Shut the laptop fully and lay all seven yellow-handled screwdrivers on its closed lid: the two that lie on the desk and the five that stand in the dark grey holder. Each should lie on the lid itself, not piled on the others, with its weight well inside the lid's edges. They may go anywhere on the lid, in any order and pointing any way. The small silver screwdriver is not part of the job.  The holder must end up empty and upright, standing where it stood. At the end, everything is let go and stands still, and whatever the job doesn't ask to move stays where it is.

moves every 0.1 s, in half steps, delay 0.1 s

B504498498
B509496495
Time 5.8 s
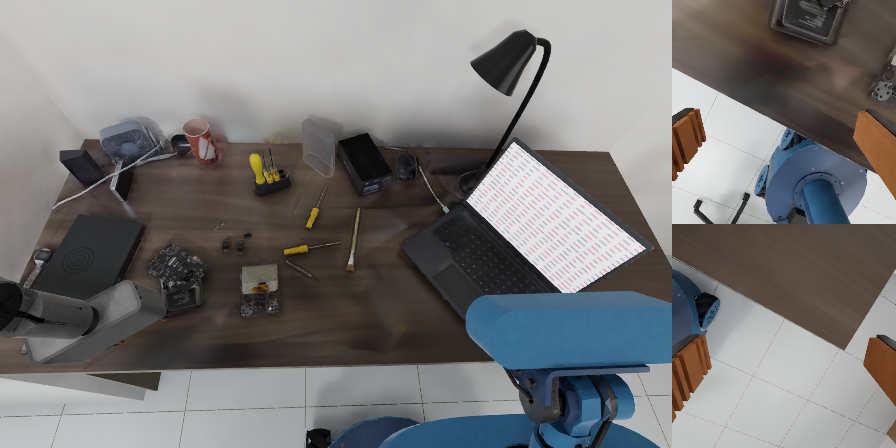C560 R670638280500598522586489550068 L423653285499598518585491551068 E500555

B513494494
B515492493
B516491492
B516491492
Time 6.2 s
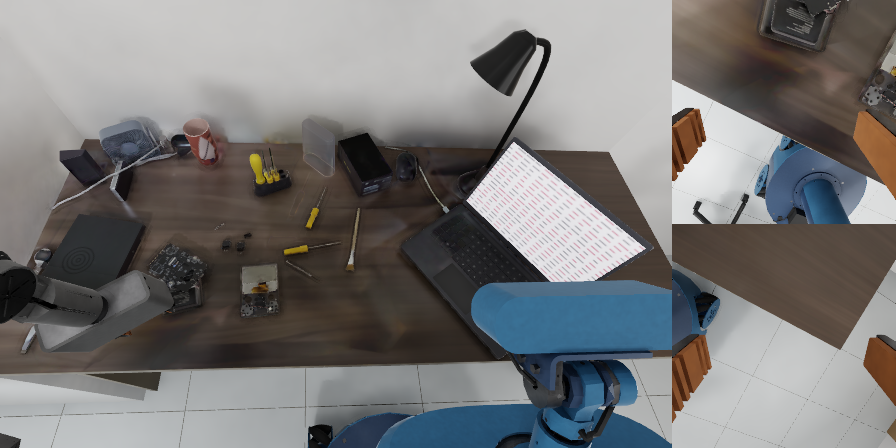C560 R673638282500598522587489549068 L426653290499598518586491550068 E500555

B516491492
B516491492
B516491492
B517491492
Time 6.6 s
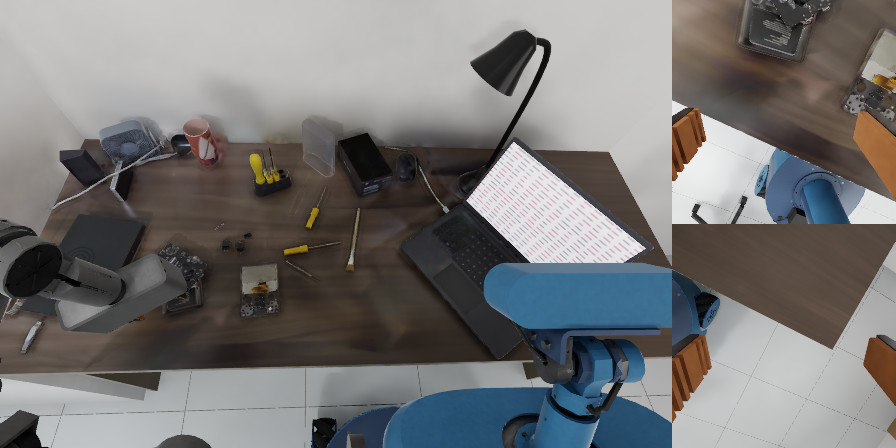C560 R677638284501598522587489548068 L430653297499598518587491549068 E500555

B517492492
B517492492
B516492492
B516491493
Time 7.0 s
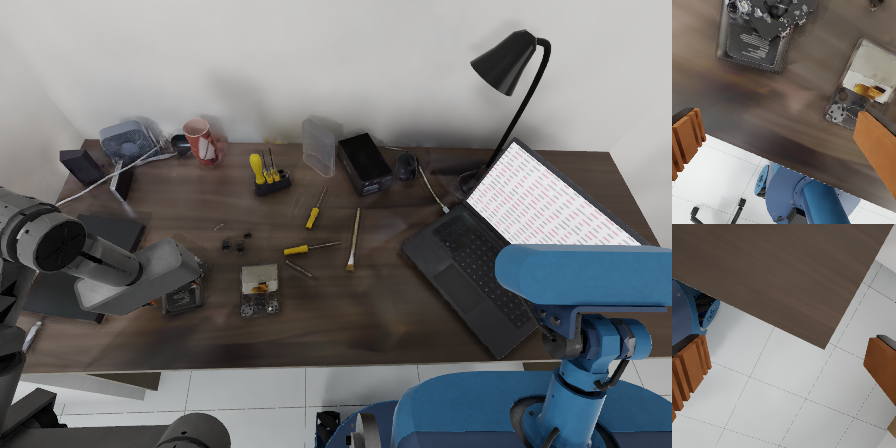C560 R680638287501598522588489546068 L434653303500598518588491547068 E500555

B516491492
B516491493
B516491492
B516491492
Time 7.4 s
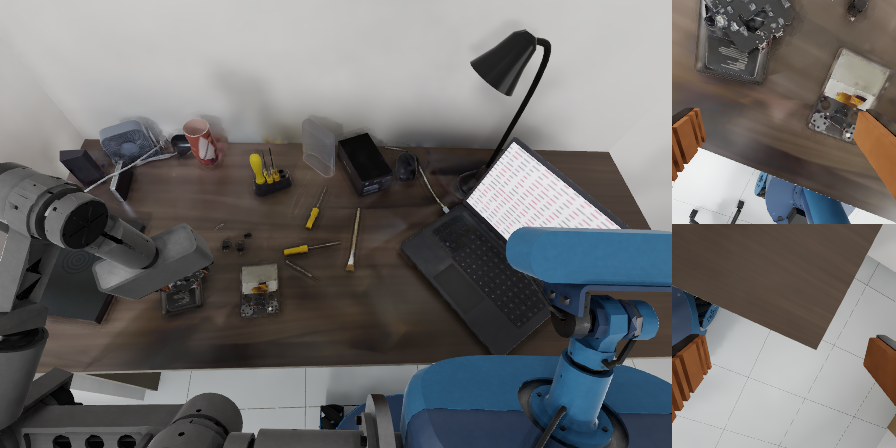C560 R684638289501598522589489545068 L438653309500598518588491546068 E500555

B516491492
B517492492
B517492492
B517492492
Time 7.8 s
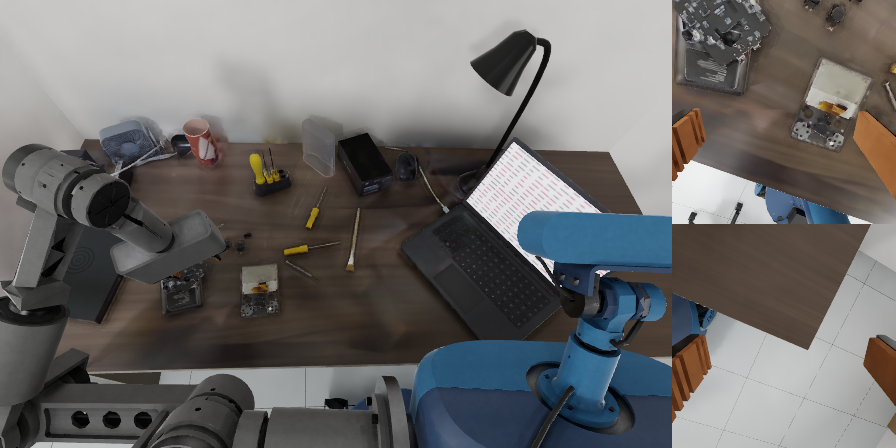C560 R688638291502598522589489543068 L442653315500598518589491545068 E500555

B516491492
B516491492
B516491493
B516491493
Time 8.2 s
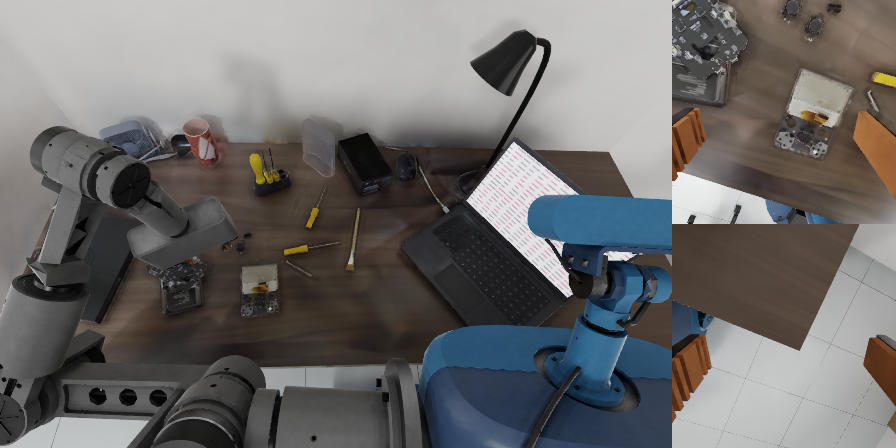C560 R692638293502598522590489542068 L446653321501598518590491543068 E500555

B516492492
B512494494
B508496497
hold
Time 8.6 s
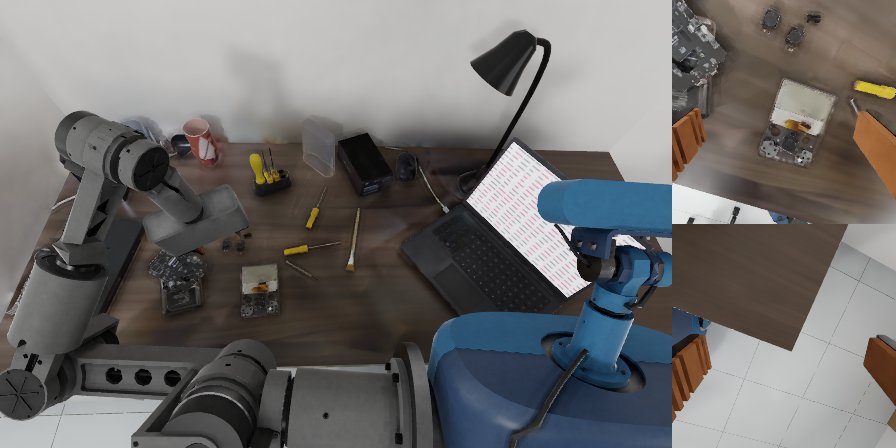C560 R695638295502598522591489541068 L450653326501598518590491542068 E500555

hold
hold
hold
E580593
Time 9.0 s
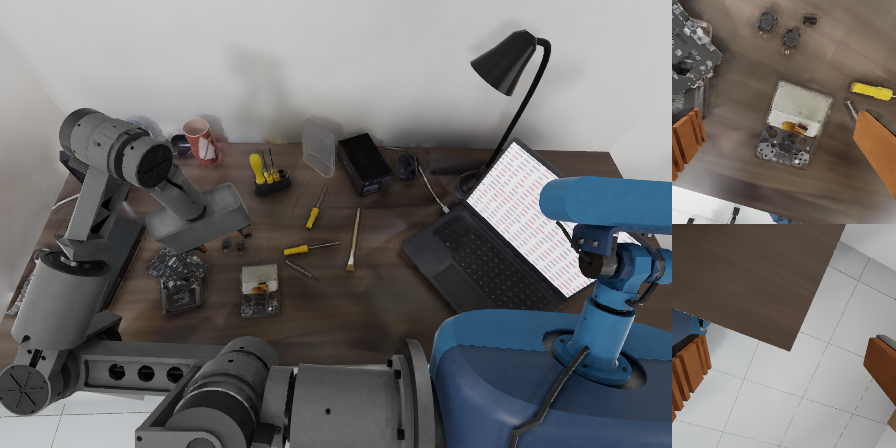C560 R695638295502598522591489541068 L450653327501598518590491542068 E504560

E580593
E534547
E505509
hold
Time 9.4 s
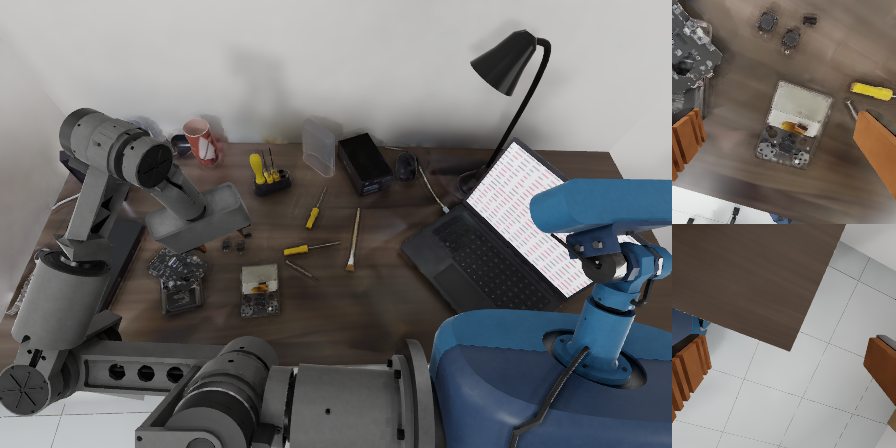C560 R695638295502598522591489541068 L450653327501598518590491542068 E516574

hold
R484502514502492502460 L508498513503494505500
R470504526501484506460 L516496527507486509500
R449506543501470510460 L528492545508480513500
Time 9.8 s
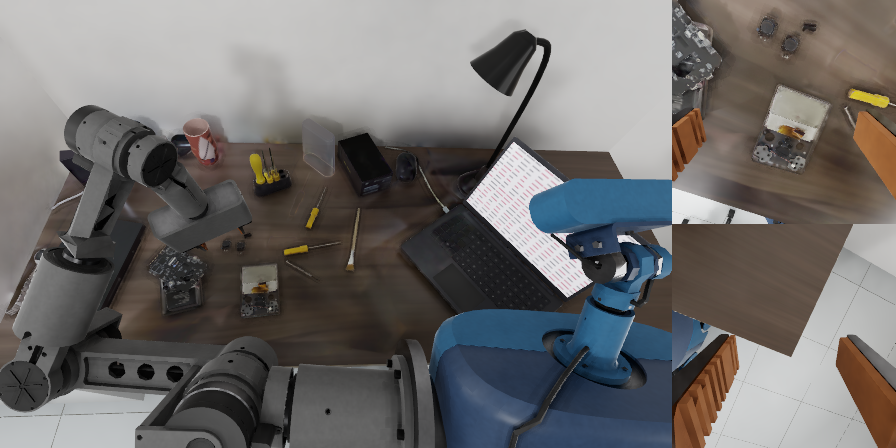C560 R692638298499597523588491546033 L451653330497598521588493548068 E516574

R431508559502460512468 L536490558512476518500
R419510569504456515493 L540492560513476520500
R414510574504452517500 L540492560511476520500
R412510576502452516500 L541492563511476520500
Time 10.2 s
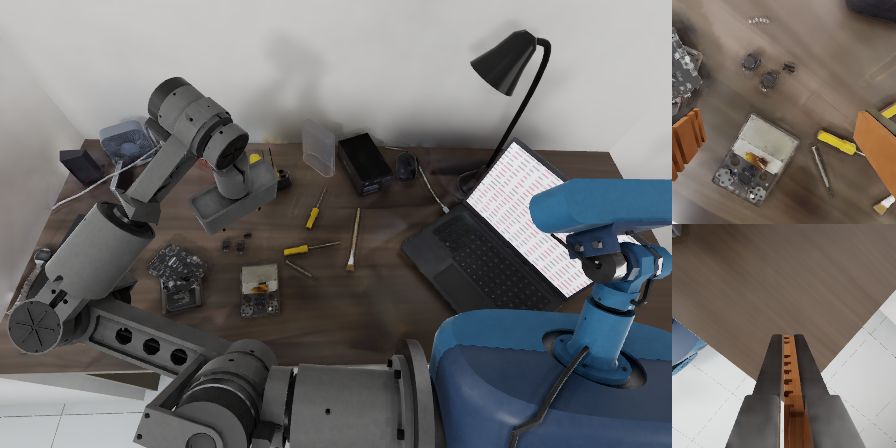C560 R675640313480595522568497573000 L459651343479594527576499564068 E516574

R410512574502452516500 L542496561512476518500
R413512570504454517500 L542496559512476518500
R422510563502458514500 L542496561511476520500
R424510562502458514500 L542498561512476518500
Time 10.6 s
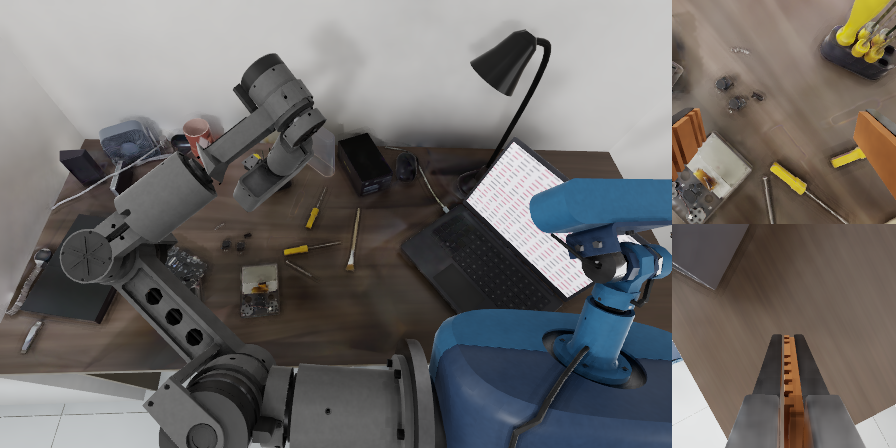C560 R658642329462592514538502592000 L468650356460587529562502579068 E516574

R422510563502458514500 L542500559512476518500
R422510561502458514500 L542502559512476518500
R422510559502458514500 L542502561510476516500
R427510558502462512500 L542502559510476516500
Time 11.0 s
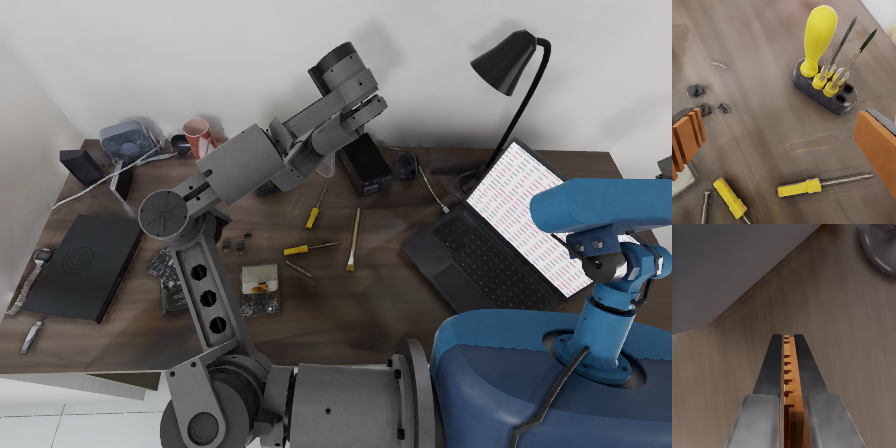C560 R642643343449586502506502600000 L476649370444578527545502589068 E516574

R429510554500464512500 L540504555510478516500
R448506537501472510500 L531504539506484511500
R463506521501482506500 L526502526505492509500
R482502512500492502500 L512502514503496505500
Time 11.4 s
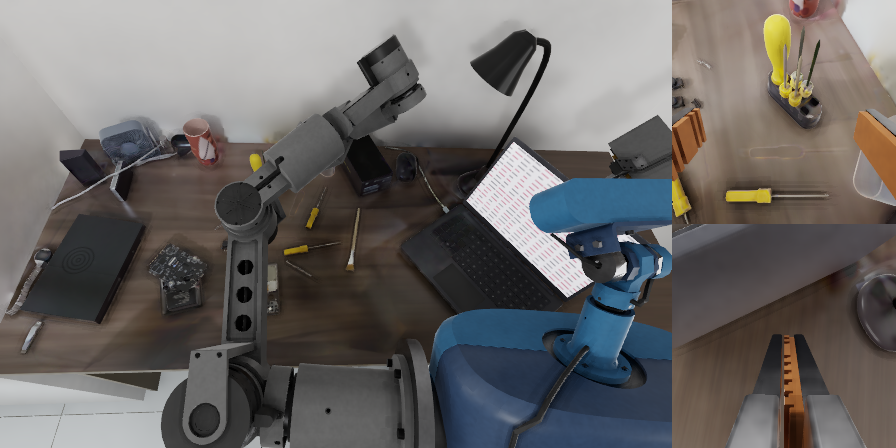C560 R631645352444582492485500599000 L482650379434571522532500595068 E516574

R495500503 L504502503
hold
hold
hold
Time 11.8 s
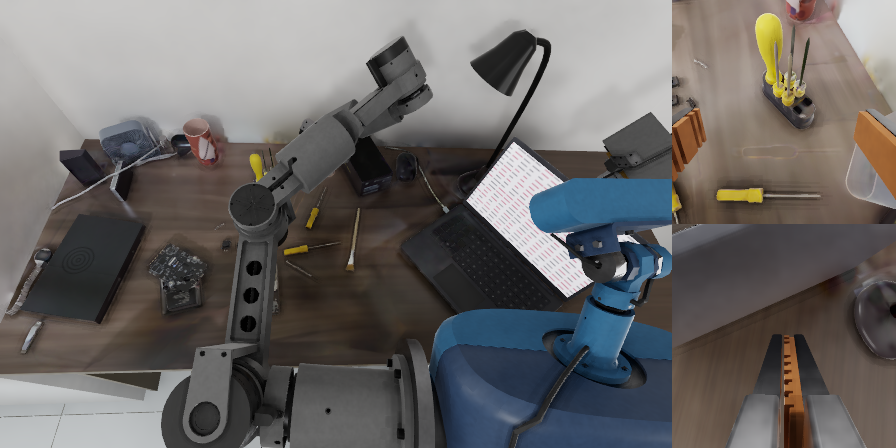C560 R630645352444582491484500599000 L484650379433571523533500594068 E516574

hold
R488500486
R478500474500502500500
R472496470
R468494469500504500500
R451490462
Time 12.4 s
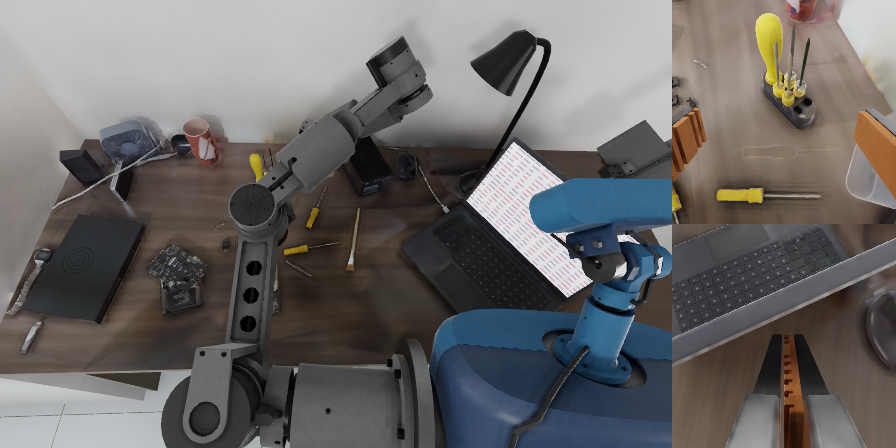C560 R624645346444582492486501599000 L484650379433571523533500595068 E516574

R438486456
R432490454
R428496451
R428504451
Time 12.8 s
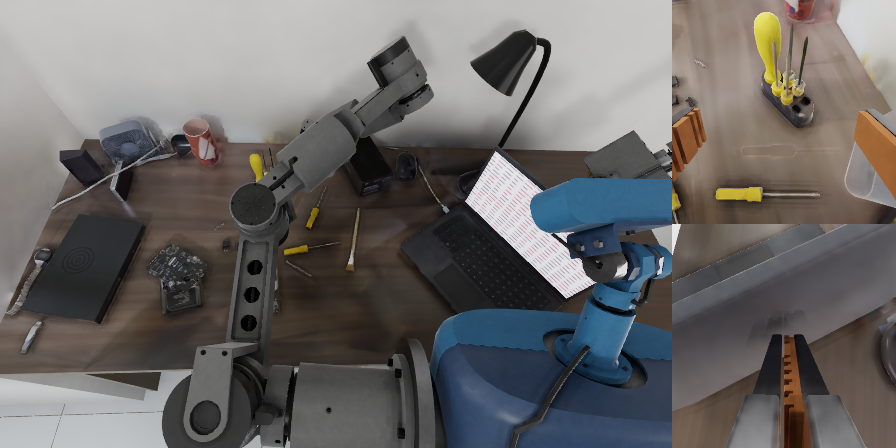C560 R610643336444582492487501599000 L484650379433571523533500594068 E516574

R430512451
R432524452
R434532454
R438540457
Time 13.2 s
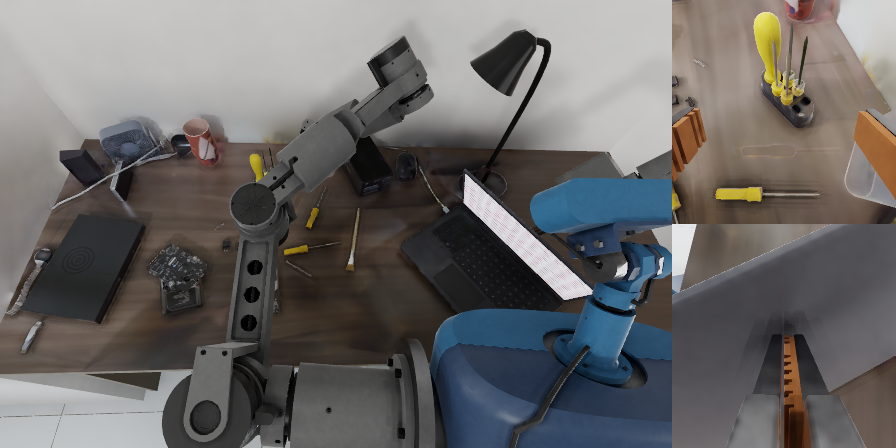C560 R595647326444582493487500599000 L484650379433571523533500594068 E516574

R439546459
R445554462
R449562464
R456568469
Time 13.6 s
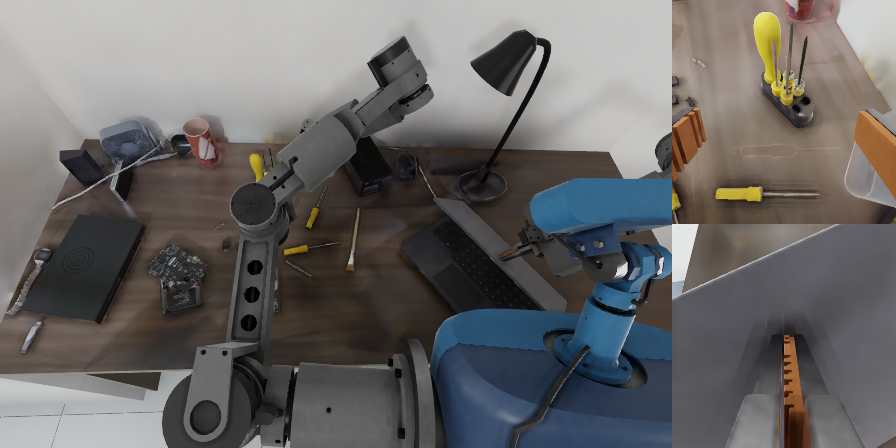C560 R583659318444582493487500599000 L484650379433571523533500594068 E516574

R460574472
R467578479
R475580480
R484564486
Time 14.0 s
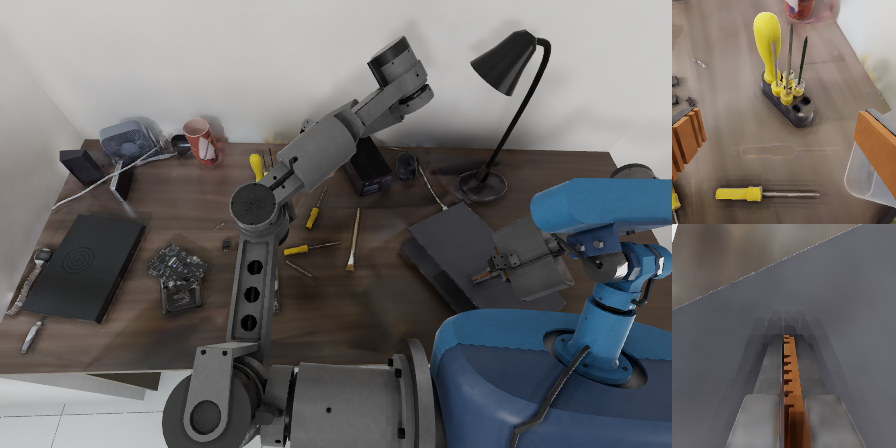C560 R576675313444582493487500599000 L484650379433571523533500594068 E516574

R489550492
R493538495
R495530493
R496520497
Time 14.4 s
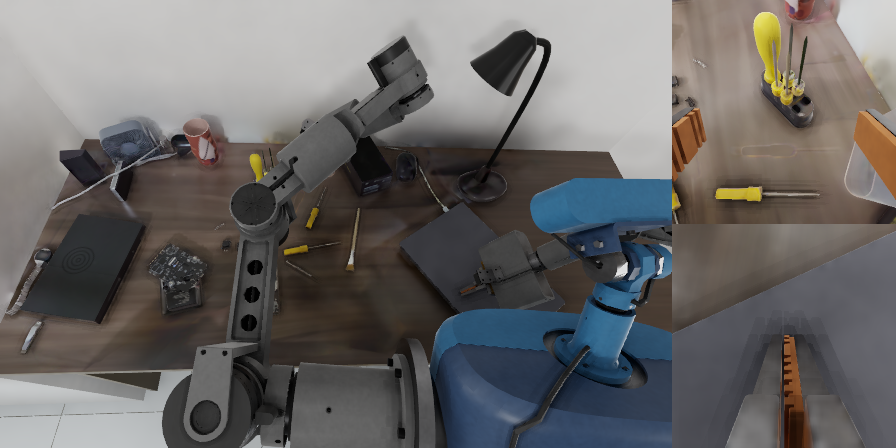C560 R574684311444582492486500599000 L484650379433571523533500594068 E516574

R498512500
R500510500
R500508500
R500506500
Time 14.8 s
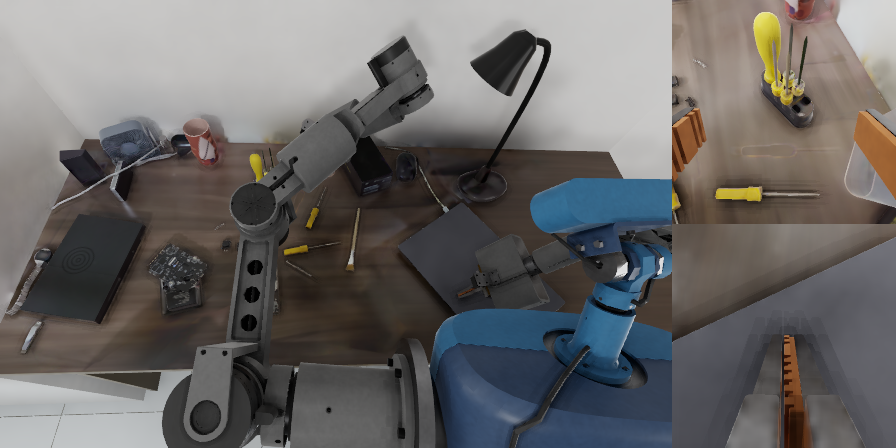C560 R574687311444582492486500599000 L484650379433571523533500594068 E516574

R500506500
R500506500
R500506500
R500504500
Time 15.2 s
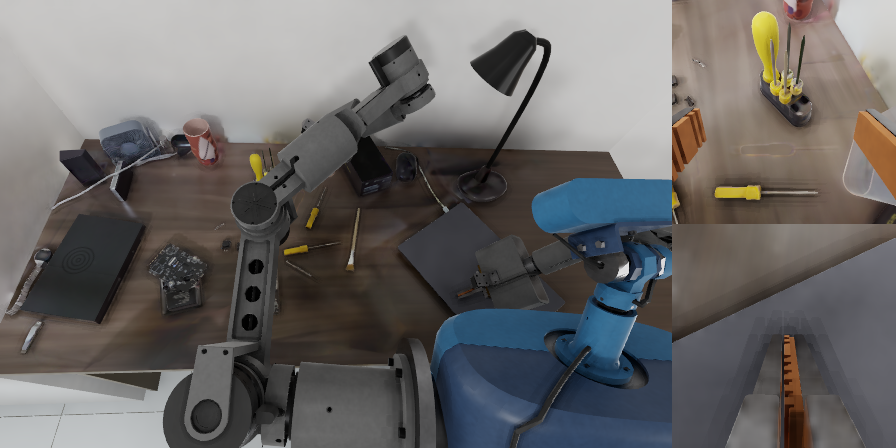C560 R574687311443582492487500599000 L485650380434571524533499594068 E516574

R500504498
R500504500
R500504500
R500504498
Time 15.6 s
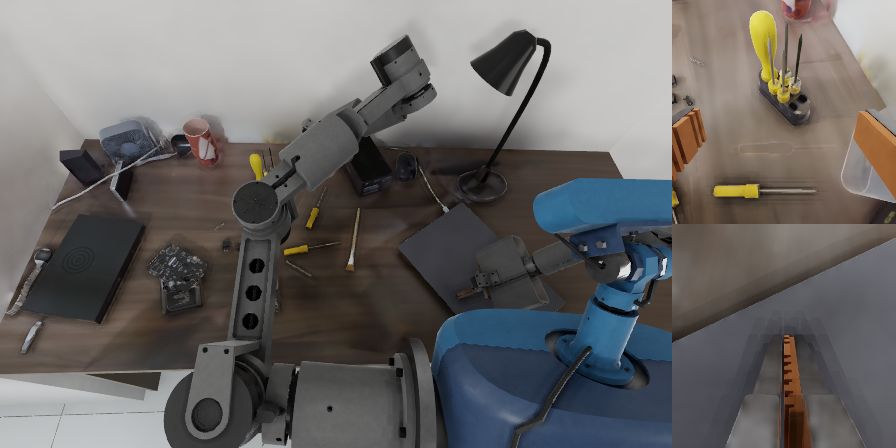C560 R574687311443582493487500599000 L485650380434571524534499594068 E516574

R502504500
R502504500
R500504500
R500504500
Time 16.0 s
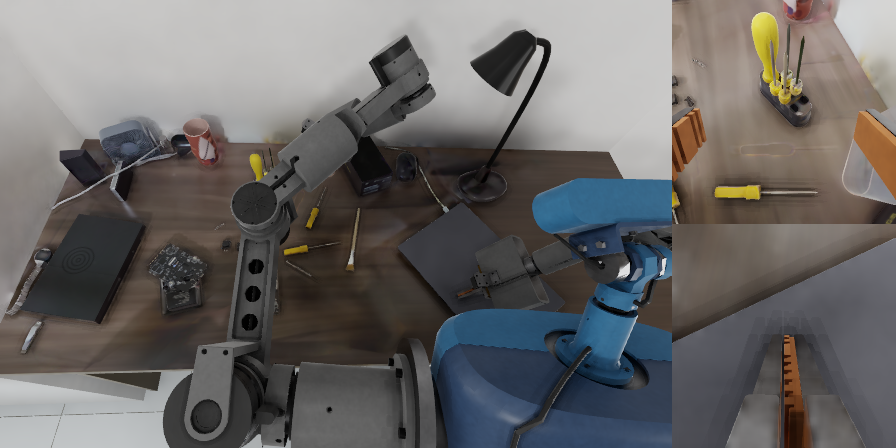C560 R574687311443582492487500599000 L485650380434571524533499594068 E516574

R498504500
R498504500
R498506500
R498504500
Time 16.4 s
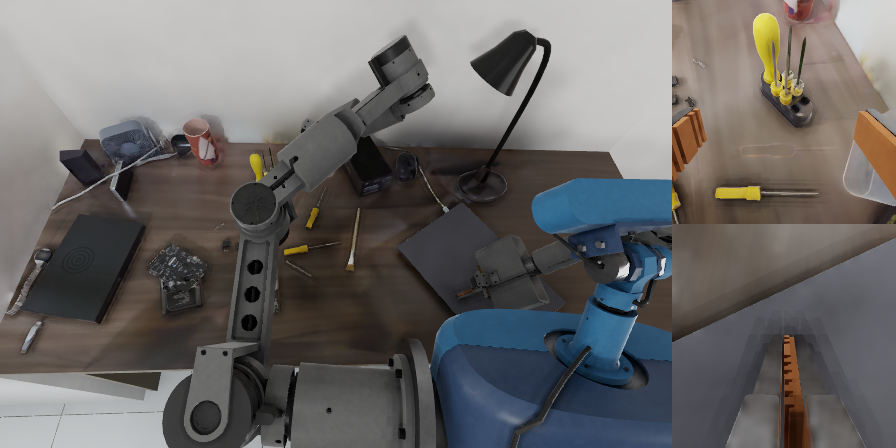C560 R574687311443582492486500599000 L485650380434571524533499594068 E516574

R502486502 L490512503498500500460
R505468505 L483520508498500500460
R523446509500498500540 L481522507500498500472
R538430514500500500540 L481522507500498500482
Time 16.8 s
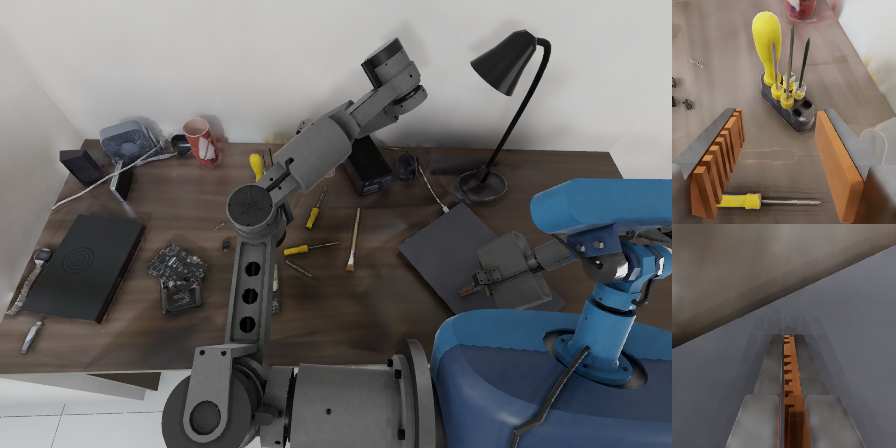C560 R575681312444582491485500599022 L481653380433571523532500595021 E516574

R569434523500502500540 L482522509500500500494
R595444526500500500528 L482522509
R610458533498502500511 L482522509
R615468529 L482522509498498502500
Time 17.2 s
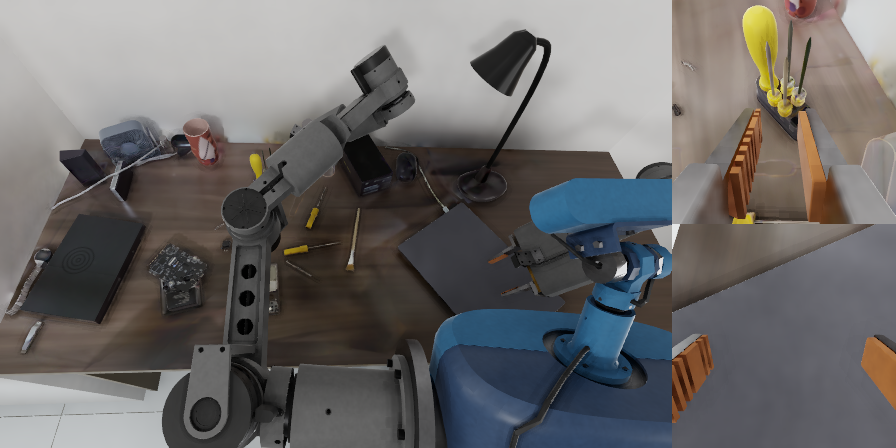C560 R594668317444582491484501599068 L478657383434571523532499595016 E516574

R619472530 L485520508
R619472530 L487518508
R617472530 L491510505
R617472530 L498504500
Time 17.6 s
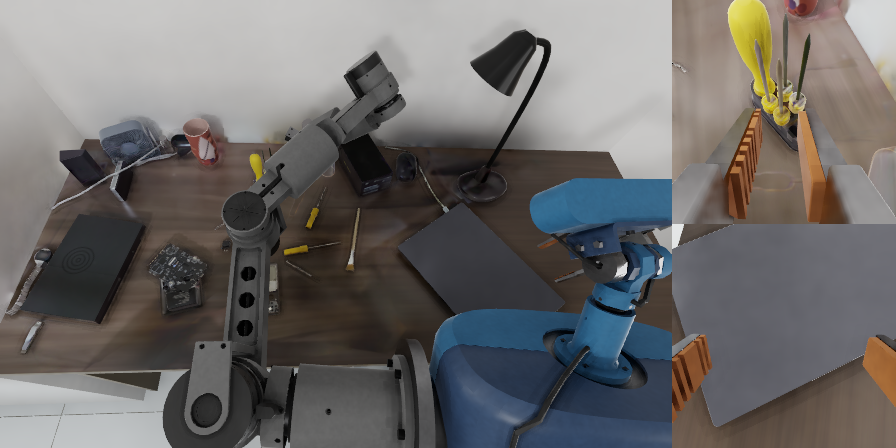C560 R620662323444582490484501599068 L475660384433571522531500595016 E516574

R617470530
R615470527
R600476523
R586480521
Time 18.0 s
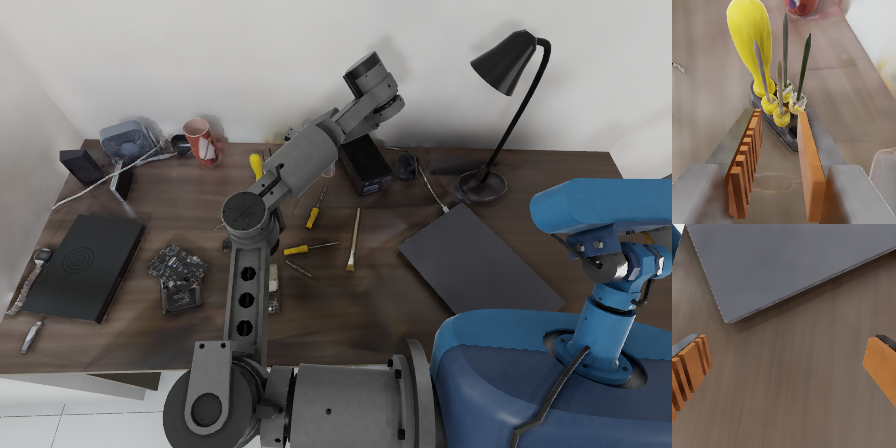C560 R644656328444582491485501599068 L475660384433571522531500595016 E516574

R560486515
R539492510
R518496505
hold
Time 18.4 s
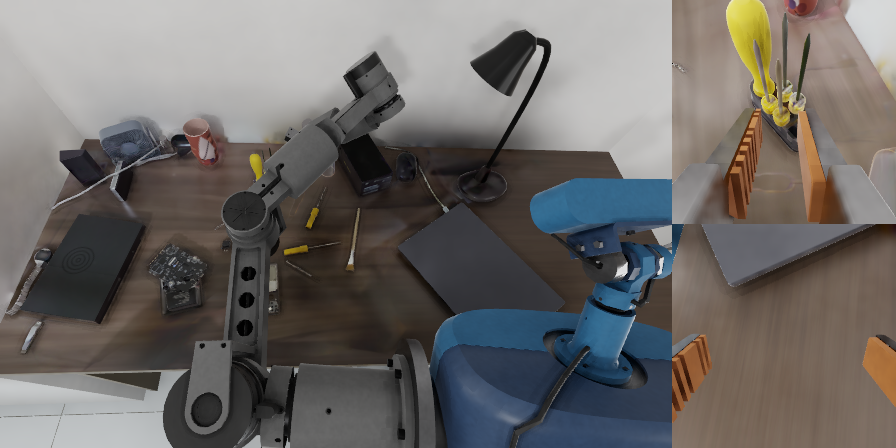C560 R653654331444582491485501599068 L475660384433571522531500595016 E516574

hold
hold
L490512502
L477524505502500498500
L473528506
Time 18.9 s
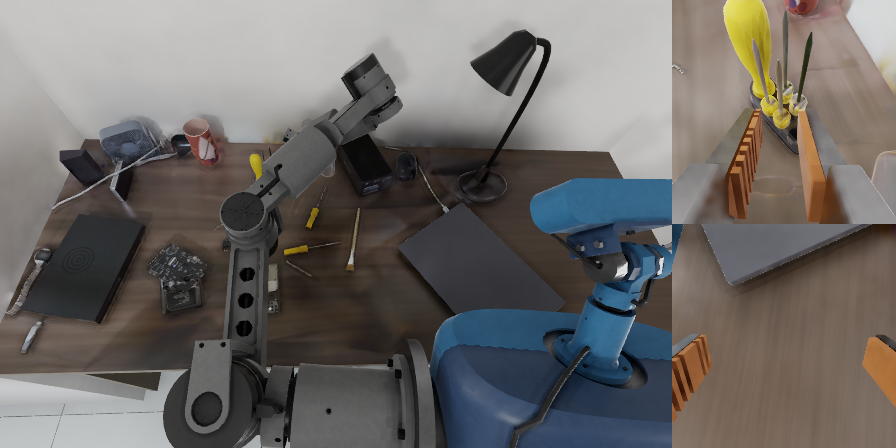C560 R653654331444582491485501599068 L473663385433571523532499595016 E516574

L473530506
L477526507
L481522505
L490512502
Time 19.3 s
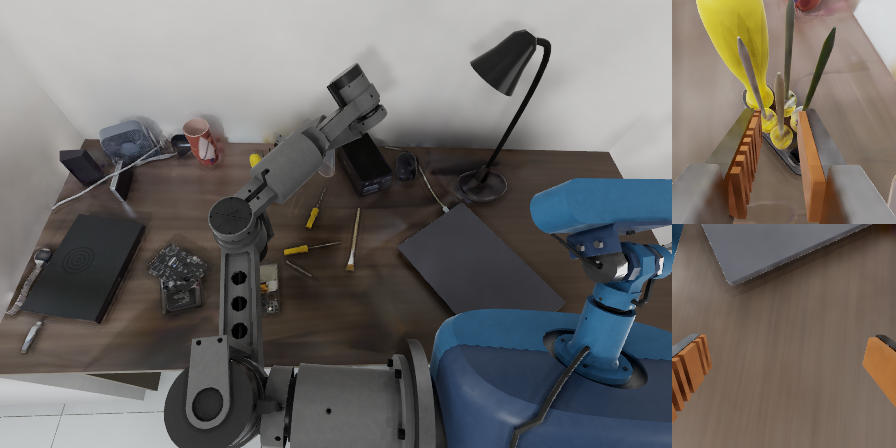C560 R653654331444582491485501599068 L468668386433571523531499595016 E516574

L498504502
hold
hold
hold
L500502500500500500485
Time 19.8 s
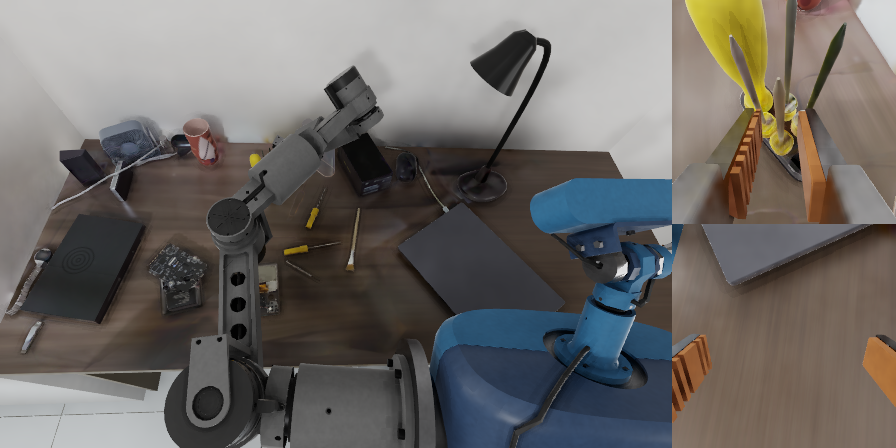C560 R653654331444582491485501599068 L468669386433571523531499595016 E516574

L498502500500500500485
hold
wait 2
L500486500
L502472500
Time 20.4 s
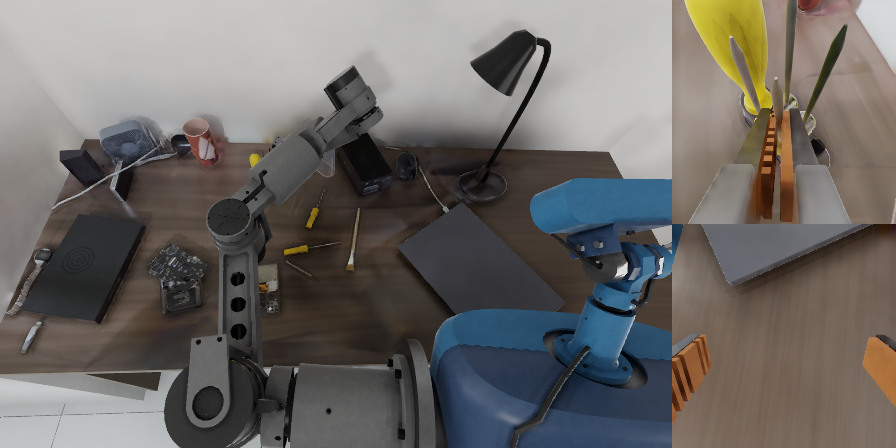C560 R653654331444582491485501599068 L467668387433571523531499595002 E516574

L502460500
L500456498
L500464500
L500472500
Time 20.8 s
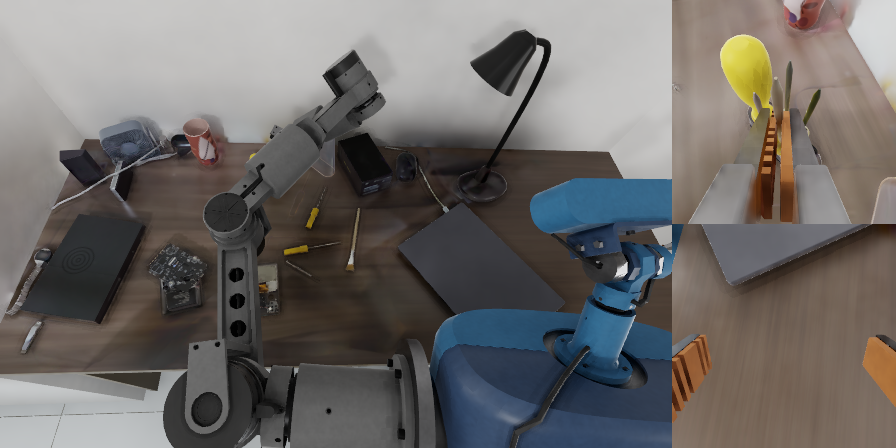C560 R653654331444582491485501599068 L467659386433571523531499595002 E516574

L500484500
hold
hold
hold
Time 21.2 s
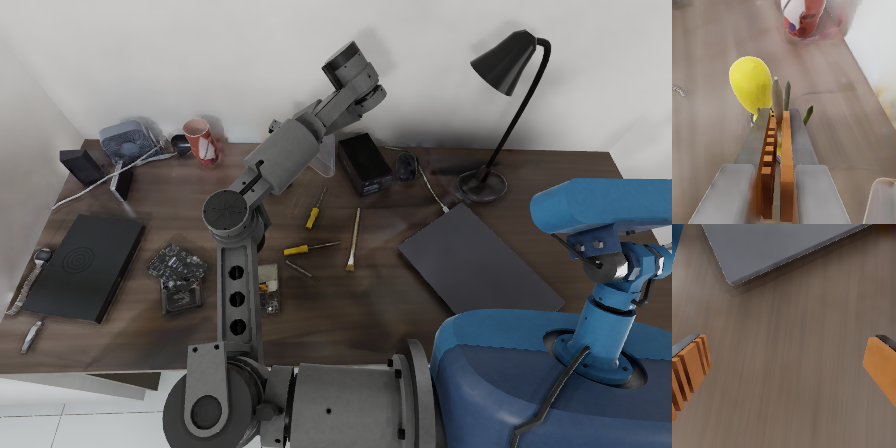C560 R653654331444582491485501599068 L467657386433571523531499595002 E516574

L517494492
L534488487498500498499
L561488471498498488499
L581492455499496482499
L594502439496494471499
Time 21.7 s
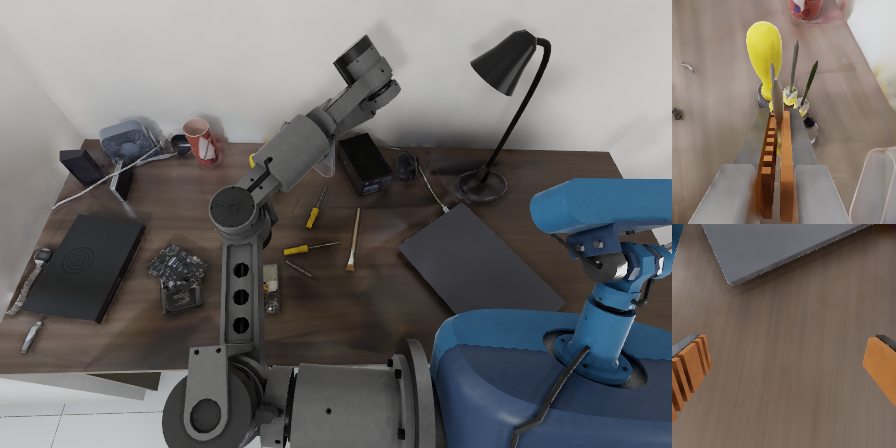C560 R653654331444582491485501599068 L479655380439576520529497596002 E516574

L602512428494494461499
L602514426494494461499
L602516426494492461499
L604516424494494459499
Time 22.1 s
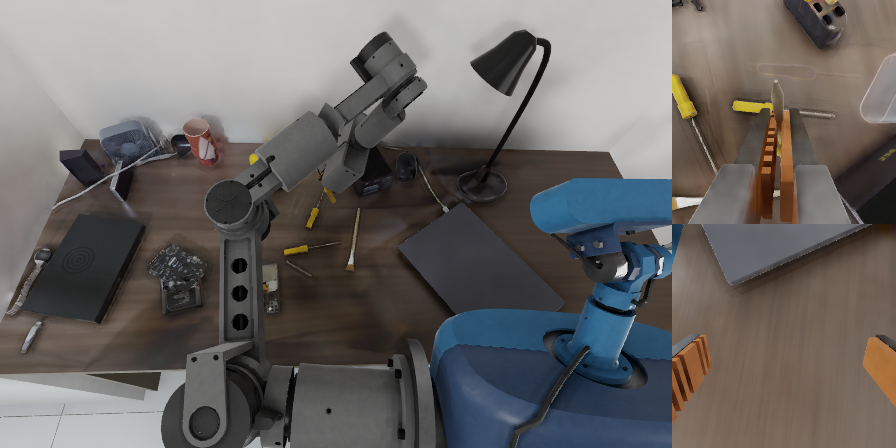C560 R653654331444582491485501599068 L503658364463592514522494597002 E516574

L602514424496494459499
L602514424496492459499
L604514424494494459499
L602514424494494461499
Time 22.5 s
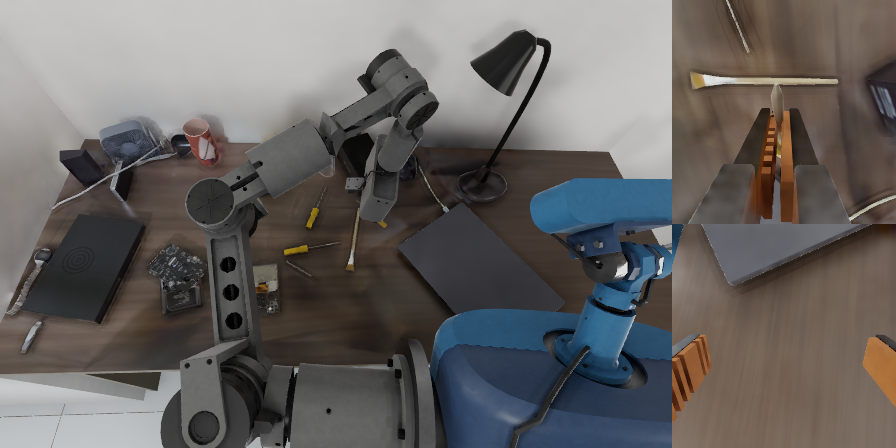C560 R653654331444582491485501599068 L526661347493599510514491599002 E516574

L602514424494492461499
L602512426494494459499
L602512426496494459499
L602512426496492459499
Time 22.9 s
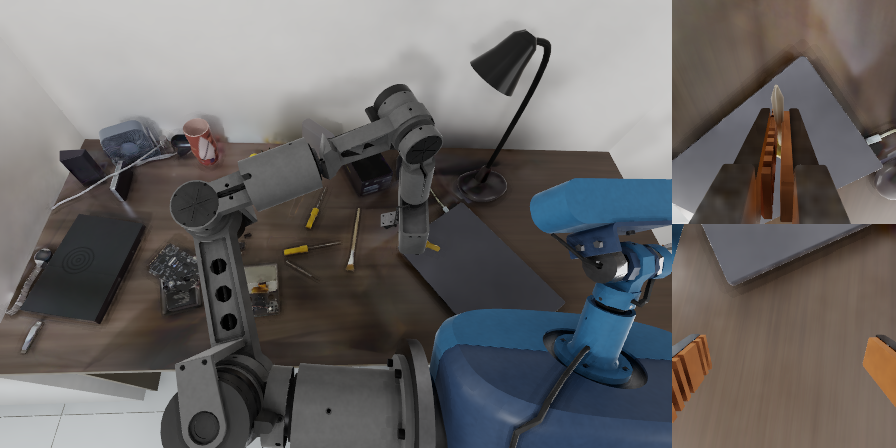C560 R653654331444582491485501599068 L548663331524597507505491600002 E516574

L604512426494492459499
L604514424494494461499
L604514422496494459499
L596524425496494461499
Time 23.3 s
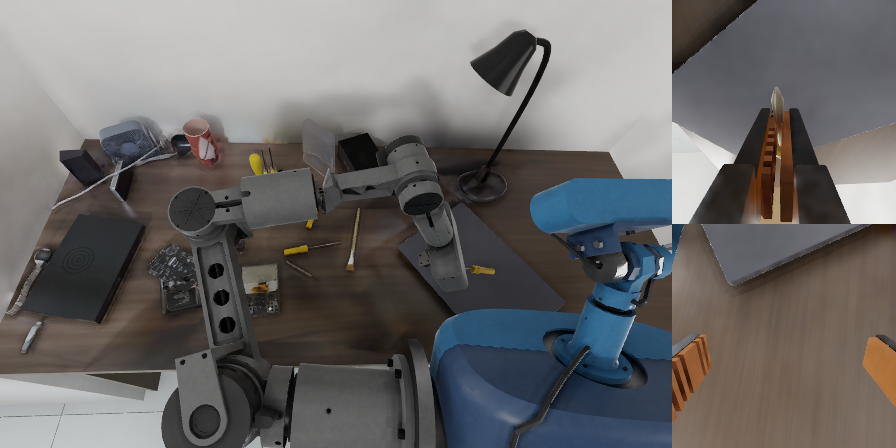C560 R653654331444582491485501599068 L571666315553585506495495600002 E516574

L593532431495496463499
L573546446498496471499
L555558460499498480499
L530554476499500490499
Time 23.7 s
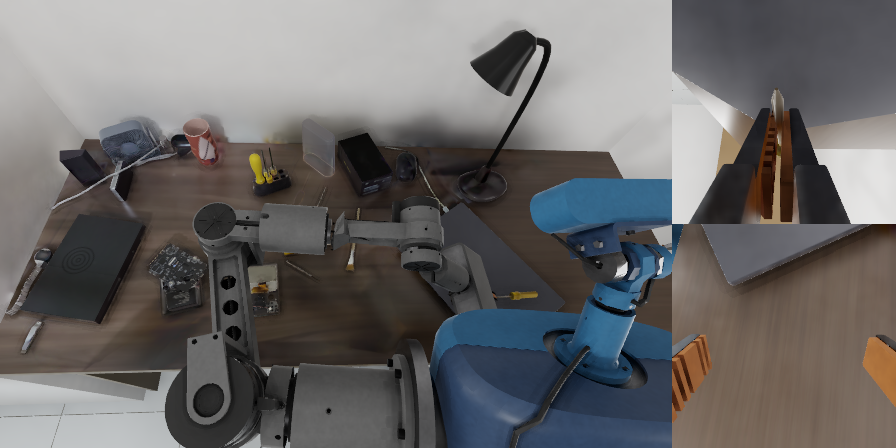C560 R653654331444582491485501599068 L587676304570572507491499600002 E516574

L510548487499500496499
L503536494
L500528498
L500514500498500500514
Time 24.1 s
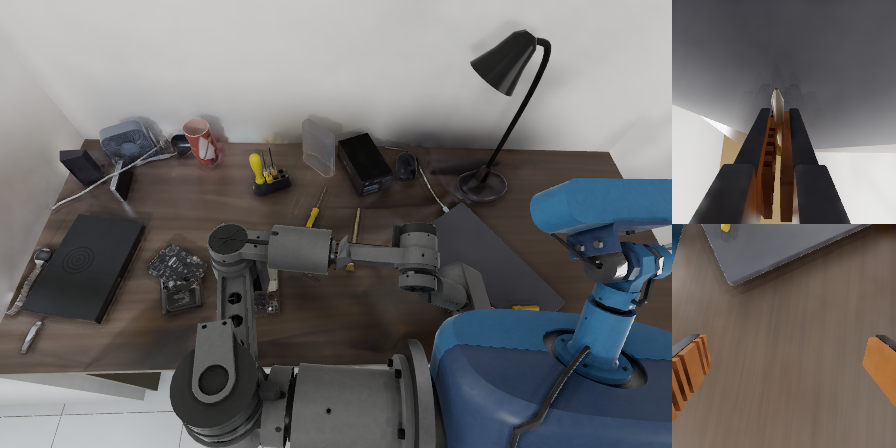C560 R653654331444582491485501599068 L589684301571570506492499600002 E516574

L500502500498500500513
hold
hold
hold
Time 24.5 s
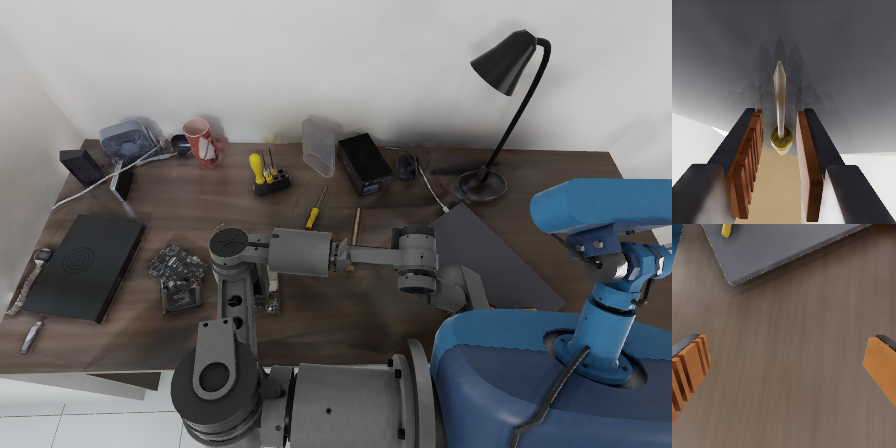C560 R653654331444582491485501599068 L589684301571570505492500600015 E516574

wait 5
L494484501
L486468502
L466450511501500506500
L451438519502502512500
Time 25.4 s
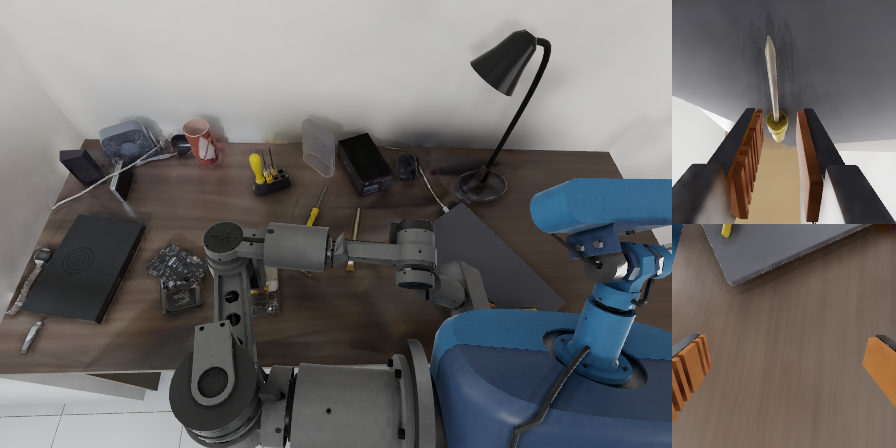C560 R653654331444582491485501599068 L585678302570571506492500600015 E516574

L431446540505504523500
L413458558503504533500
L405472565502506539500
L404480575504506541500
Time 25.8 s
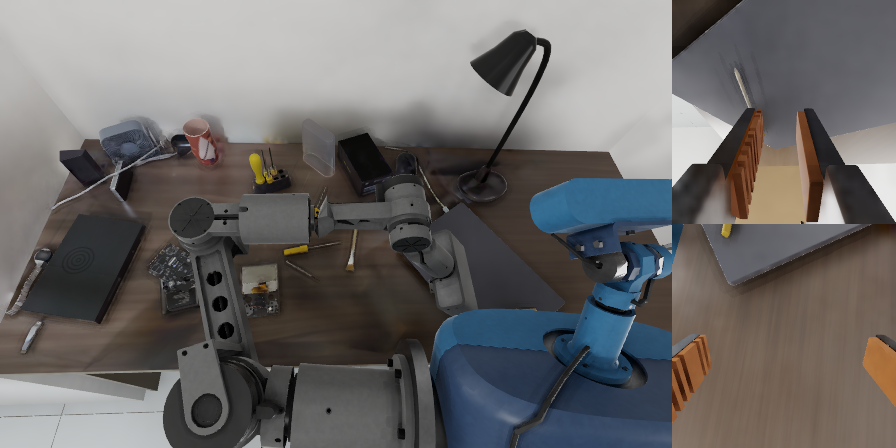C560 R653654331444582491485501599068 L567669313552586505499495600015 E516574

L402484572504506541500
L402486572504506541500
L402486572504506541500
L400486572504508541500
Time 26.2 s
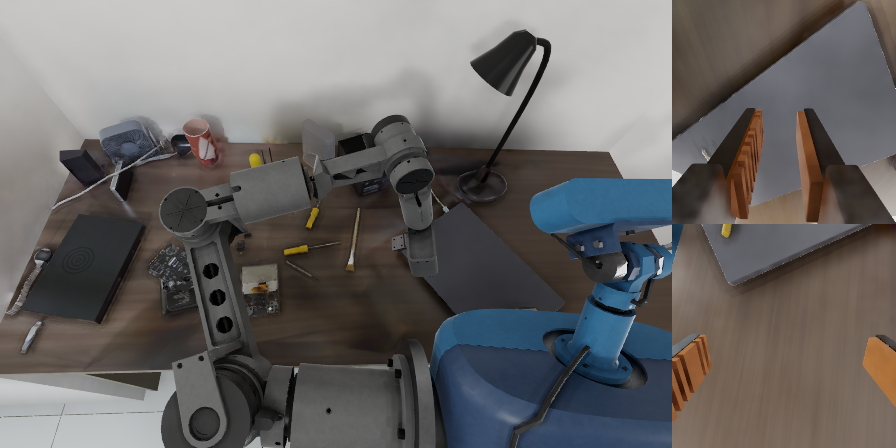C560 R653654331444582491485501599068 L545666329523597506506492600015 E516574

L400484572506508541500
L402484572506506541500
L400484574504506543500
L402486572504506543500
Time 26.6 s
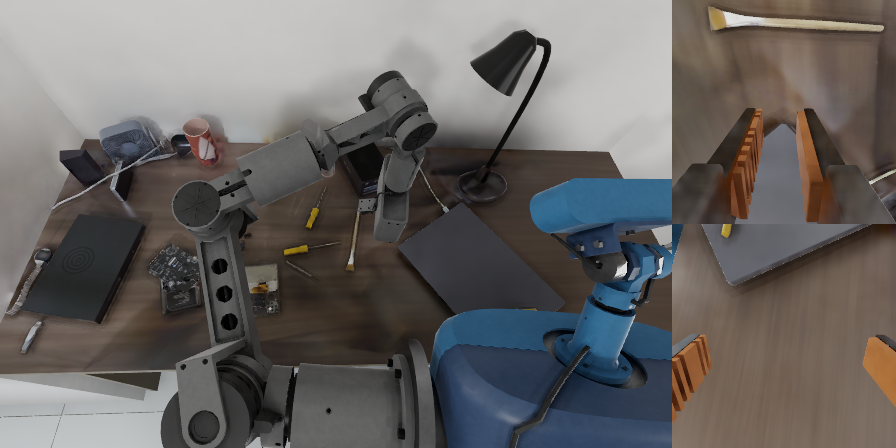C560 R653654331444582491485501599068 L524662346491599510515492599015 E516574

L404484573506506541500
L400484572506508541500
L402484572506506541500
L402484572506506541500
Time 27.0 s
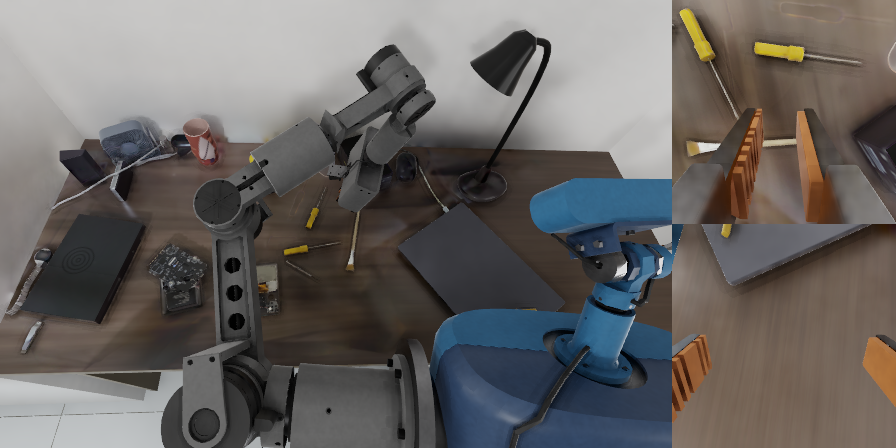C560 R653654331444582491485501599068 L502658362461591515524494597015 E516574

L405488571504506539500
L407494565505506537500
L421502553506504529500
L435510541503502521500
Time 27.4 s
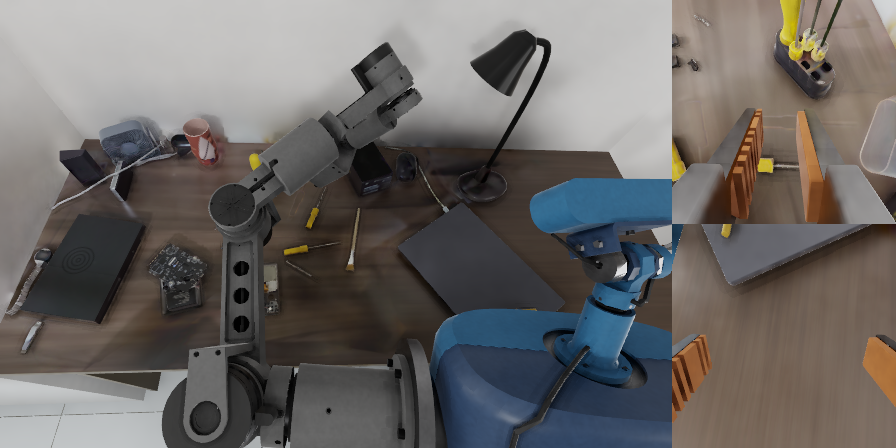C560 R653654331444582491485501599068 L483657376439577521530498595015 E516574

L445520532502502514500
L450526525502502510500
L463526517
L474524510
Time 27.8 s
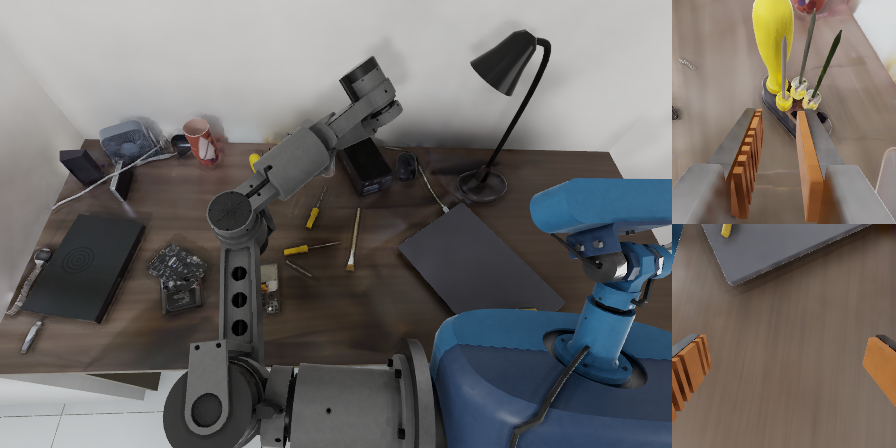C560 R653654331444582491485501599068 L473662381434571522531499595015 E516574

L487514504
L496504501
hold
hold
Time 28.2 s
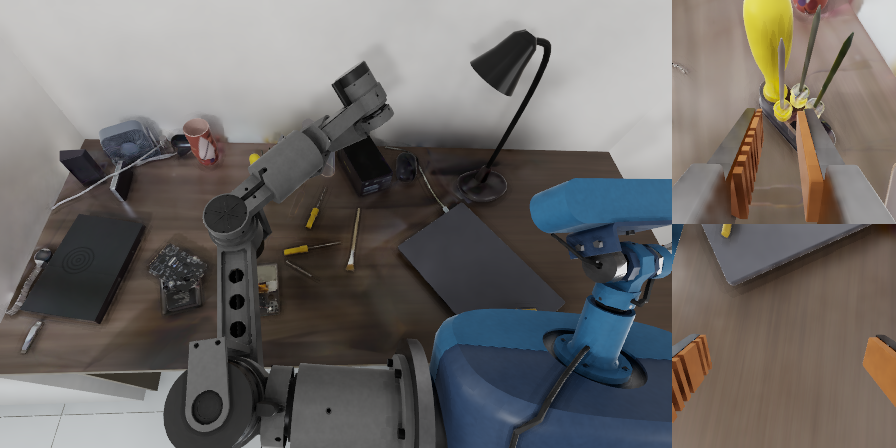C560 R653654331444582491485501599068 L471664382434571522531499595015 E516574

hold
L490510502
L477522507500500502500
L473526508
L475526506
L477524507
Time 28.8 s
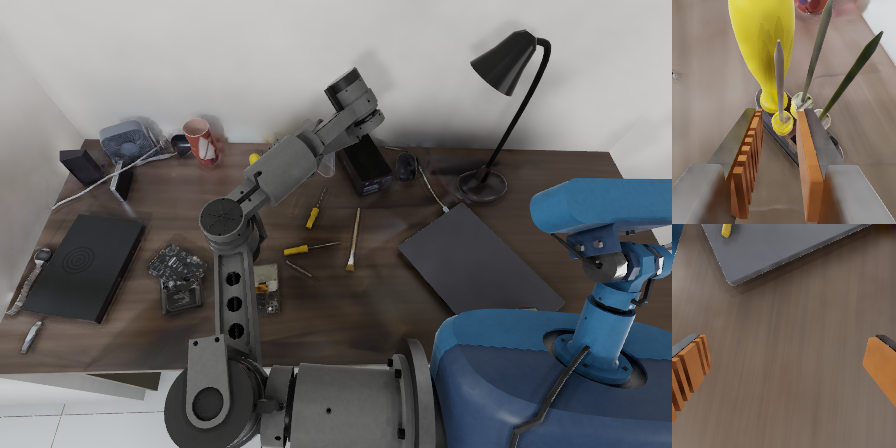C560 R653654331444582491485501599068 L466669384433571522531499595015 E516574

L479520507
L490510502
L498504500
hold
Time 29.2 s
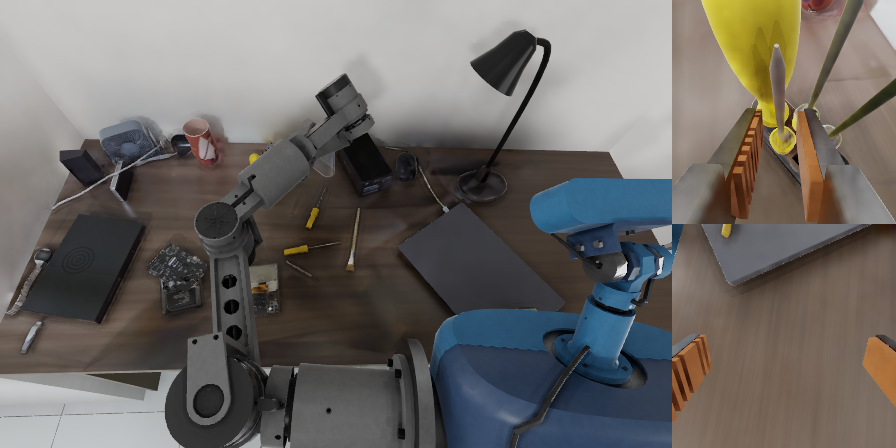C560 R653654331444582491485501599068 L463671384433571522531500595015 E516574

hold
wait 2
L500500500500500502486
L498500500500500502486
hold
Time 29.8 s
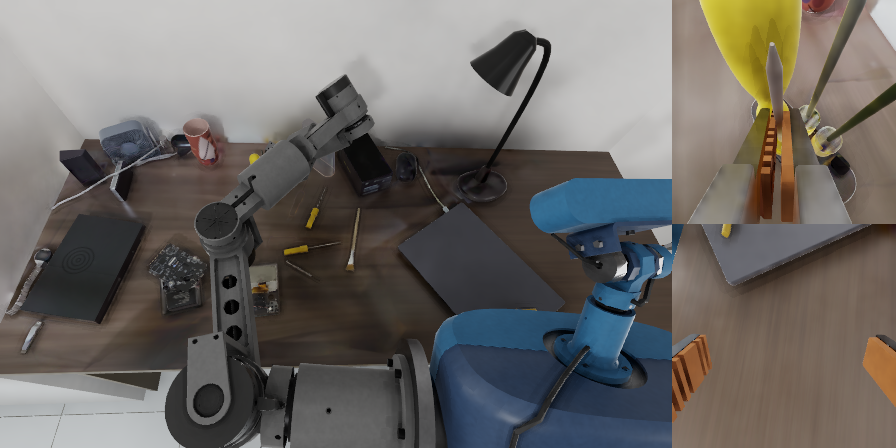C560 R653654331444582491485501599068 L463671385433570522531500595002 E516574

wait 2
L500484500
L502470500
L502460500
L500456500
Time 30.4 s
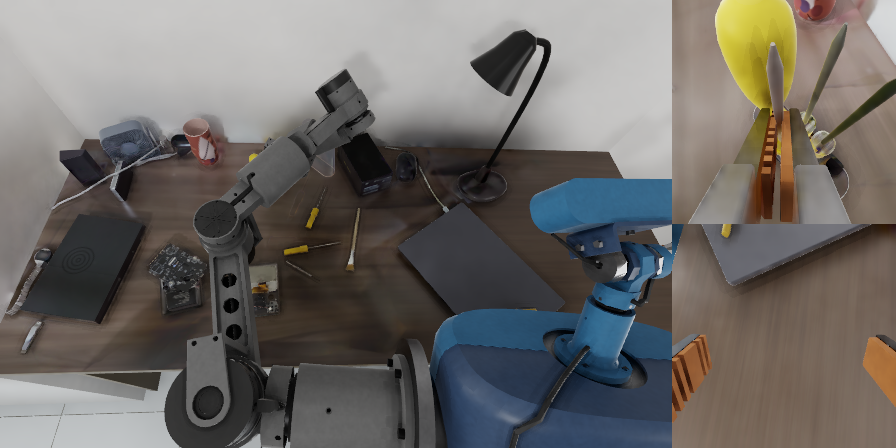C560 R653654331444582491485501599068 L463666385432570522531500595002 E516574

L500462502
L500470500
L500484500
hold
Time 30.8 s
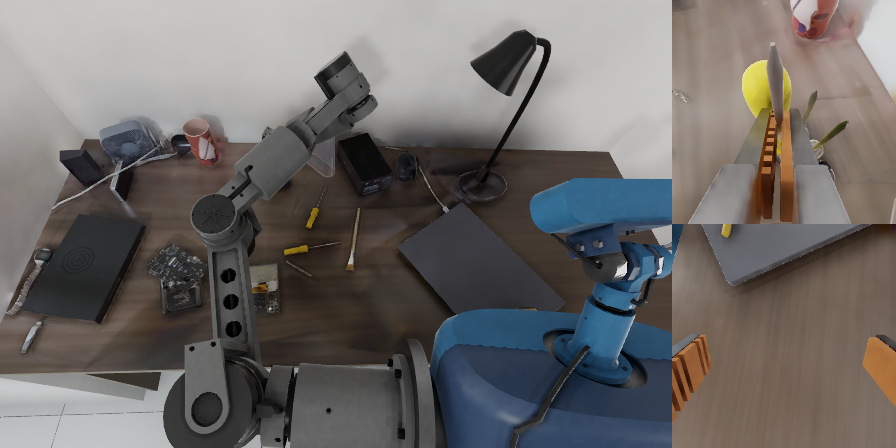C560 R653654331444582491485501599068 L463660385432570522531500595002 E516574

hold
hold
L517494492498500498499
L534486487
L559486472499498490499
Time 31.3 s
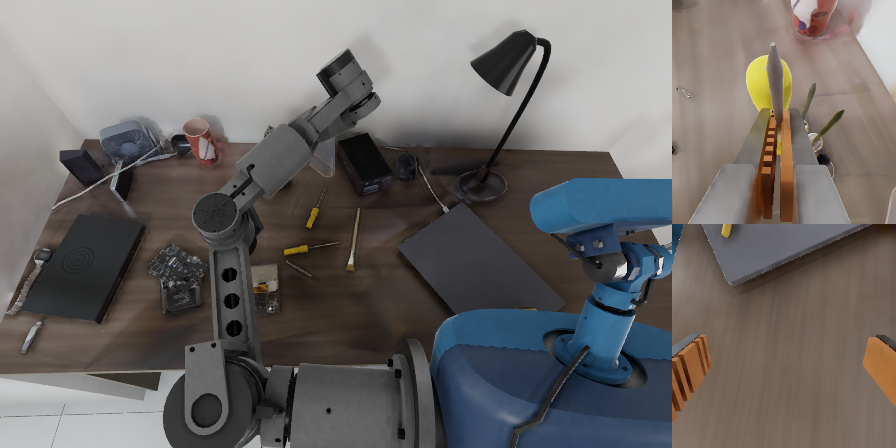C560 R653654331444582491485501599068 L467658383433571522531500595002 E516574

L581490459499496482499
L595498447496494471499
L606508437496492461499
L607510435494492459499
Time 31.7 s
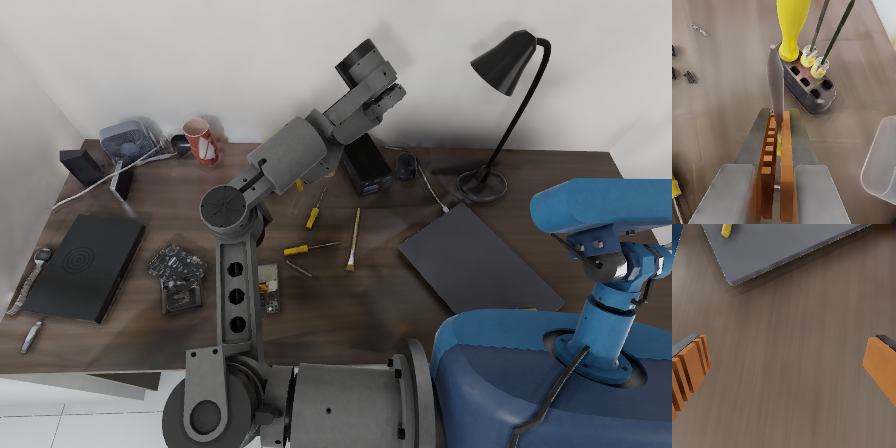C560 R653654331444582491485501599068 L487658372449584517525496597002 E516574

L607510433494494459499
L607512433496494459499
L605512435496494461499
L609510433494494459499
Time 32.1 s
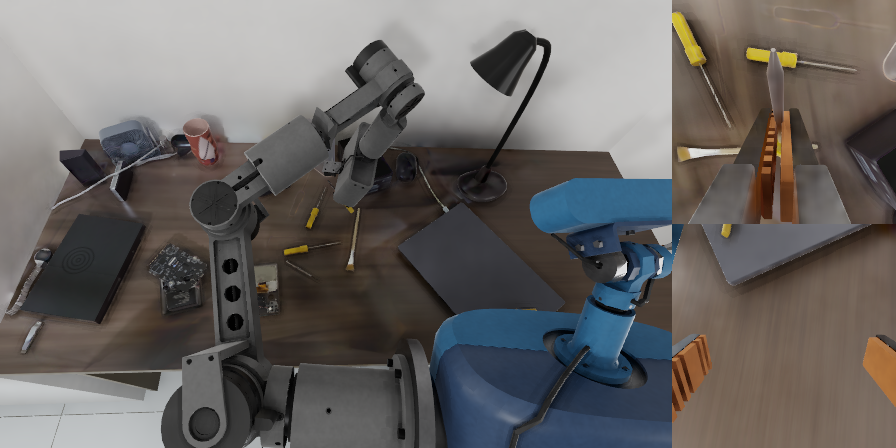C560 R653654331444582491485501599068 L511661357477597512518492598002 E516574

L609510433494492459499
L609510431494492459499
L607510433494494459499
L607510435496494459499
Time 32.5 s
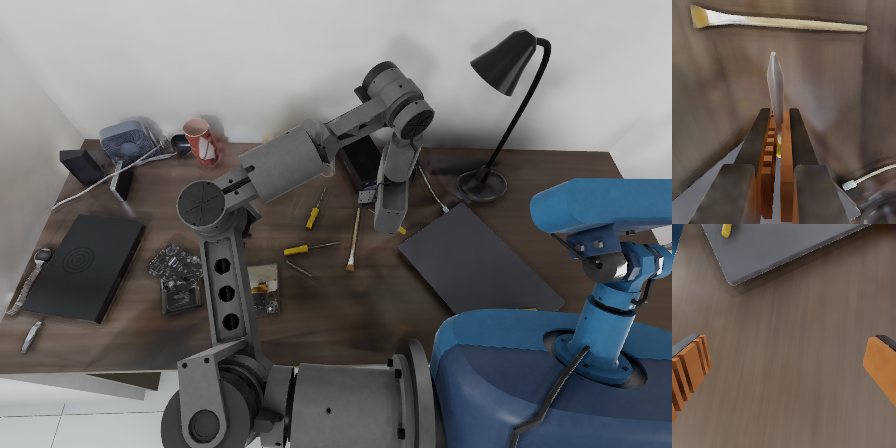C560 R653654331444582491485501599068 L535663342508599508510492599002 E516574

L605508435496492459499
L607510433494492459499
L607510433496492459499
L607510435496494459499
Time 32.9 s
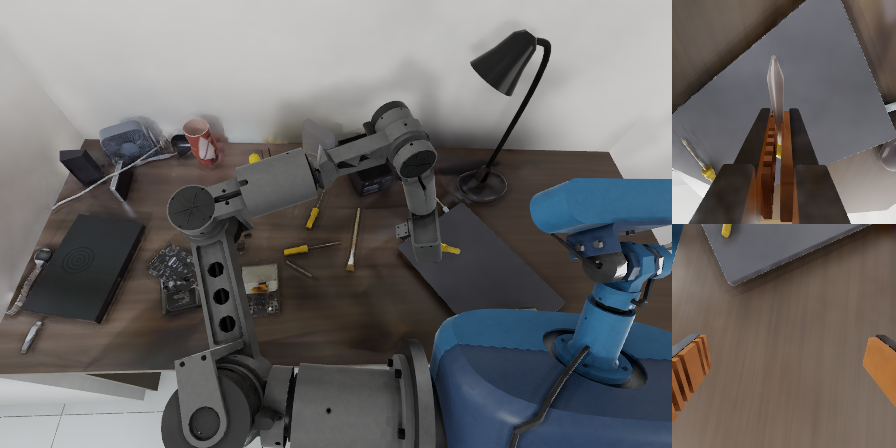C560 R653654331444582491485501599068 L559665328539592506500493600002 E516574

L607510435496494459499
L600520436495492463499
L596530439495494465499
L576544453498498471499
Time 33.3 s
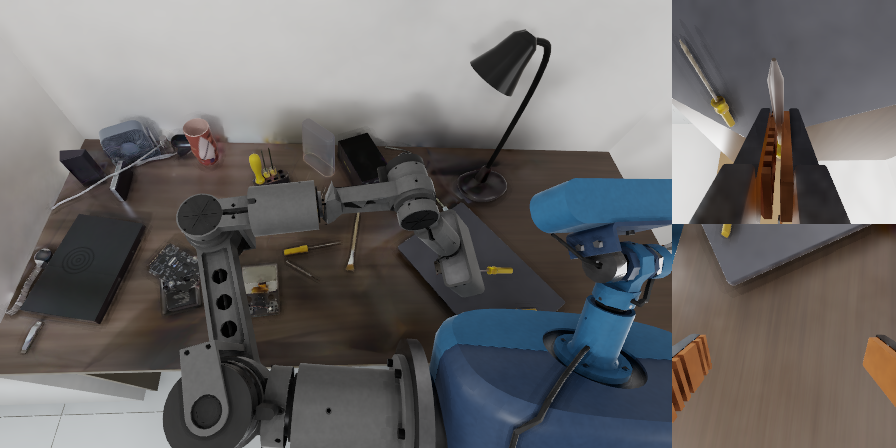C560 R653654331444582491485501599068 L581669315564577507492498600002 E516574

L556556464499498478499
L529554480498498488499
L509546491
L505536497
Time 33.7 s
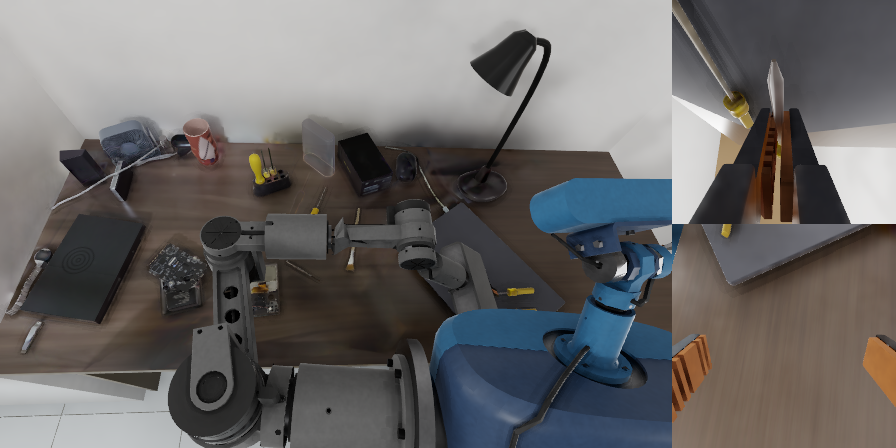C560 R653654331444582491485501599068 L589680309571570506491500600002 E516574

L502526498
L500514500500500500514
L500502502500500500513
L500500502
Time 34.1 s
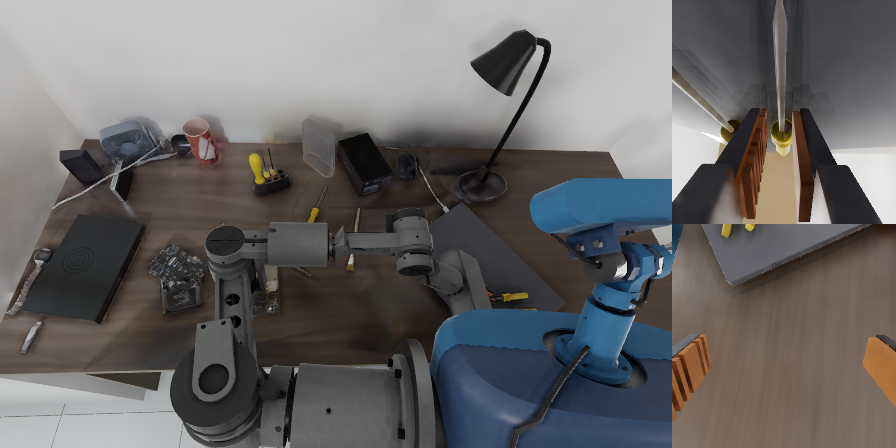C560 R653654331444582491485501599068 L589684309571570506492500600015 E516574

hold
hold
hold
hold
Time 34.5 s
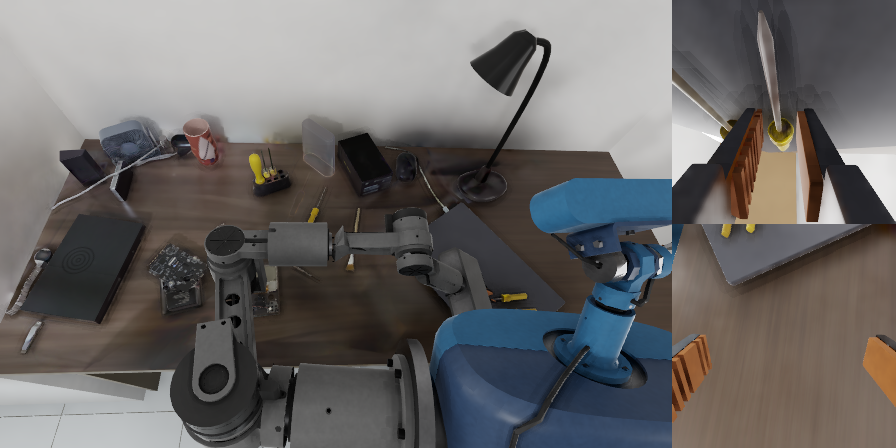C560 R653654331444582491485501599068 L589684309571570506492500600015 E516574

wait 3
L492484499
L486466500
L468450509501500506500
L453438519502502512500
L432446538505506523500
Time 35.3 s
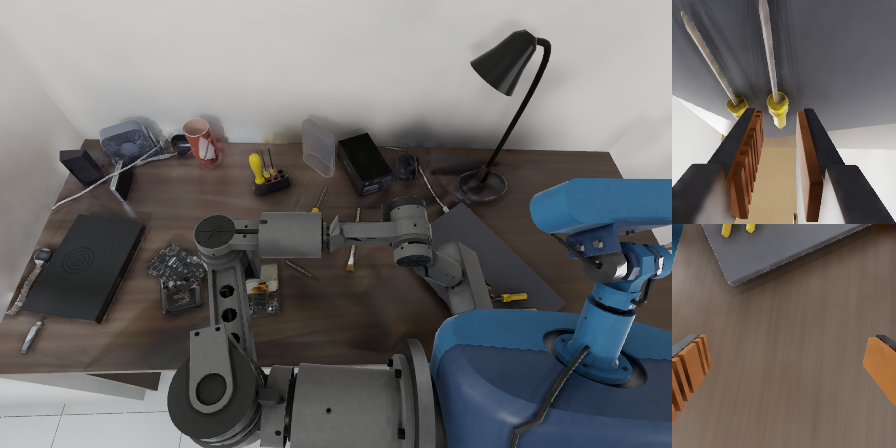C560 R653654331444582491485501599068 L583674311568573506493499600015 E516574

L413458554506506531500
L405468567505506537500
L403478571506508541500
L405482569506508541500
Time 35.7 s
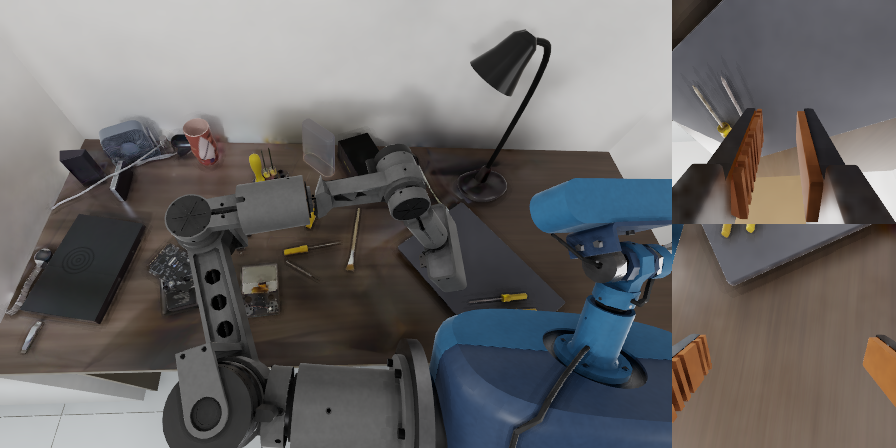C560 R653654331444582491485501599068 L562667325546589506501493600015 E516574

L403484569506510541500
L403484570506510541500
L403482570506508541500
L405482569508508542500
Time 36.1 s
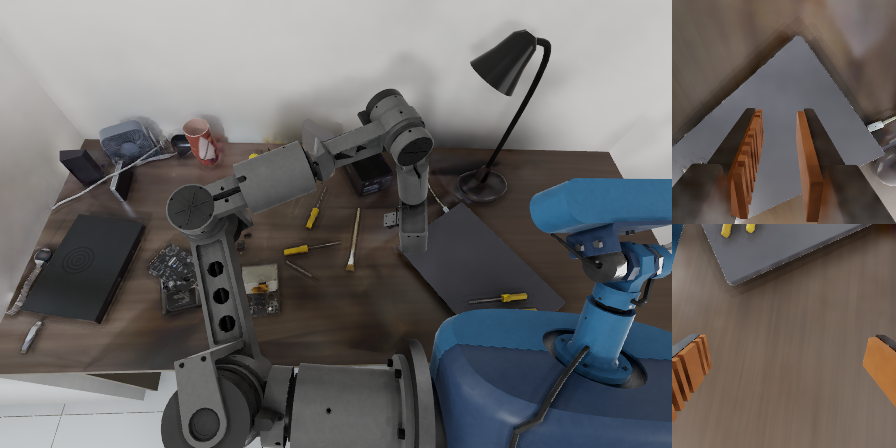C560 R653654331444582491485501599068 L541663340516598508511490599015 E516574

L403484570508508542500
L403484570506510541500
L403482570506510543500
L405482571508508542500
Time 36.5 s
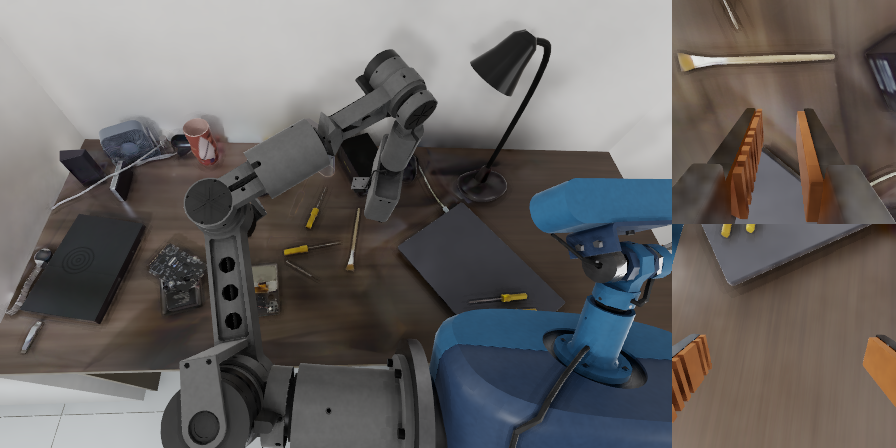C560 R653654331444582491485501599068 L519659356484598514523490597015 E516574

L405482569508508542500
L403482568506508541500
L403482570506508541500
L407486567506508539500
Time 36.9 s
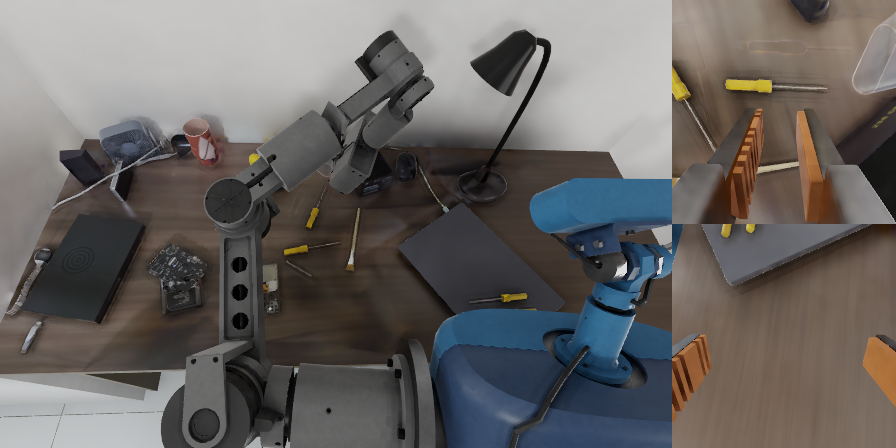C560 R653654331444582491485501599068 L497655372456587521533494594015 E516574

L410492563507508537500
L424502551506506527500
L440510540505504519500
L447518533502502514500
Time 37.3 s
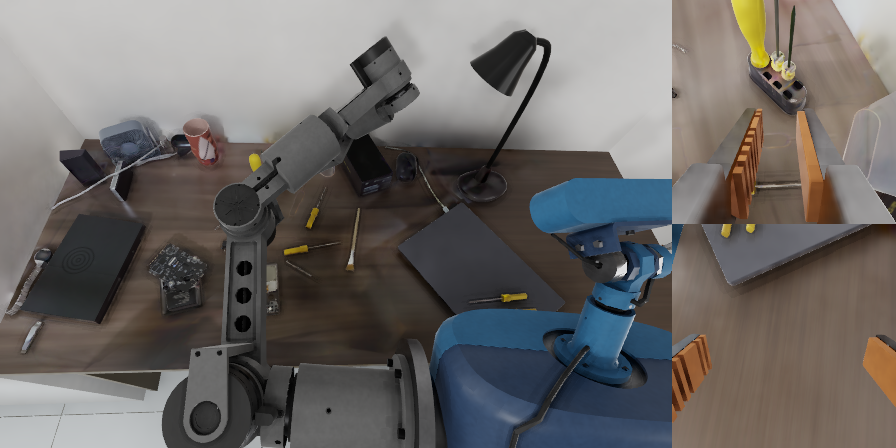C560 R653654331444582491485501599068 L481655383439574527539498592015 E516574

L451524527501502510500
L463526519
L474524512502500502500
L487512504
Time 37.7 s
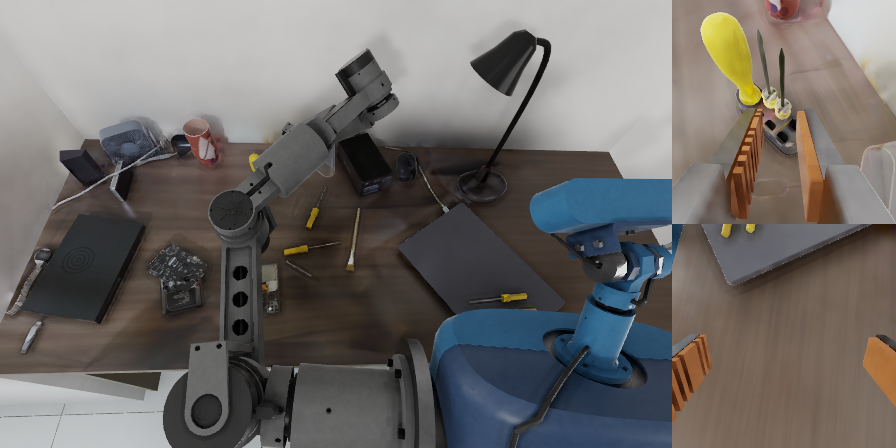C560 R653654331444582491485501599068 L473660388436571528540500592015 E516574

L498502500
L500500500
hold
L487512504
L476522511
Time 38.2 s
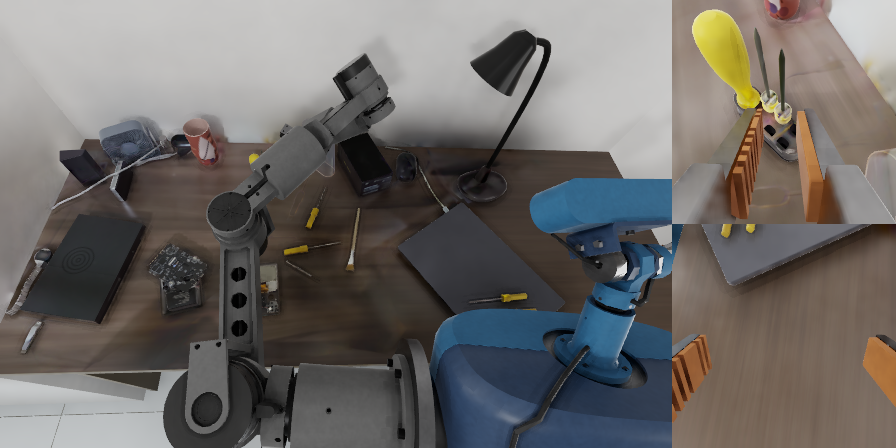C560 R653654331444582491485501599068 L472662388436571528540500592015 E516574

L474526510
L474526510
L476524511
L481520507
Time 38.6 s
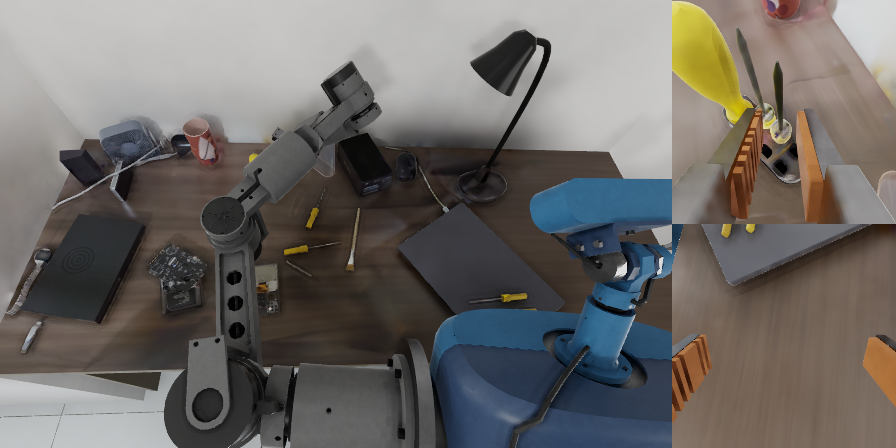C560 R653654331444582491485501599068 L467667391436571528540499592015 E516574

L490512502
L496504501
hold
hold
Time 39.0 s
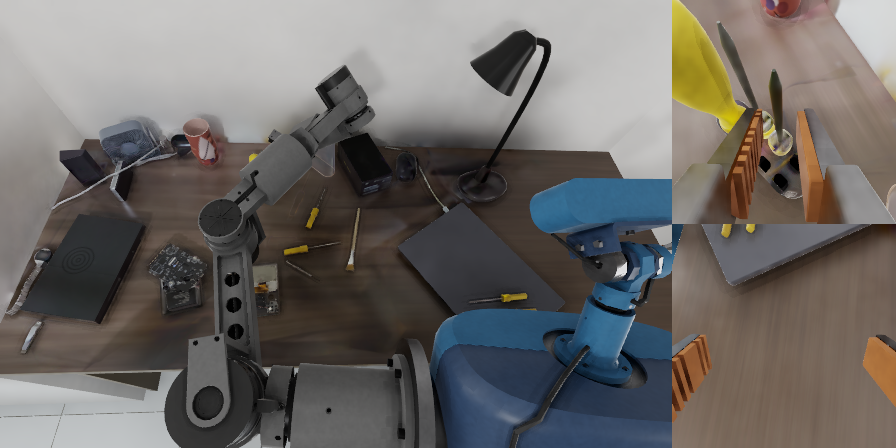C560 R653654331444582491485501599068 L465669391436571528540499592015 E516574

hold
L500500500500500500486
L500500500500500500486
hold
hold
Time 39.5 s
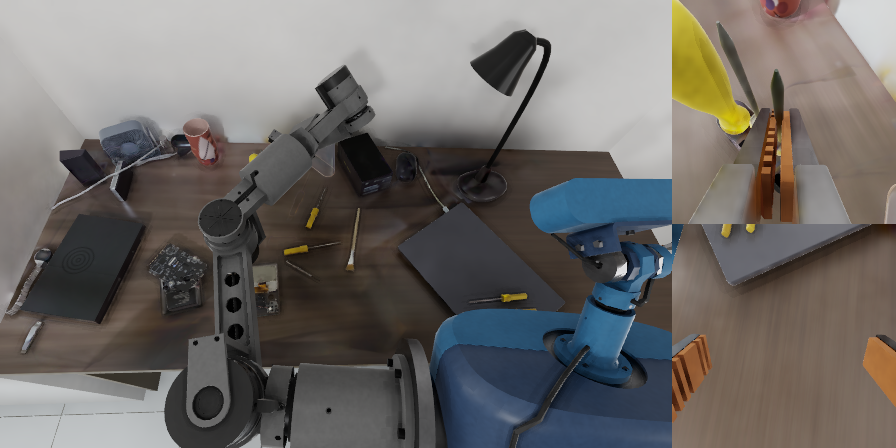C560 R653654331444582491485501599068 L465669391436571528540499592002 E516574

hold
L502484500
L502470500
L502460500
L502454500
L502462500
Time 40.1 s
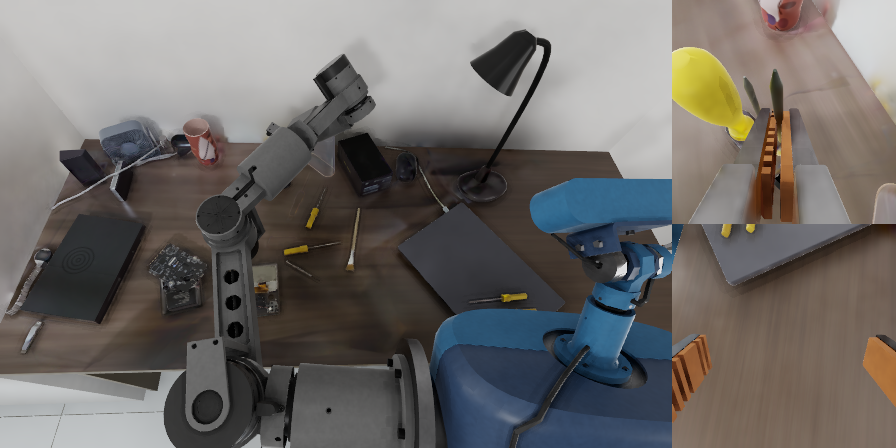C560 R653654331444582491485501599068 L465661391435571528539500592002 E516574

L504470501
L502484500
hold
hold
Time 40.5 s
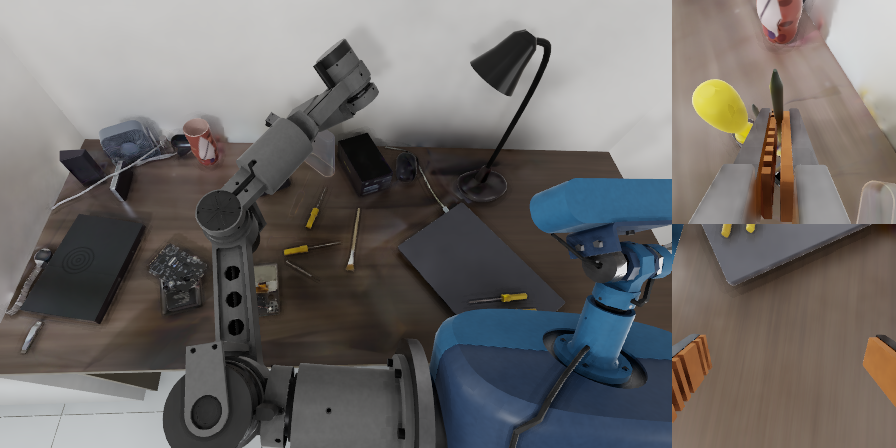C560 R653654331444582491485501599068 L465657391435571528539499592002 E516574

hold
L515494492
L531488484498498498499
L555488472498498490499
L575488461498496484499
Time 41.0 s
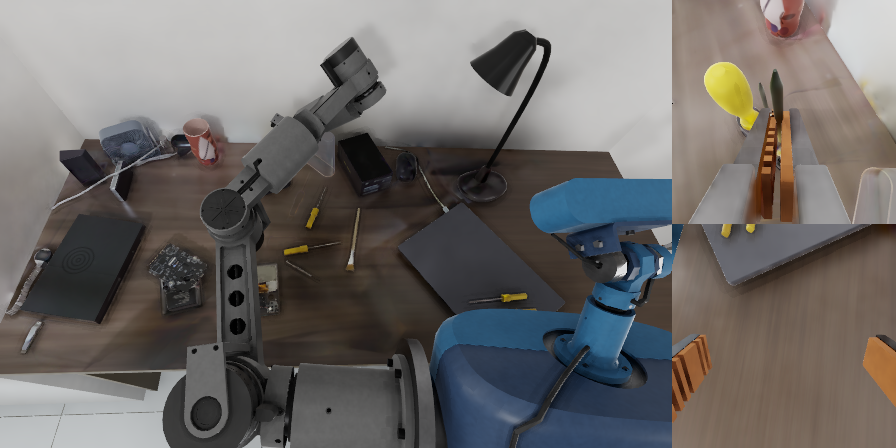C560 R653654331444582491485501599068 L472655388438574526538499593002 E516574

L591500447496494471499
L600512436494492461499
L601514432492490460499
L603514432492490458499
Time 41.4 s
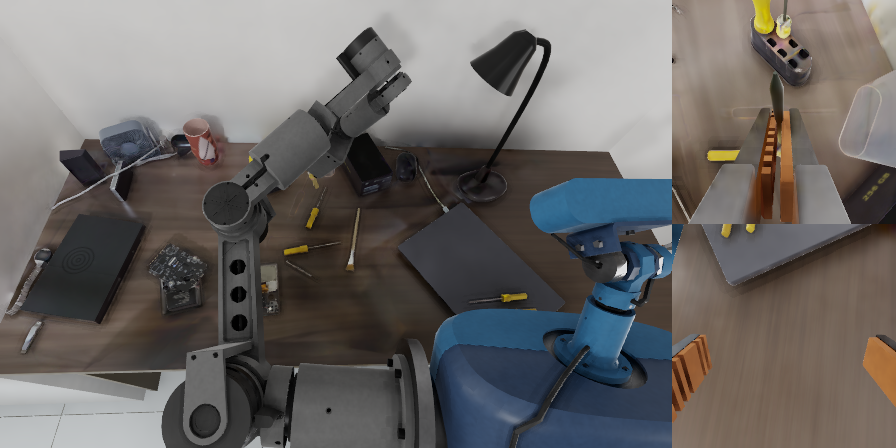C560 R653654331444582491485501599068 L494657374457588520531494595002 E516574

L605514433492492458499
L603514432492492458499
L601514434494492459499
L601512434494490459499
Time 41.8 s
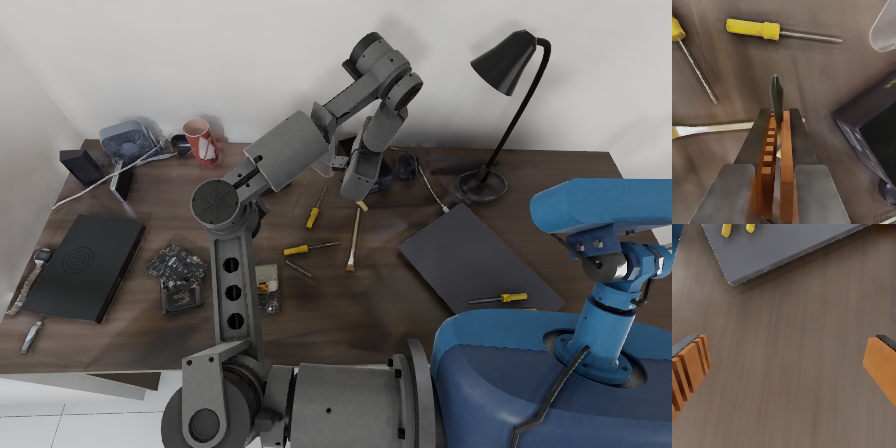C560 R653654331444582491485501599068 L516660360486598513521490597002 E516574

L603512432492490458499
L601514434492492458499
L601514434494492459499
L603512432494490459499
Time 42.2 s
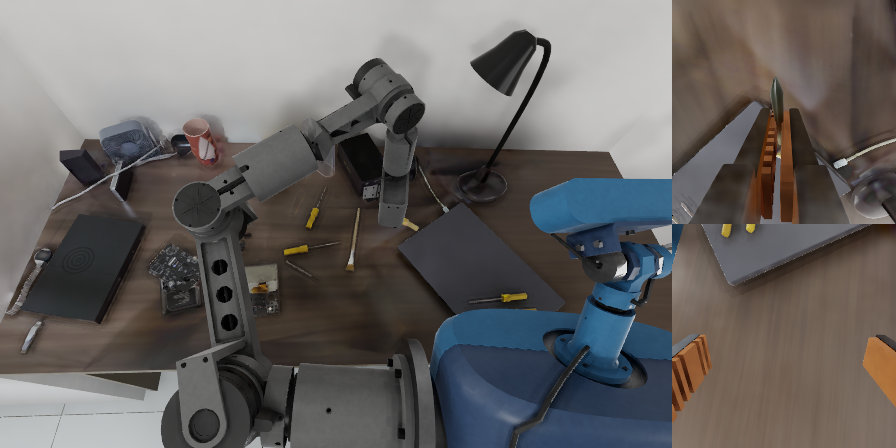C560 R653654331444582491485501599068 L539663345517598508510490599002 E516574

L601512434492490460499
L603512434492492458499
L603512434494492459499
L601514434494490459499
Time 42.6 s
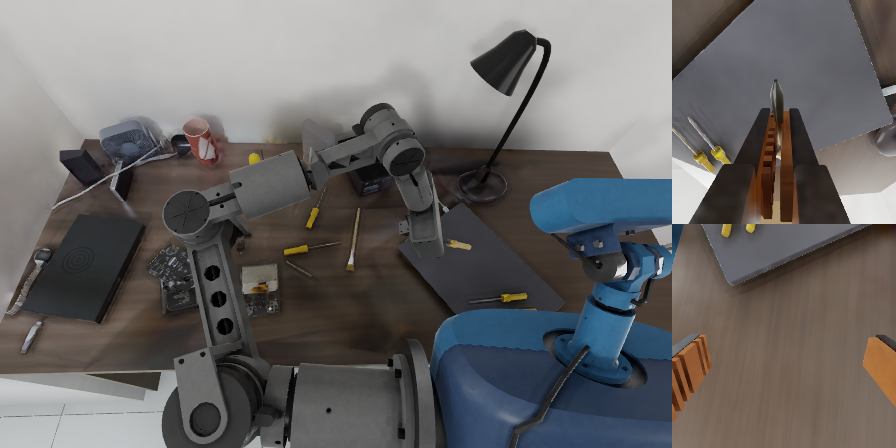C560 R653654331444582491485501599068 L562665331547588505500494600002 E516574

L595526435494492461499
L585534442495492465499
L567548455496494473499
L547558469497498481499
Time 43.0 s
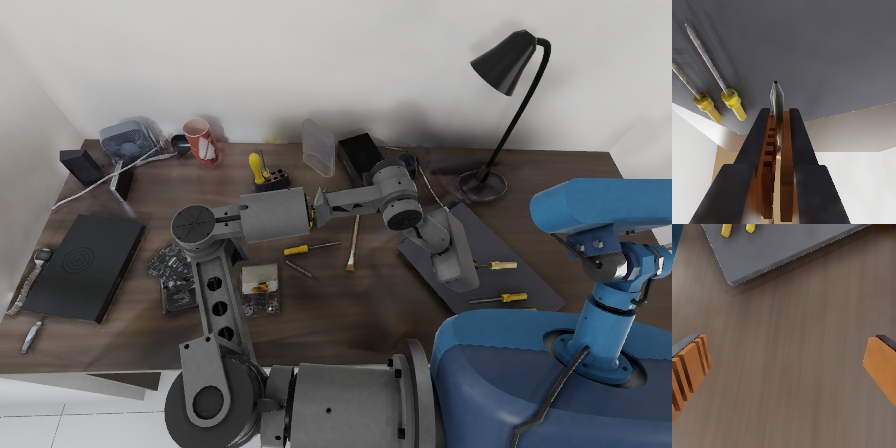C560 R653654331444582491485501599068 L580673319568573506492499600002 E516574

L525550481498498490499
L507544493
L502532498
L500526498
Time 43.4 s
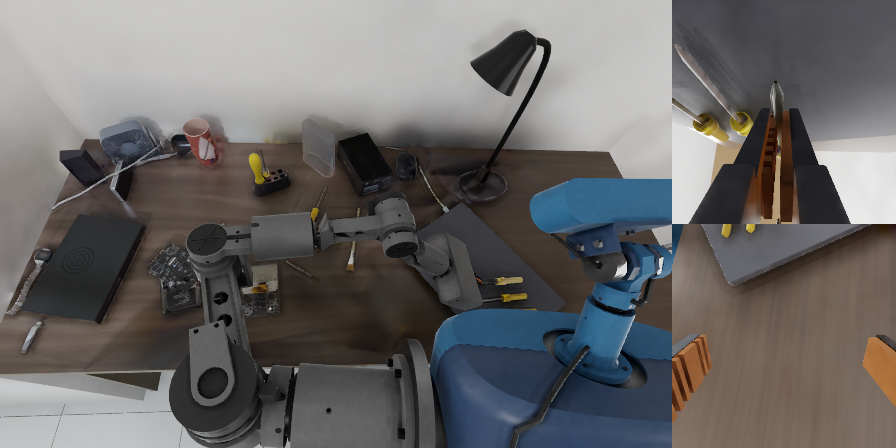C560 R653654331444582491485501599068 L583682316571570506491500600002 E516574

L500512500500500500514
L500502500500500500513
hold
hold
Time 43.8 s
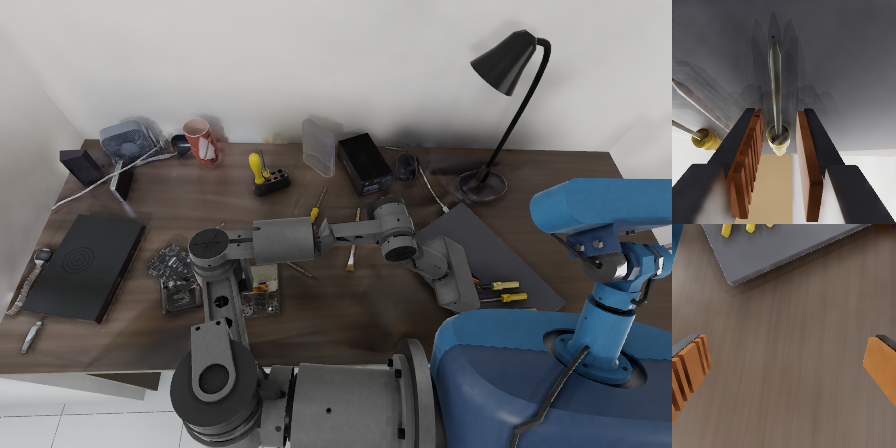C560 R653654331444582491485501599068 L583684316571570506491501600015 E516574

hold
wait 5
L492484501
L484466500502502500500
L465446507505506505519
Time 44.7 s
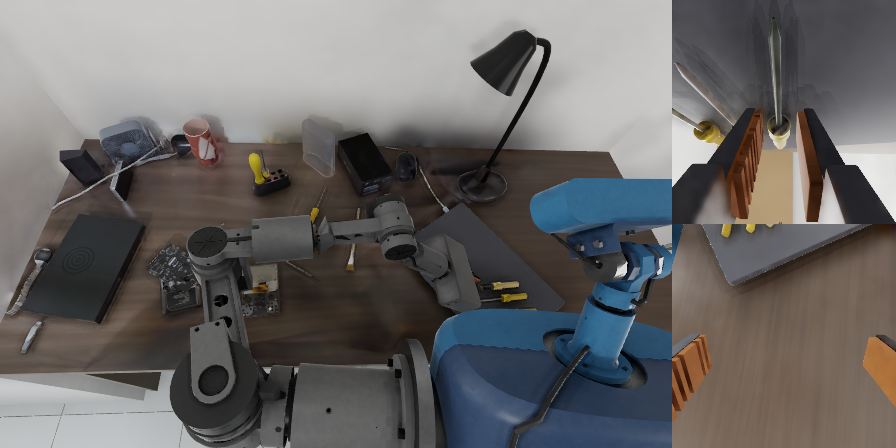C560 R653654331444582491485501599068 L582680316571570506492500600015 E516574

L445434514509508509519
L421444527517518519500
L401454540526526526500
L393466543528528528500
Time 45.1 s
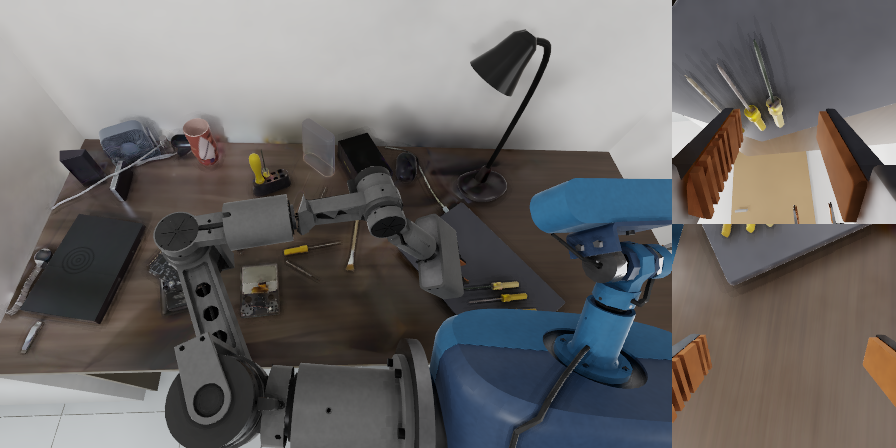C560 R654654331444582491485501599068 L566668321562578506508486599034 E516574

L390474546530530531500
L392478549530530531500
L392478547530530531500
L392478547530530531500
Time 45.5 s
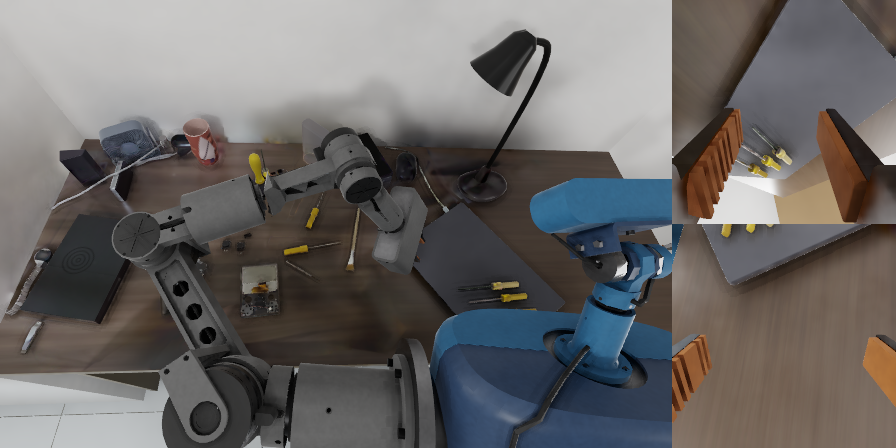C560 R654654331444582491485501599068 L542664331544589513538469587034 E516574

L390478548530530531500
L390478548530530531500
L388478546530530533500
L390478547530530533500
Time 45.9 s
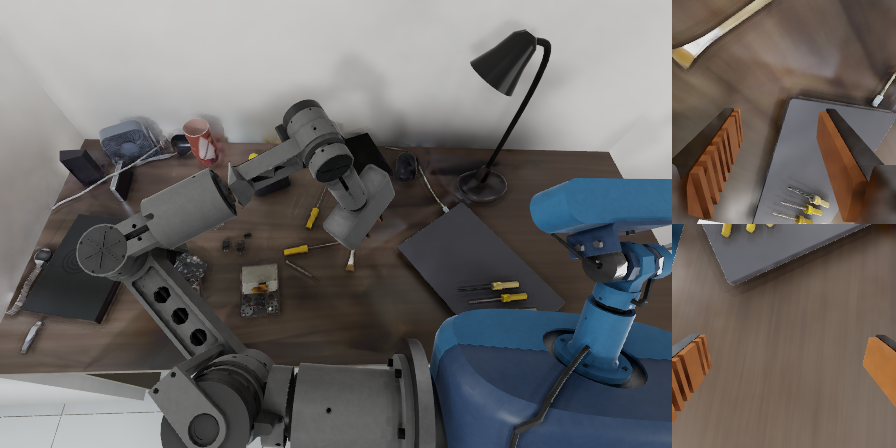C560 R654654331444582491485501599068 L518659341526593525566463566034 E516574

L392478549530530531500
L390478549530530529500
L390476547530530529500
L390476547530530531500
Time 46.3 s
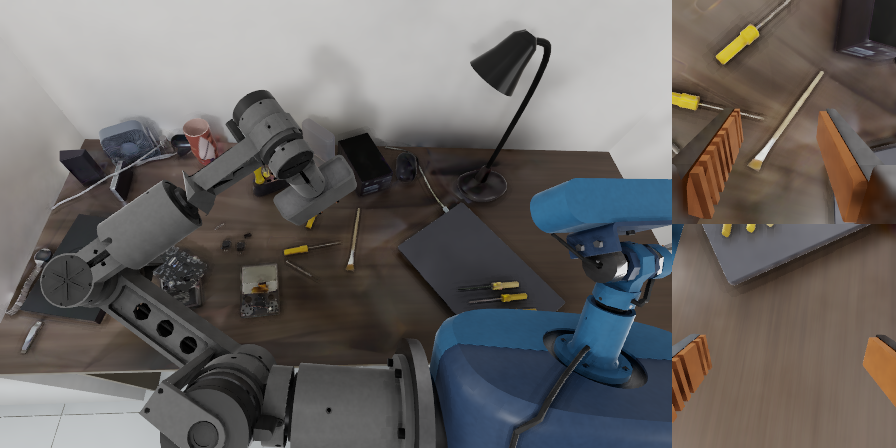C560 R654654330444582491485501599068 L494654352513590542587469538034 E516574

L390478547532528531500
L392478547532528529500
L390480549530530529500
L404492549525524524500
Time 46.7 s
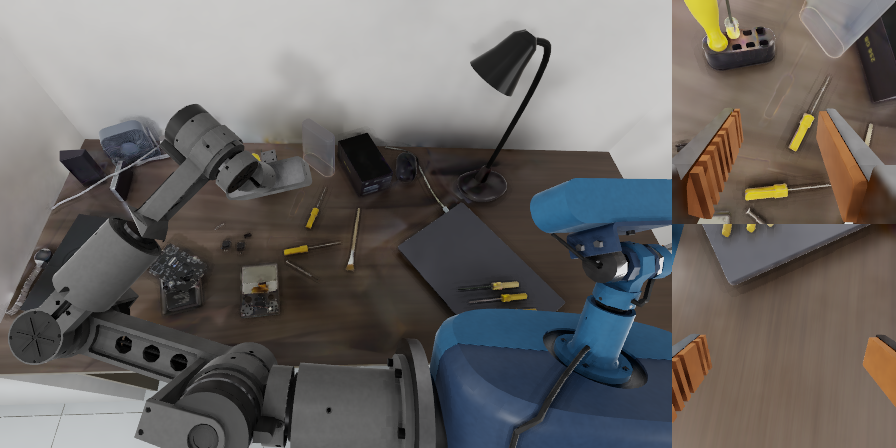C560 R654654330444582491485501599068 L471649363506579561599487508034 E516574

L422502547521518519500
L443516544516514514500
L461526543509510509500
L479528533505504507500
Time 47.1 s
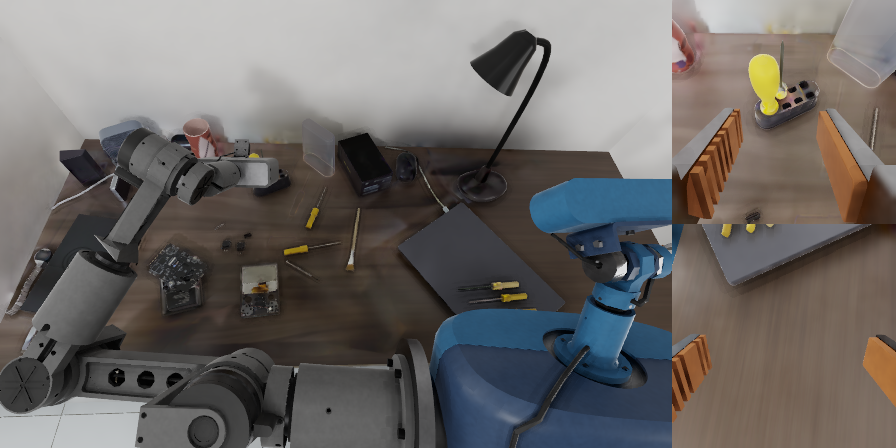C560 R653654331444582491485501599068 L458652373505572570600498494034 E516574

L492528525
L496516514
L498502502
hold
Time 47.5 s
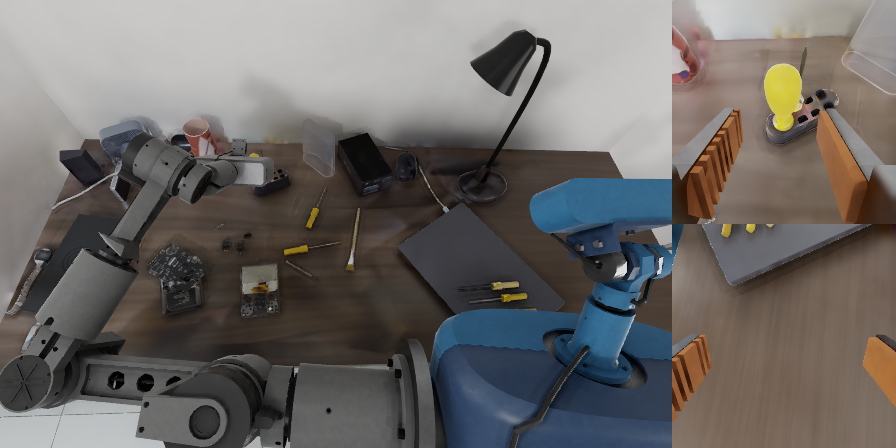C560 R653654331444582491485501599068 L456655376504571570600500495034 E516574

hold
L501510510
L501520520500502500500
L502526525
L502528527
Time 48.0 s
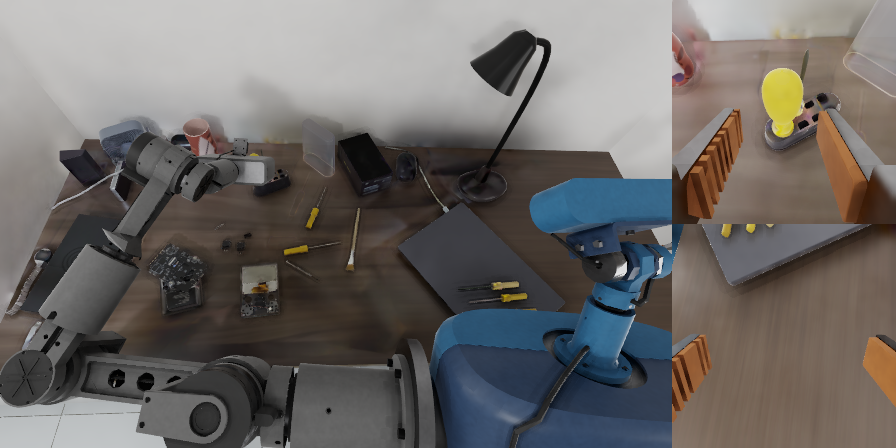C560 R653654331444582491485501599068 L457659380504571570600500494034 E516574

L502524525
L503522521
L501520518
L502518516
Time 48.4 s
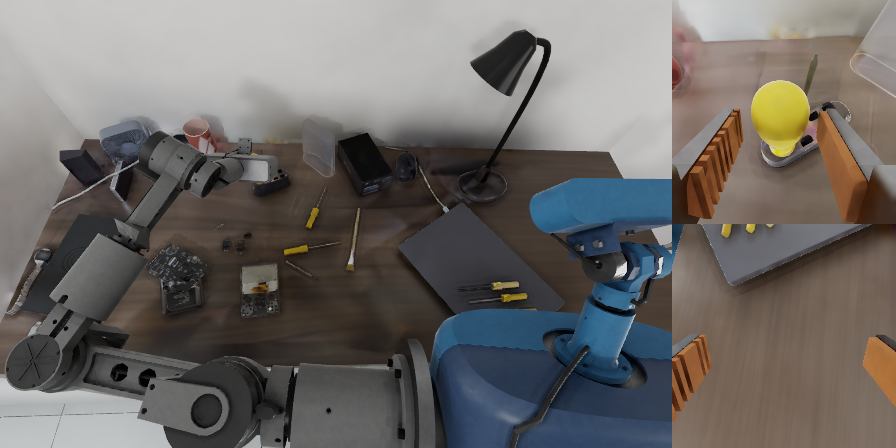C560 R653654331444582491485501599068 L457663385504571570600500494034 E516574

L501510508
hold
hold
hold
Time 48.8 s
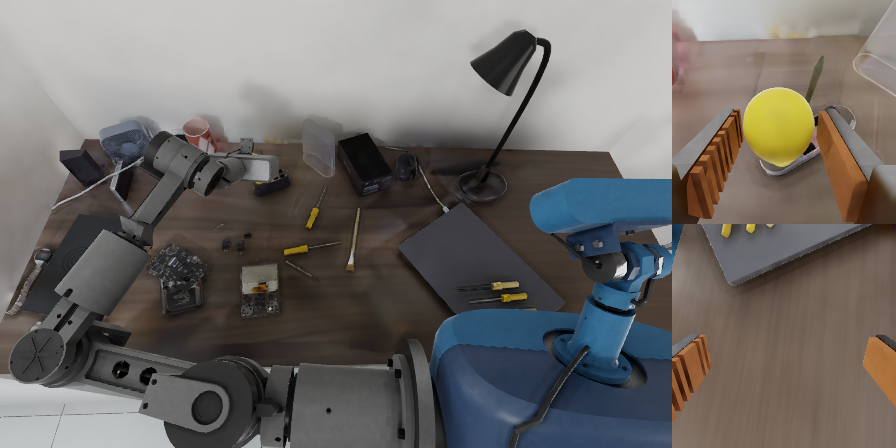C560 R653654331444582491485501599068 L457665386505571570600500494034 E516574

L500500500500500500467
L500500500500500500467
L500500500500500500477
L500500500500500500477
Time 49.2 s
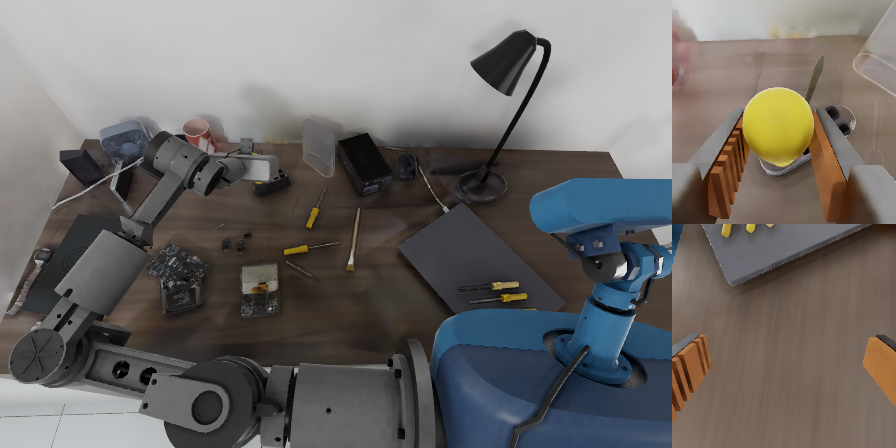C560 R653654331444582491485501599068 L457665386504571570600500494025 E516574

L500500500500500500477
L500484500
L500470500
L500460500
L500454500
L500462500
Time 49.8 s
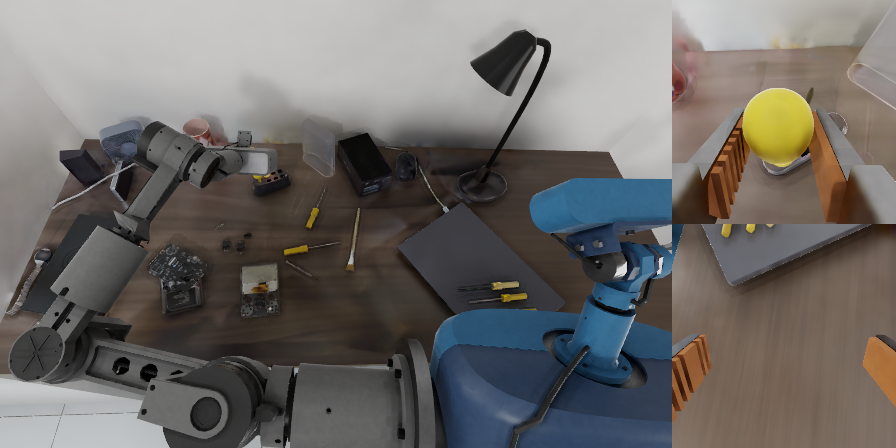C560 R653654331444582491485501599068 L457657386504571570600500494025 E516574

L500470500
L500484500
L502496500
hold
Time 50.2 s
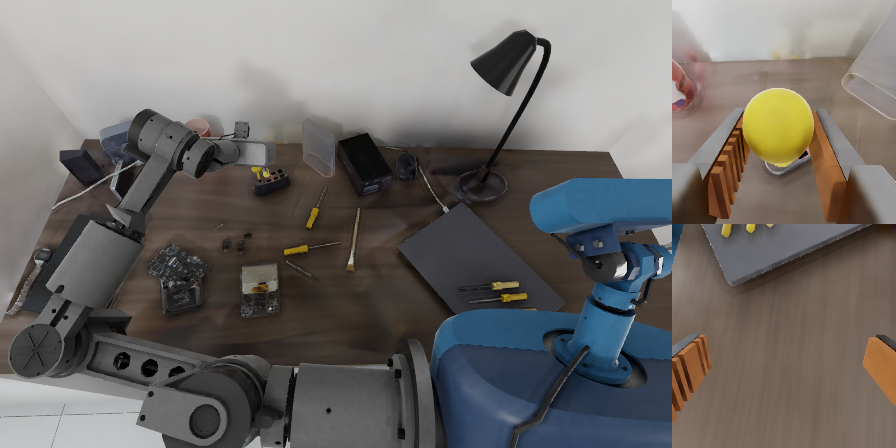C560 R653654331444582491485501599068 L457653386505571570600500494025 E516574

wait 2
L503492482498500498490
L505486464496498497490
L534490448490488488490
L562494438481480481490
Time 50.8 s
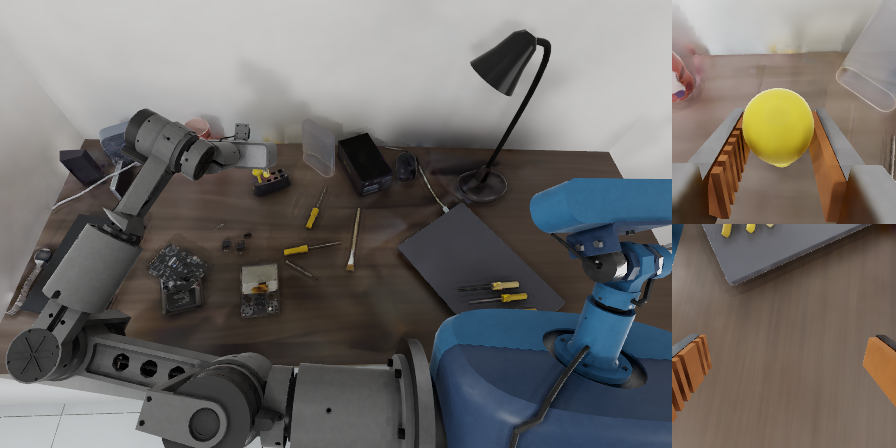C560 R653654331444582491485501599068 L460651379505574567600494500025 E516574

L587506442473476476490
L602514450470472469490
L608518451468472469490
L606518451468470469490
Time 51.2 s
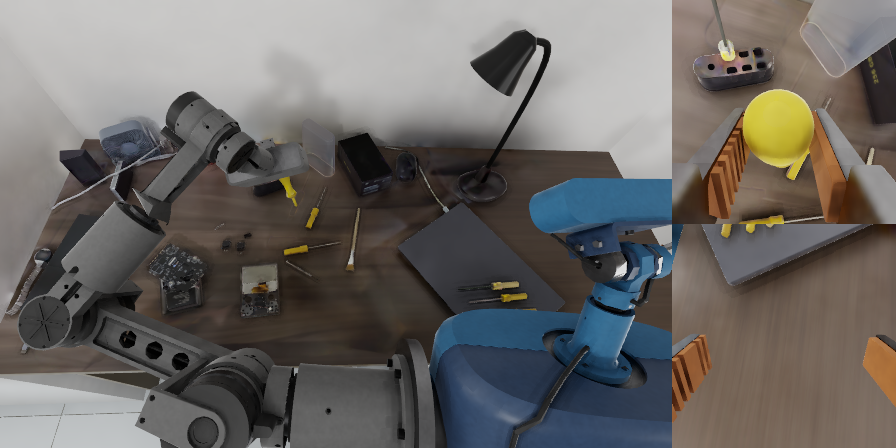C560 R653654331444582490485501599068 L481654367510585551594475524025 E516574

L606516451468470469490
L608516451468472469490
L608518451468472469490
L609518449468470469490
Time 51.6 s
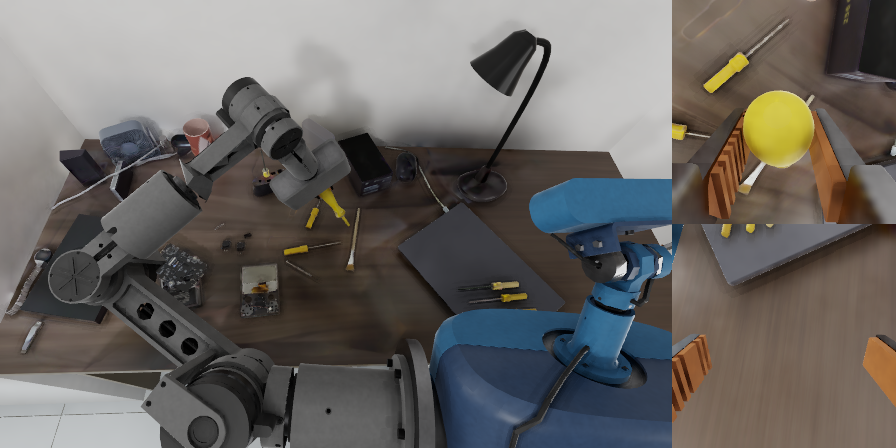C560 R653654331444582490485501599068 L504657356522592533576463554025 E516574

L609518449470470469490
L606518451470472469490
L606516451468470469490
L606516451468470469490
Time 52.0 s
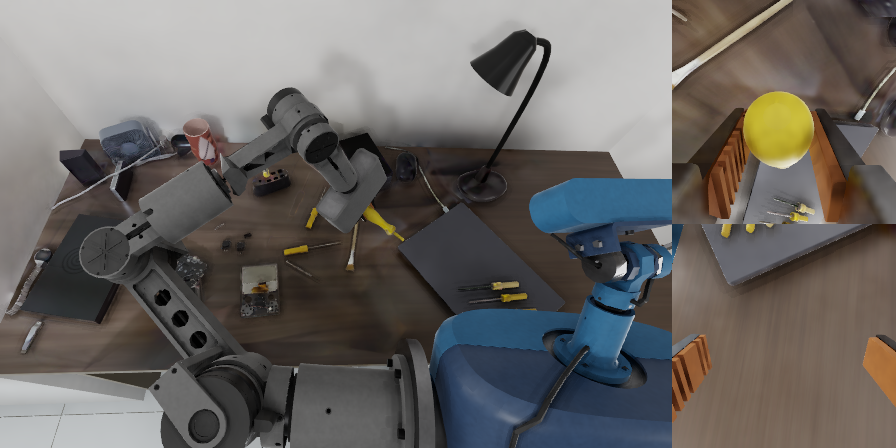C560 R653654331444582490485501599068 L527661346538591518550463579025 E516574

L606516451469472467490
L606516451469470467490
L606518451468470469490
L606518451468470469490
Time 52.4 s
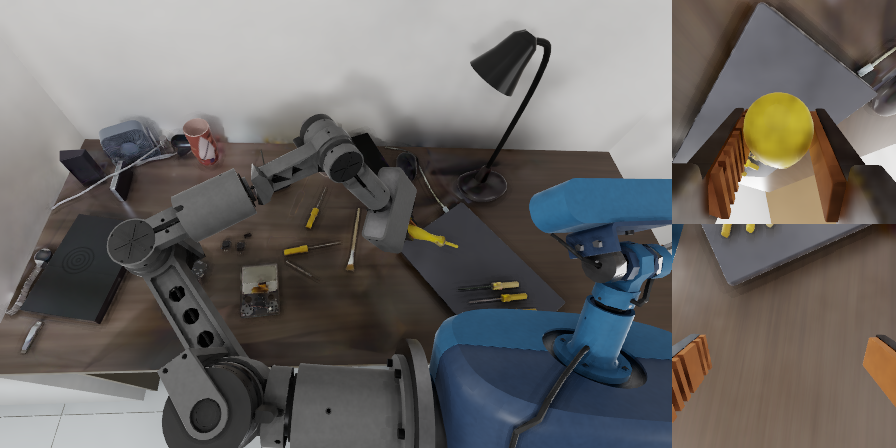C560 R653654331444582490485501599068 L551664336557582509520476595025 E516574

L602526453470470469490
L600536452472472470490
L578550463477480476490
L559560472484486483490
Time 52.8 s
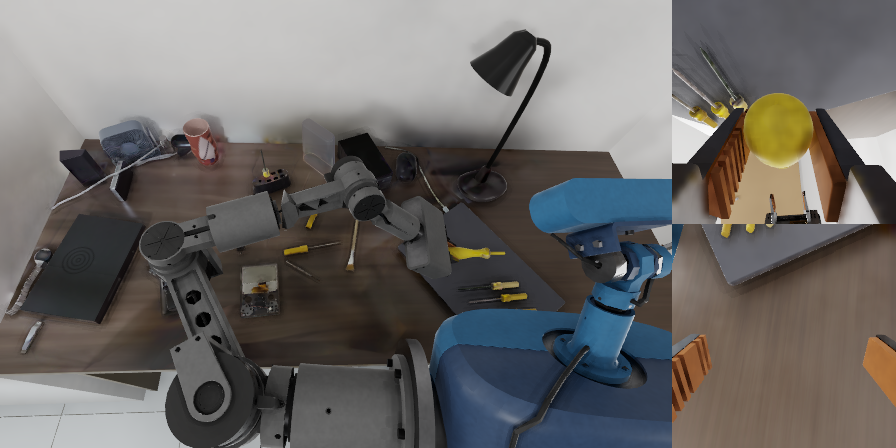C560 R653654331444582491485501599068 L571672326572569506497495600025 E516574

L533556481489492490490
L513546492
L503536496
L500528500
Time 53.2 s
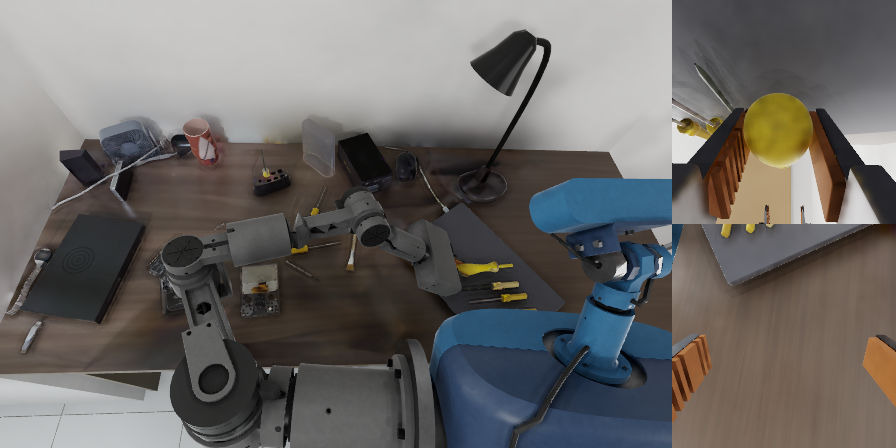C560 R653654331444582491485501599068 L576682324575566506493500600025 E516574

L500514500500498500514
L500502500500498500509
hold
hold
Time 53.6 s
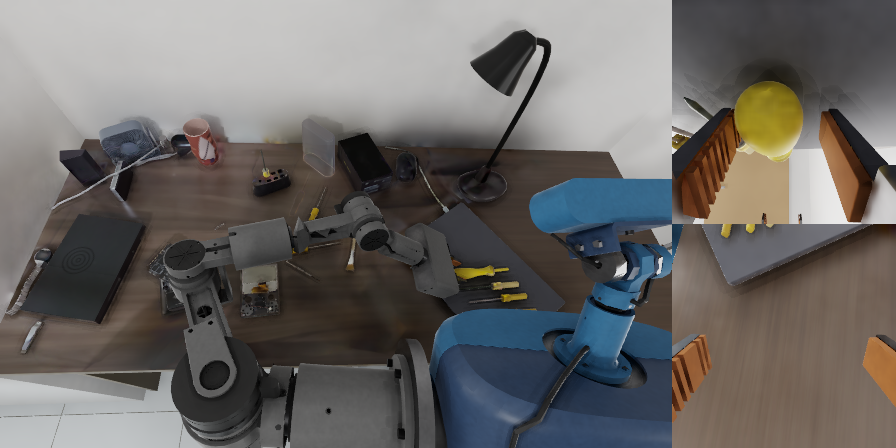C560 R653654331444582491485501599068 L576685324574566507491500600034 E516574

hold
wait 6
L494484501
L486468500
L467452507503502507481
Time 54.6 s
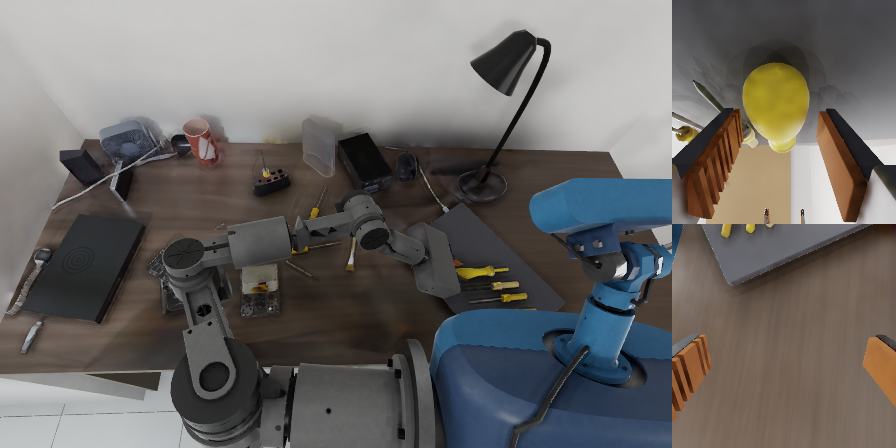C560 R653654331444582491485501599068 L575681324575566506492500600034 E516574

L453438515504504513481
L431444532506508525494
L411454543511514536500
L403466552514514543500
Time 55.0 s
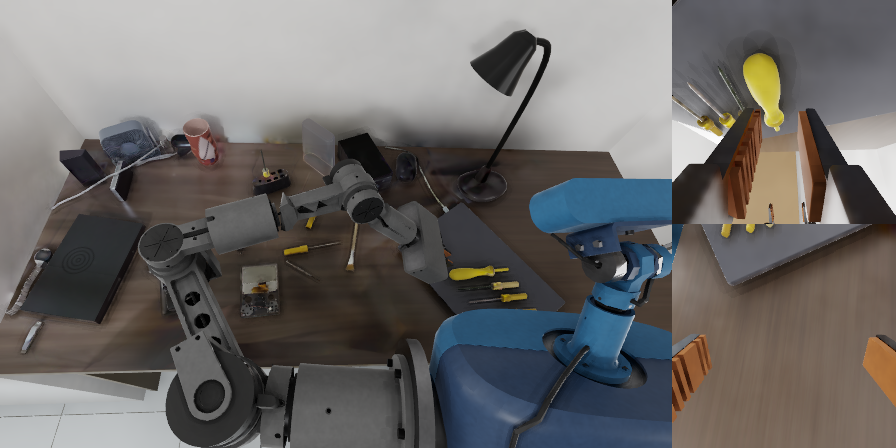C560 R653654331444582491485501599068 L560670329562579505500493600016 E516574

L398476558513516546500
L398478560513516546500
L398480560515516547500
L400480560515516547500
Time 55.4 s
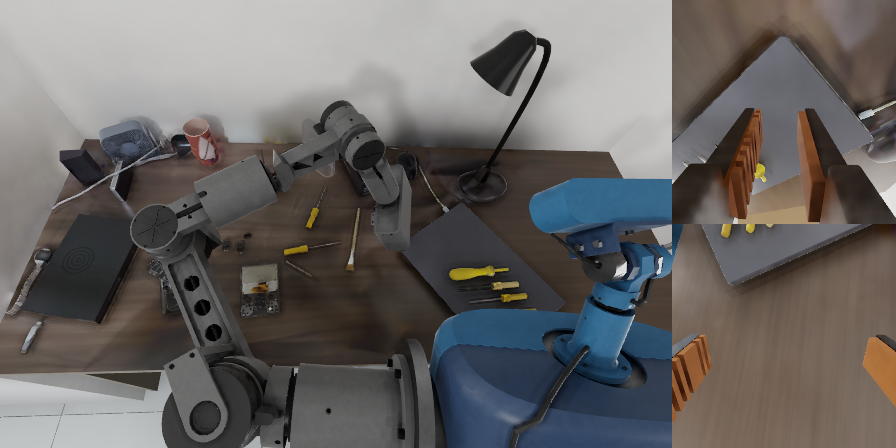C560 R653654331444582490485501599068 L537665342531595509517485598016 E516574

L398478562515516547500
L396480559513516546500
L396480559513514548500
L400480558515516547500
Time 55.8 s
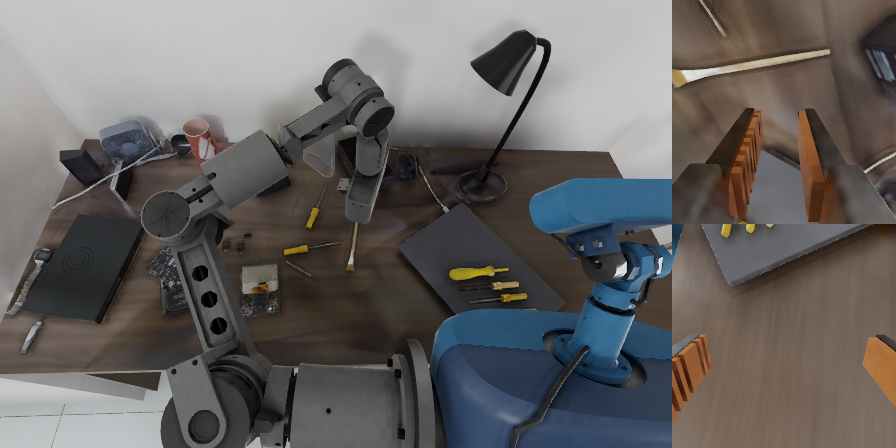C560 R653654331444582490485501599068 L514661356497598518535484593016 E516574

L400480558515516547500
L398478560515516547500
L400478560515516547500
L402484558514514544500
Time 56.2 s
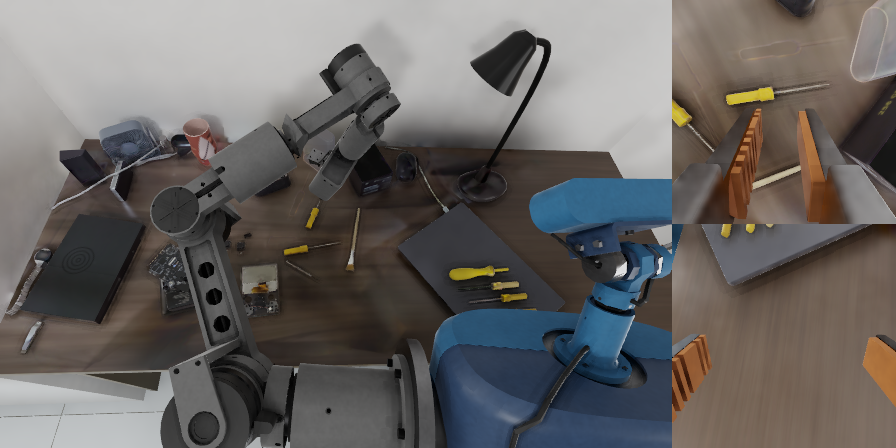C560 R653654331444582491485501599068 L492656369466589532552489585016 E516574

L405490557512514540500
L422500547510510530500
L438508539509506524500
L449518533506504517500
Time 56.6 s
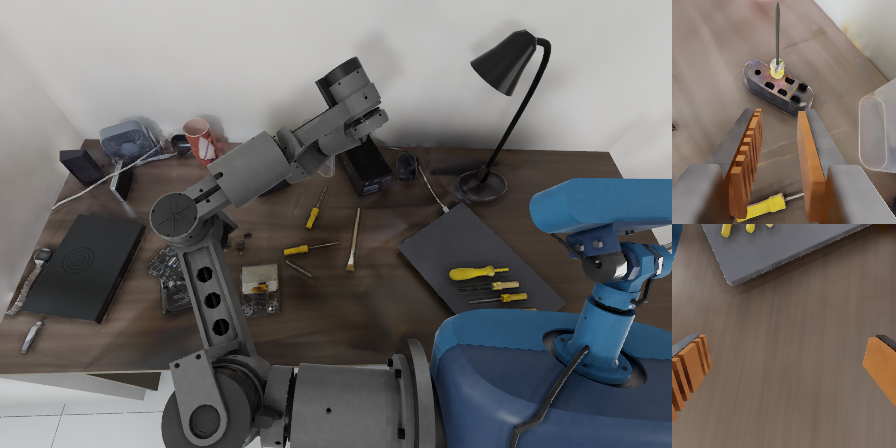C560 R653654331444582491485501599068 L475655380448575542560497580016 E516574

L453526529504504511500
L466526523501502506500
L478524515
L489512508
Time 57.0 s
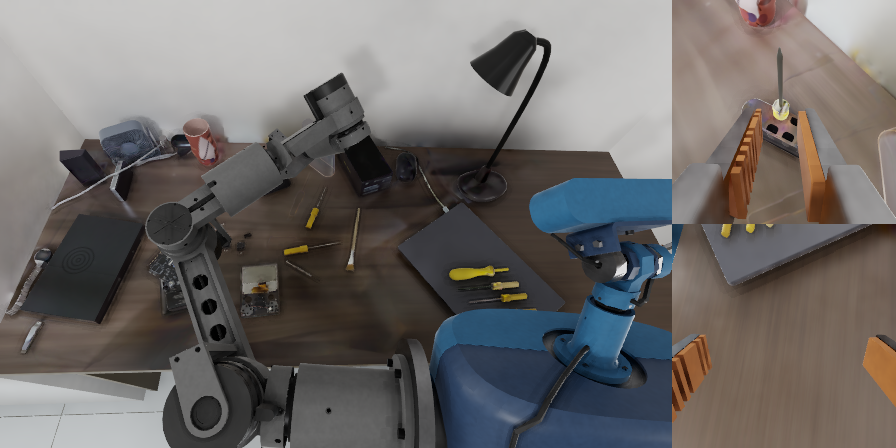C560 R653654331444582491485501599068 L468661385445572543562500579016 E516574

L496502501
hold
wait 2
L489510508
L478520515502500502500
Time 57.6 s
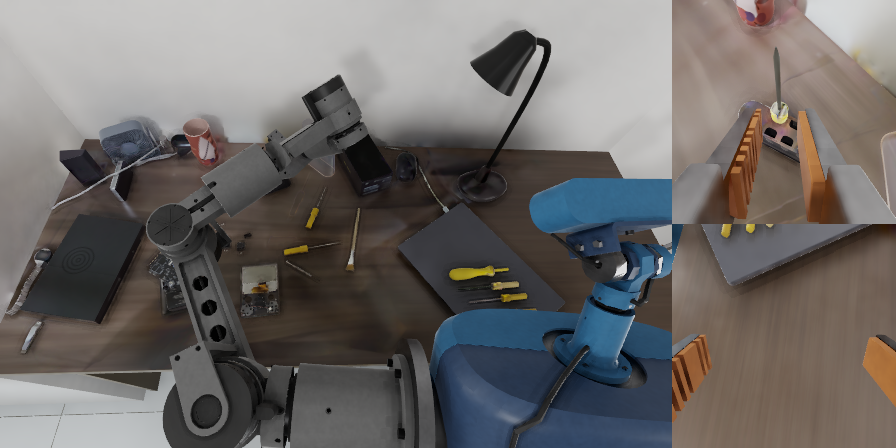C560 R653654331444582491485501599068 L467662386445572544562500578016 E516574

L474524514
L476526515
L478524515
L482520513
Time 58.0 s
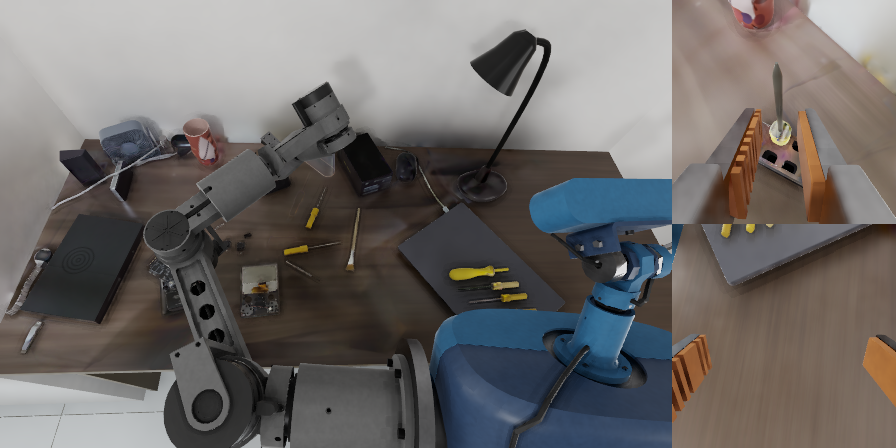C560 R653654331444582491485501599068 L462667389445571544562500578016 E516574

L491510507
hold
hold
hold
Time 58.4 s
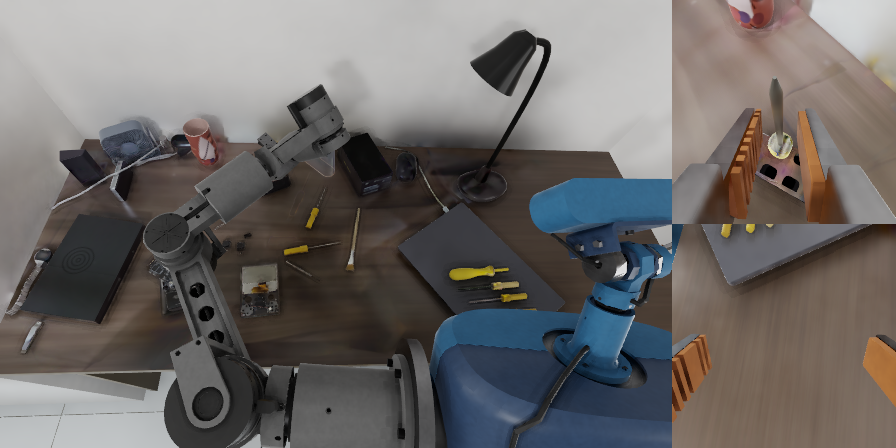C560 R653654331444582491485501599068 L461669390445571544562500578016 E516574

L500500500500500500485
L500500500500500500485
hold
hold
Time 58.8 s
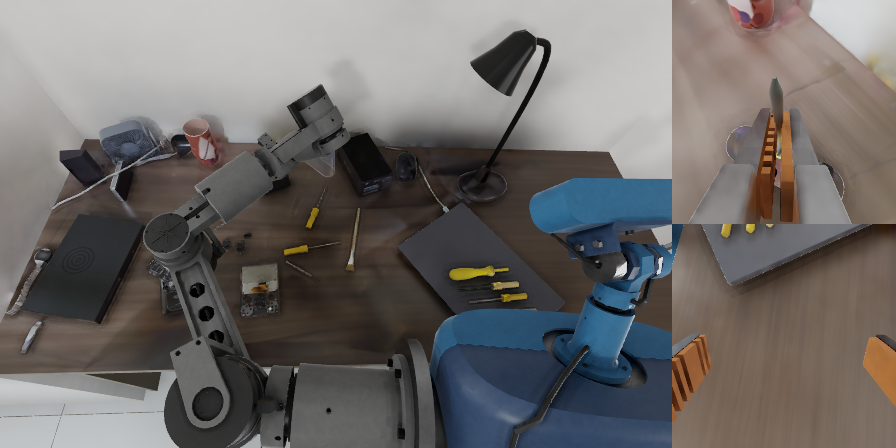C560 R653654331444582491485501599068 L461669390445571544562500578002 E516574

hold
L500486500
L502470500
L502460500
L504454499
L504460499
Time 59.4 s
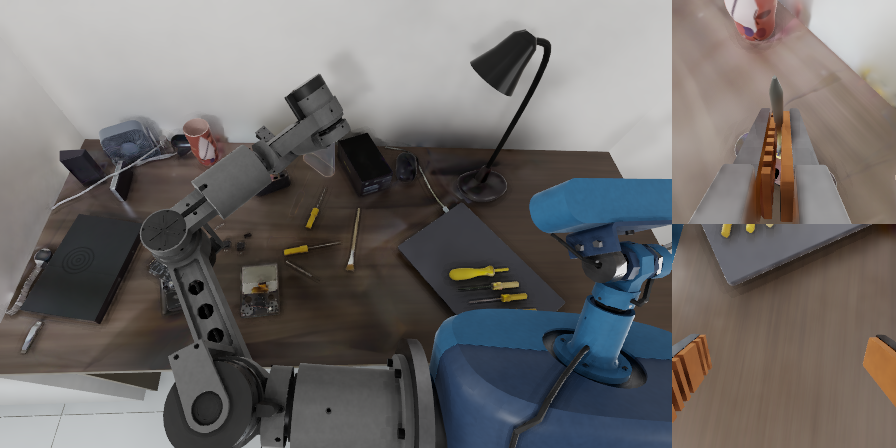C560 R653654331444582491485501599068 L460661390444571544562500579002 E516574

L502470500
L500484500
hold
hold
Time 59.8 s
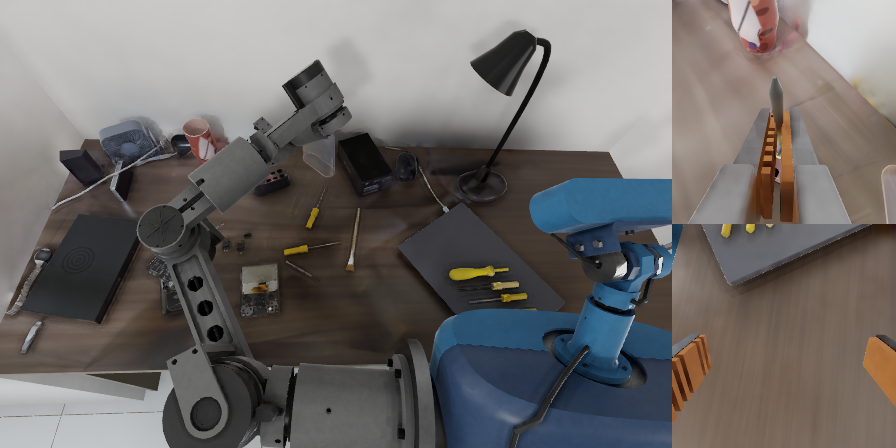C560 R653654331444582491485501599068 L460657390444571544562500579002 E516574

hold
L516494490
L530486478500500498499
L556488466498496488499
L575490457493492479499
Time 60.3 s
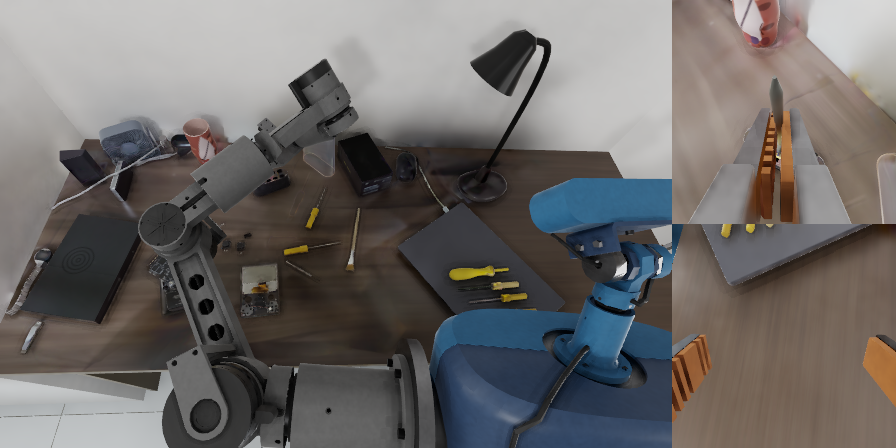C560 R653654331444582490485501599068 L467655385447573542560498580002 E516574

L596502450489490468499
L609512446488486460499
L613514446486486457499
L615516444486486456499
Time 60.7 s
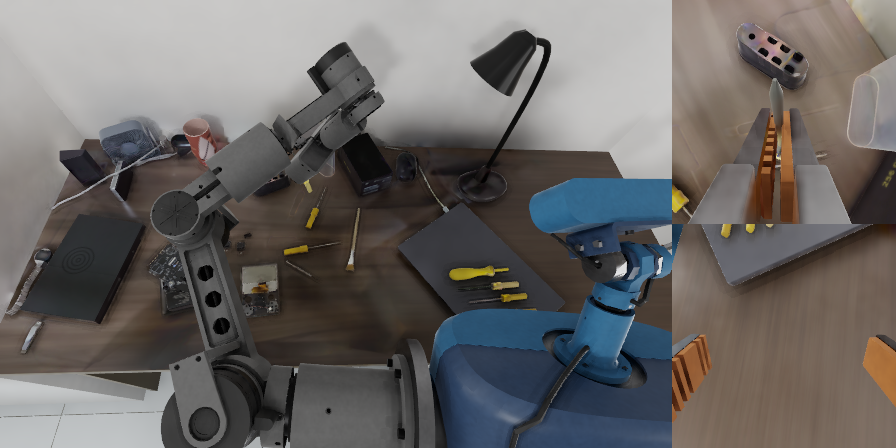C560 R653654331444582490485501599068 L489657374466589530550490586002 E516574

L613516446486484456499
L613516446486484456499
L615514444486484456499
L614514444486484456499
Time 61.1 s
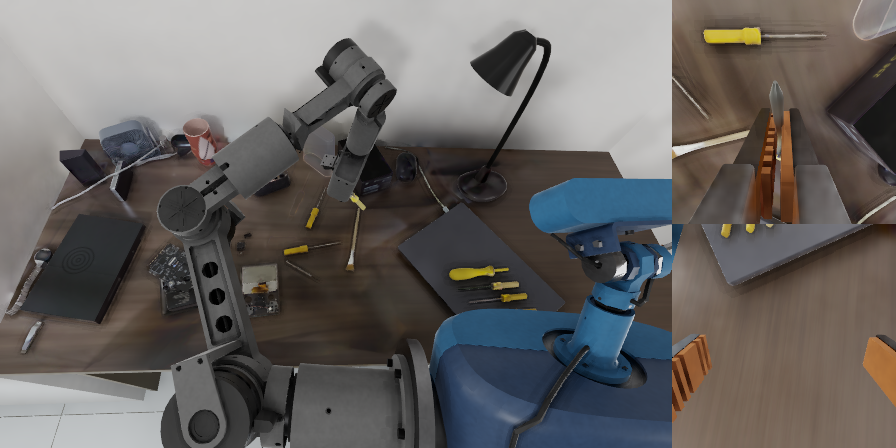C560 R653654331444582490485501599068 L515660362496598518532484593002 E516574

L613514446486484456499
L613514446486486456499
L611514446486486456499
L615514444487484454499
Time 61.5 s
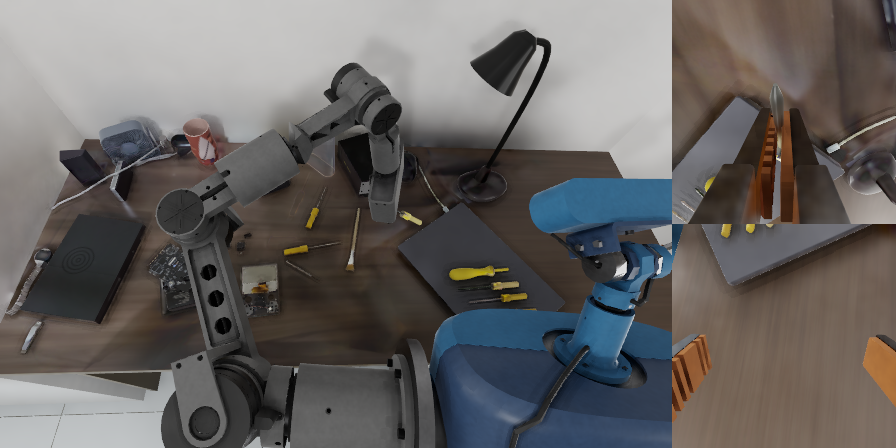C560 R653654331444582490485501599068 L540663350528595510516485598002 E516574

L613514446487484454499
L613516446486484456499
L604526451486486459499
L598534452488488462499
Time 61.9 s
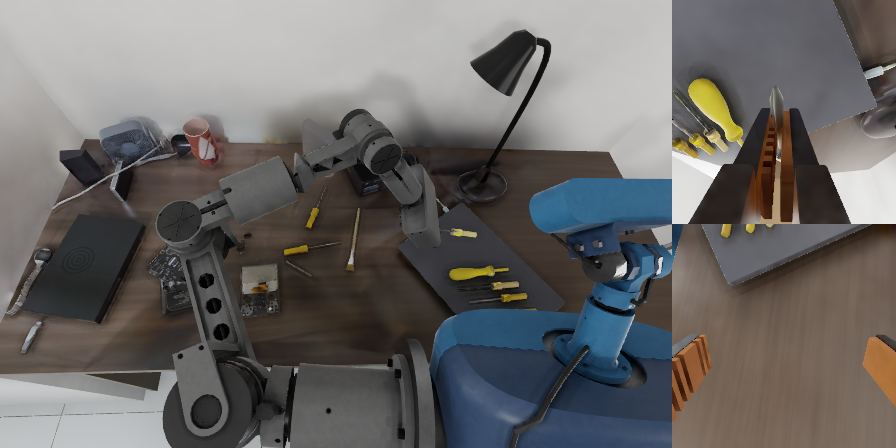C560 R653654331444582491485501599068 L565668339558581506500493600002 E516574

L574550463490488470499
L553560471493492479499
L529552484496496487499
L511544494
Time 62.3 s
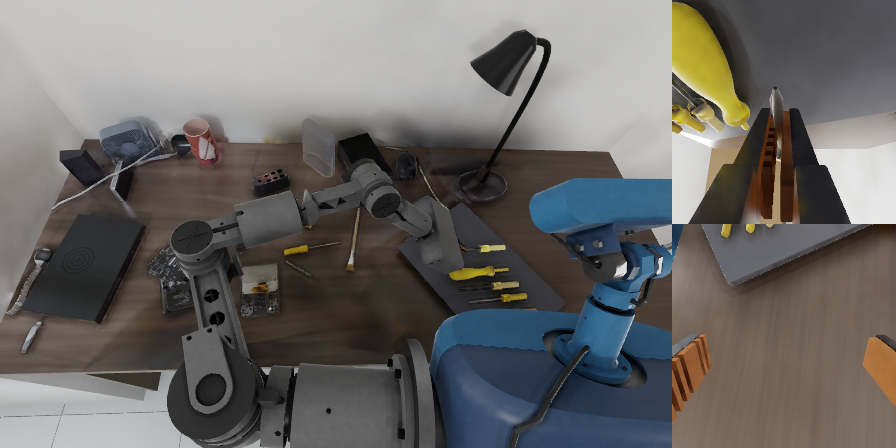C560 R653654331444582491485501599068 L577679333571570506492500600002 E516574

L502536498
L500526500
L500512500500500500514
L500502500500500500513
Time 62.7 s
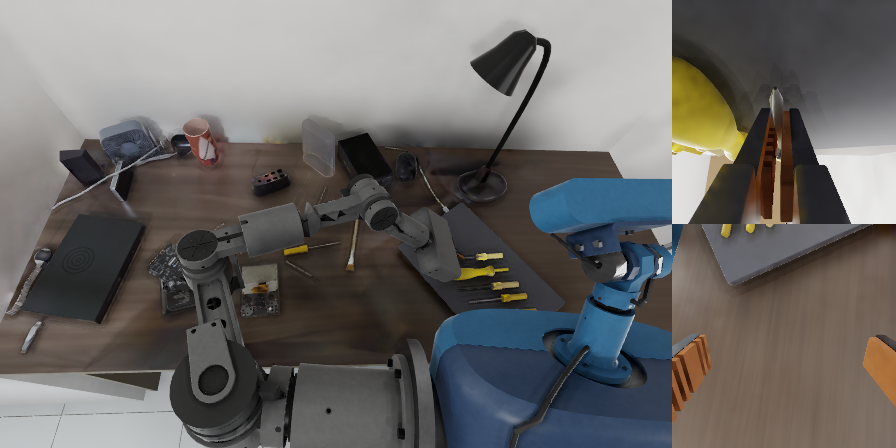C560 R653654331444582491485501599068 L577684332571570506492500600011 E516574

hold
hold
hold
hold
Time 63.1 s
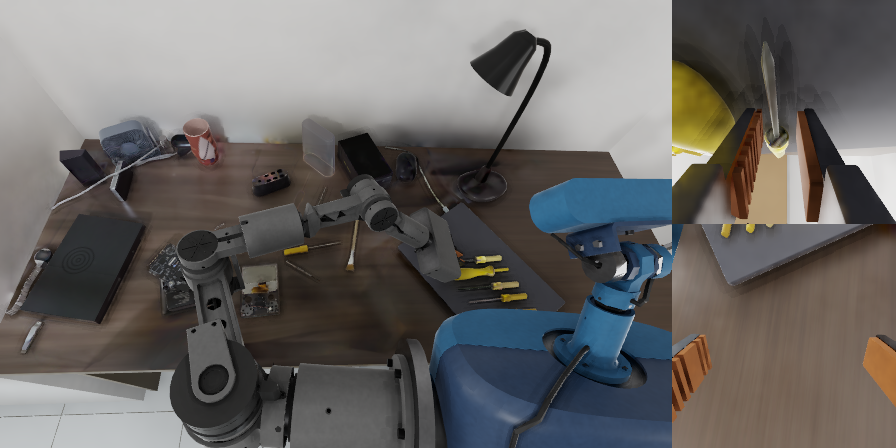C560 R653654331444582491485501599068 L577684332571570506492500600015 E516574

hold
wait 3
L494484499
L486468500
L465452503497492504518
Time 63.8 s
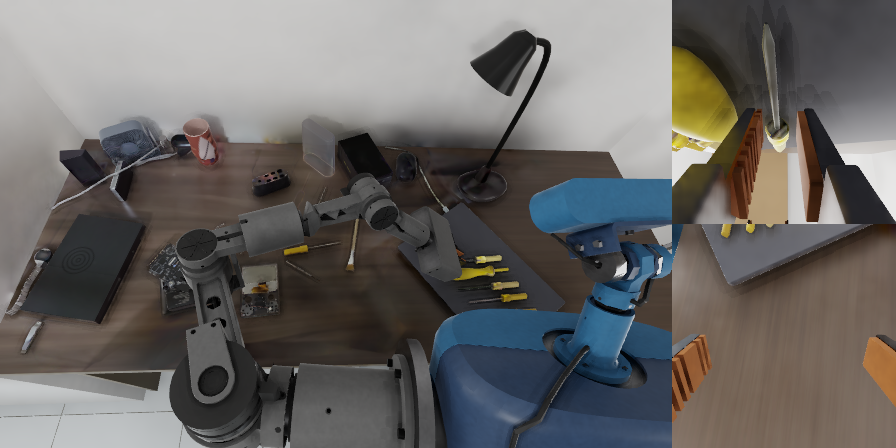C560 R653654331444582491485501599068 L576681332571570506492499600015 E516574

L446440510495486505518
L420450522492474511500
L399466529487462516500
L390480534487458518500
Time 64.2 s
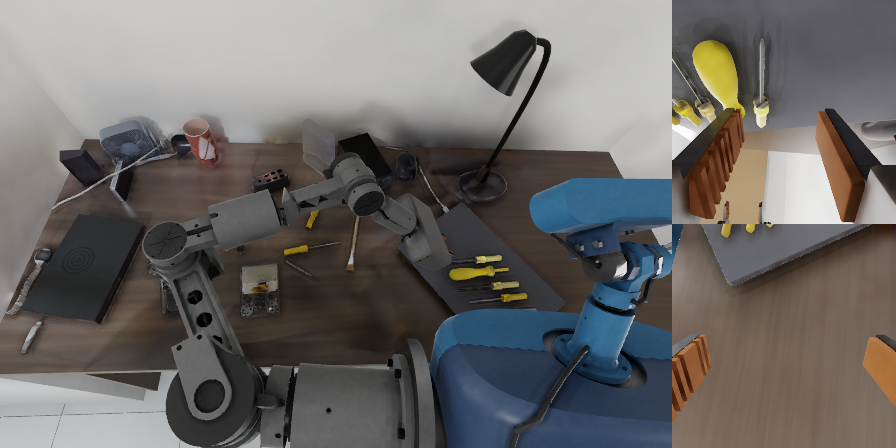C560 R653654331444582491485501599068 L560671336563576514472506596033 E516574

L389492538487454520500
L387494540487454520500
L389494536487456520500
L388494534485454520500
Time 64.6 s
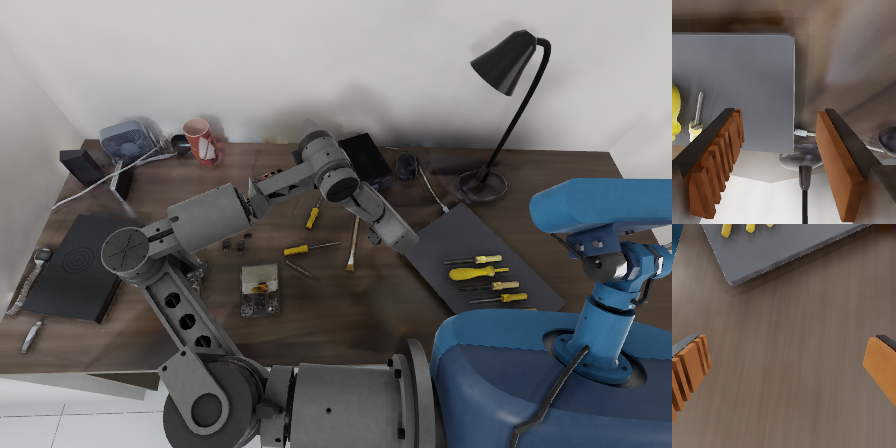C560 R653654331444582491485501599068 L536669343543587523440509580033 E516574

L388494534485454520500
L388496536485454520500
L388498536485454520500
L396506533487460516500
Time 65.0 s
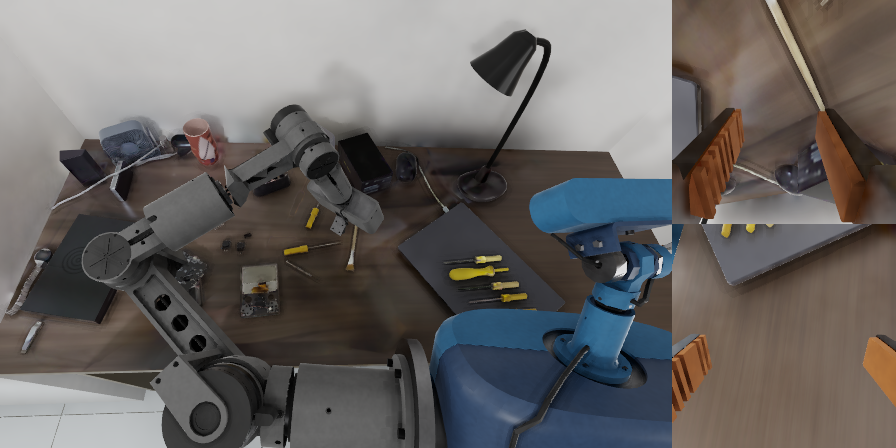C560 R653654331444582491485501599068 L511669351521595524415505553033 E516574

L408510531490468515500
L421518529492476511500
L434524525495482507500
L453522519495490503500
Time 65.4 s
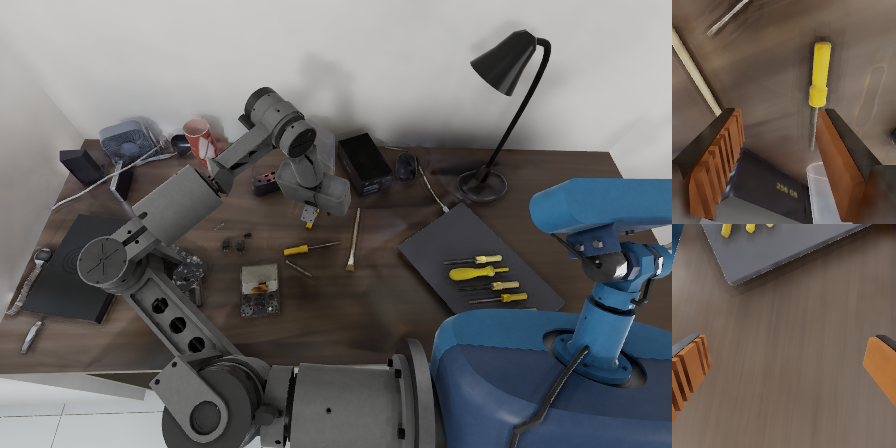C560 R653654331444582491485501599068 L493672357508597521406500534033 E516574

L472520514498496502500
L487512506
L498502500
L500500500
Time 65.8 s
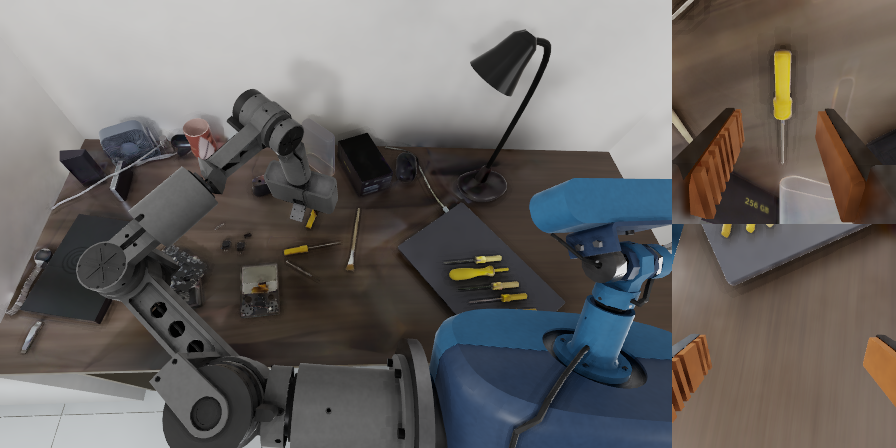C560 R653654331444582491485501599068 L490675359507598520405500533033 E516574

hold
L499516504
L501534506
L502546510
L504556513
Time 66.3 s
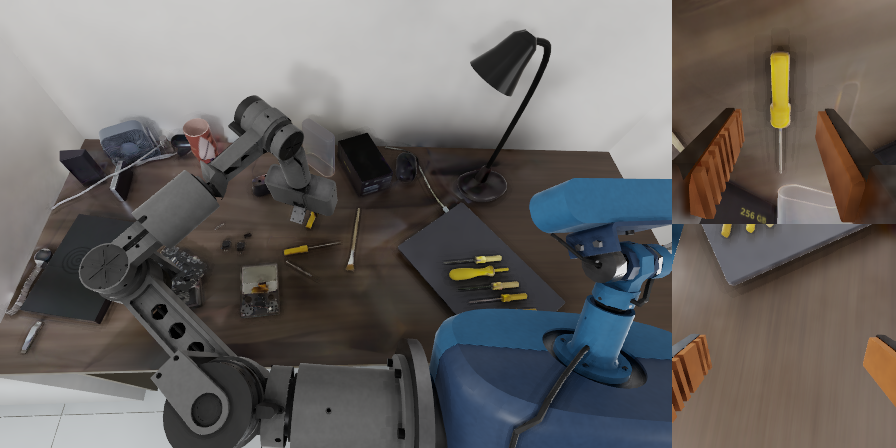C560 R653654331444582491485501599068 L489681361507598520405500532033 E516574

L505550509
L503538507
L501530506
L501524504
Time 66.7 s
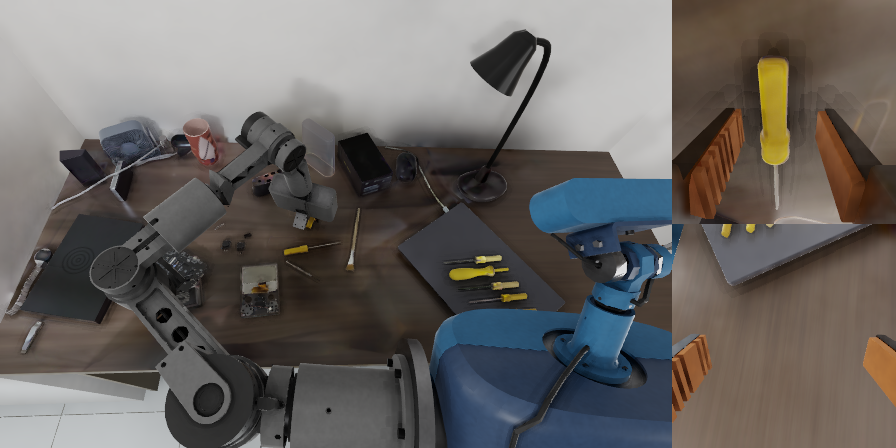C560 R653654331444582491485501599068 L490690363507598520405500532033 E516574

L500512502
hold
hold
hold
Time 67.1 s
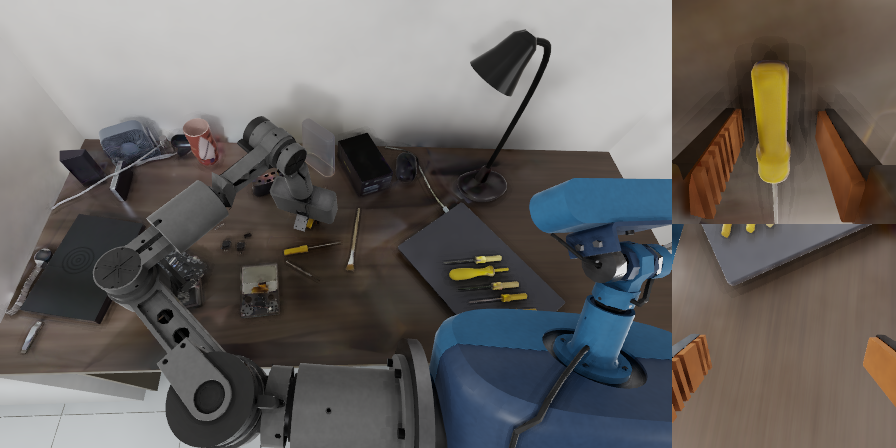C560 R653654331444582491485501599068 L490692363507598520405500532033 E516574

L502500500500500500468
L500500500500500500468
L500500500500500500487
L500500500500500500487
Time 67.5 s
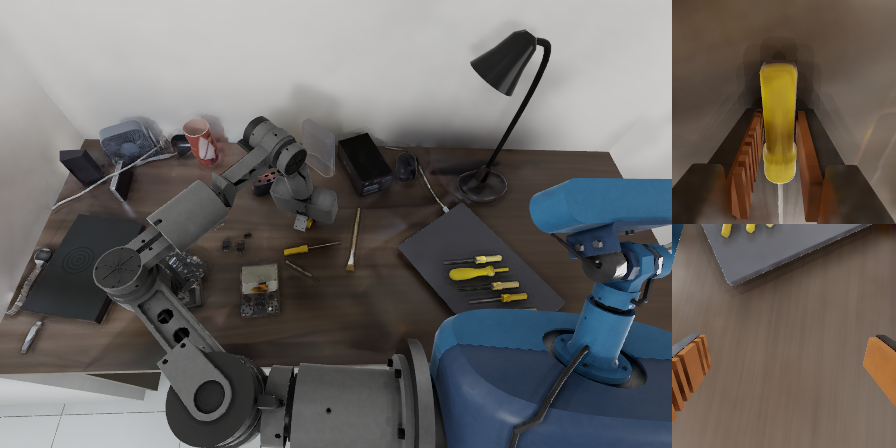C560 R653654331444582491485501599068 L490692363507598520405500532015 E516574

L500500500500500500487
L500484500
L500470500
L500456500
L500448500
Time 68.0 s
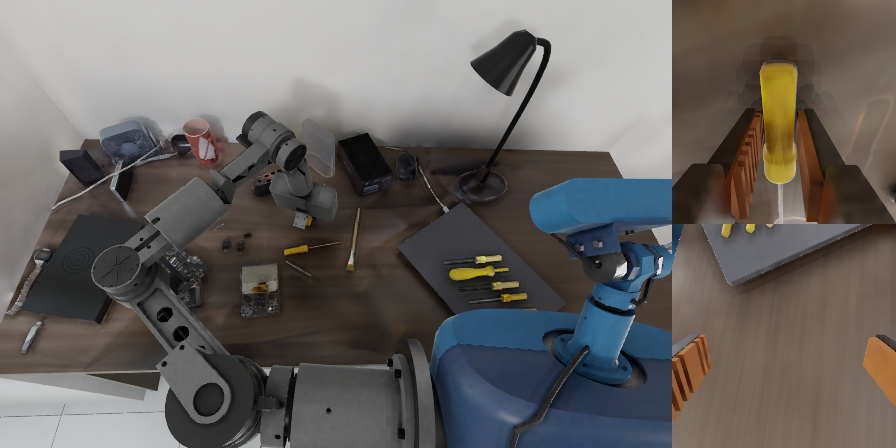C560 R653654331444582491485501599068 L490686363507598520405500532015 E516574

L502458502
L502470502
L500484500
L500496500
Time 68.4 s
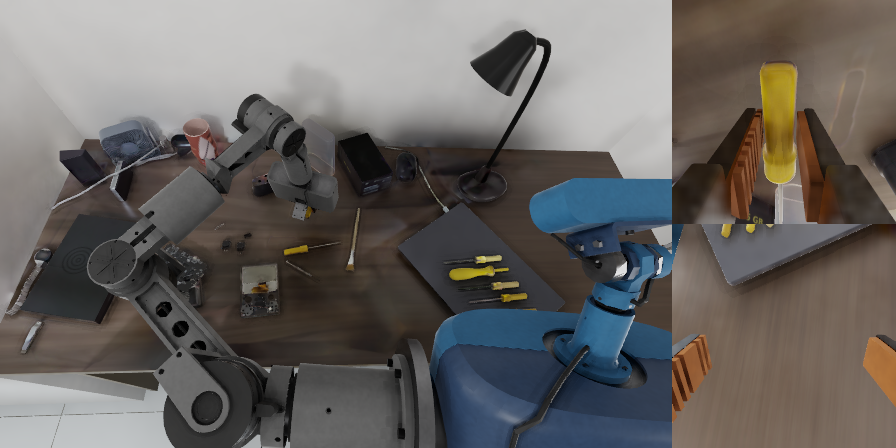C560 R653654331444582491485501599068 L490679363507598520405500532015 E516574

hold
hold
L513488496
L527476492500502500490
L553468486500512500490
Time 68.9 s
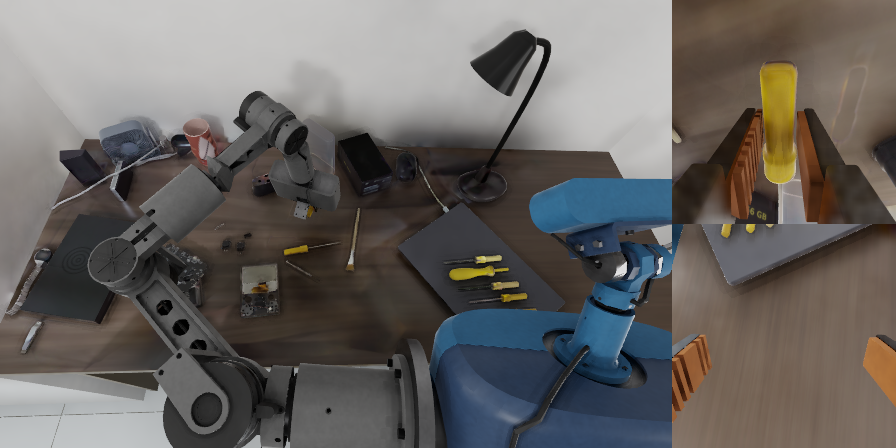C560 R653654331444582490485501599068 L493677362507598520405500533015 E516574

L572466480500520500490
L595474474502534498490
L612486468502546498490
L616492467502548498490
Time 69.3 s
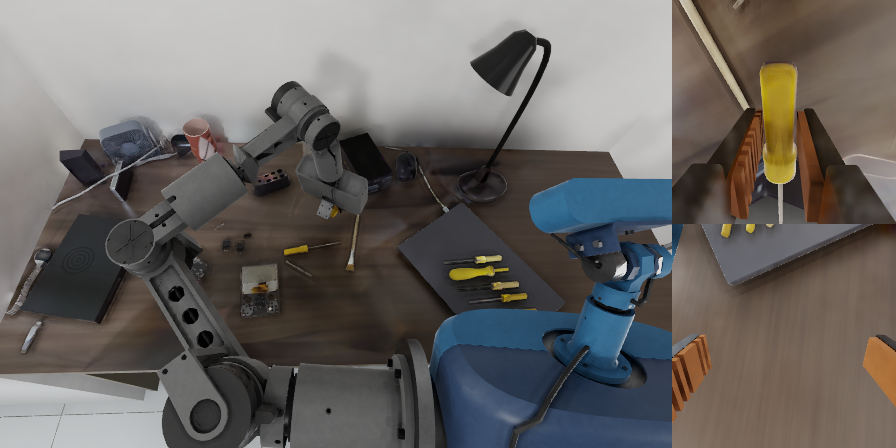C560 R653654331444582490485501599068 L512672357512598518416500555015 E516574

L620494465500552498490
L620496465500552498490
L618496465502550498490
L618496465502552498490
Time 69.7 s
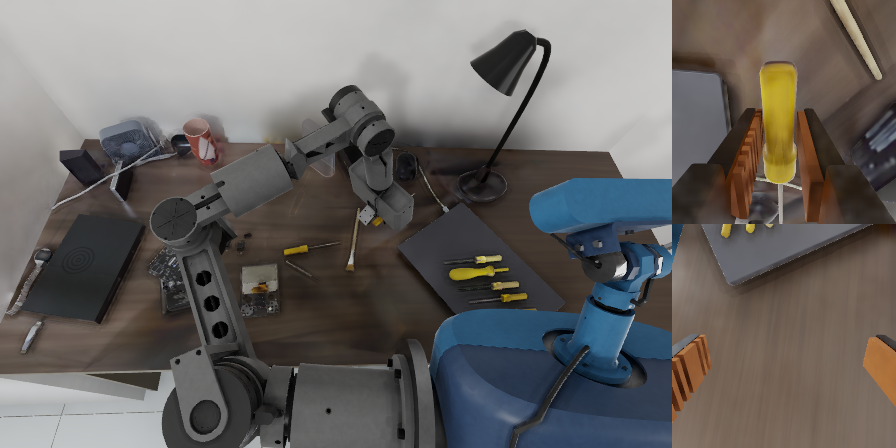C560 R653654331444582490485501599068 L538670349520597513444500583015 E516574

L618498465500552498490
L614510467500550498490
L606520467500546498490
L583538474500536498490
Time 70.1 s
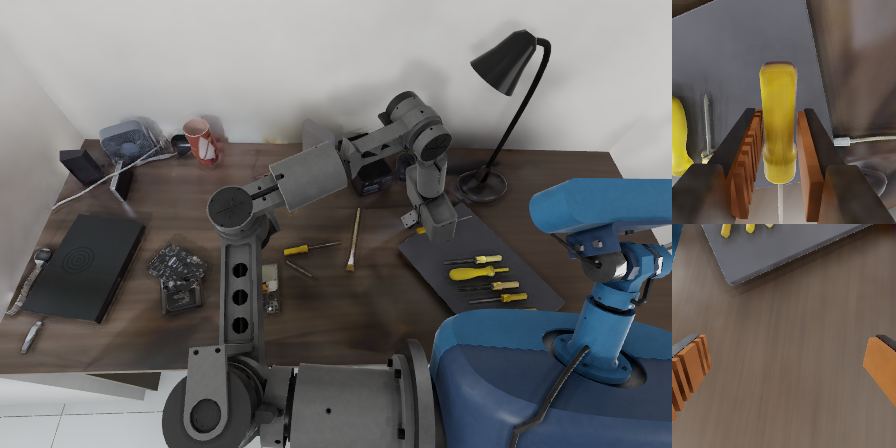C560 R653654331444582490485501599068 L562672343525597505480500598015 E516574

L560552479500526498490
L532548487500514500490
L510540498
L504532499
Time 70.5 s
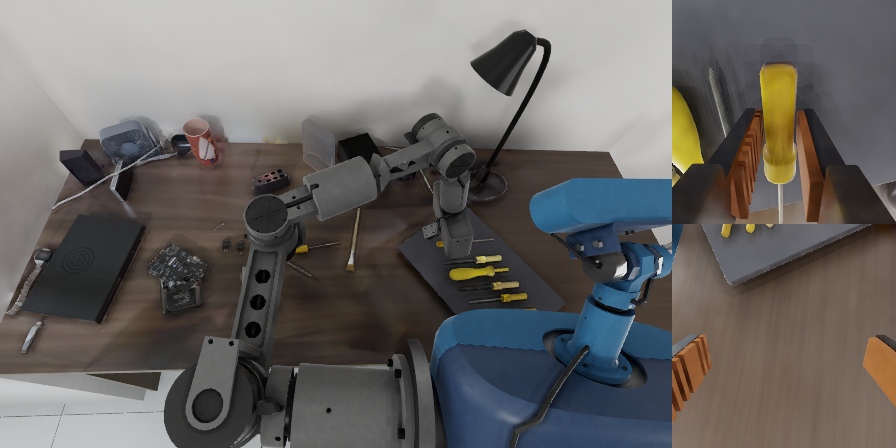C560 R653654331444582491485501599068 L571682340526597502492500600015 E516574

L502526500
L500512500500500500514
L500502500500500500511
hold
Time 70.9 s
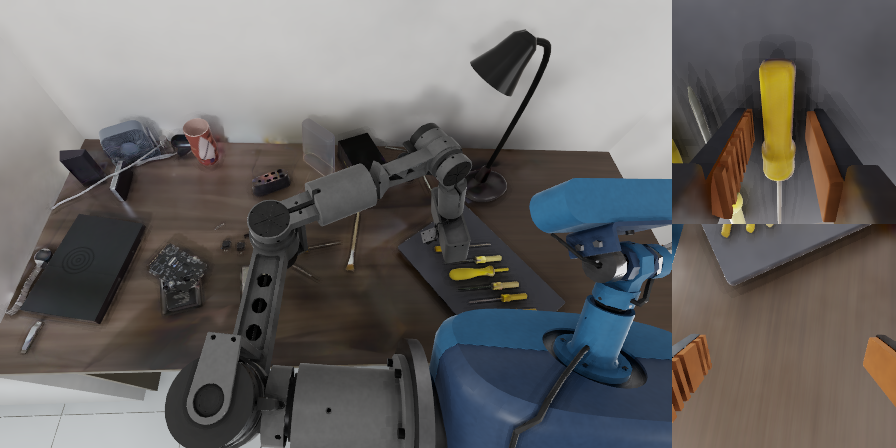C560 R653654331444582491485501599068 L571685340526597502492500600027 E516574

hold
hold
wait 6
L492484499
L484466498
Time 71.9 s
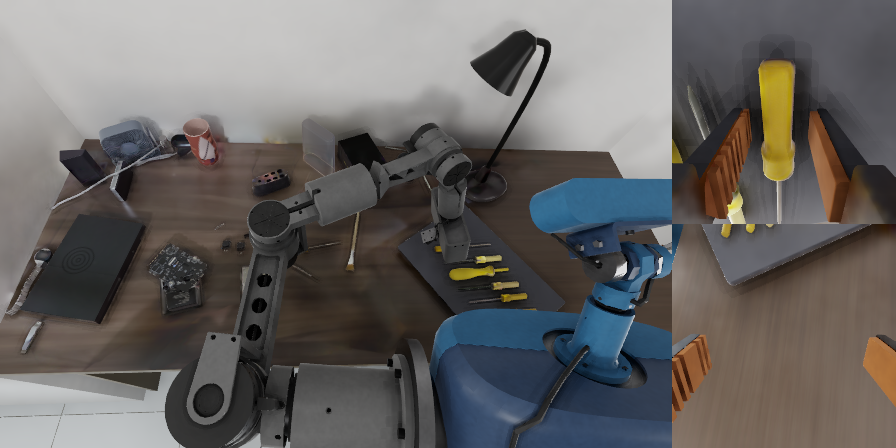C560 R653654331444582491485501599068 L571684340526596502492500600026 E516574

L466450499500500500507
L448440498500498500507
L417450502
L395464501502496502500
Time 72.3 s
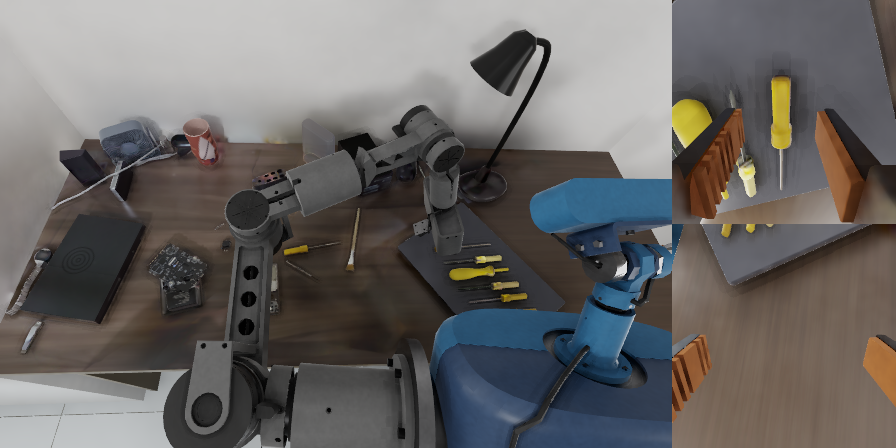C560 R654654330444582491486501599068 L559673339526597502492500600032 E516574

L382478503502494502500
L380490503500494502500
L378494502500492502500
L378494502500494502500
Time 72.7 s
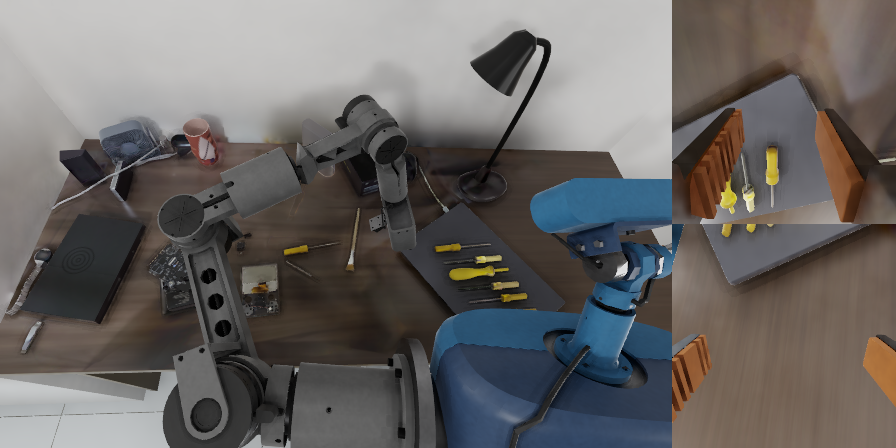C560 R654654330444582491486501599068 L534670340524597504488499599032 E516574

L378494502500494502500
L378494503500492502500
L378494503500494502500
L379496501500494502500
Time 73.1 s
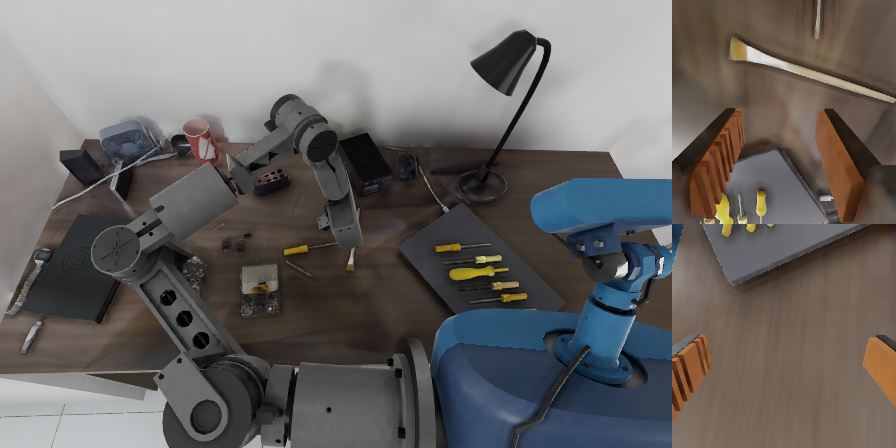C560 R654654330444582491486501599068 L507669340522597504485499599032 E516574

L389504500500494500500
L399510501500494500500
L413516502
L425522501500496502500
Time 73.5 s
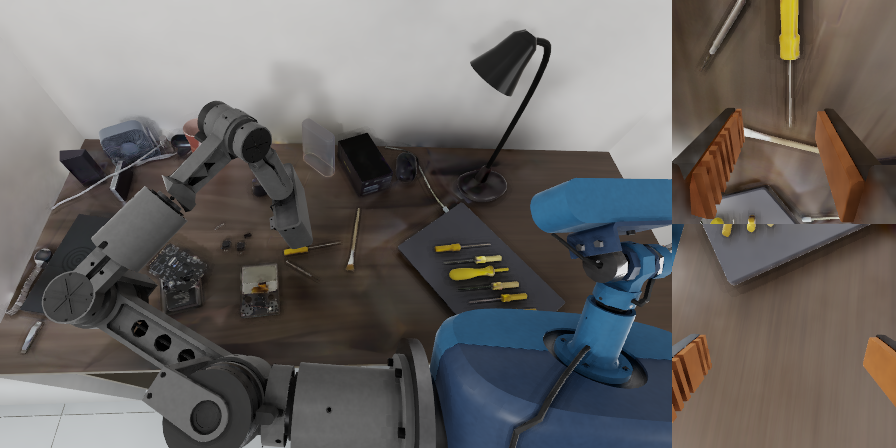C560 R654654330444582491486501599068 L485671340522597505482499598032 E516574

L449524501
L470522500
L486512500
L496502499
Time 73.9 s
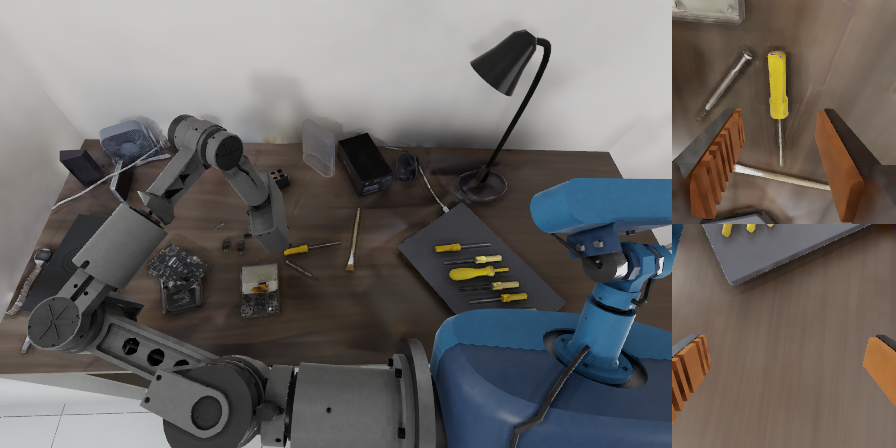C560 R654654330444582491485501599068 L477675340521598505480499598032 E516574

hold
hold
L504518499498498500500
L510534499
L514546500
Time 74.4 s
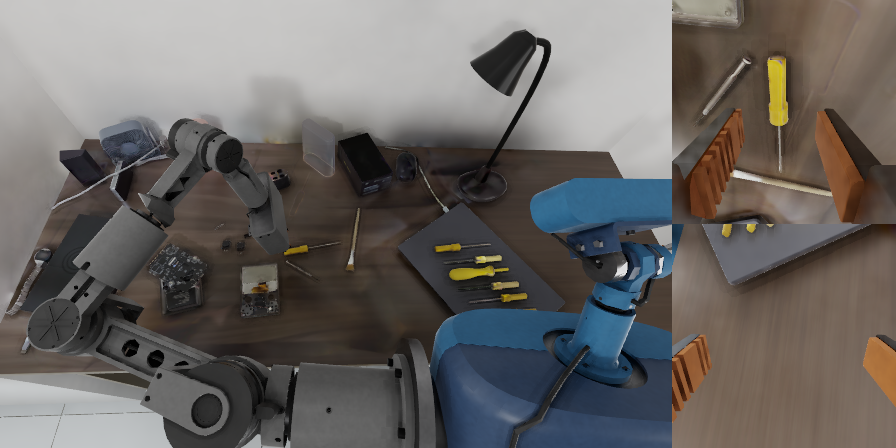C560 R654654330444582491485501599068 L478678340521598505479500598032 E516574

L516554498500498500500
L512548498
L508540499
L506530501
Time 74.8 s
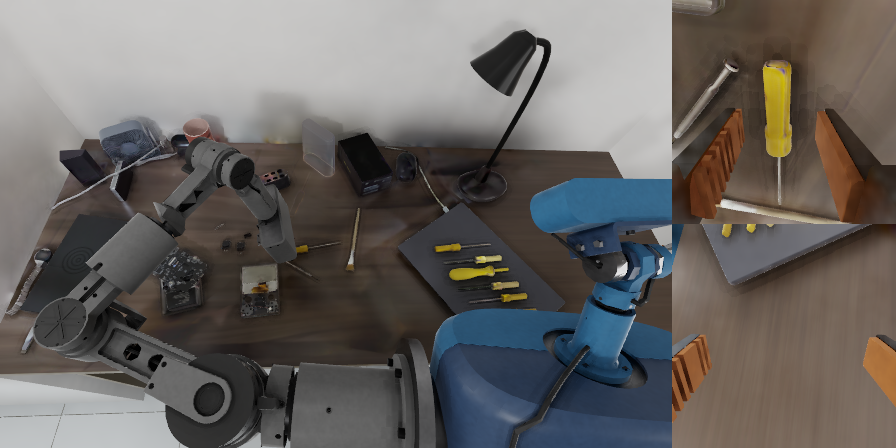C560 R654654330444582491485501599068 L481689340521598505478500598032 E516574

L506522501
L504512501
hold
hold
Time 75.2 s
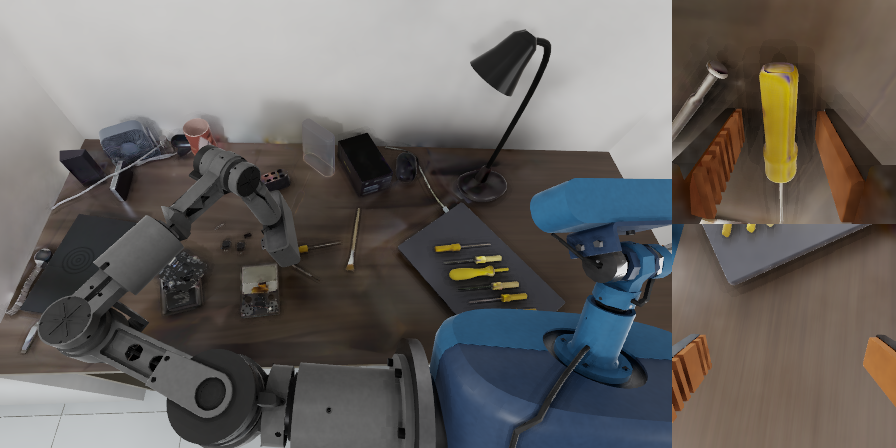C560 R654654330444582491485501599068 L482692340521598505479500598032 E516574

hold
L498500500500498500468
L498500500500498500468
L500500500500500500487
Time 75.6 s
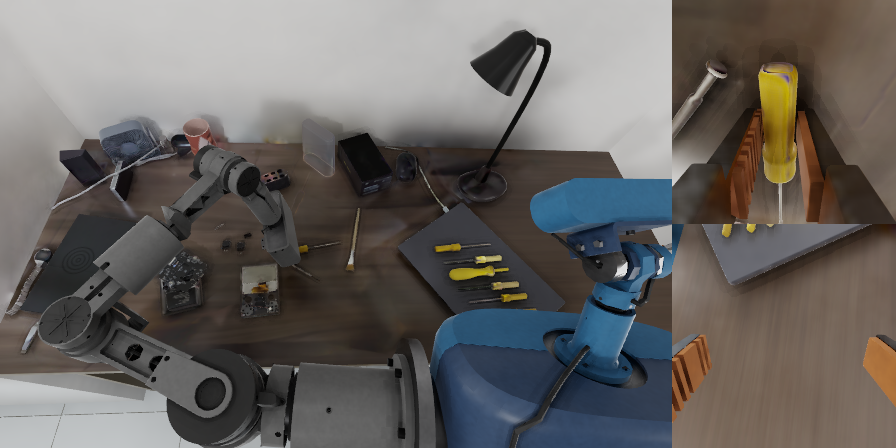C560 R654654330444582491485501599068 L482692340521598505478500598015 E516574

L500500500500500500487
L500500500500500500487
L500486500
L500470500
L500456500
L500448500
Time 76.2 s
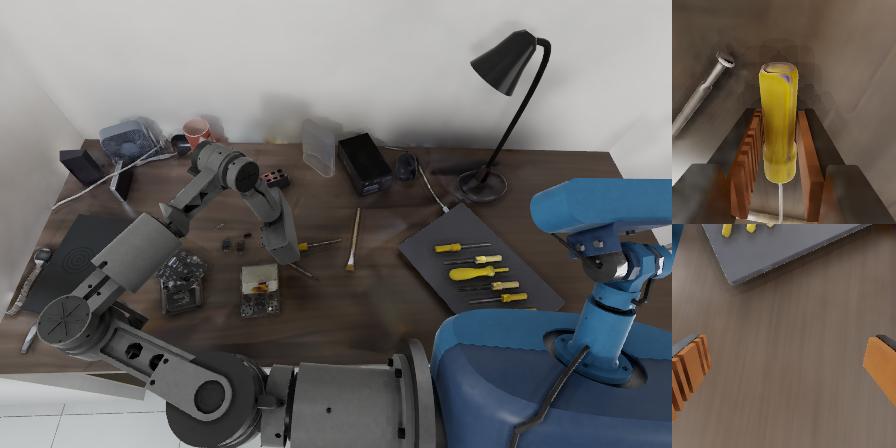C560 R654654330444582491485501599068 L482686340521598505478500598015 E516574

L500458500
L500470500
L500486500
hold
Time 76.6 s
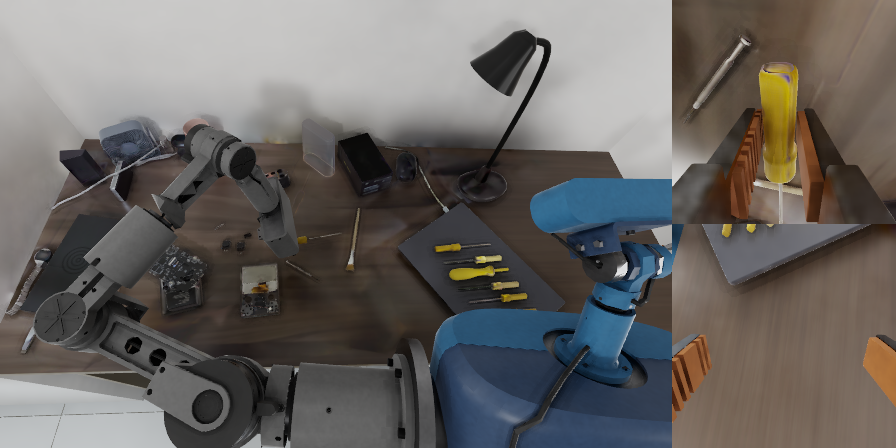C560 R654654330444582491485501599068 L482680340521598505479500598015 E516574

hold
hold
L514486502
L528474504
L556468506
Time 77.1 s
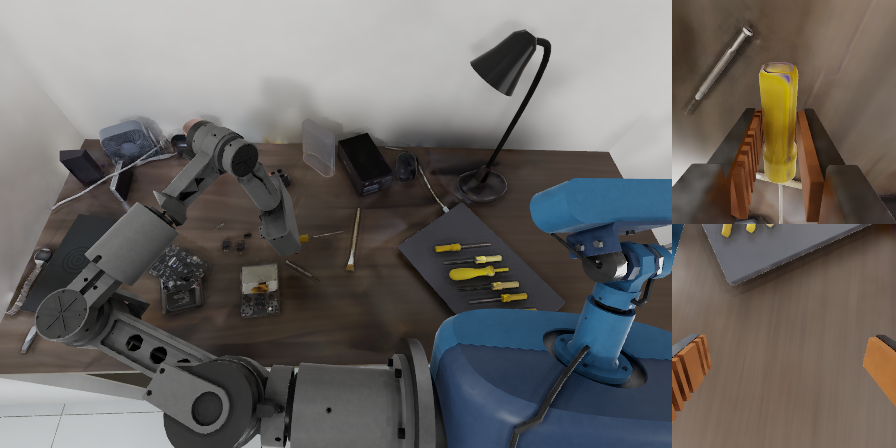C560 R653654331444582491485501599068 L484677340521598505478500598015 E516574

L580464508500502498490
L604474509500506498490
L619486514500508498490
L625492513500510498490
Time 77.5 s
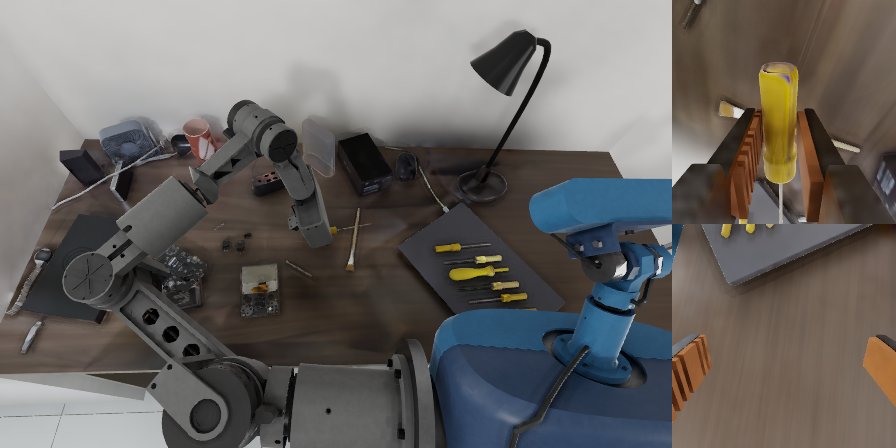C560 R653654331444582490485501599068 L505671343522597504480500598015 E516574

L626494511500508498490
L626494511500508498490
L626494511500508498490
L626496511501508496490
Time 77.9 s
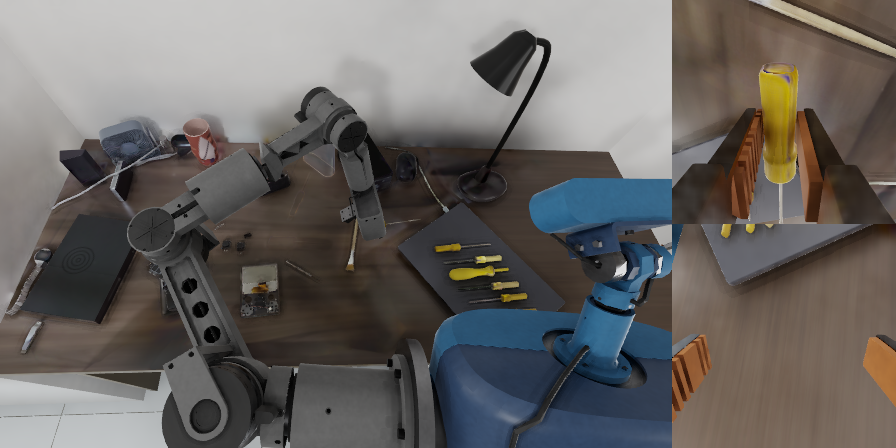C560 R653654331444582490485501599068 L532670346524597503485500599015 E516574

L628496511501508496490
L622506508500508498490
L616516507500508498490
L590536505
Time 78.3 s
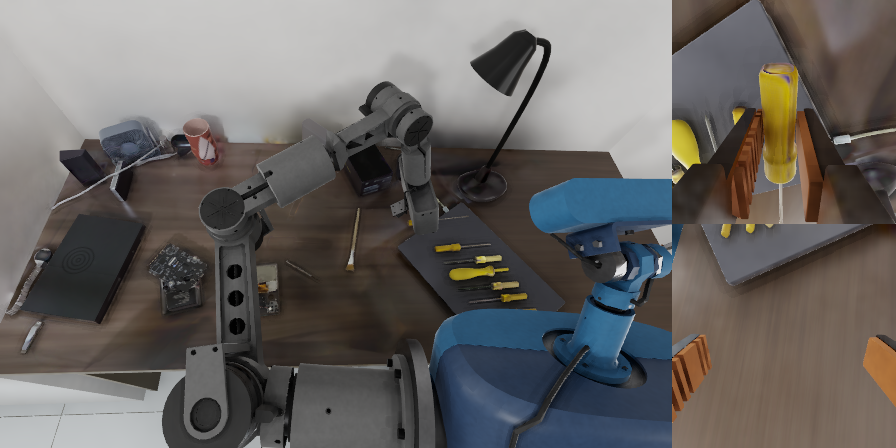C560 R653654331444582490485501599068 L558671349527596502490500599015 E516574

L568552504500504498490
L538550500
L514544500
L504532501
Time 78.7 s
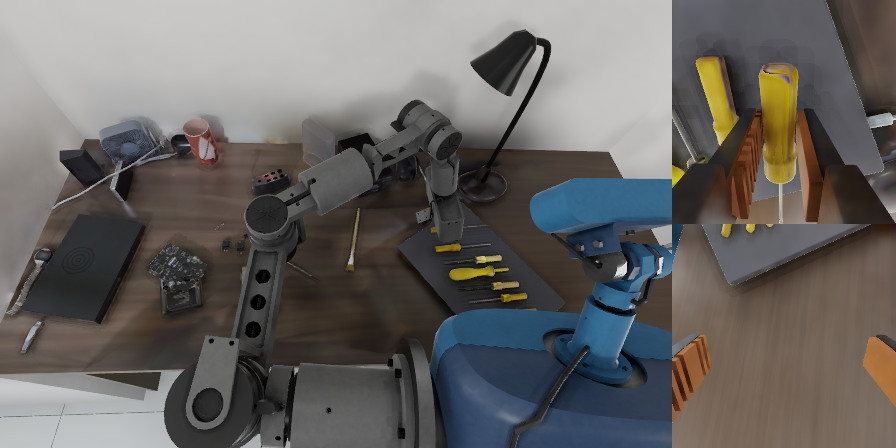C560 R654654331444582491485501599068 L568681349527596502492500600015 E516574

L502524498
L500514500500500500514
L500504500500500500511
hold
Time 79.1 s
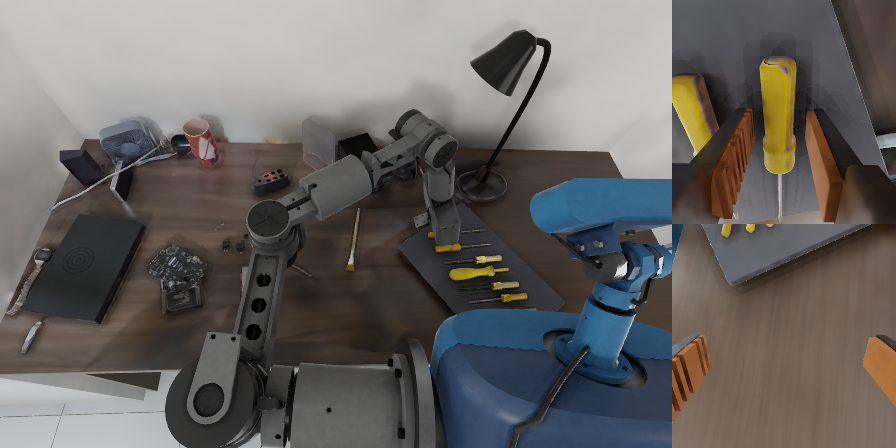C560 R654654331444582491485501599068 L568684349527596502492501600027 E516574

hold
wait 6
L494486499
L488470498
L474452498
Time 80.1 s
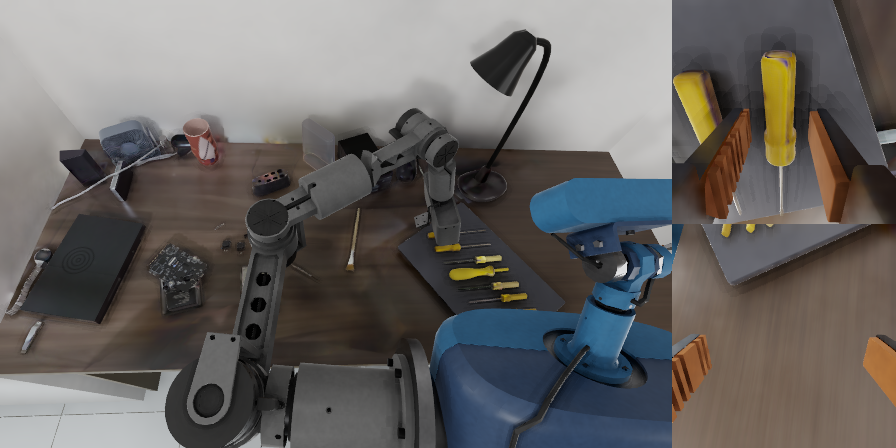C560 R654654331444582491485501599068 L567682349528596502492500600026 E516574

L464442499
L448440498500500500540
L434440496500500500540
L424448497502498500517
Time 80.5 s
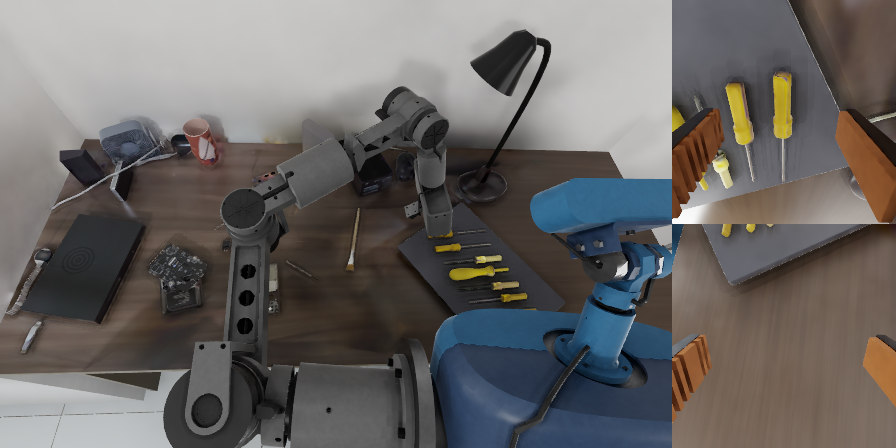C560 R654654330444582491486501599068 L556669348527596502493500600066 E516574

L416456496
L422466495
L434472496
L454480499
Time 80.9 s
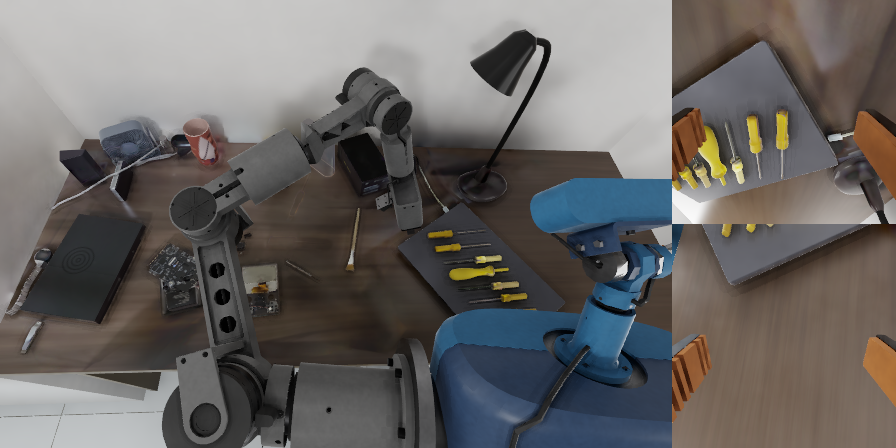C560 R654654330444582491486501599068 L540661347527596503492500600068 E516574

L470486500
L484494500
hold
hold
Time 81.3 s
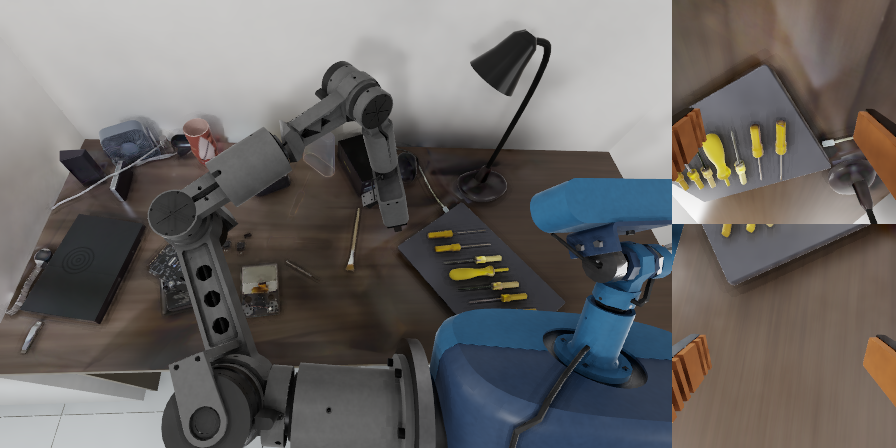C560 R654654331444582491485501599068 L536659347527596503491500600068 E516574

hold
hold
hold
hold
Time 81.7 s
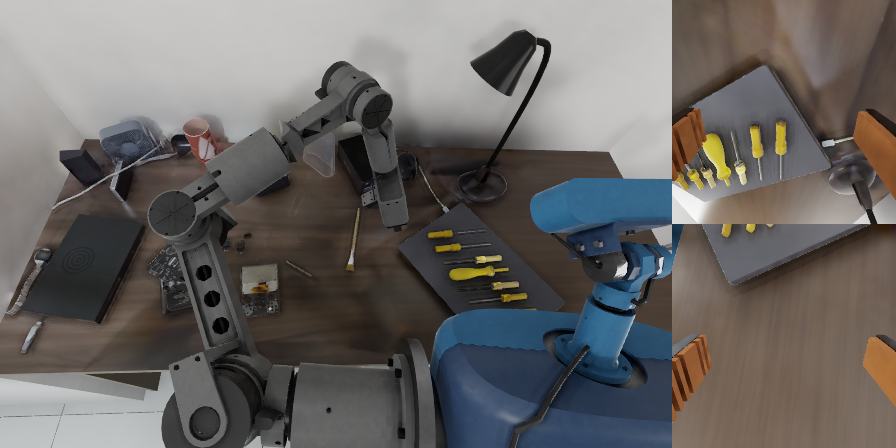C560 R654654331444582491485501599068 L536659347527596503491500600068 E516574

hold
hold
hold
hold
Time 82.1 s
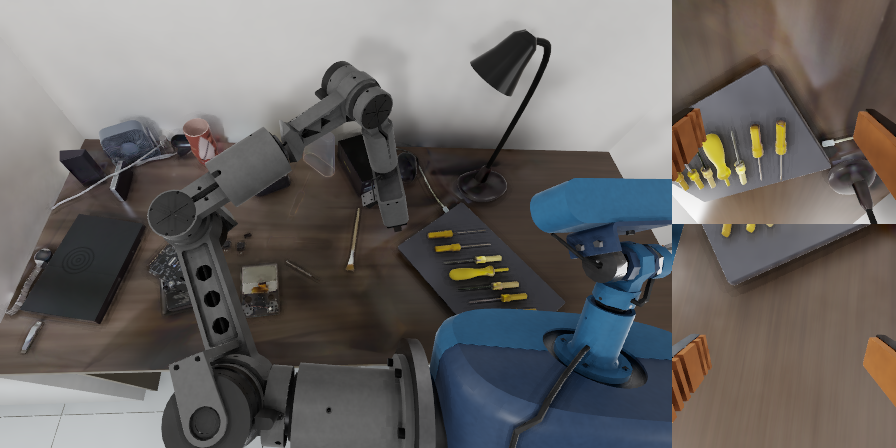C560 R654654331444582491485501599068 L536659347527596503491500600068 E516574

hold
hold
hold
hold
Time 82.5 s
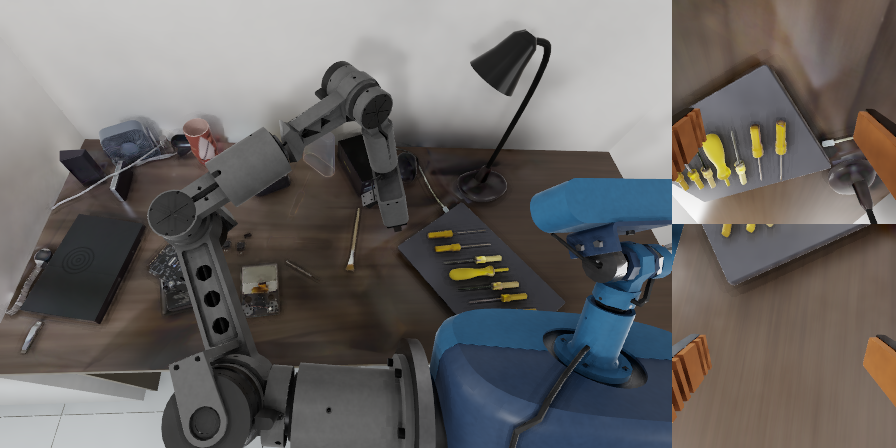C560 R654654331444582491485501599068 L536659347527596503492500600068 E516574

done
